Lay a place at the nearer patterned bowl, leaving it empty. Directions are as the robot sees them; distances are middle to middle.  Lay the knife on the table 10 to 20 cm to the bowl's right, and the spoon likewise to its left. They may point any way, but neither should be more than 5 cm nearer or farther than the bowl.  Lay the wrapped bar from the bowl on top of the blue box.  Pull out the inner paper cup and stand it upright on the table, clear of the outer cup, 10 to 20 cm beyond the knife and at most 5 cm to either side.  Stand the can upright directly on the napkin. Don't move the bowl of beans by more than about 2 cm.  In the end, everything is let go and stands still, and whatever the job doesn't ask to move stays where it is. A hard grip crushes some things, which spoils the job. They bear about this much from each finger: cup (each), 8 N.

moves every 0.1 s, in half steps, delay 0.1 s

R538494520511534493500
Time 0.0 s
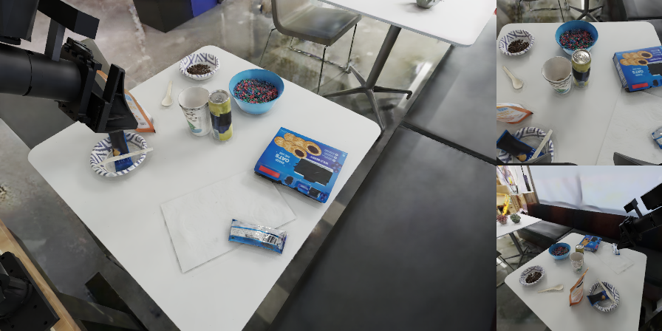C555 R443583335547567557577501436073

R577488542523566486500
R589512567523582488500
R585544588517582494500
R574572593510580499500
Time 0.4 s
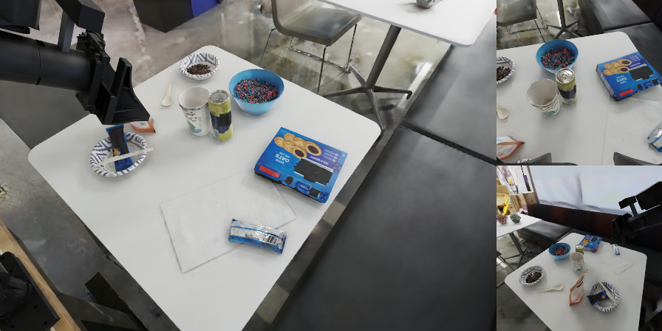C555 R451582341563560549560503420073

R569582587504580500500
R565580588502576498500
R561578588500572498500
R553572585498560498500
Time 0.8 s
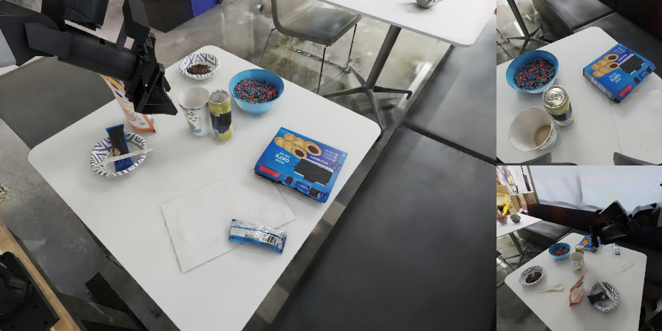C555 R461594359576560526530505405073

R544570580494550499500
R533560567494534499500
R526550560496522498500
R511544525492512501500
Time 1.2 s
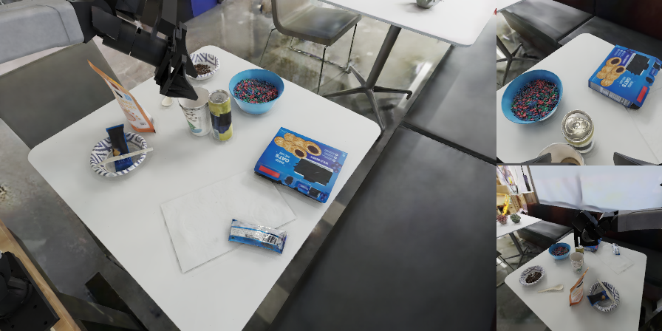C555 R470599377581557513509510401073

R502540502488508503500
R495544486484506506500
R493544487484504506500
R493548489484504506500
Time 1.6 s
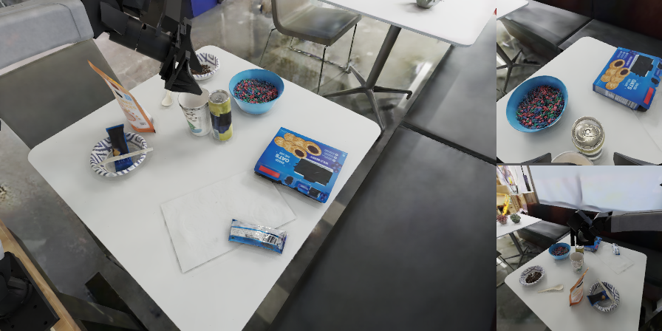C555 R472598380583555512506512401073

R493550489484504506500
R493546491484502506500
R493530493490502503500
R496510498
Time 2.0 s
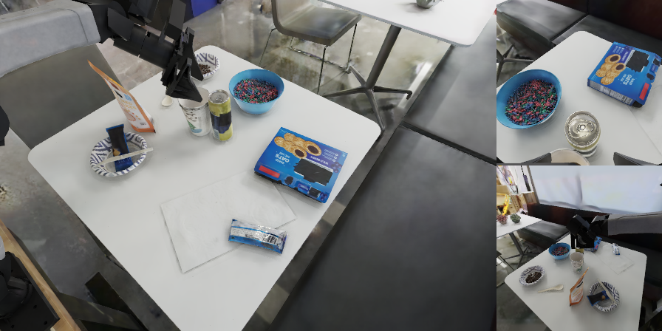C555 R471604379581558507505506400073

R498494502
R500492502
R502492502
R502494502
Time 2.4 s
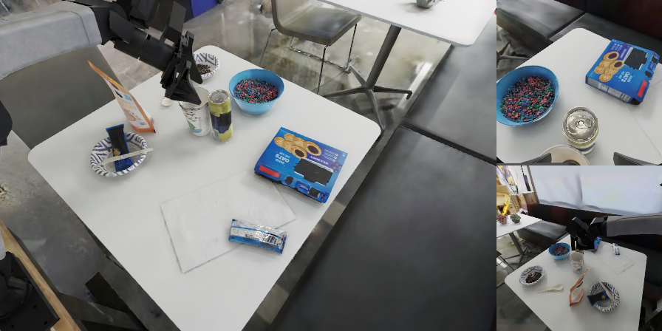C555 R471605379581558506504505400073

R502494502
R502494502
R502494502
R502494502
R502494502
R500494502
R517508504496496502500
R533524507492494505500
R543536508490496505500
R547558503487496509500
R542572496485496512500
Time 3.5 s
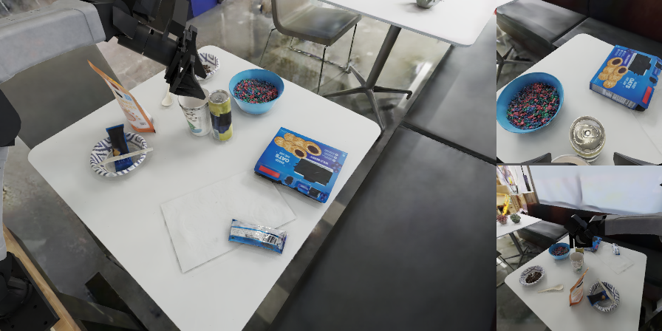C555 R474604381582556507504506400073

R534570495485494512500
R526562497487494511500
R527552505491496509500
R519540506495496509500
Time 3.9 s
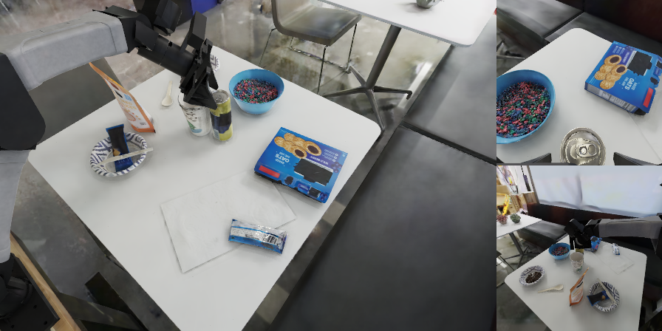C555 R480611380581558503503502400073

R508536499493494509500
R501534492491494509500
R497532494493494509500
R497532494493494509500
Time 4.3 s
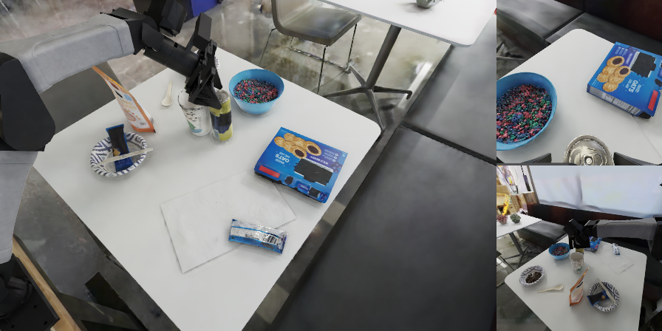C555 R482611381581558504503502400073

R497532494493494509500
R499530494493496507500
R499528494493498507500
R497526494494498505500
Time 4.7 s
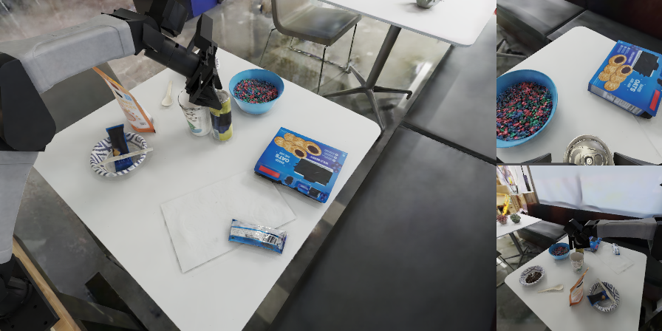C555 R482612381580560505505502400073

R495518494
R496506496
R500494500
R502488502
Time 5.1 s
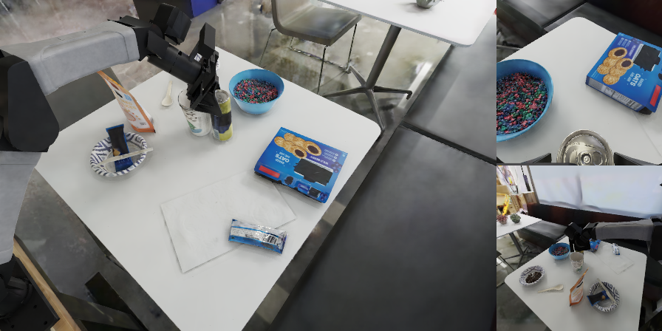C555 R482617380578562503506498400073

R502488502
R502488502
R502488502
R502488502
R502488502
R502488502
R502490502
R500490502502500498492
R502490502502500498492
R500490502502500498483
R500490502502500500483
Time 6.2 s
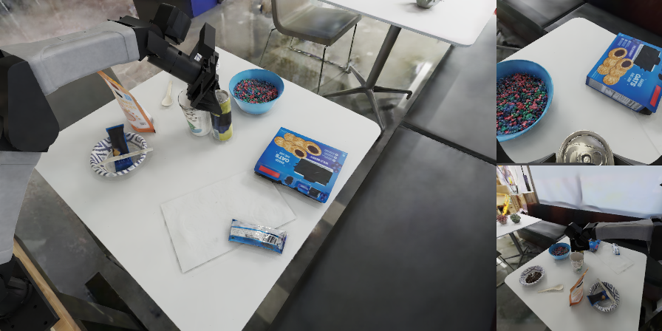C555 R482617380579562503505498400060

R500492502502500500483
R500492500502502500483
R500492500502502500483
R500492500502500500492
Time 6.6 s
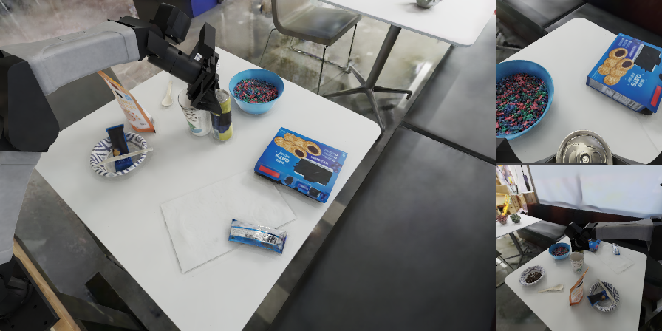C555 R482617381579562504506499400055

R500492500500500500492
R500492500500500500492
R500492500
R500492500
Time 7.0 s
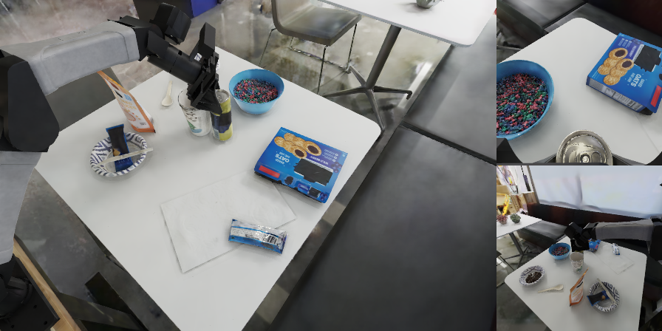C555 R482617381579562504506499400055

R500492500
R500492500
R502492502
R504492504
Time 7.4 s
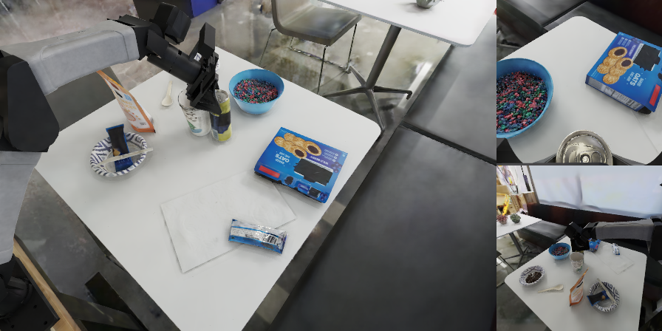C555 R481617380578563503506498400055

R504492504
R505494506
R505496506
R505496506
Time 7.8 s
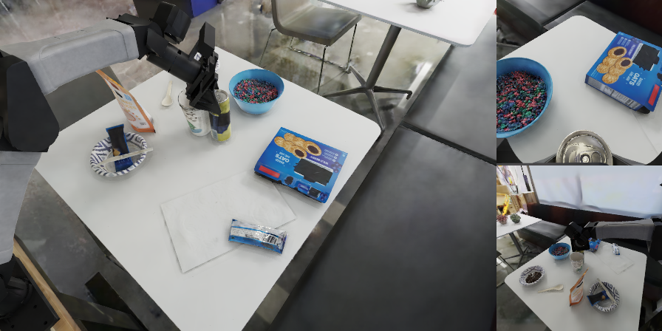C555 R481616380578563503506497400055

R505496506
R507496505
R509476487498500500490
R511458471492498503490
R523440471496500500490
R529434473502502498490
R520456478
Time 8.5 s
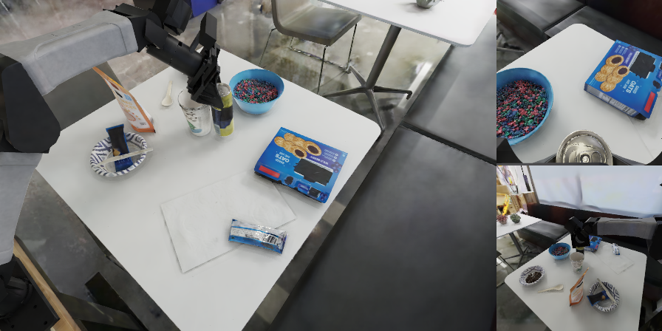C555 R484609379579561504505500400055

R504486483
R491502487492496505490
R489502491492496505490
R489500493494496505490
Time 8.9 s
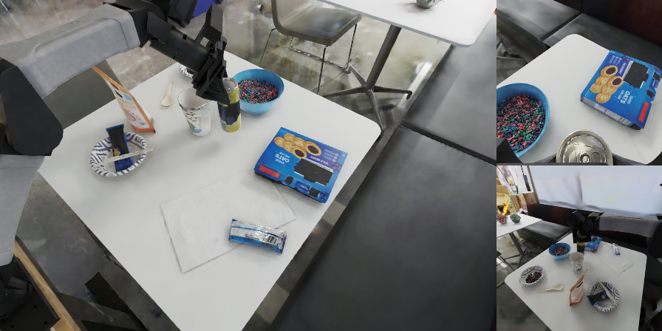C555 R488605377580560503503502400055

R489500493494496505490
R491498495496496502490
R494496497
R496494498
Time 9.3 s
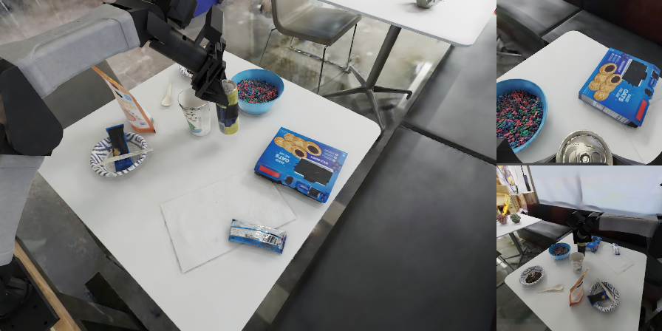C555 R487606376579561503504499400055

R496494498
R498494498
R498496498
R498496498
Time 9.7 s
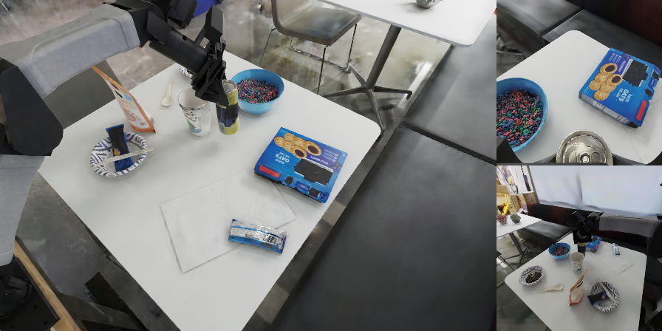C555 R487606376579562503505499400055

R498494498
R500494502
R500494502
R500496504
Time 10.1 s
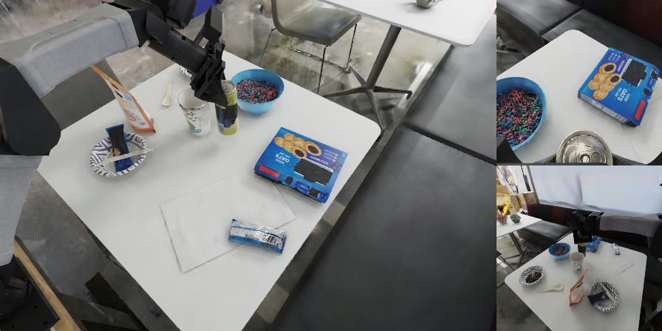C555 R487606376579562503505498400055

hold
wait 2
R507476505506480495490
R513452509511460491490
R513436471511446491490
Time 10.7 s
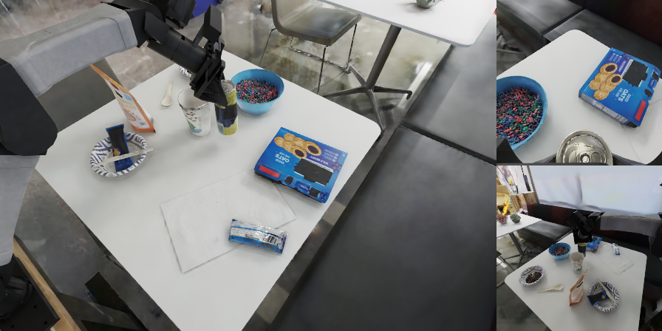C555 R485606375578562506509498400055

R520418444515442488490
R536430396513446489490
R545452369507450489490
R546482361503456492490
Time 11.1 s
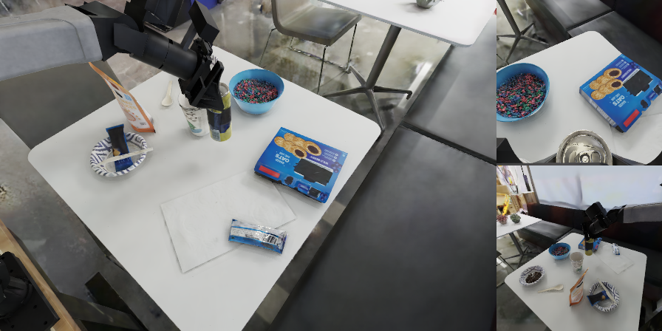C555 R483599364573563525532500405055

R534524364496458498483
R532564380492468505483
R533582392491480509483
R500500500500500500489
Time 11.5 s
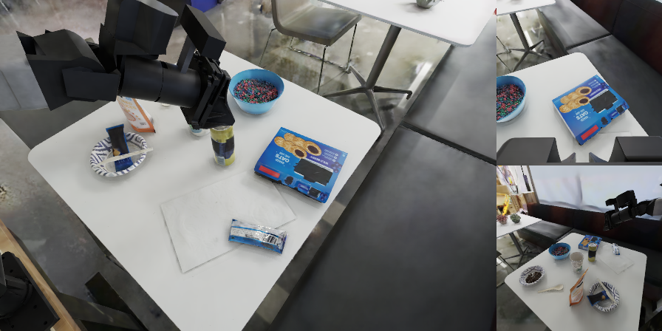C555 R493588334576553536543501409018

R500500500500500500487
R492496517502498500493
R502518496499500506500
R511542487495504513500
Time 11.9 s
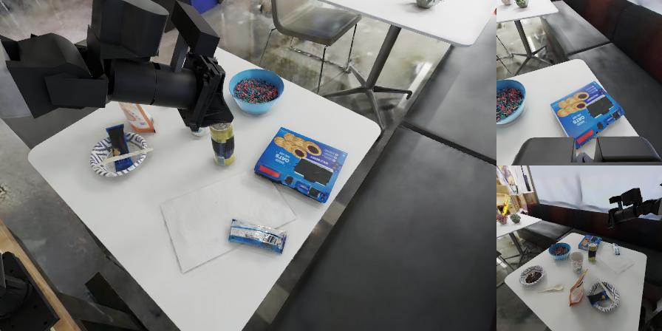C555 R493583333579548539544500410000

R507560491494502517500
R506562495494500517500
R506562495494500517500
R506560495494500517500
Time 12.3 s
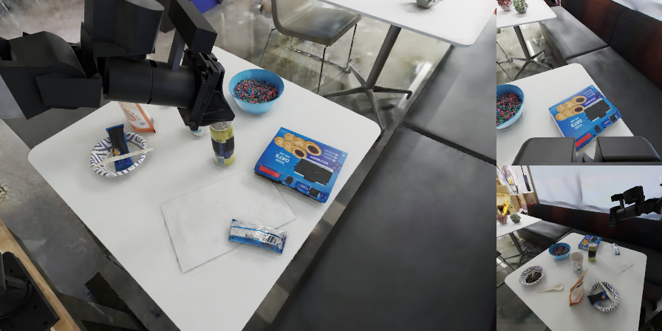C555 R493581332580547538543500410000

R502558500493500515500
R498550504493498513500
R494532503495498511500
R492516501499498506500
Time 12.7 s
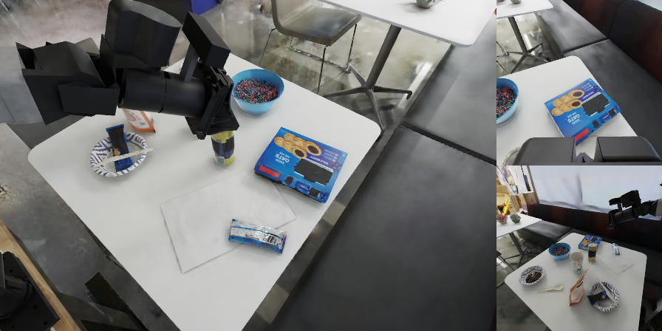C555 R495587331578551536543500410000

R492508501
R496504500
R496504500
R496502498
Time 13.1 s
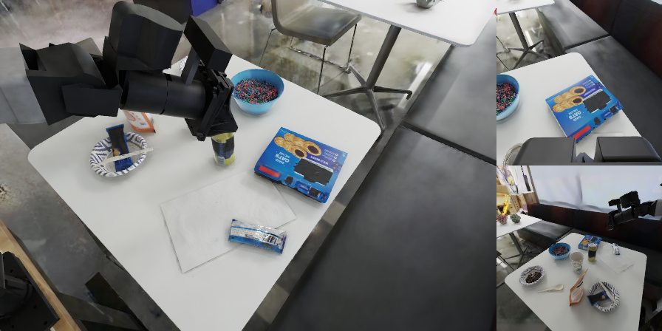C555 R494588331577553537543500410000

R493498529507490489516
R490490557516480476516
R464520576516470476540
R437532593516462476525
R422536586512462481536
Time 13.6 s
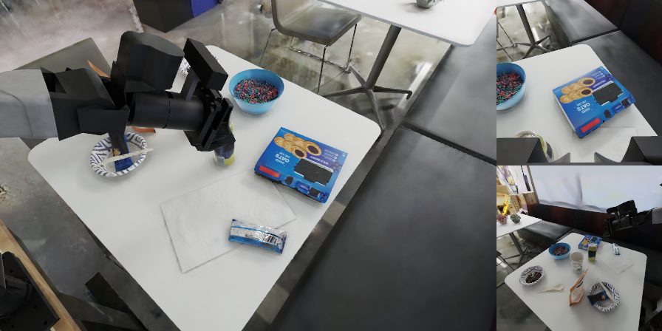C555 R491597335574554541548502412028

R425532576512466483519
R449508555510474483521
R466496542508480483508
R491470531510488481506
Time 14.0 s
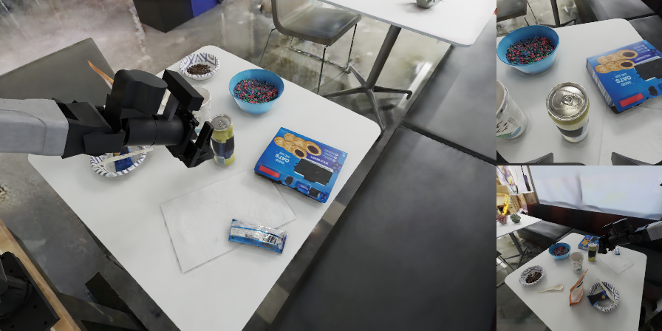C555 R474617344562558553563503423072

R504458524512492481500
R512452521510496483500
R514450519510496483500
R512452517510496483500
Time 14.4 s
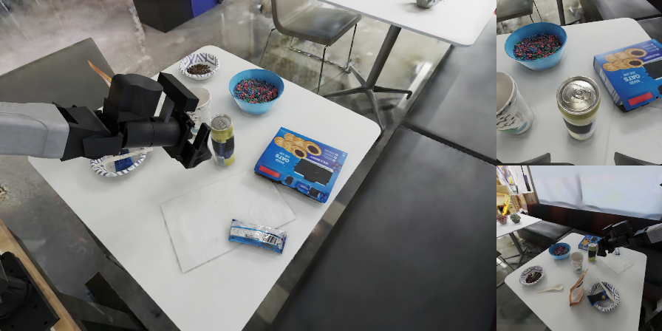C555 R472618346561558555565503424075

R512452517510496483500
R510456515509496485500
R507464511507498489500
R505478506503498494500
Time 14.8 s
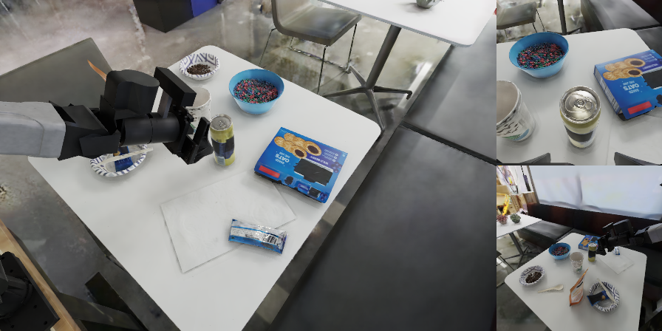C555 R473614347563553557566502425075

R502492502
hold
hold
hold
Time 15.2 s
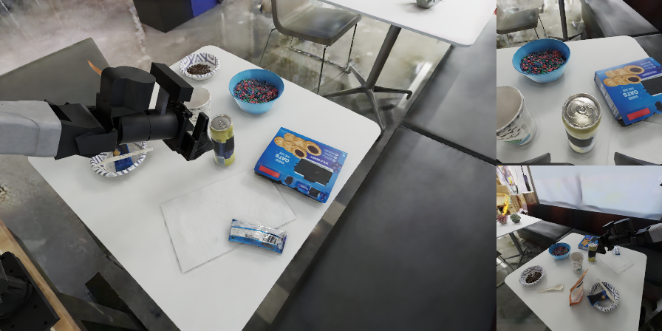C555 R474612348564551558567502426075

R504496502500500500500
R510490501502502496500
R514488503501502494500
R514488503
R512488501
R512490501
R512492501
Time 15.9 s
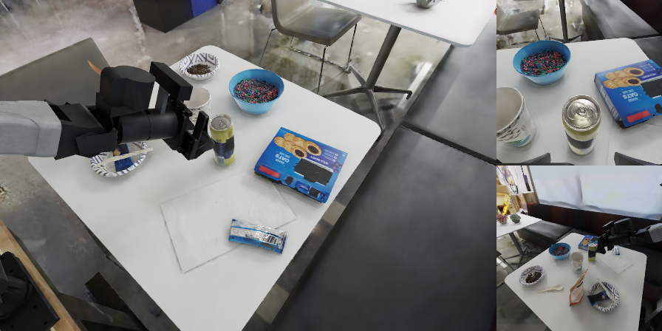C555 R474612348564549559567501426075

R510492501
R512492501
R510492501
R510494499
R508498499
R504502498
R502504498
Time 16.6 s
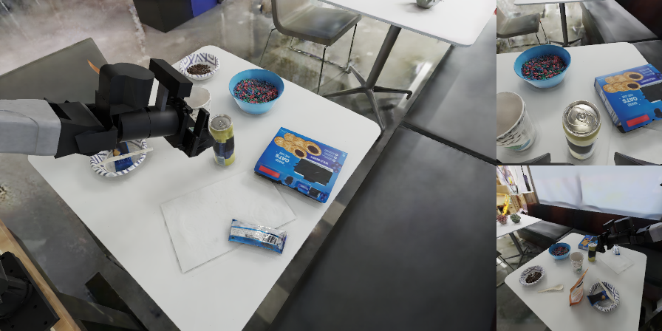C555 R475610349565548559567501426075

R502506498
R500506498
R500506498
R500506498
R502506498
R500506498
R500506498
R500504498
R513520513498500504500
R525534526496500504500
R536546538495498507500
R538550538495498509500
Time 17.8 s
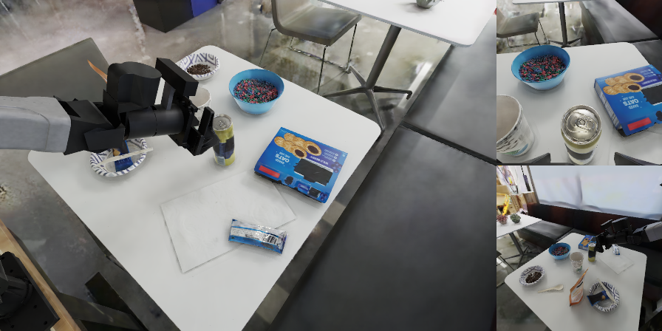C555 R478612351565549559567501426075

R538536538497498506500
R536522538
R521514526
R507514511
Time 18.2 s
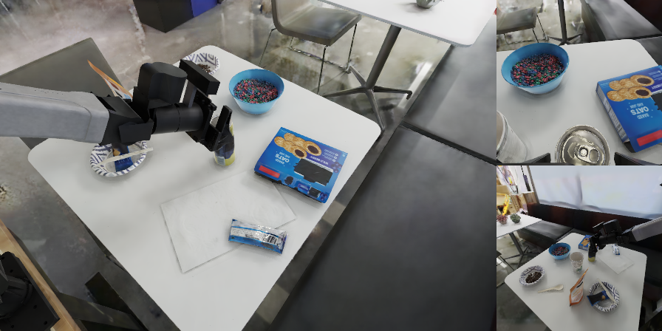C555 R485616358564550558567500426075

R494518501496498504500
R492520501496498504500
R492520499496498504500
R494520499496498504500
R496518498496498504500
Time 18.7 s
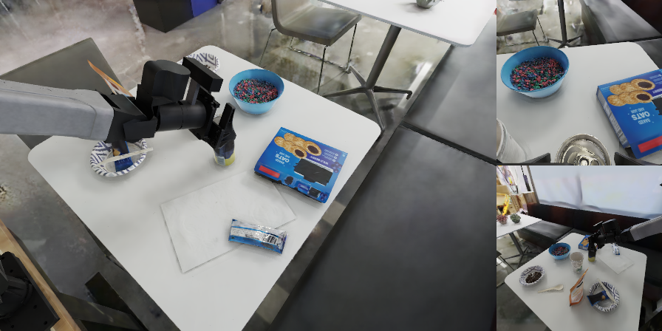C555 R486616358564550558567500426075

R494516499
R494510499
R494506499
R496504498
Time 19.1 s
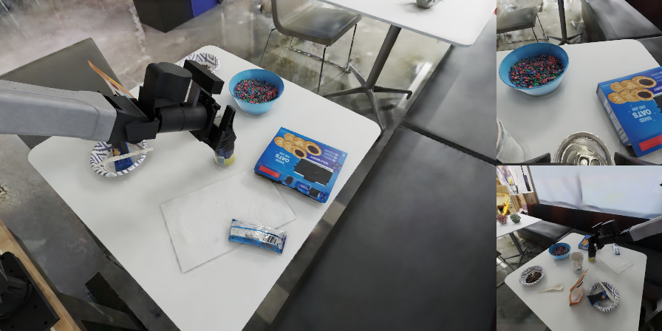C555 R486618358564551558567500426075

R496504498
R496504498
R496504498
R496504498
R498502498
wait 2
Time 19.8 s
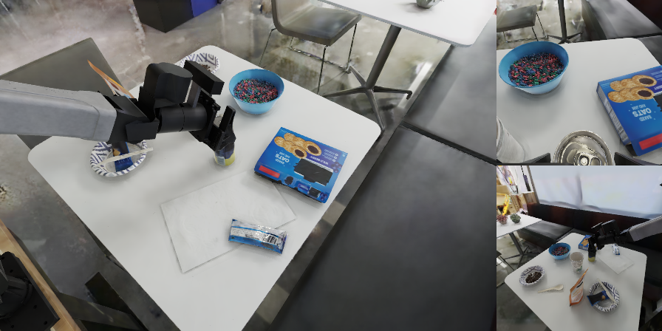C555 R485618358564552557567500426075

hold
hold
R498500500500500500492
R498500500500500500492
R500500500500500500483
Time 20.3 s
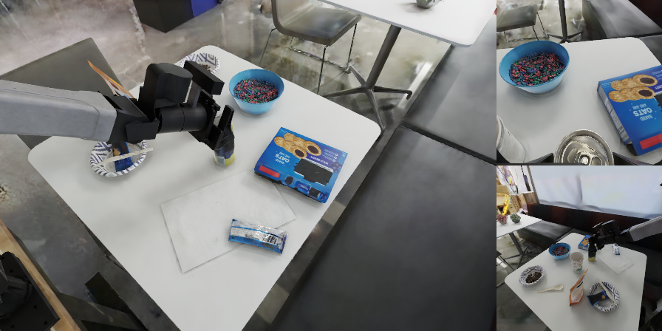C555 R485618358563552558567500426068

R500500500500500500483
R500500500500500500483
R500500500500502500483
R500500498500502500483
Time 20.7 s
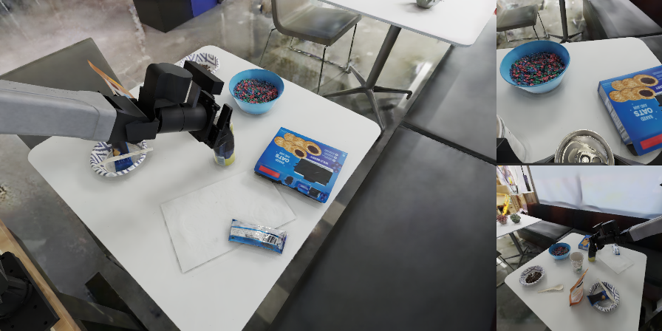C555 R485618358563552558568500426055

R502500498500502500492
R502500498500502500492
R502500498500502500492
hold
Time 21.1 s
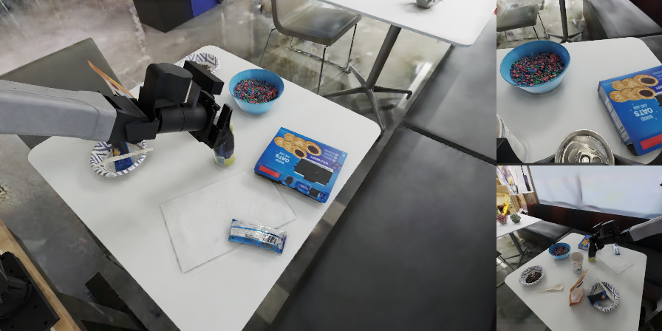C555 R485618358563552558568500426055

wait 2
R482494484491500511490
R467488469480500522490
R479432474487502513490
R494376481498504502490
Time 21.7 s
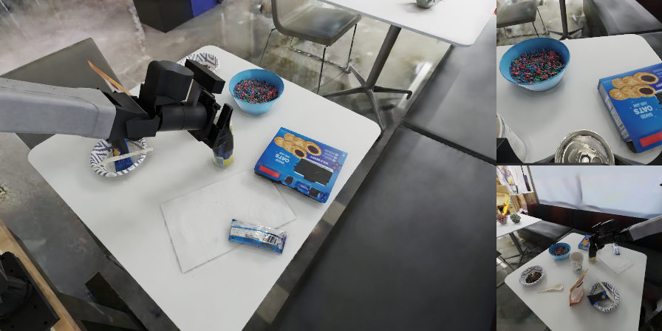C555 R484618357561556556568500426054

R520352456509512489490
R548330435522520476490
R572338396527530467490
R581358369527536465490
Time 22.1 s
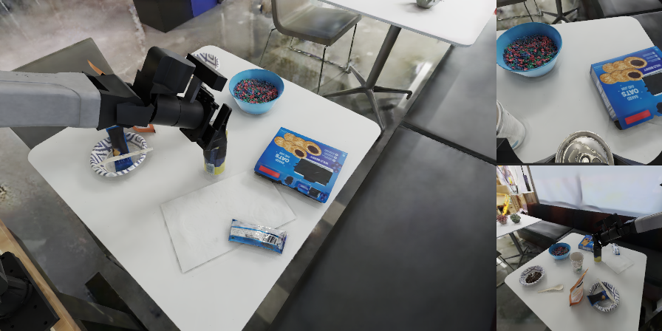C555 R482615351557565550566500424054

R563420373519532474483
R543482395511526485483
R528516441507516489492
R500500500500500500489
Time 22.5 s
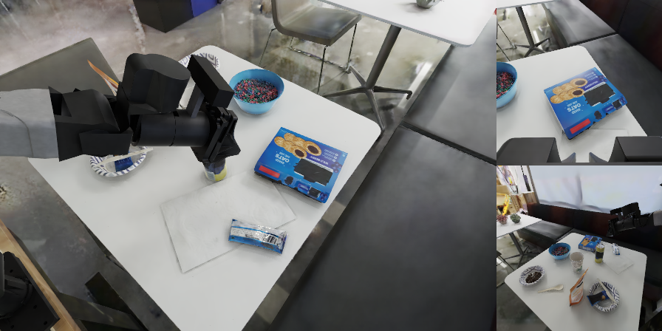C555 R494599329575551542549500413015

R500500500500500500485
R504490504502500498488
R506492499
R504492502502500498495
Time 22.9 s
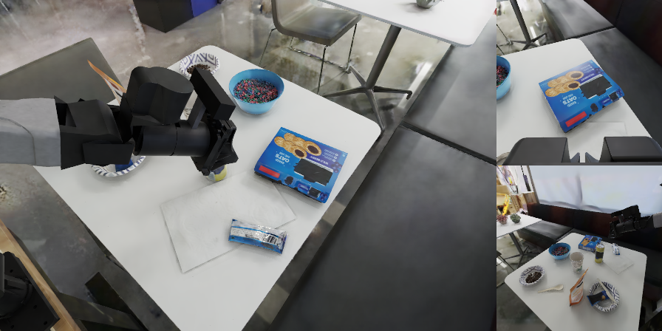C555 R494603326574554540547500412006

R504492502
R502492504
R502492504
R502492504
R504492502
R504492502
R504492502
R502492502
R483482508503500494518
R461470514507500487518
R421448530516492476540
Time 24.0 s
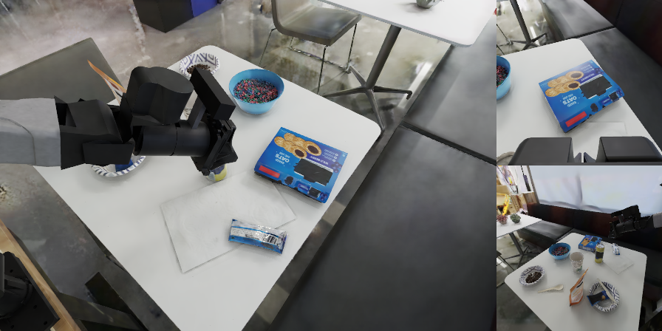C555 R493604326574554540547500412012

R385422550523484467530
R392426561526478461540
R416442565528476461521
R458496543521482472514
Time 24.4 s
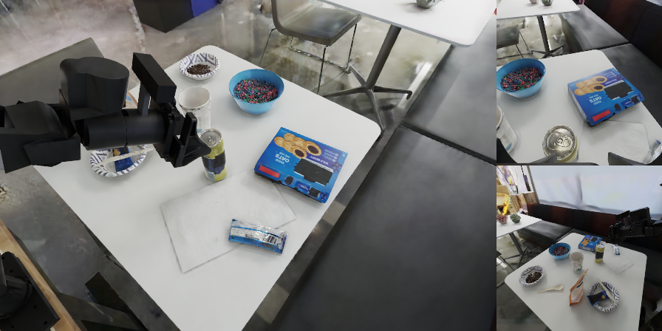C555 R475597334574541553558501418066

R480542524512488483500
R492572505502494496500
R496592498494496505500
R496570498494496505500
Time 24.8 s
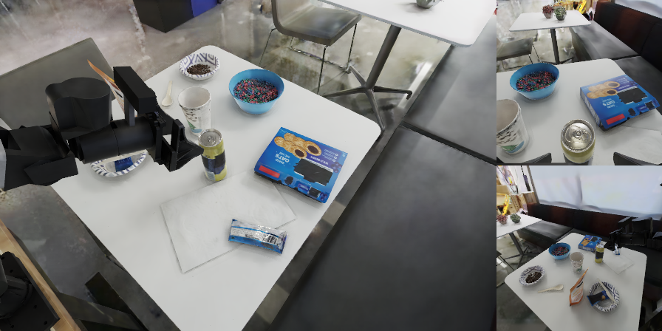C555 R471604337574535558561501421073

R494542499
R496512502
R499500506502494496500
R496504504
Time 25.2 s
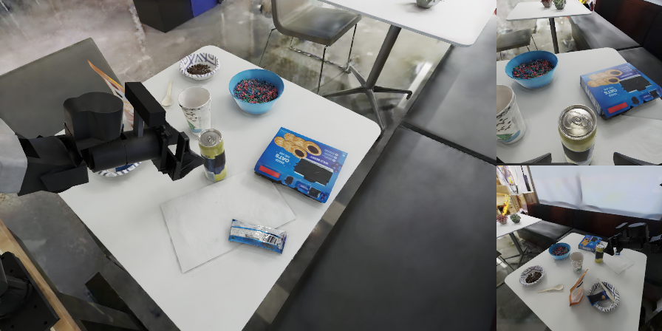C555 R471610337573538557562501421073

R494506503
R496508500
R496508498
R498508498
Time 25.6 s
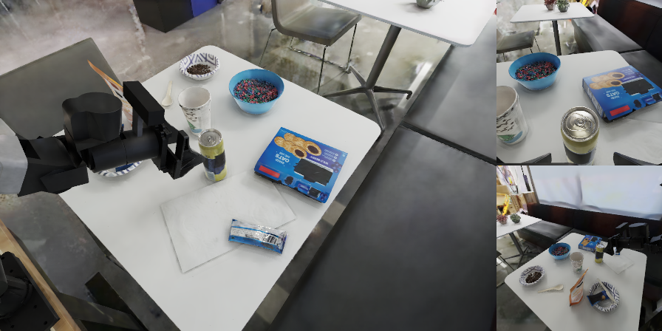C555 R471610337572537559563501423073

R498506498
R500504498
hold
hold
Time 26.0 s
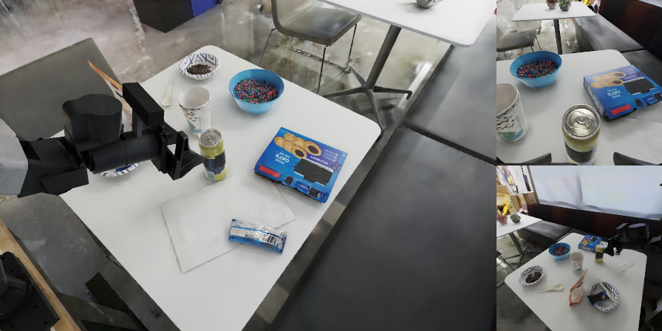C555 R470611337571537559564500423073

hold
R500502498
R498506496
R496506496
R498504496
hold
R502496500
R502496500
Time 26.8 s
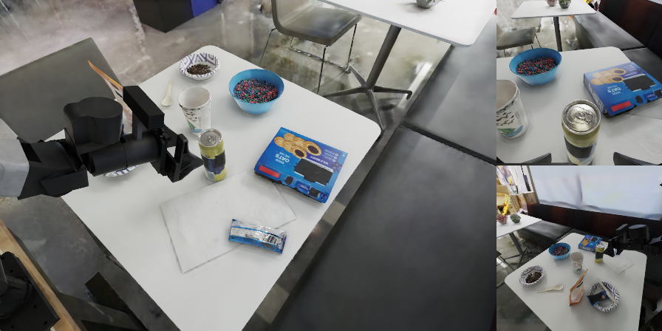C555 R470612337571538559564500423073

R502496500
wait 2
R513510513500502502500
R527524523498502504500
R536538533495502509500
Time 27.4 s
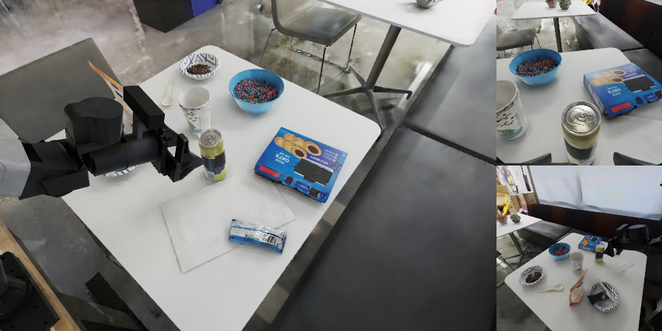C555 R470614337571539559564500423073

R542532538495500509500
R547506543498500502500
R549498543500500502500
R546494541
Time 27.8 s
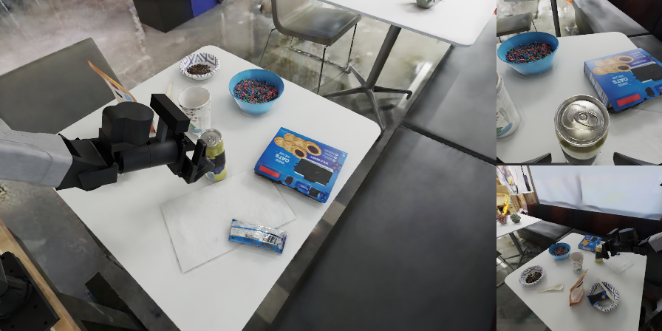C555 R475622342568546557564500423073

R545496542
R529496527
R516494516
R507492509
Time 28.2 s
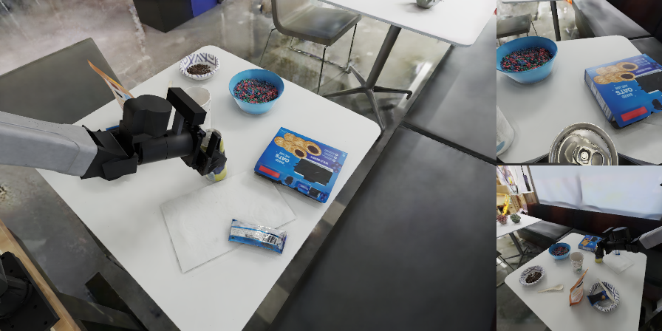C555 R481623346568545557564500423073

R507490507
R507490507
R505494506
hold
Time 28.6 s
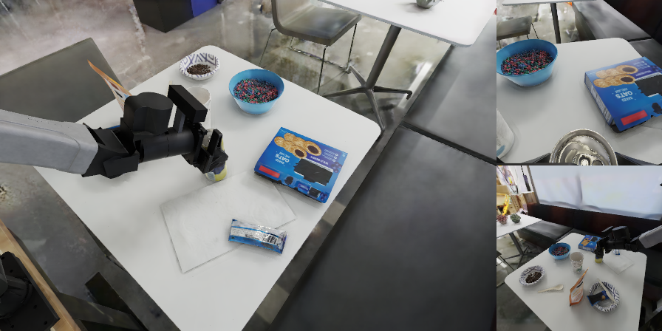C555 R482621347569544557564500423073

R496508498
R496510498
R498504500
hold
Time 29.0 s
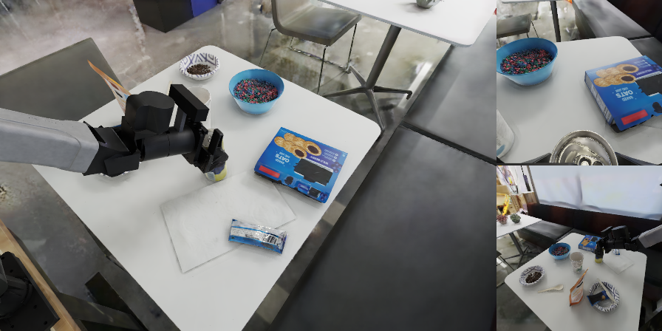C555 R482622347568546557564500423073

R500496502
R502496502
R502496502
R502496502
R502496502
R502496502502502498460
R502496502502502498460
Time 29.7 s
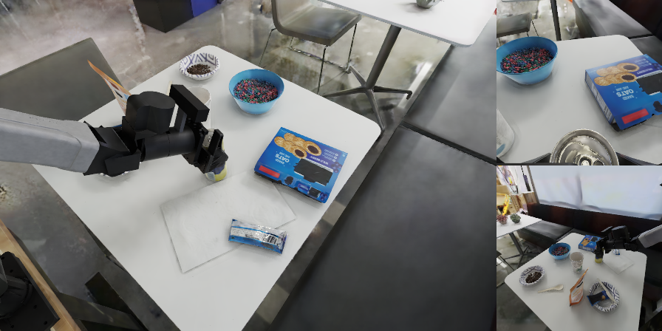C555 R481622347568546557564501423067

R502496502500502498460
R502498500500502498460
R502498500500502498460
R502498500500500498460
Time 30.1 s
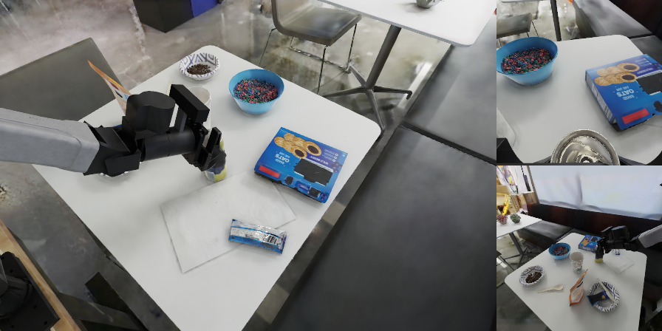C555 R481622347568546557564501423055

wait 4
R497494494496500502490
R491490491495500507490
R496470496496500502490
R500448502502500498490
R502450500
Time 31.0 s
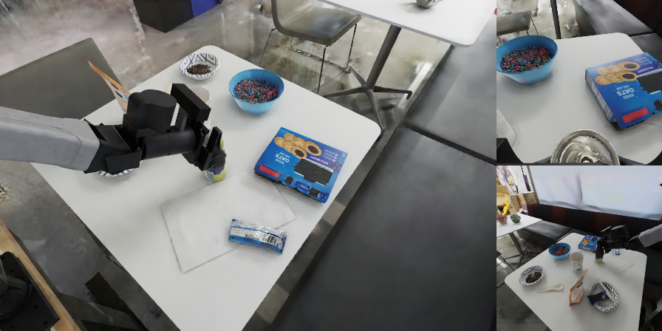C555 R481622347567548556564501423055

R502450500503500494490
R502450500505500493490
R502450502505500493490
R502450500505500491490
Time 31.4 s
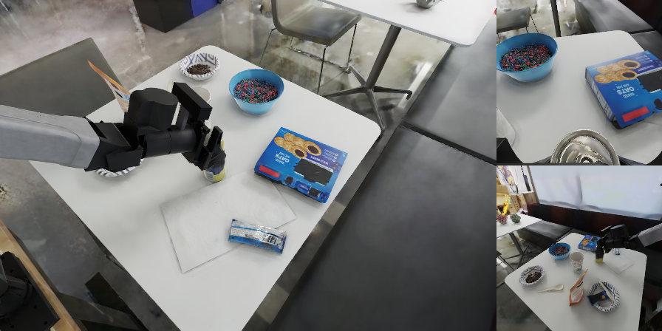C555 R481622347566550556564501423055

R502450502505500491490
R504452502507500491490
R509454505507500489490
R511460507507500489490
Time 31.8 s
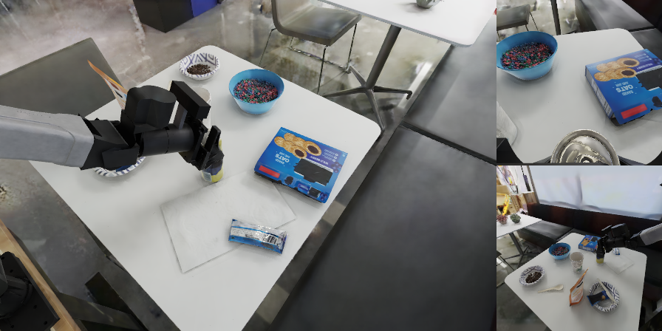C555 R480620346566551555564501423055

R509472509507500491490
R511482507505500493490
R509488505504500496490
R509488507
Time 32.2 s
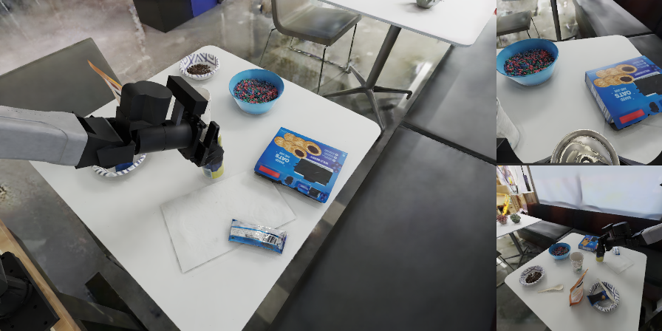C555 R480618346567549556564501423054

R507490507
R507492505
R504496504
hold
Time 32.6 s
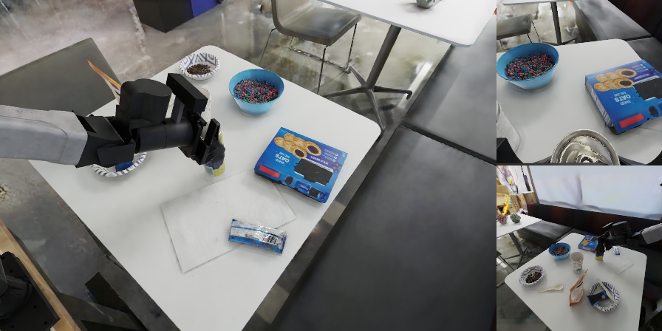C555 R481616347568547557564501423054

hold
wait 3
R514504478500506500490
R528504455500512500490
R539502434498518500490
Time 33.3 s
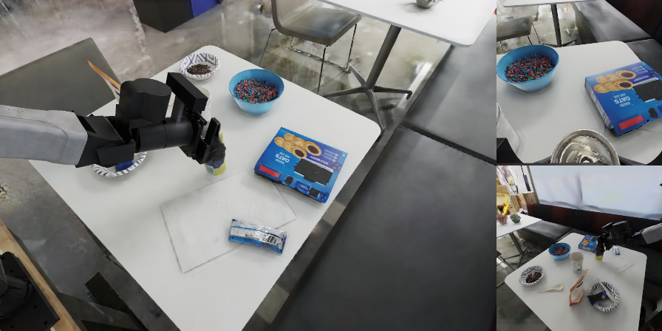C555 R482616347568546557563501423054

R546504419498522502490
R544502419498522500490
R540498423500520500490
R533502434500518500490
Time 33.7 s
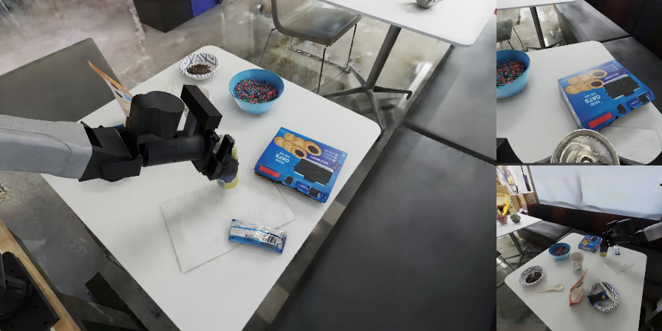C555 R491615335575546548554501416054

R527506445500514498490
R516510464502510498490
R508516477500506498490
R501526486
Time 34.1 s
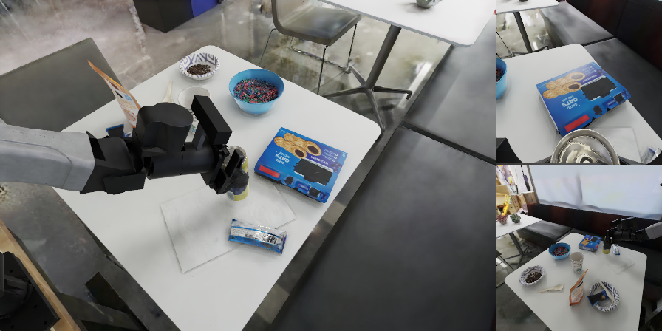C555 R496614328579543543547501412054

R495540488
R488560485495502509490
R482580482493502513490
R480584480491502515490
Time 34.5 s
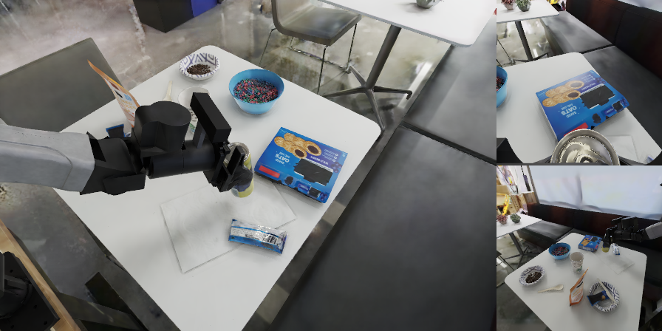C555 R498612328581539544547501412054

R480582480492502517490
R480574482491502515490
R482566484491502515490
R482564484493502513521
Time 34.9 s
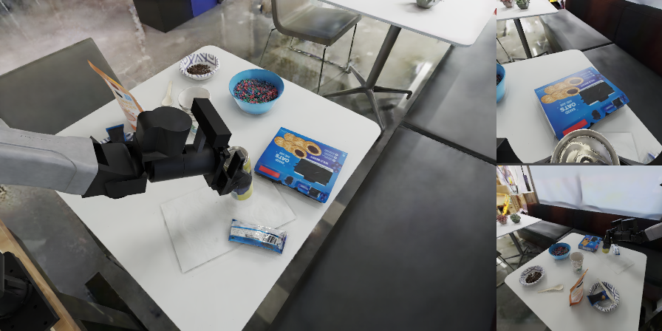C555 R498614328581540543547501412054

R480564484491502515521
R482560484493502513521
R482556486491502515500
R478560484490502517500
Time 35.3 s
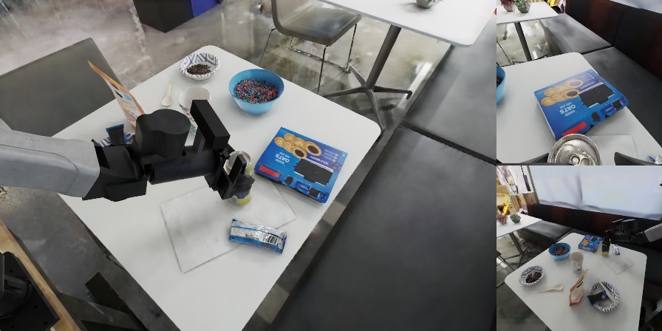C555 R498615328582538544547501412075

R478552486490500517500
R483534490493500513500
R487520493495500511500
R491514495497500506500
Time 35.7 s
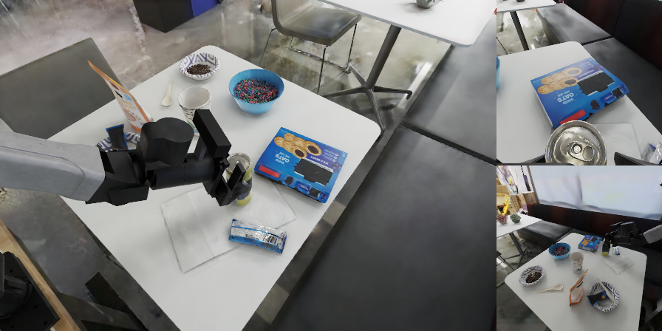C555 R496620326580543542546501411075

R494510497497500506500
R496504498
hold
R502496502
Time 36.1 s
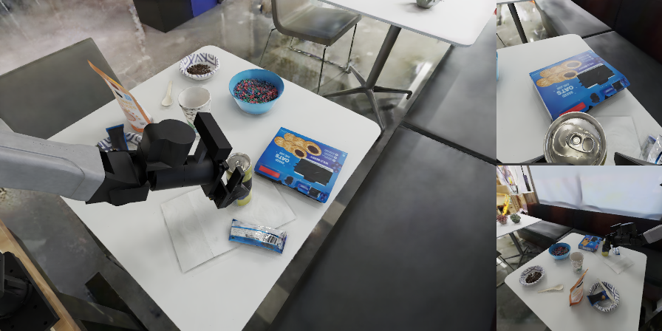C555 R495622326578546541546501411075

R504492502
R504492504
R504492504
R504492504
R504492504
R504492504
R504492504
R470498485495500509500
R436502466490500521500
R408470445490506521500
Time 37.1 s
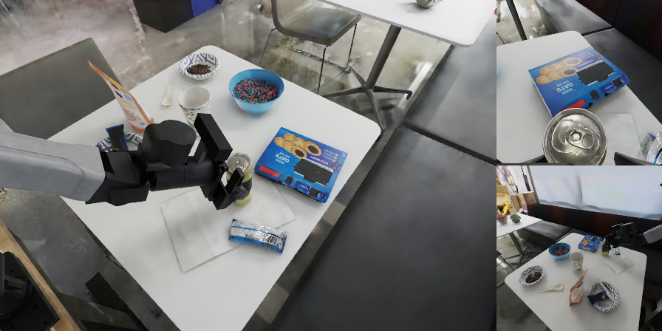C555 R494624325577549540546501411075

R390432429493510515500
R391414439501522506500
R395418455506530503500
R383468496505528512487
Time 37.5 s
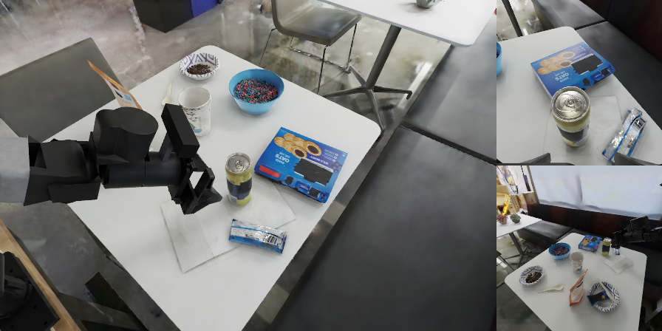C555 R482613317577553536543500410075

R363514532502520522487
R354544549501516530490
R356548545499516530495
R365538538501520528488
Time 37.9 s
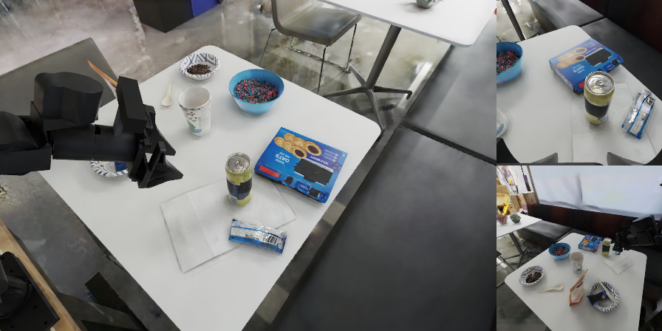C555 R462607326576555533537505407054

R371526539504520524500
R375514553510518521487
R381502571518518520500
R384512584520512520491
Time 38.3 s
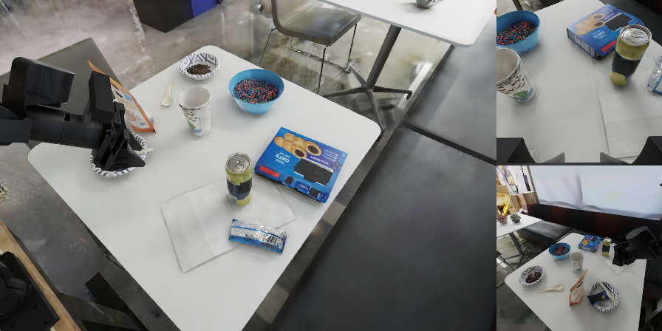C555 R442612334570564531535507407041

R384532584516506520500
R397554559508504519495
R412562539502502516500
R438552518497502512500
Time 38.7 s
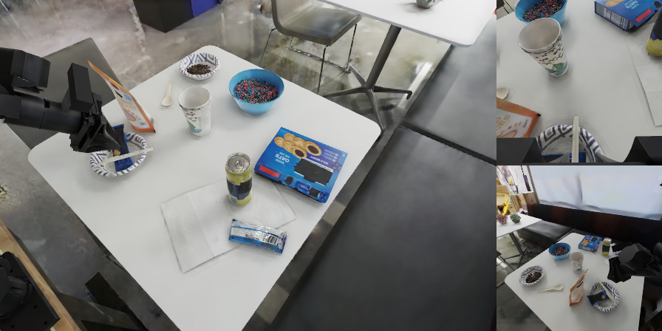C555 R421618349563569536536516408031

R455546509495500509500
R474528501
R486516499
R492506497
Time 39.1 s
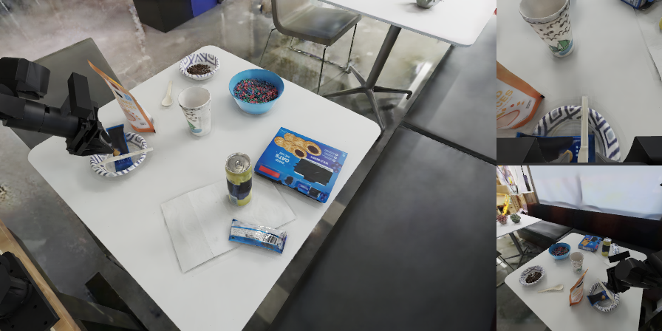C555 R415624351560572535537514408031

R494506497
R494506497
R494506497
R494506497
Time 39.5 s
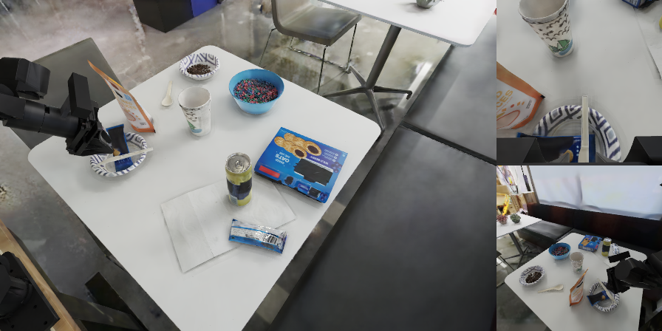C555 R415624351560572535536515408031

R494506497
R495506494
R499506494
R499506494
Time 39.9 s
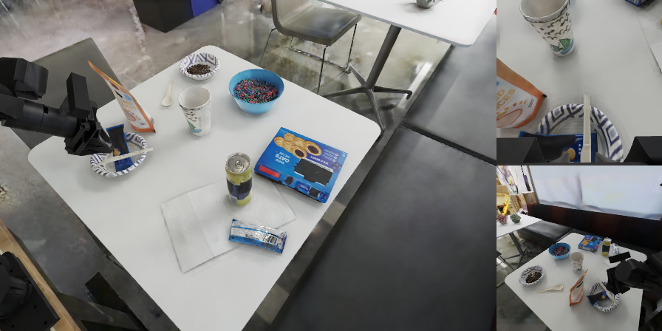C555 R414624351559572535536516408031

R499504494
R500502496
hold
hold
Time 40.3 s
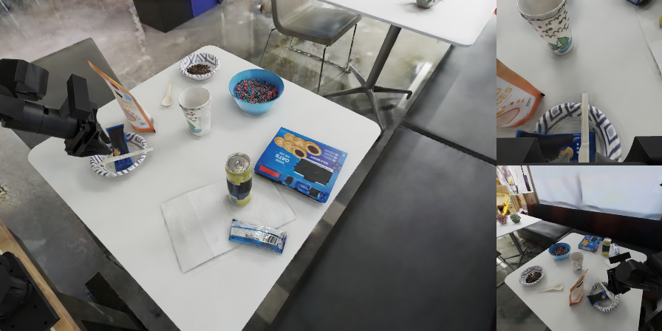C555 R414625351559573535536515408031

hold
R513516505492500501500
R525530507482498504500
R534540517480502504500
R539530528484504504500
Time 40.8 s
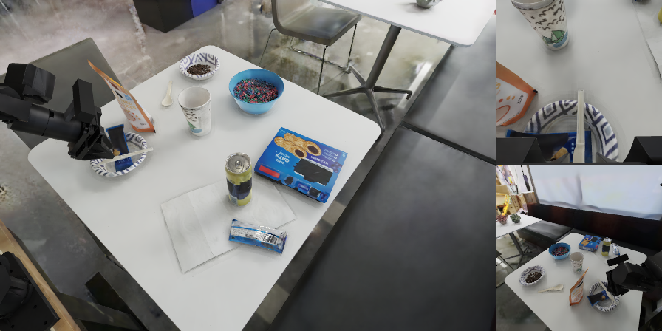C555 R415630349559575529535508407031

R528516535492502505500
R517512532496498504500
R509514525494496505500
R504520522494496505500
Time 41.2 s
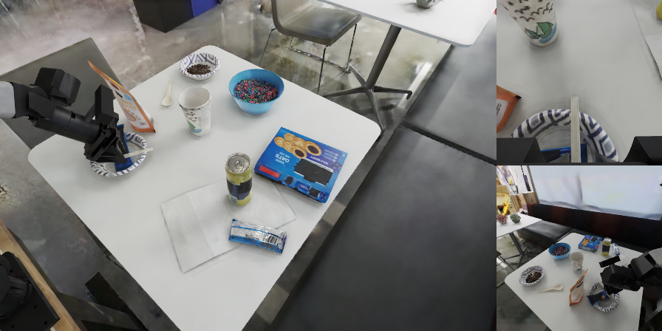C555 R419635351559578520532501405031

R504510524498496504500
R504498524502496504500
R505488526504496504500
R505486526506496503500
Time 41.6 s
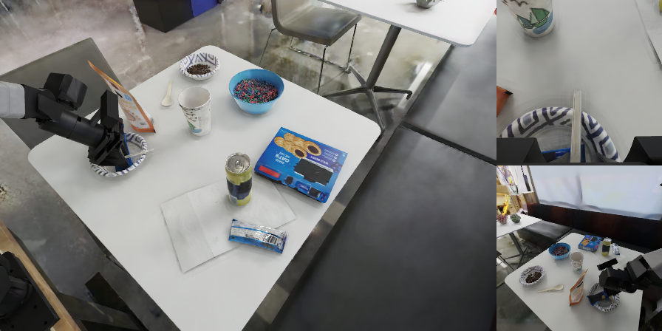C555 R419639350559579517532497405031

R505486526506496503500
R504488524504496504500
R502490522504496504500
R499494514
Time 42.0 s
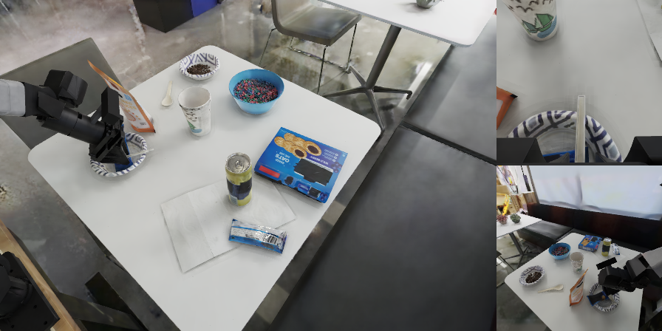C555 R420638352559579519532498405031

R498500504
hold
hold
hold
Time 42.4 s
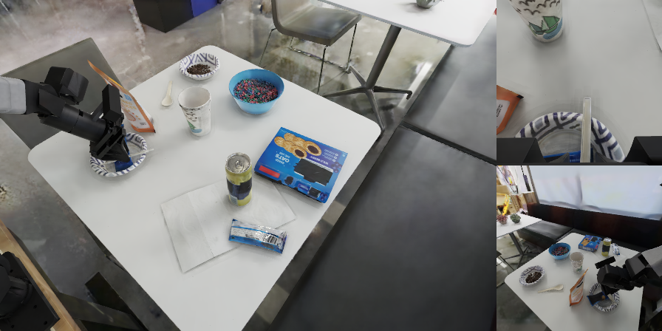C555 R419637353557580520534499406031

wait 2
R500500500502502500495
R500500500500500500495
R500500500500500500489
R500500500500500500489
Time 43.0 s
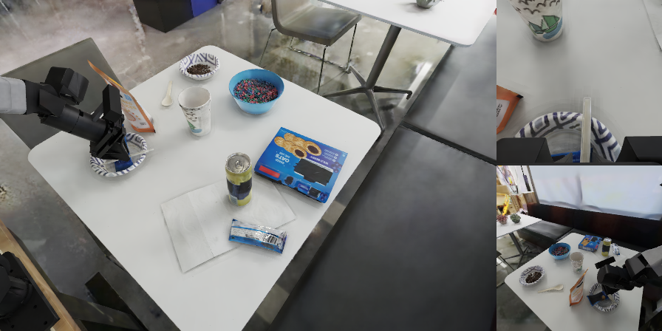C555 R419637353557580520534499406021

R500500500500500500490
R500500500500500500495
R500500500500500500495
R500500500500500500495
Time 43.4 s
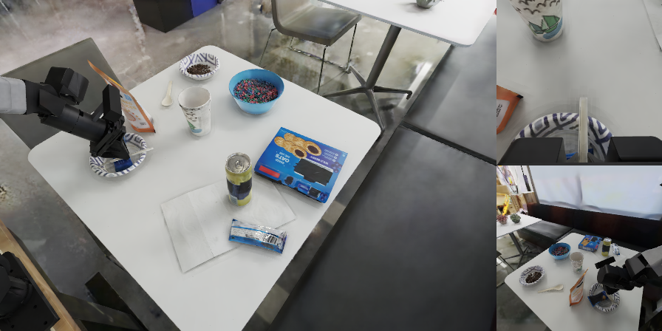C555 R419637353557580520534499406009

R500500500500500500495
R500500500500500500495
R500500500500500500505
hold
hold
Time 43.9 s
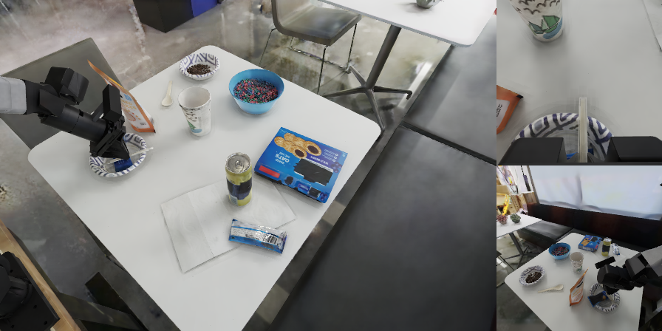C555 R419637353557580520534499406009

hold
R501470514512492495500
R501438528521482492500
R507406531531462485500
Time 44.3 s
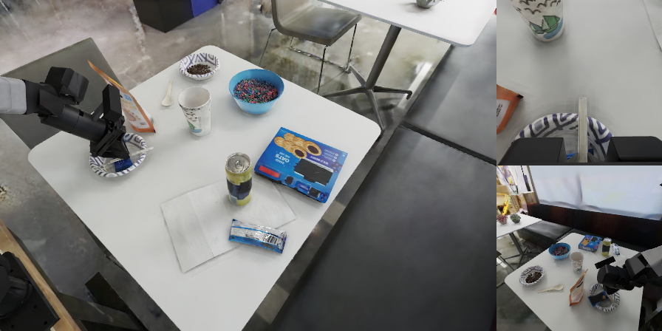C555 R419637354557579521535499406009

R511380531540446480500
R521400510532432475500
R528434495521422472500
R529474473509420469500
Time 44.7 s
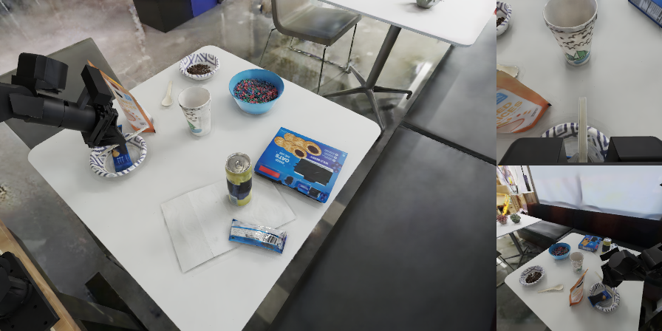C555 R422623355555570545556509418009

R528494457503420468500
R528492455505424469500
R526484461509426469500
R523480471511430471500
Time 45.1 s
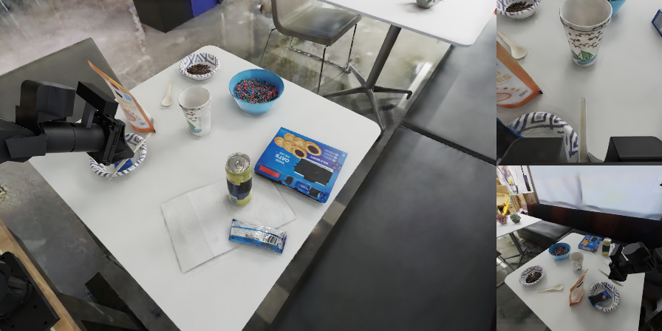C555 R428625346546567558577502437009

R517486474509432473500
R523504469504444479500
R528520463499458486500
R527544465492474499500
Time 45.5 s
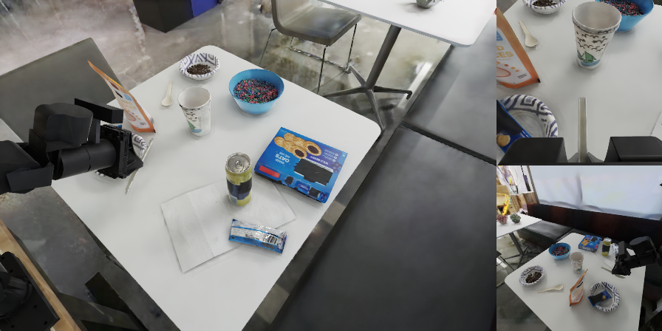C555 R436626338534563570592494461009

R521568470485488510500
R504576481484492516500
R499560494487494513500
R501524506496494504500
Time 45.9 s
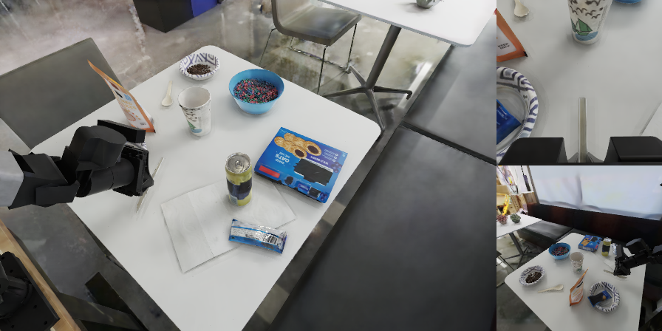C555 R440636332527570566594497465009

R505500512
R512484515505496493500
R512482515505498493500
R512484515505498493500
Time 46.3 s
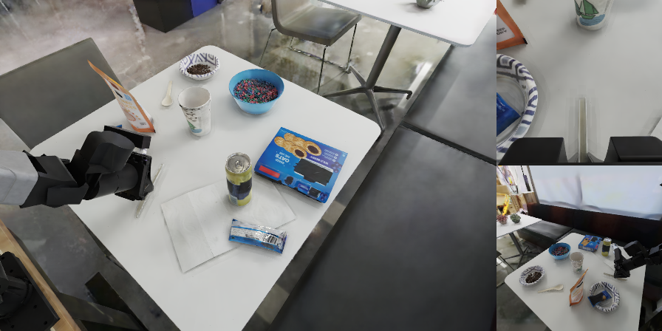C555 R438641331523574564594500467009

R509486511505498493500
R507488509506498495500
R505490508
R503492506
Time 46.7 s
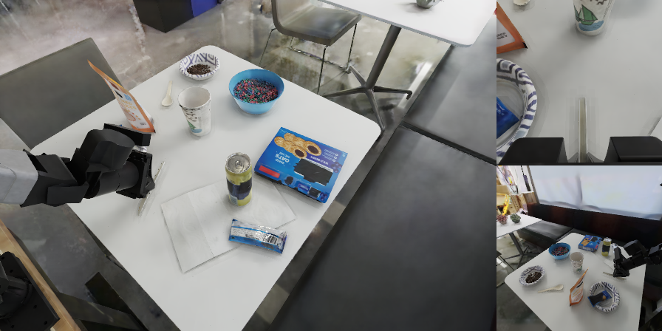C555 R439640332523573565595499467009

R502494504
R502494502
R502496502
R502496502
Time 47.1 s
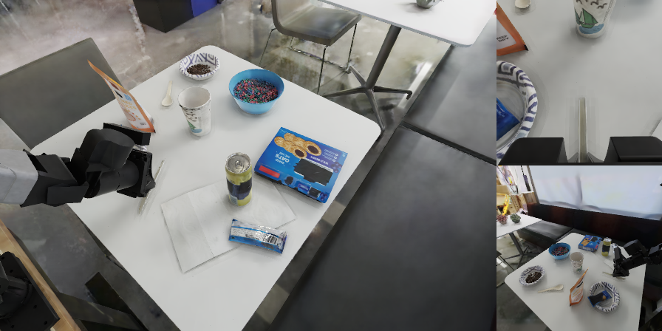C555 R439640332523572565595499468009

R502496500
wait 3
R500508498496500502500
R500518500494500505500
R500530498491500507500
R495542494489500511500
R491542493489500511500
R491532491491500509500
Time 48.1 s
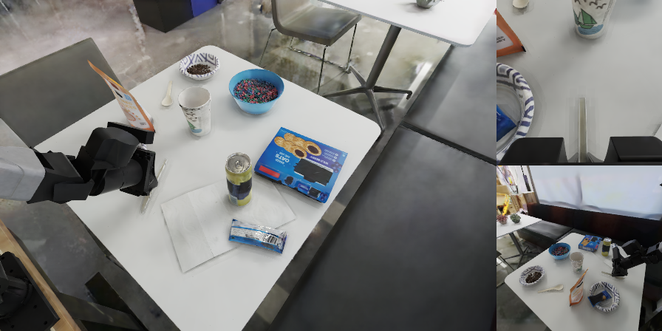C555 R441640333523572565595499468009

R495520494494502505522
R495516494494502505522
R495518494494500505516
R495518494494500505500
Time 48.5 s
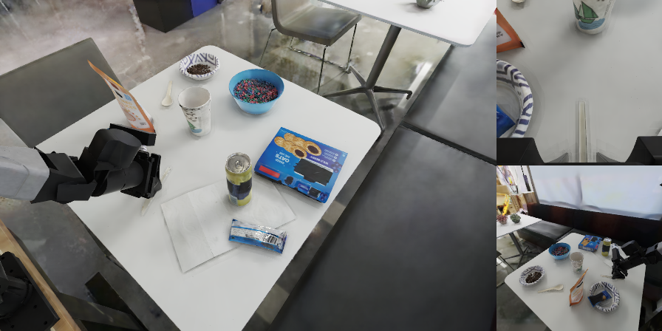C555 R440642333522574564595500468033

R493516495494500505500
R495512494
R498506496
R498506496
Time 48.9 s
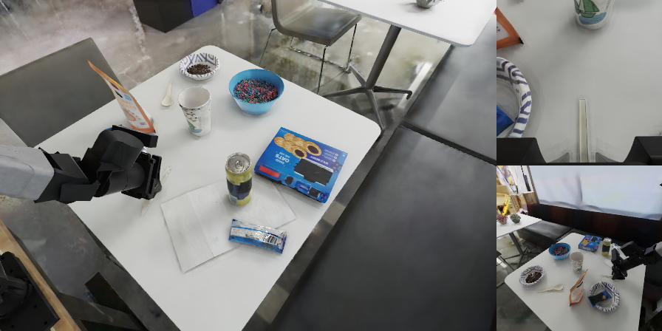C555 R440643333521575563595501468031

R498504496
R498502498
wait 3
R500502496
hold
hold
R498502498
hold
hold
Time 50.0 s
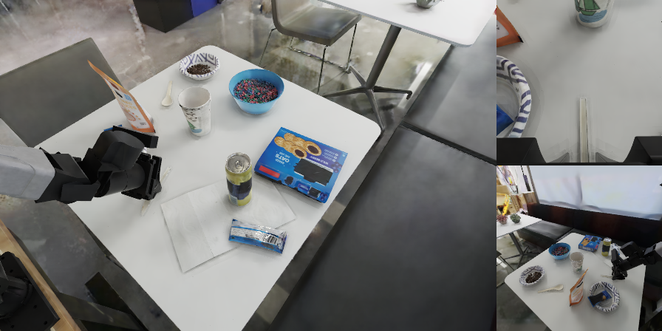C555 R440644333520575563595501468031

hold
hold
R474476499506484499500
R445454498514468501500
R445400534533450487527
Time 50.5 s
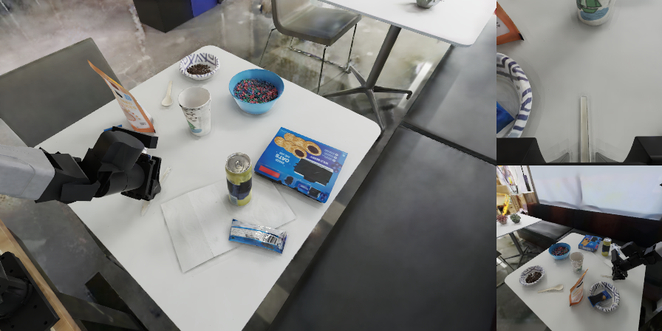C555 R439644332520576562595501469031

R451358567551438473527
R435384589553428472522
R414420599550420475505
R395472593539422486500
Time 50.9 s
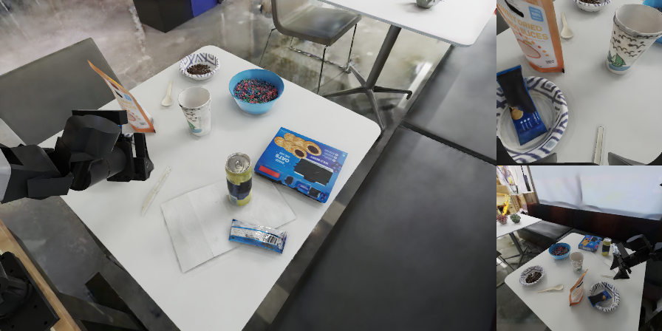C555 R433628340507560579600494496062

R390502580529428493500
R405526552516446500500
R423532532508462503500
R453516517508478501500
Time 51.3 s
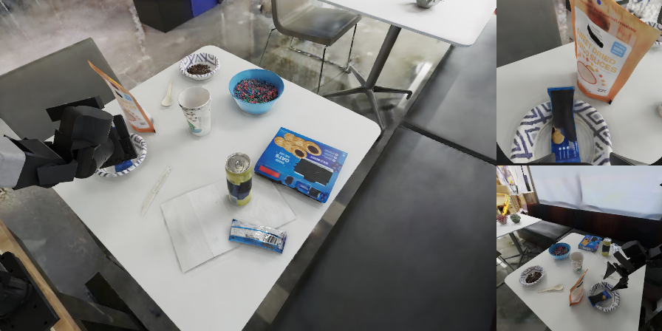C555 R420628351483553583596491525064

R473506507508486501500
R482500502508490499500
R484500500508492499500
R486500499506494501500
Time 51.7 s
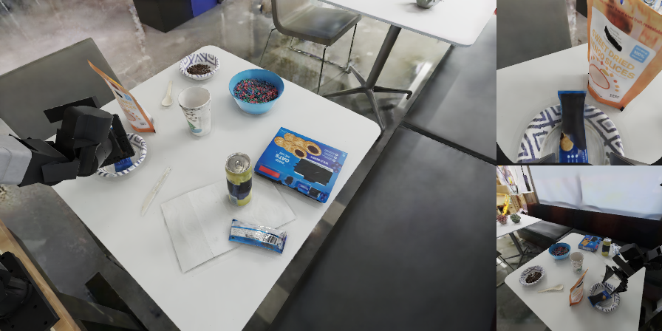C555 R416630353477552582594491532064

R484502500506494501500
R486502499504494502500
R490500499
R494498501
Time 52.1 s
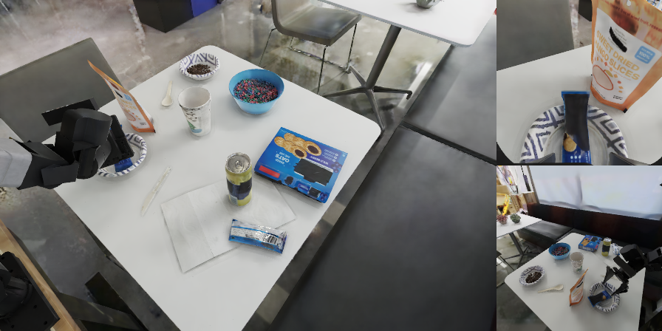C555 R415630353475551583594491534064

hold
hold
hold
hold
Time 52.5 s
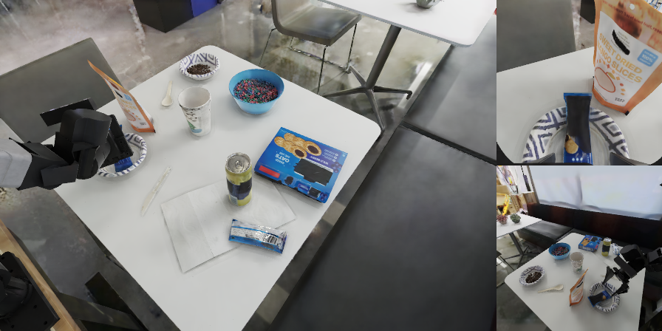C555 R414630353474550583593490535064

hold
R495516511492500503500
R488532521485500508500
R489538529483500508500
R500528538484502506500
R512518535488506503500
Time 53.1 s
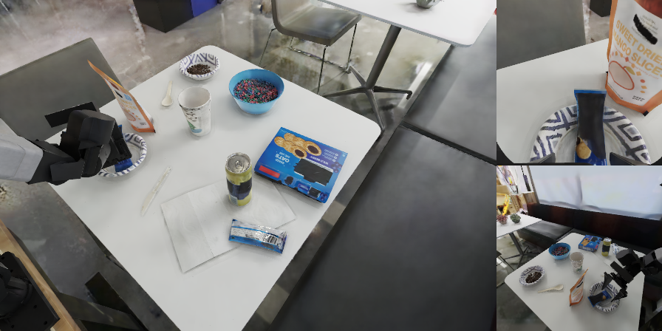C555 R410636355468554578592496540064

R513518529488508503500
R510524521486508505500
R510526519486508505500
R512516517490508503500
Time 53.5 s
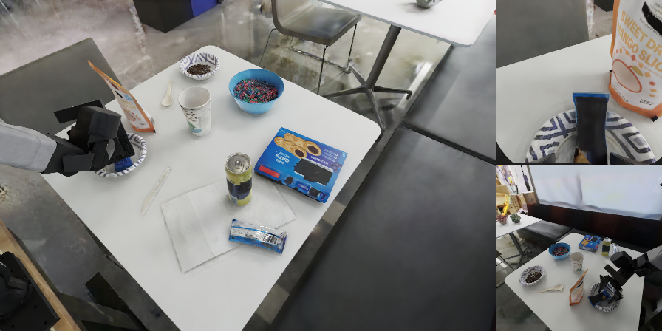C555 R409639358466556576591500541064

R513506513492508501500
R515498511494510499500
R515498511496510498500
R515498509496510498500
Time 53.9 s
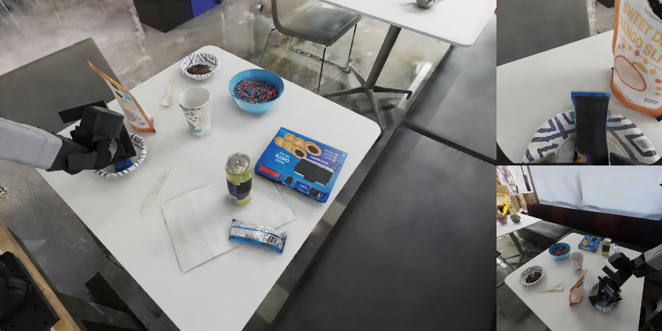C555 R409641359465557574591501541064

R517498508496508498500
R515498509496508500500
R511500505496506500500
R504506496494504503500
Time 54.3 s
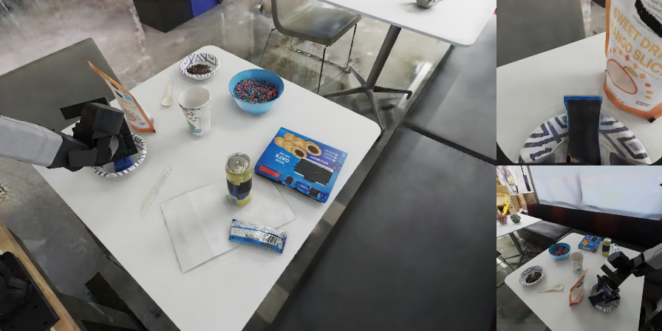C555 R410640361468557575592500539064

R497510490494502503500
R497508492
R498504496
hold
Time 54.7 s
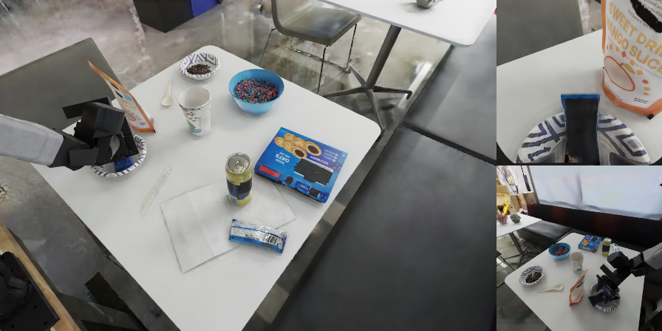C555 R411641360469559575593501537064

hold
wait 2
R500500498500498500495
R500500498500498500495
R500500500500498500489
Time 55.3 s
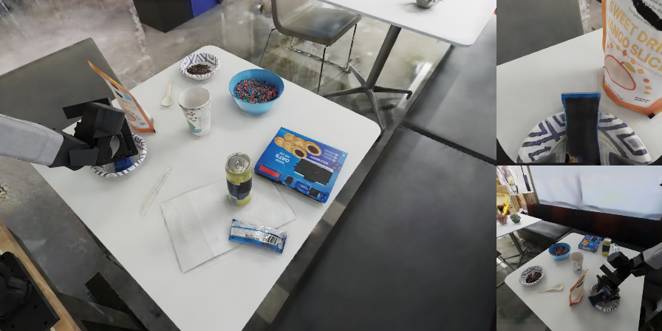C555 R411641360469559575593502537059

R500500500502498500489
R500498500502498500495
R500498502502498500489
R498498502502498500489
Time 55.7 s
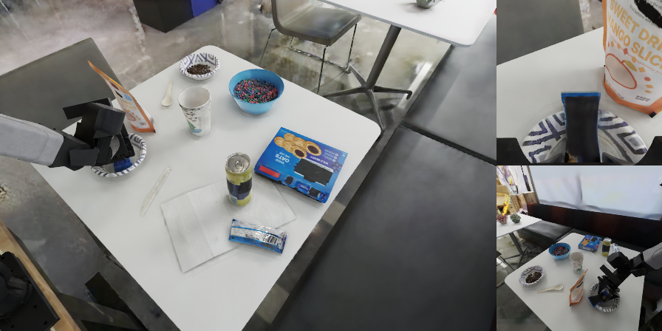C555 R410641360469559574593502537044

R498498502502498500489
R500498502502498500489
R500498502502498500495
R498498502502498500489
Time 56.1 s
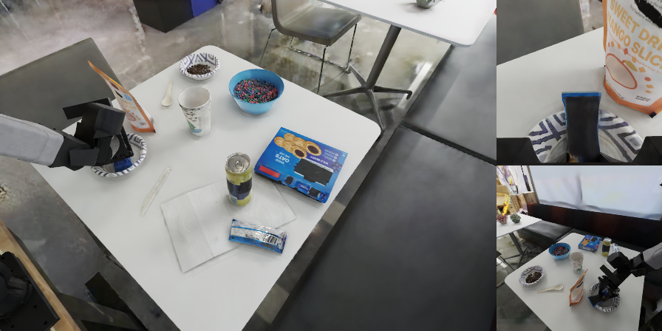C555 R410641360468559574593502537036

R498498502502498500495
R498498502502500500495
R500498502502500500495
R500498502502500500505
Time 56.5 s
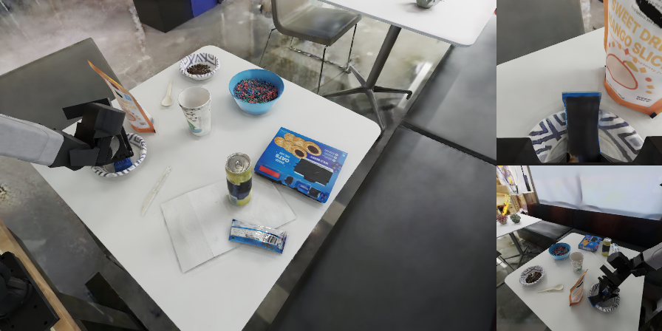C555 R410641360468559574592502538036

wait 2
R498476500508500495500
R498452500513500493500
R500428496519502490500
R502408496525504485500
R493404473519508490500
R483414448510514497500
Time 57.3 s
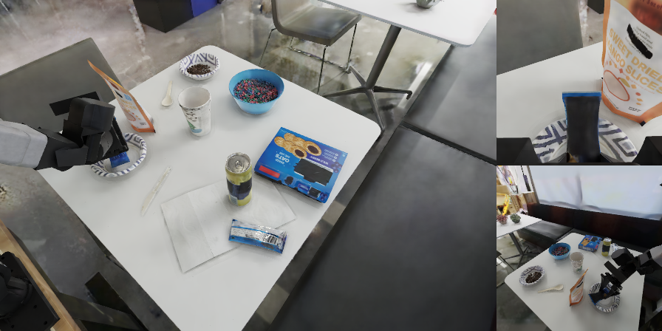C555 R410632360471554579592495538036

R519416446500530502500
R562416455495546509500
R604414471491558509500
R631402480491564509500
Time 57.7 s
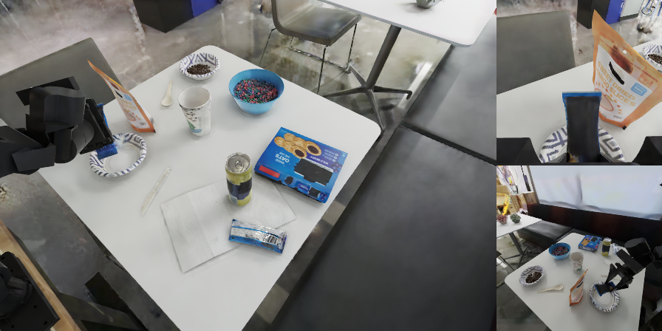C555 R410619355476548584594491532036

R635386488497564506500
R633382488500564504500
R633400484501564506500
R635420482499566508500
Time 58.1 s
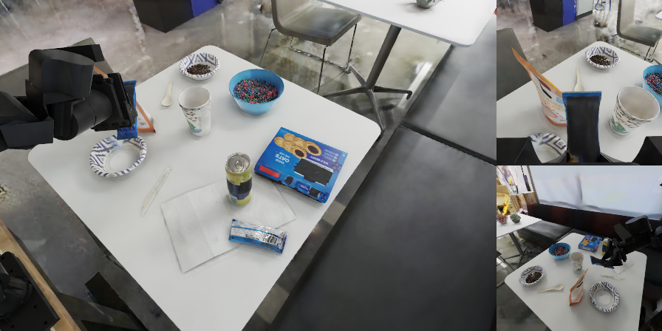C555 R435599356505546589600492499036

R647446481495568513500
R655466478495570515500
R662484475495572515500
R666492473497572512500
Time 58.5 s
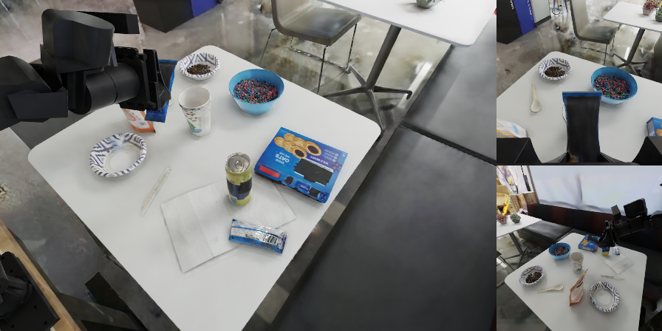C555 R458589356529544585595494470036

R668514471495572515500
R669530466494574517500
R665546463492574519500
R661554459490576521500
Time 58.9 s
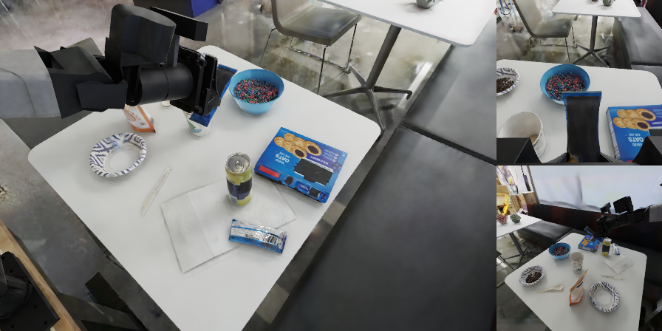C555 R484592354551548571581499442036

R655550462490572519500
R653546464492568517500
R636542474493556513500
R619542480495546511500
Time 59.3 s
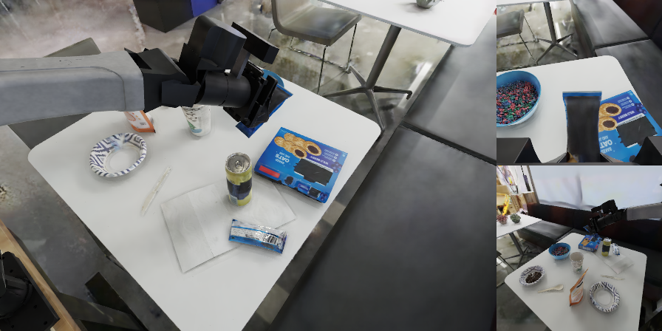C555 R507600353564555553563501422036

R583552481493534513500
R557560484491526513500
R528578481490518517500
R514590480488516519500
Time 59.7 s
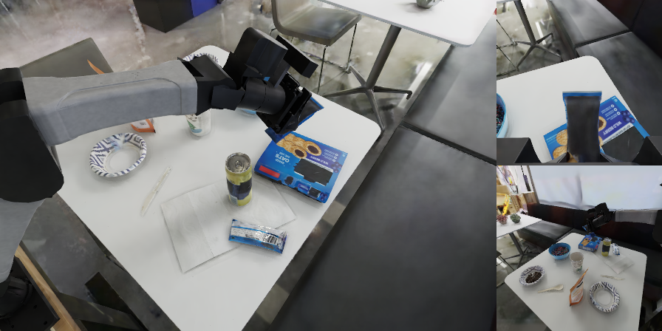C555 R525608354570558542550502414036

R506600479486514522500
R506602479486512520500
R510582483489512513500
R517560486493512507500
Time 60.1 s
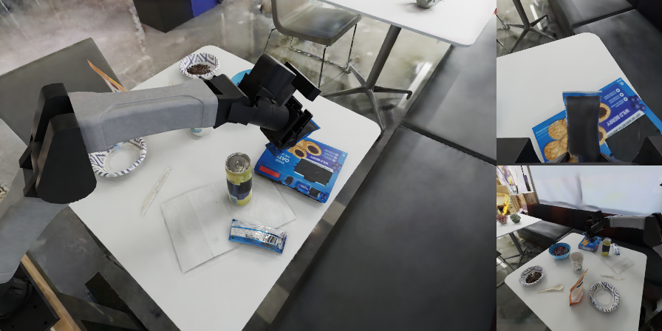C555 R526622354565565539549502413036

R512540485494512505500
R508528481494512503500
R506514481496512502500
R506510481496510500500
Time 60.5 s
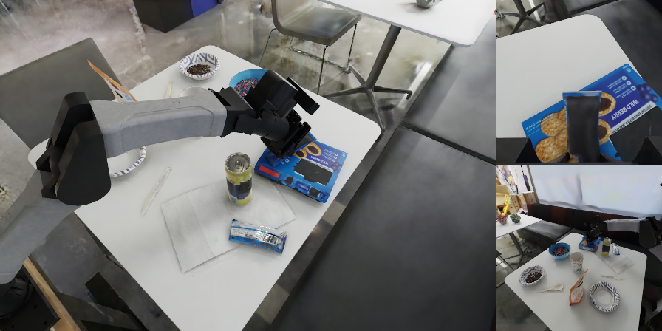C555 R526631354562569536549502413036

R506510481496510500520
R506510481496510500520
R506510481496510500513
R506510481496510500500
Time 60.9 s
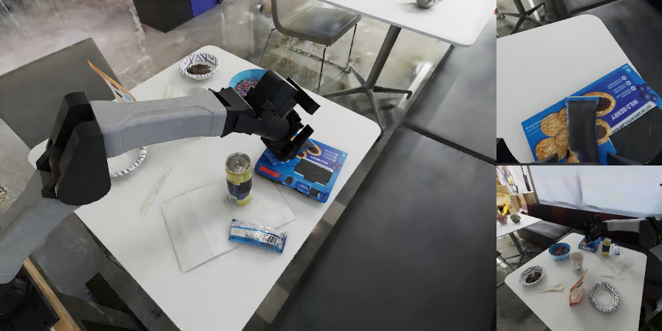C555 R526631354562569536549502413058

R504510483496510500500
R503510488498508502500
R499510492
R497510494
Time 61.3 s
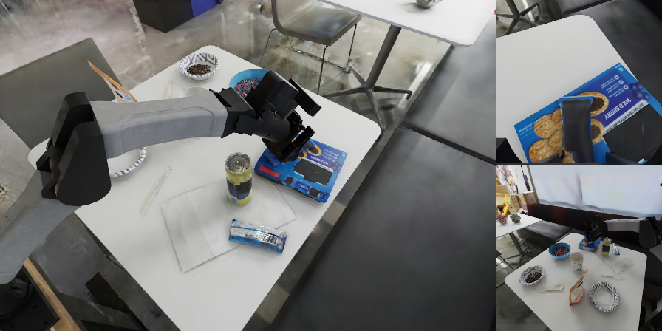C555 R527631353564569533545501411055

R498508496
R498506498
hold
hold
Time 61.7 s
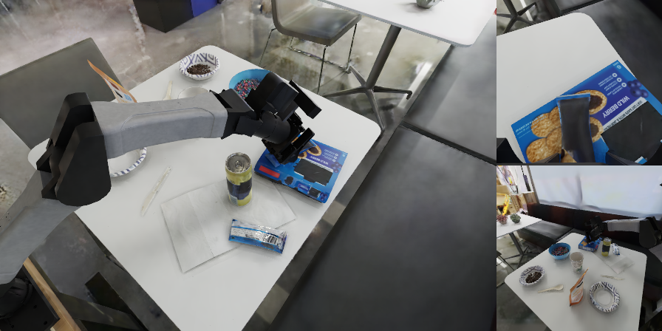C555 R527632352564570532544501410055

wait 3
R500472502502498496500
R503438506505498489500
R498388516512490481500
R493336529517484472500
R448314546519470474495
R412294561521458472495
R368310570518448478489
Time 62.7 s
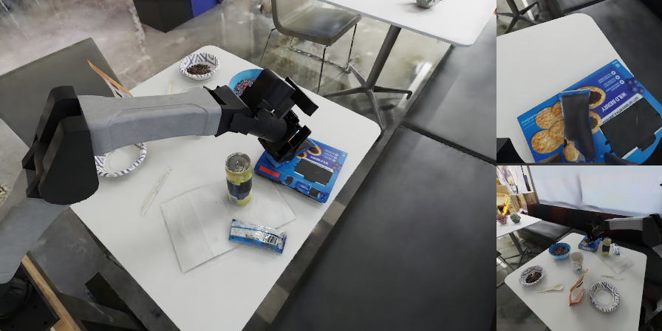C555 R522627351563569534547501412049

R338340587516440484493
R325370592513438491489
R320394585512440495500
R332406572510448495489
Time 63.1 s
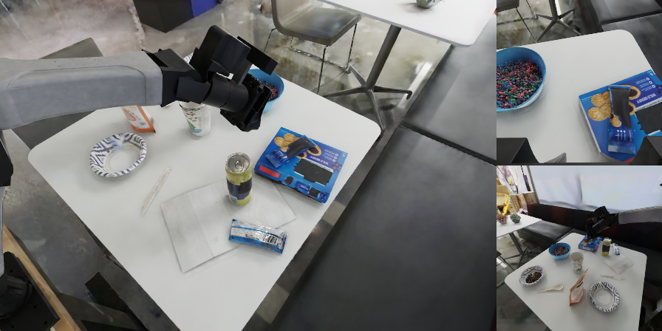C555 R499610360555566551566503425034

R343412558508456495500
R368440548504466498495
R385470540500474502500
R410496527496480504500
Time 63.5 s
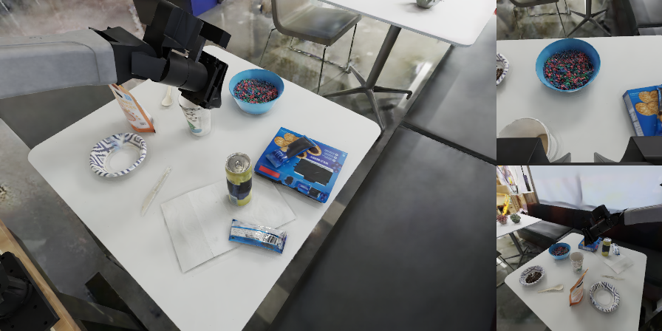C555 R478605370544567560579504438027

R427508518495484507500
R453492509498490502500
R470478505502492500500
R480474502504494498500
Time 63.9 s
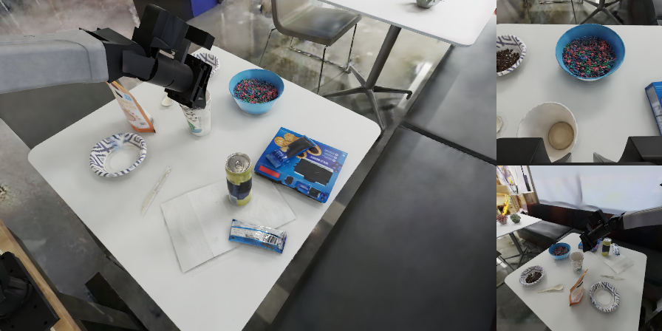C555 R470609373538570560582505443026

R482472502504494498500
R482472502504494498500
R482468504504494498500
R484470504504494498500
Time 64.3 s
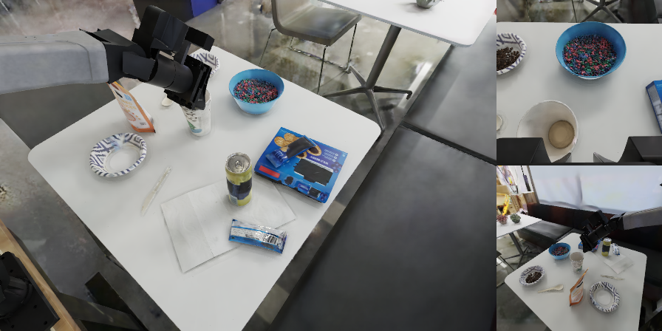C555 R470610373537571560582505443026

R484470502504496498500
R490472501504496498500
R494478501
R498492500
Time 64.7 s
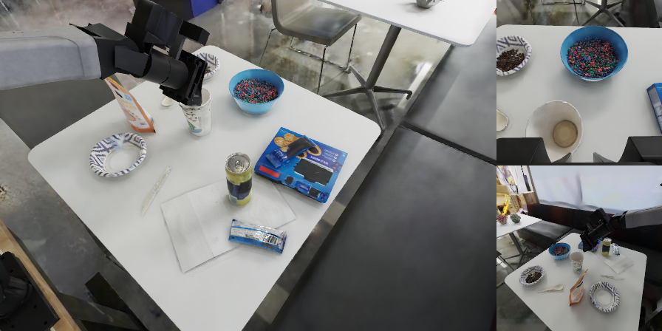C555 R468607373537570561583504444026

hold
R500506502
R500504502
R502504502
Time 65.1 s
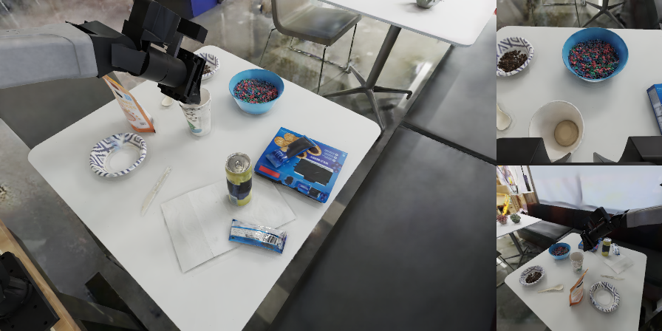C555 R467606373537569562583505445026

R502504502
R502502502
R504502502
R504502502
R502502502
R504502502
R509512513498502502500
R516520522494502505500
R528522541498502502500
R533528551
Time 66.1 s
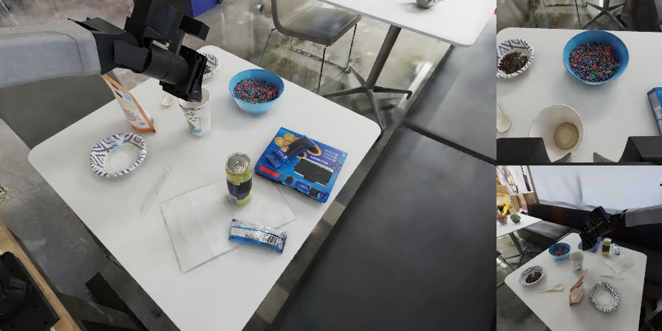C555 R468605374537569562584505445026

R526536542498502502500
R517534532
R506538516
R501540510496502502500
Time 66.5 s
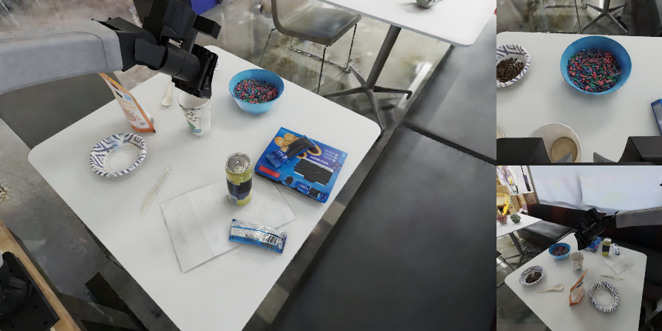C555 R473608380537569562584505445026

R501536508
R501536506
R501538506
R501542506
R501546506
R500548504496502504500
R500544504
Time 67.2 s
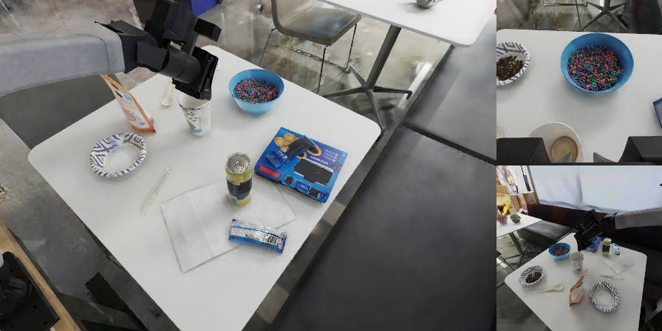C555 R473609380536570562584505446026

R501540506
R501536506
R501534506
R501534506
R501534506
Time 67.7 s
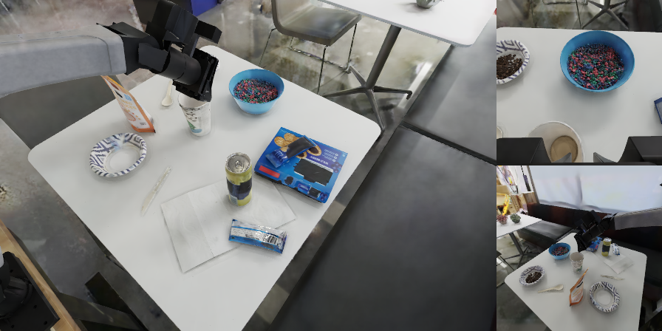C555 R473611380536570562584505446026

R500532504
R498522502
R500508502
R502496504
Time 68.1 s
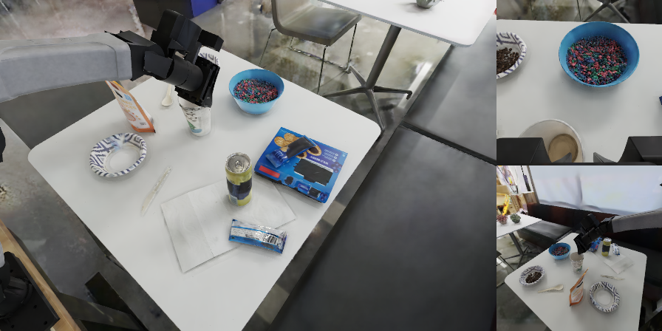C555 R472615381535572560584505446026

R504492504
R502494502
R502496500
R502496498
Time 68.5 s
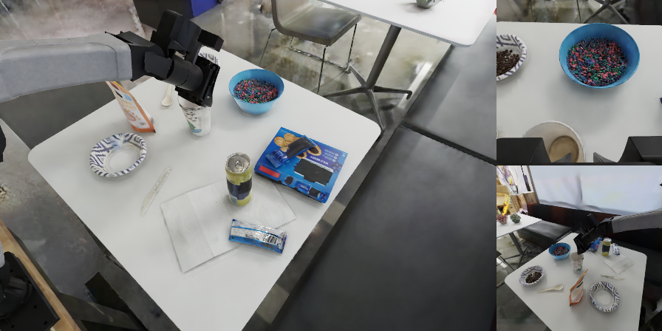C555 R473615381535571561584506445026

R502496498
R502496498
R502496498
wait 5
R500496500500500498495
R500496500500500498495
R500496500500500500495
R500496500500500500495
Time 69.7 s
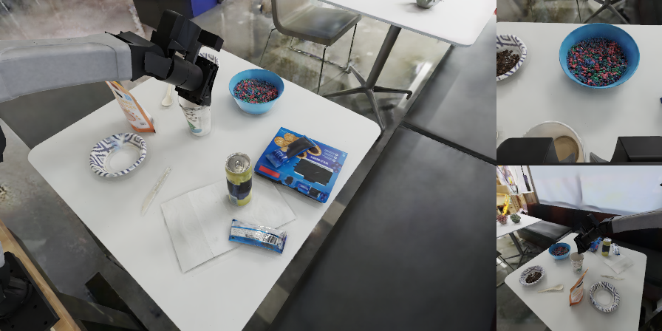C555 R473615381535571561584506445019

R500496500500500498495
R500496500500500498495
R500496500500500500495
R500498500500500500495
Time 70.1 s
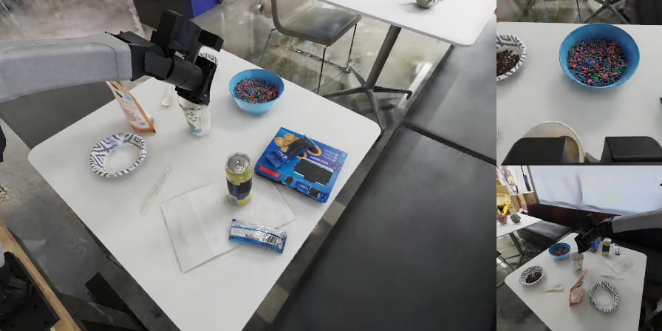C555 R473615381535571561583506445004

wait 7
R500476500504500496500
R500454498507500493500
R500436500509500491500
R500420500513500489500
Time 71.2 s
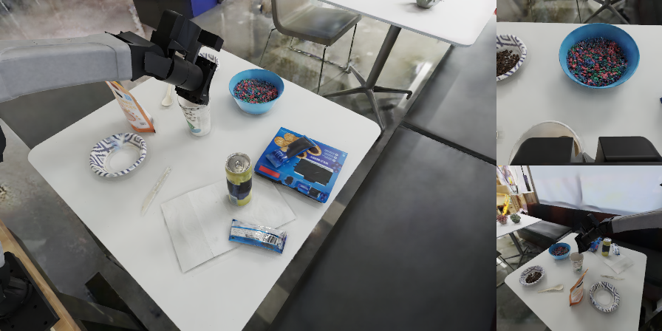C555 R473615381535571561583506445001

R500422500513500489500
R500434500511500491500
R500452500507500493500
R500468500506500495500
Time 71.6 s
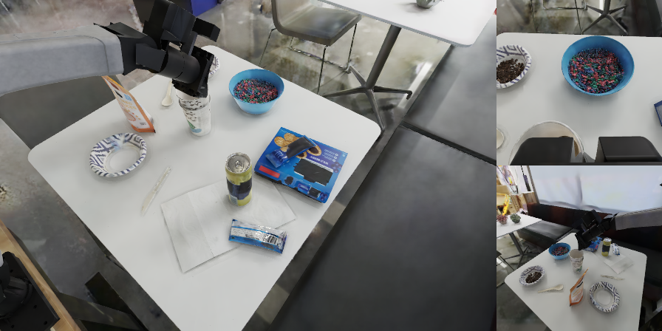C555 R473609381537568563584505445001

R500470500504500496500
R500470500
R500472500
R500474500
R500478498
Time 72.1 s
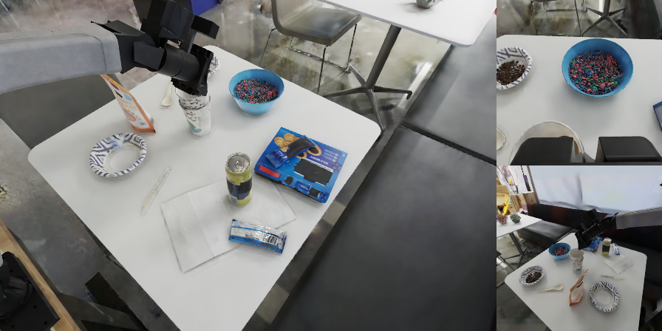C555 R473608381538567564584505445001

R500490498
R500500498
R500510498
R500510498
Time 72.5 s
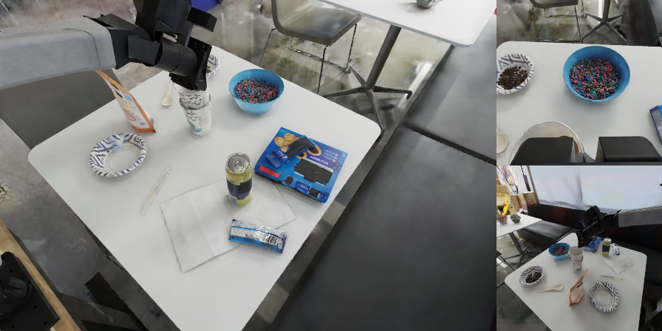C555 R473604381539565565584504445001

R500510500
R500508500
R500508500
R502508500
R500508500
R500508500
R502508500
R500480498504500498500
R497454494509500493500
R493422491513500491500
R491394487519500486500
R486378481521498486500
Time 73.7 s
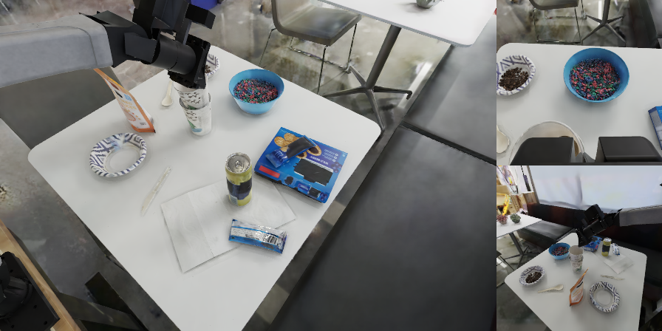C555 R472600381540563566584504445001

R482380480519498486500
R481408470511496493500
R480436460
R506462439497500506500
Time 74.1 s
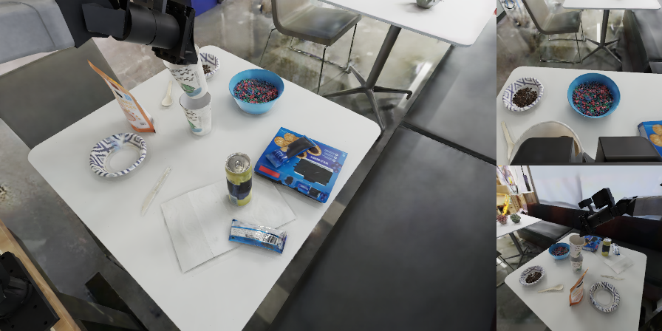C555 R471584379544554572584503446001

R528474421493504509500
R553476408493512509500
R560478401495518507500
R528494405497518506500
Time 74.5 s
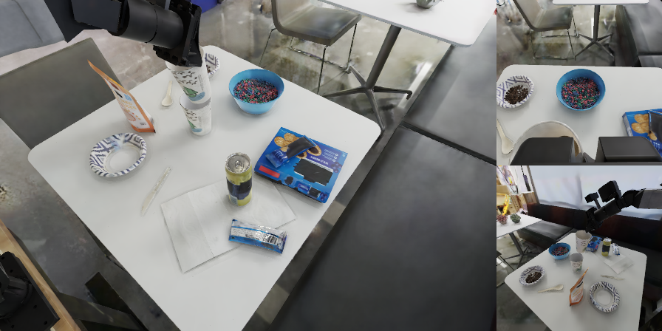C555 R477579368547557567580503440001

R497508408497518506500
R473532416497518506500
R469550431498520504500
R482584460498516504500
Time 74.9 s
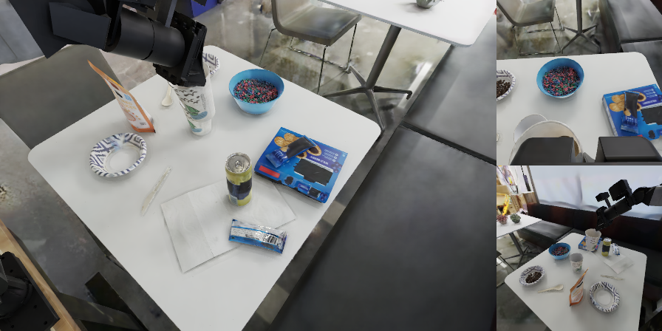C555 R477581353551561560574504433001

R498608484500514504500
R504620496500510504500
R500622498499506506500
R496606496499504506500
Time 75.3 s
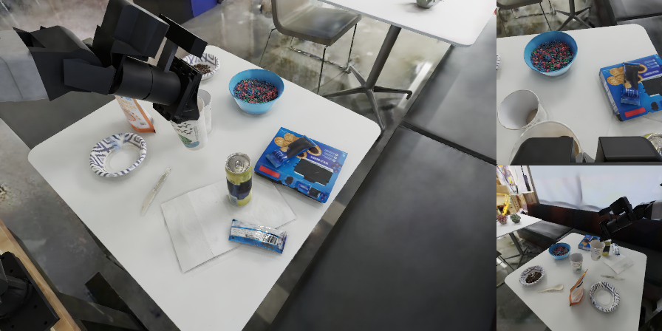C555 R473599347550568554570504429001

R493594495497504508500
R498568498499504506500
R500550502
R504536504
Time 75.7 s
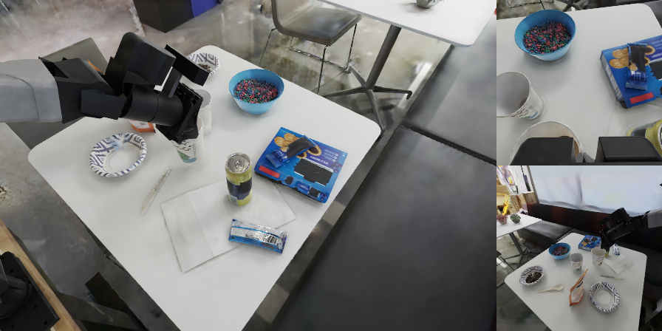C555 R471609346548571552570504429001

R504532504
R502532504
R500534502
R500532500
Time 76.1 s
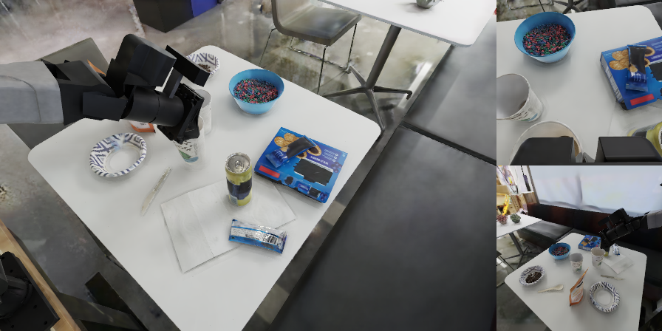C555 R471609346549570552570504428001

R500522500
R500508500
R502496502
R502496502
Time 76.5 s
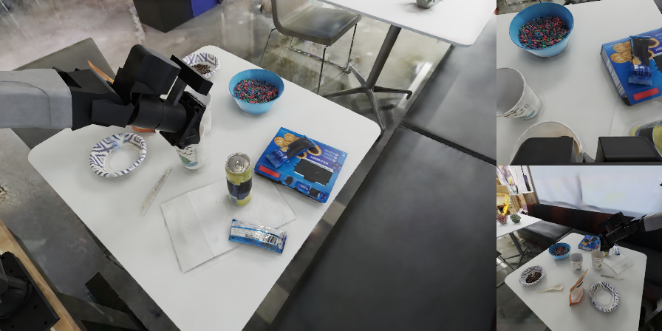C555 R471613346548571551569505428001

hold
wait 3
R502502502500500498500
R504506504502500496500
R504512504
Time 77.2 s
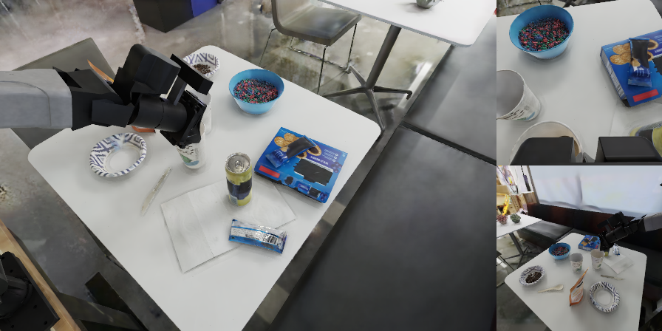C555 R471613346549571551569505428001

R502518504
R498522500500498500500
R496528498498498502500
R496524498
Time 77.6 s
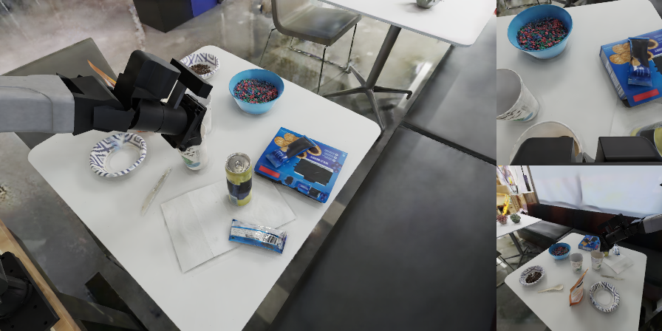C555 R471615346550570552569505427001

R498518500
R500508502
R500504504
R500506502500498500524
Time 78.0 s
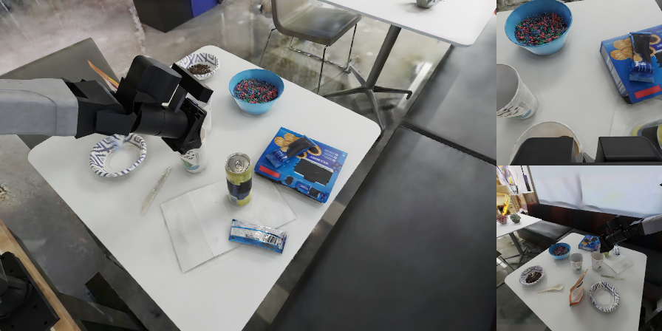C555 R471617346549571551568505427001

R500506502500498500524
R500506502500498500519
R498506500
R496506500
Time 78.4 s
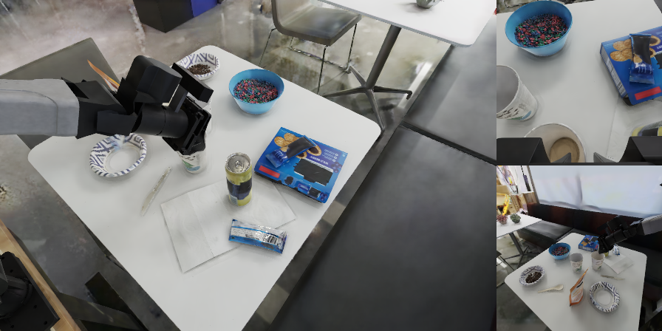C555 R471617346549570551568505427026

R496504500
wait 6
R500468502505498493500
R500436502511498489500
R489398525520486480500
R479360546529476471500
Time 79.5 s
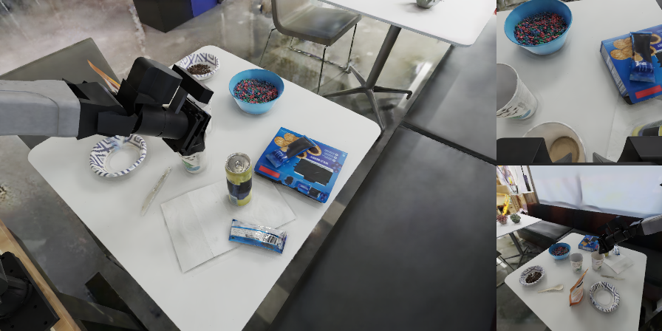C555 R471617346549570551569505427025

R451376591530458475500
R429410628526444481500
R415452652517434490500
R412476660514430495500
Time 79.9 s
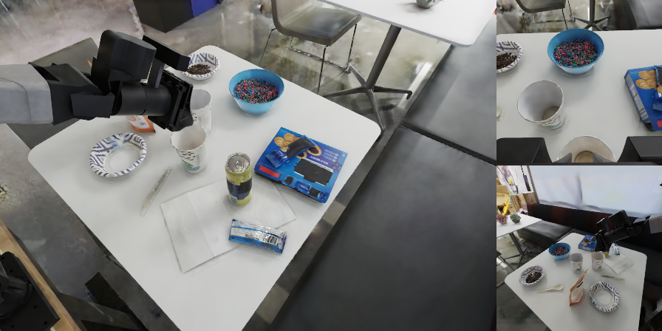C555 R463606359543560567582505443025

R414496658508430497500
R413502650506430499500
R410500646506430499505
R406500638504432502505
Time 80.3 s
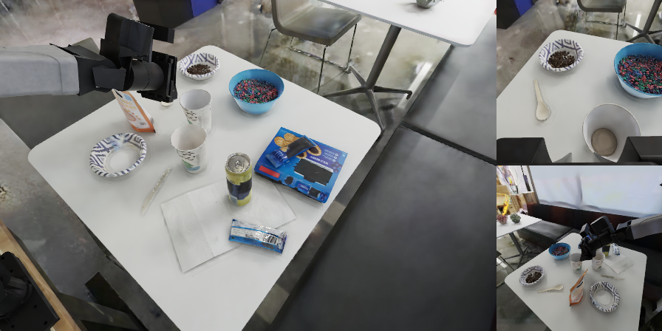C555 R451609381520559578595506471025

R420500637504442502505
R436504637506452499500
R459536595498468504500
R477570549489482507500
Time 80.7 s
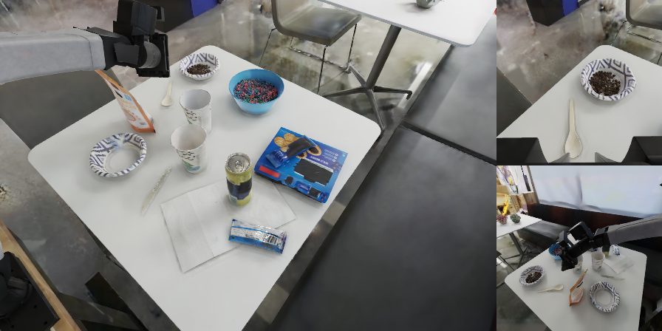C555 R439611407496555583600505501029

R488588505481492510500
R495588490479496510500
R499570486483496510500
R501550488487498507500
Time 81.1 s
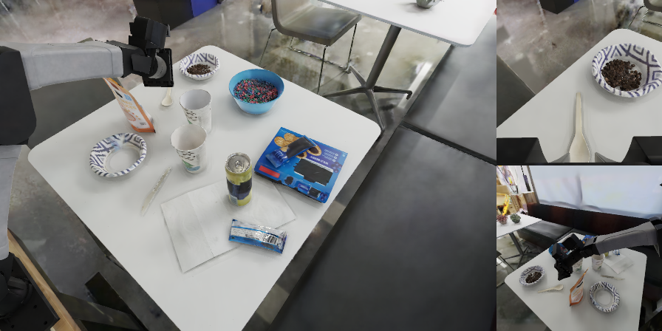C555 R436627413488561579599509508029

R501522494492498505500
R502504496496498504500
R504494498
R506490497
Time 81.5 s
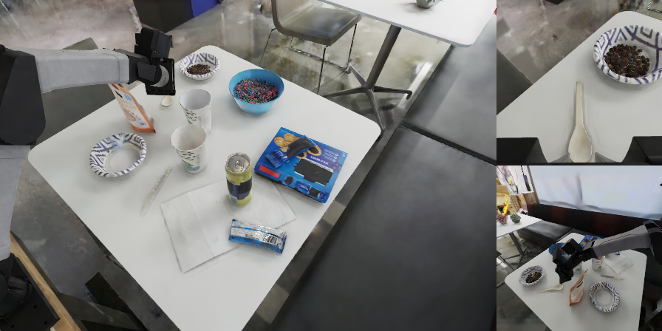C555 R435633412487564576599511507029

R506490497
R504490498
R502492500
R500496500
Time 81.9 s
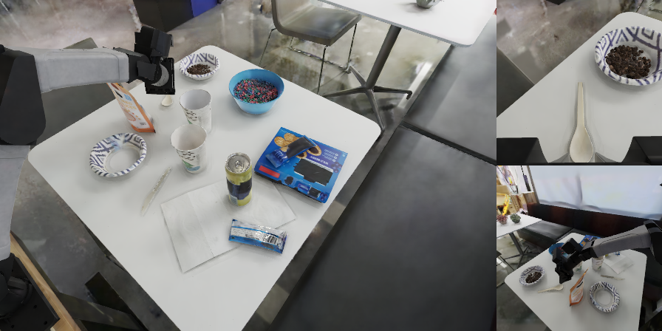C555 R435632412486563576599512508029

hold
R502504496
R502504496
R504502498
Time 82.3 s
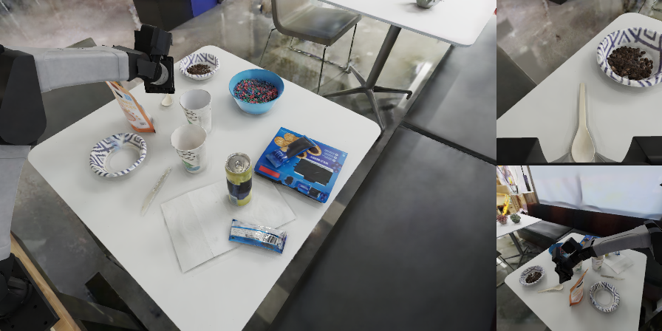C555 R434631412485564576599513509029

R504500500
hold
hold
hold
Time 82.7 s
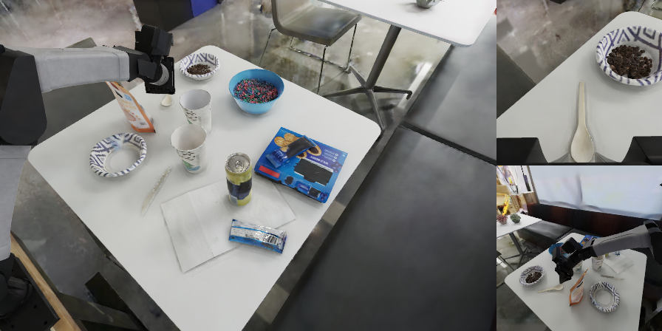C555 R435631412485564576599513509029

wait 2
R495514511494502503500
R488530519488502505500
R483538530484502506500
R481544528483502506500
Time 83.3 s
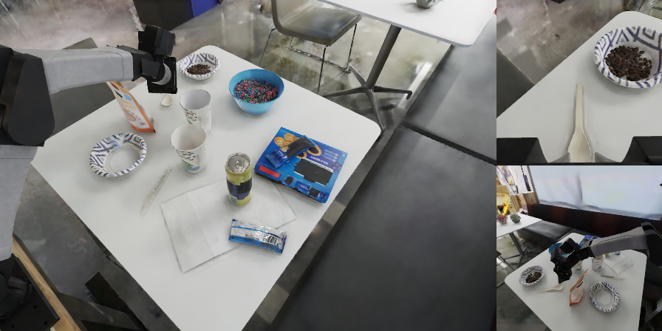C555 R436632414485564575599513509029

R474538537486502505500
R471530547490502503500
R479522546496502500500
R486514542500504498500
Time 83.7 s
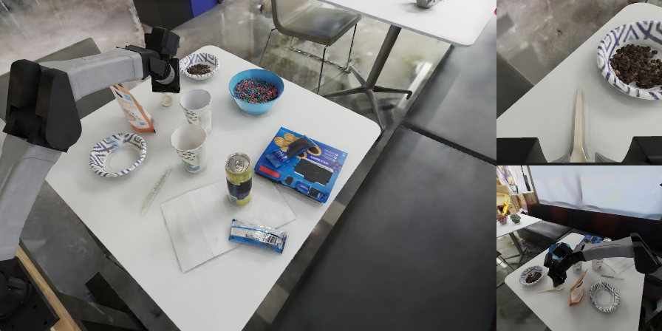C555 R434639422482566573598515511029

R490516521496506500500
R495520509494506501500
R494524499492506501500
R491530495490506501500
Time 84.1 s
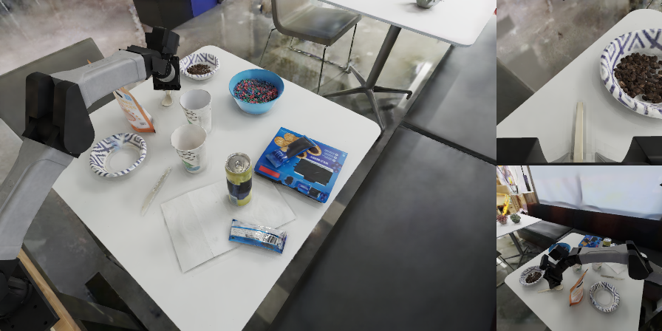C555 R434641427482565574598514512029

R494524497492506501500
R494518499492506501500
R494510499494506501500
R494502501496506500500
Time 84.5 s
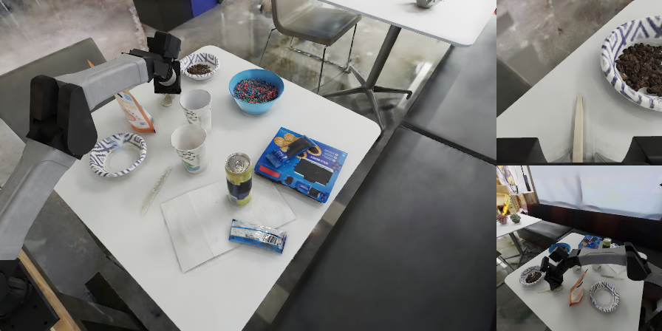C555 R434644426481567572598516511029

R494502499496506500500
R494504499496506500500
R492502499496504500500
R492502499
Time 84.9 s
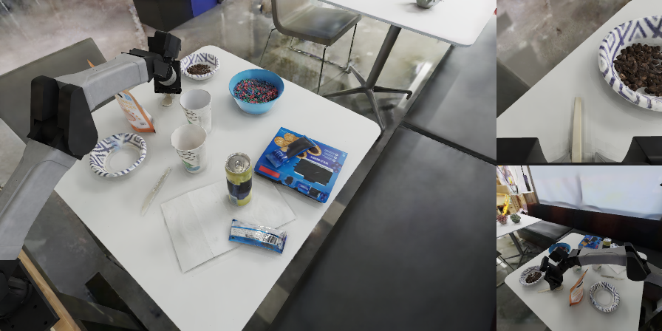C555 R434644426482567572598516510029

R494502499
R494502499
R494502499
R494502499
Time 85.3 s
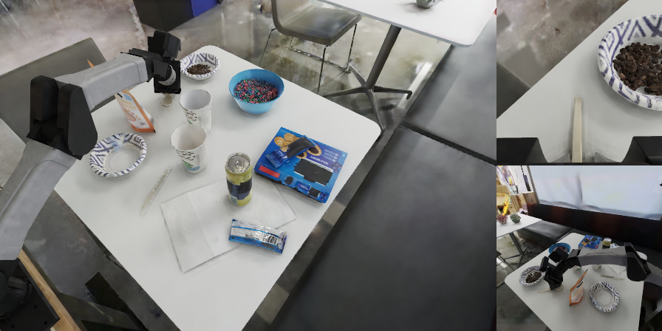C555 R434644426483567572598516508029

R494502499
R496500498
R496502498
R496502498
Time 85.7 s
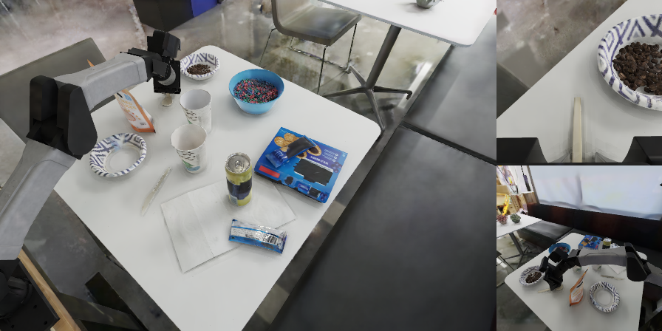C555 R434644426484568572599515508030

hold
hold
R498500498500500500495
R498500500500500500495
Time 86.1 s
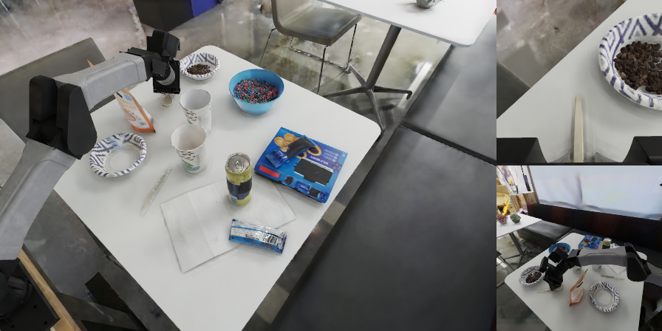C555 R433644426484568571599515508030

R500500500500500500489
R502500502502500500490
R504500502502500500489
R504500502502500500495
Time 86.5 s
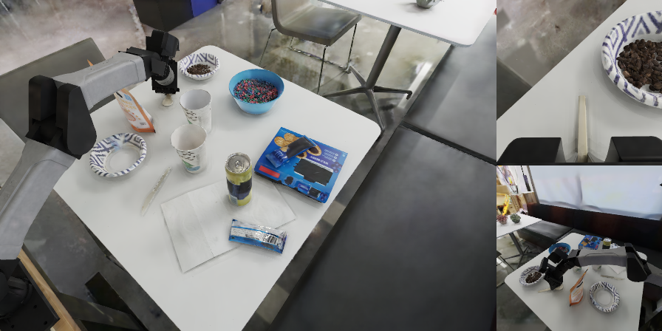C555 R432644426483569571598516508011

R506500501502500500495
R506500501502500500495
R504500502502500500495
R504500502502500500495
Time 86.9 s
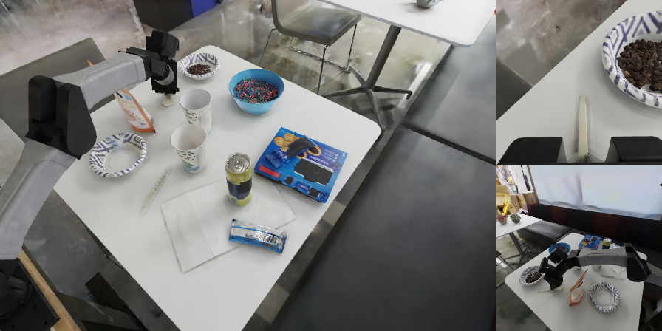C555 R432644426483569571598516508010

R504500502502500500505
R506500501
R504500500
R504500500
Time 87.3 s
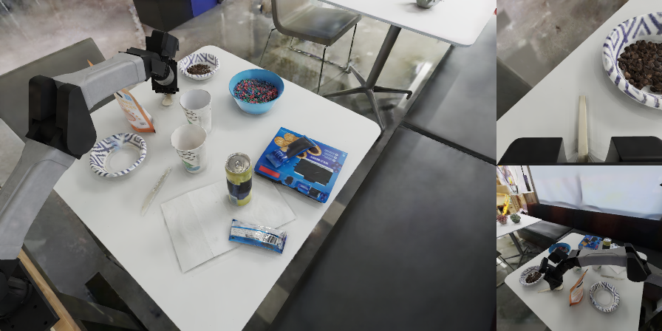C555 R432644426483568571598516509010

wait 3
R502474504504500498500
R505448508508500495500
R508412517517500492500
R513376527527500489500
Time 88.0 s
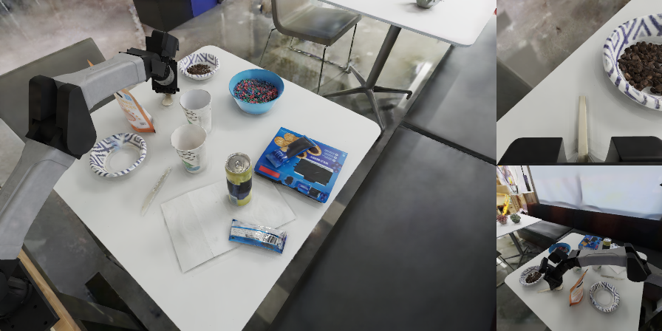C555 R432644426482568572598516509010

R510330519531502487500
R508284517537502484500
R512238523546504481500
R519210530556506476500
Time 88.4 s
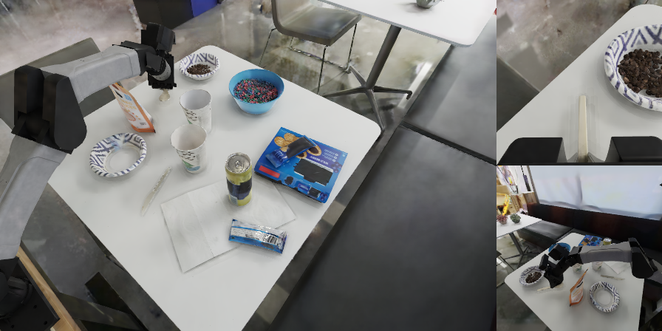C555 R431638425483567572598515509010

R514218521556512478500
R507244505552516481500
R492288477539524490500
R478318460532530495500
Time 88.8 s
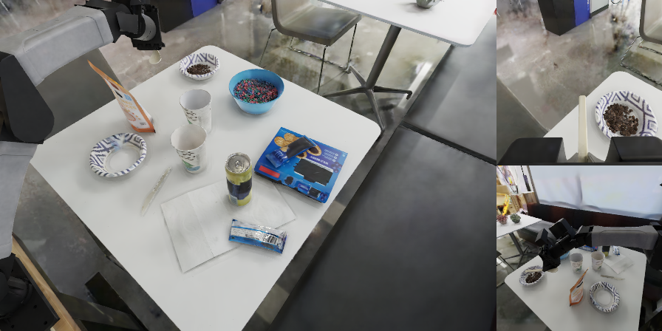C555 R433601427491549586600504508010

R453352434522536502500
R435366418519538504500
R417386396513542509500
R411398382511544509500
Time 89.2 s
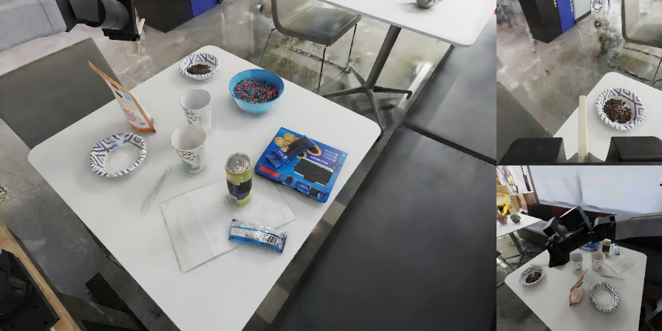C555 R426591416500549587600506496010

R411406374511548511500
R413412374511548511500
R416418388515548512500
R419426394517546512500
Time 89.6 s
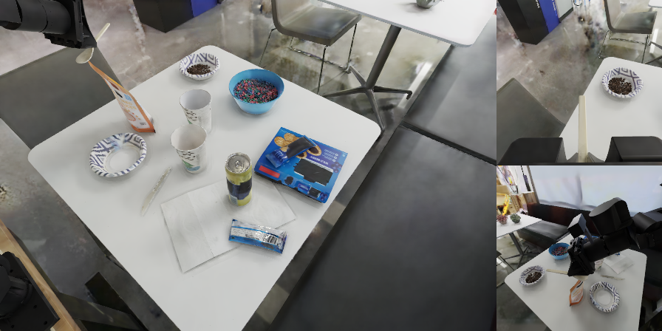C555 R406582394514550585597511478010

R427452413518542516500
R436476426518540518500
R451506453518538522500
R459522476523536524500
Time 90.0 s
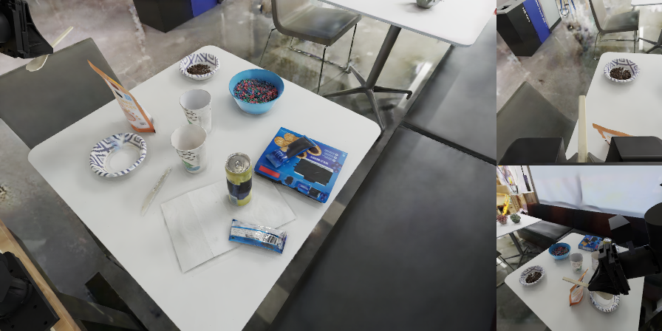C555 R390580381522548585592518465010

R474544503527536525500
R484558520529536525500
R497586526520534522500
R499614532512532519500
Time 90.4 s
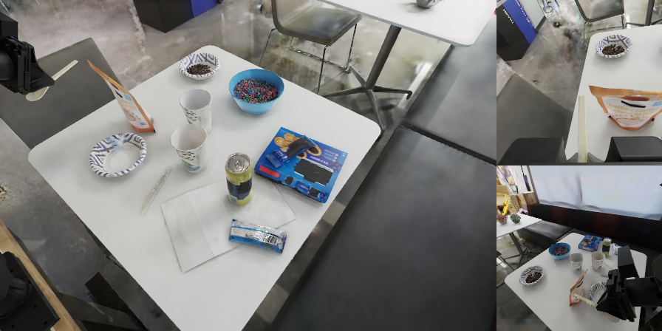C555 R384595376529550582585525454010

R500636524497526510500
R499640514488520505500
R497612512488514499500
R498590516490510497500
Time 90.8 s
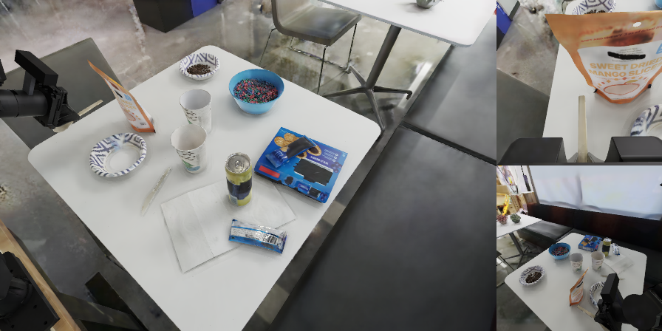C555 R385625375536561571578522441010

R496560522494506499500
R496540524498504498500
R495508529504504500500
R496482535512504501500
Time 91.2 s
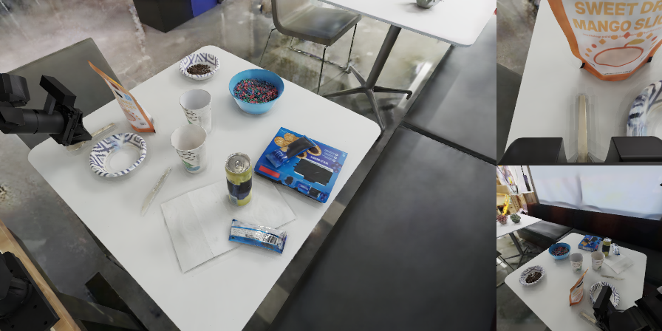C555 R385641373539569562577513437010

R494468539516504500500
R494466539516504500500
R494466539514504501500
R494468537514504501500
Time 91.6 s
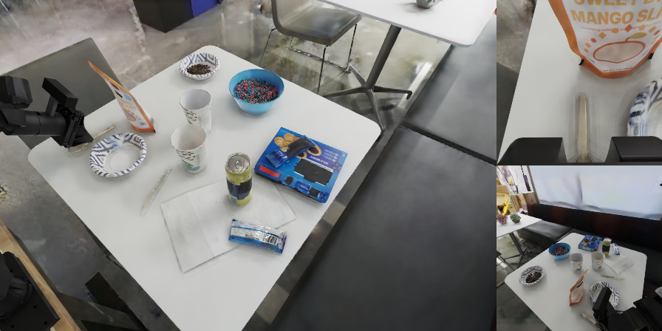C555 R385642373539569562577513437010

R495470533512502501500
R496482521508502499500
R499494508
hold
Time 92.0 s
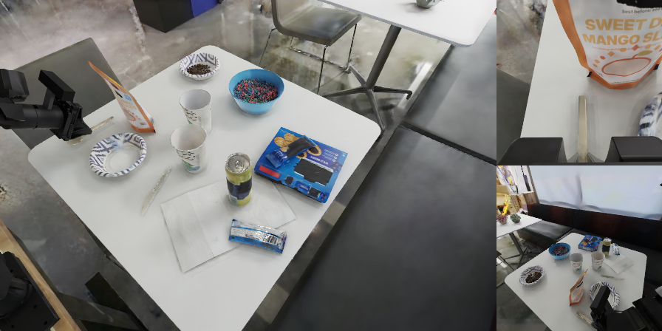C555 R385638377540565565576517437010

hold
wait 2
R500510500498500500500
R500520498494500501500
R500530498492500499500
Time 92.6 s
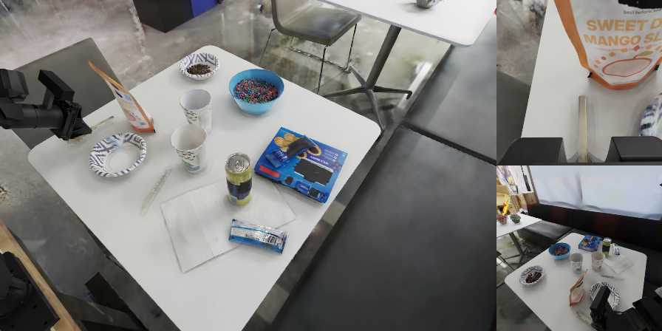C555 R385638378540565565576517437010

R500532498492498499500
R500522498
R500510498
R500500500500498500522
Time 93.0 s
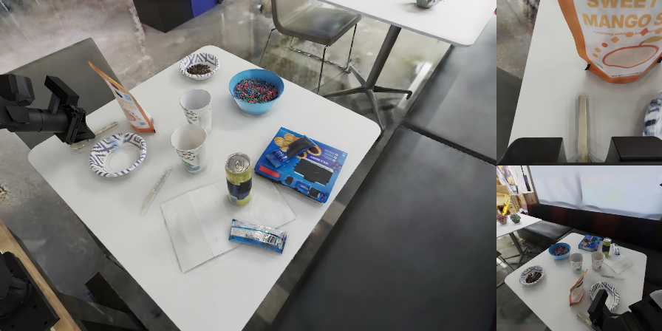C555 R385643377541567562576513436010

R500498502500498500522
R500498502500500500515
hold
hold
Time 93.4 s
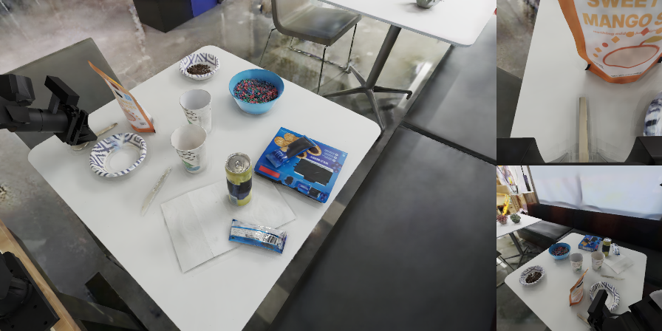C555 R385643378541567562576513436031

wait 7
R500466498508500501500
R500432500519500504500
R502392484527500505500
R502358466535500506500
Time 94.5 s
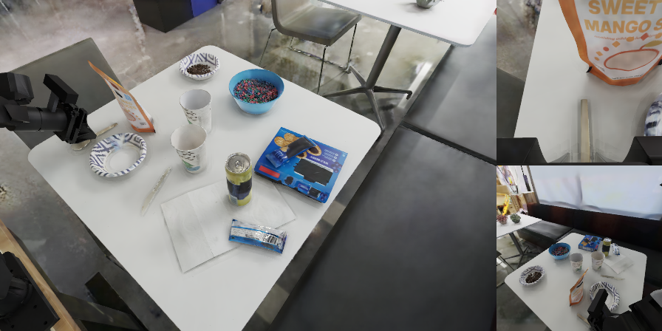C555 R385642378540567563576514436030

R502370460533500507500
R500400460527498505500
R500456466512500503500
R501494470
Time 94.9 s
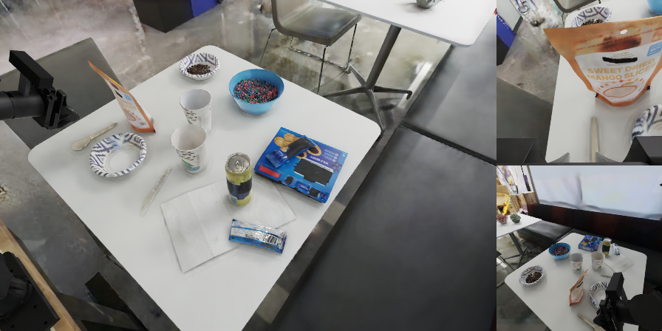C555 R385620376538554575575529441030

R500506478
R500504480
R500502482
R500502482
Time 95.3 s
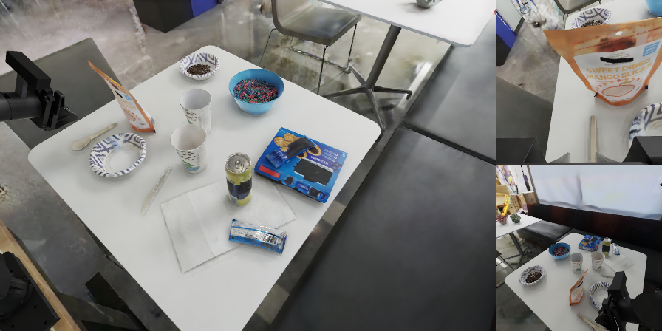C555 R385619374538554575575530441030

R501498486
R501492494
R502490498
R500496500
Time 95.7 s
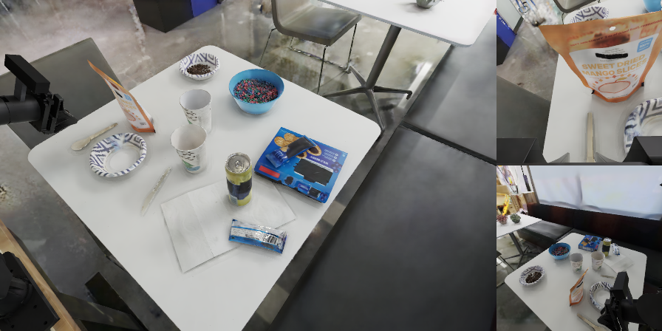C555 R385619372538554575575530441030

hold
R500504498
hold
hold
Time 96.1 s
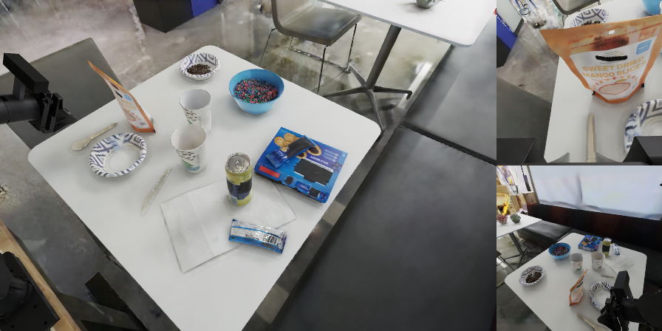C555 R385619372538553576575530441030

hold
hold
hold
hold
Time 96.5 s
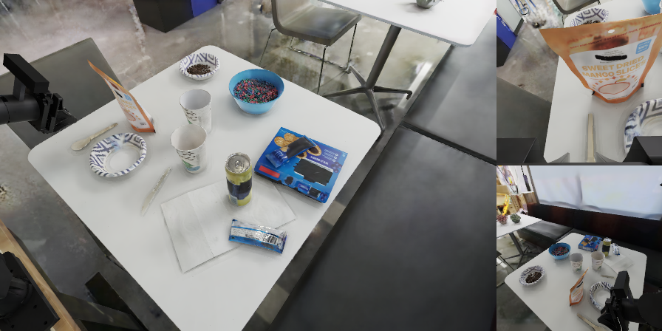C555 R385619372538554575575530441030

hold
hold
hold
hold
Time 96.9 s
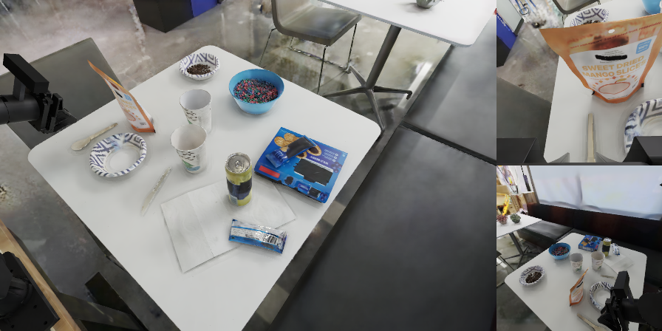C555 R385619372538554575575530441030

hold
hold
hold
hold
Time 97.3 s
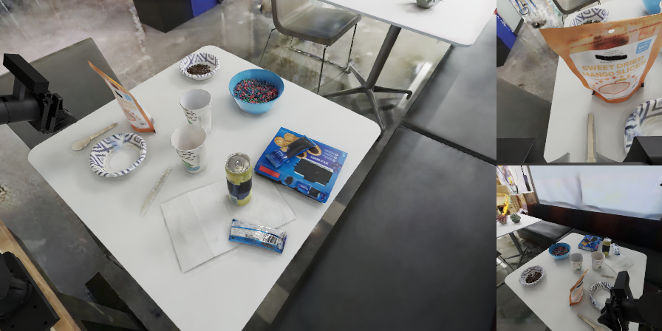C555 R385619372538554575575530441030

done
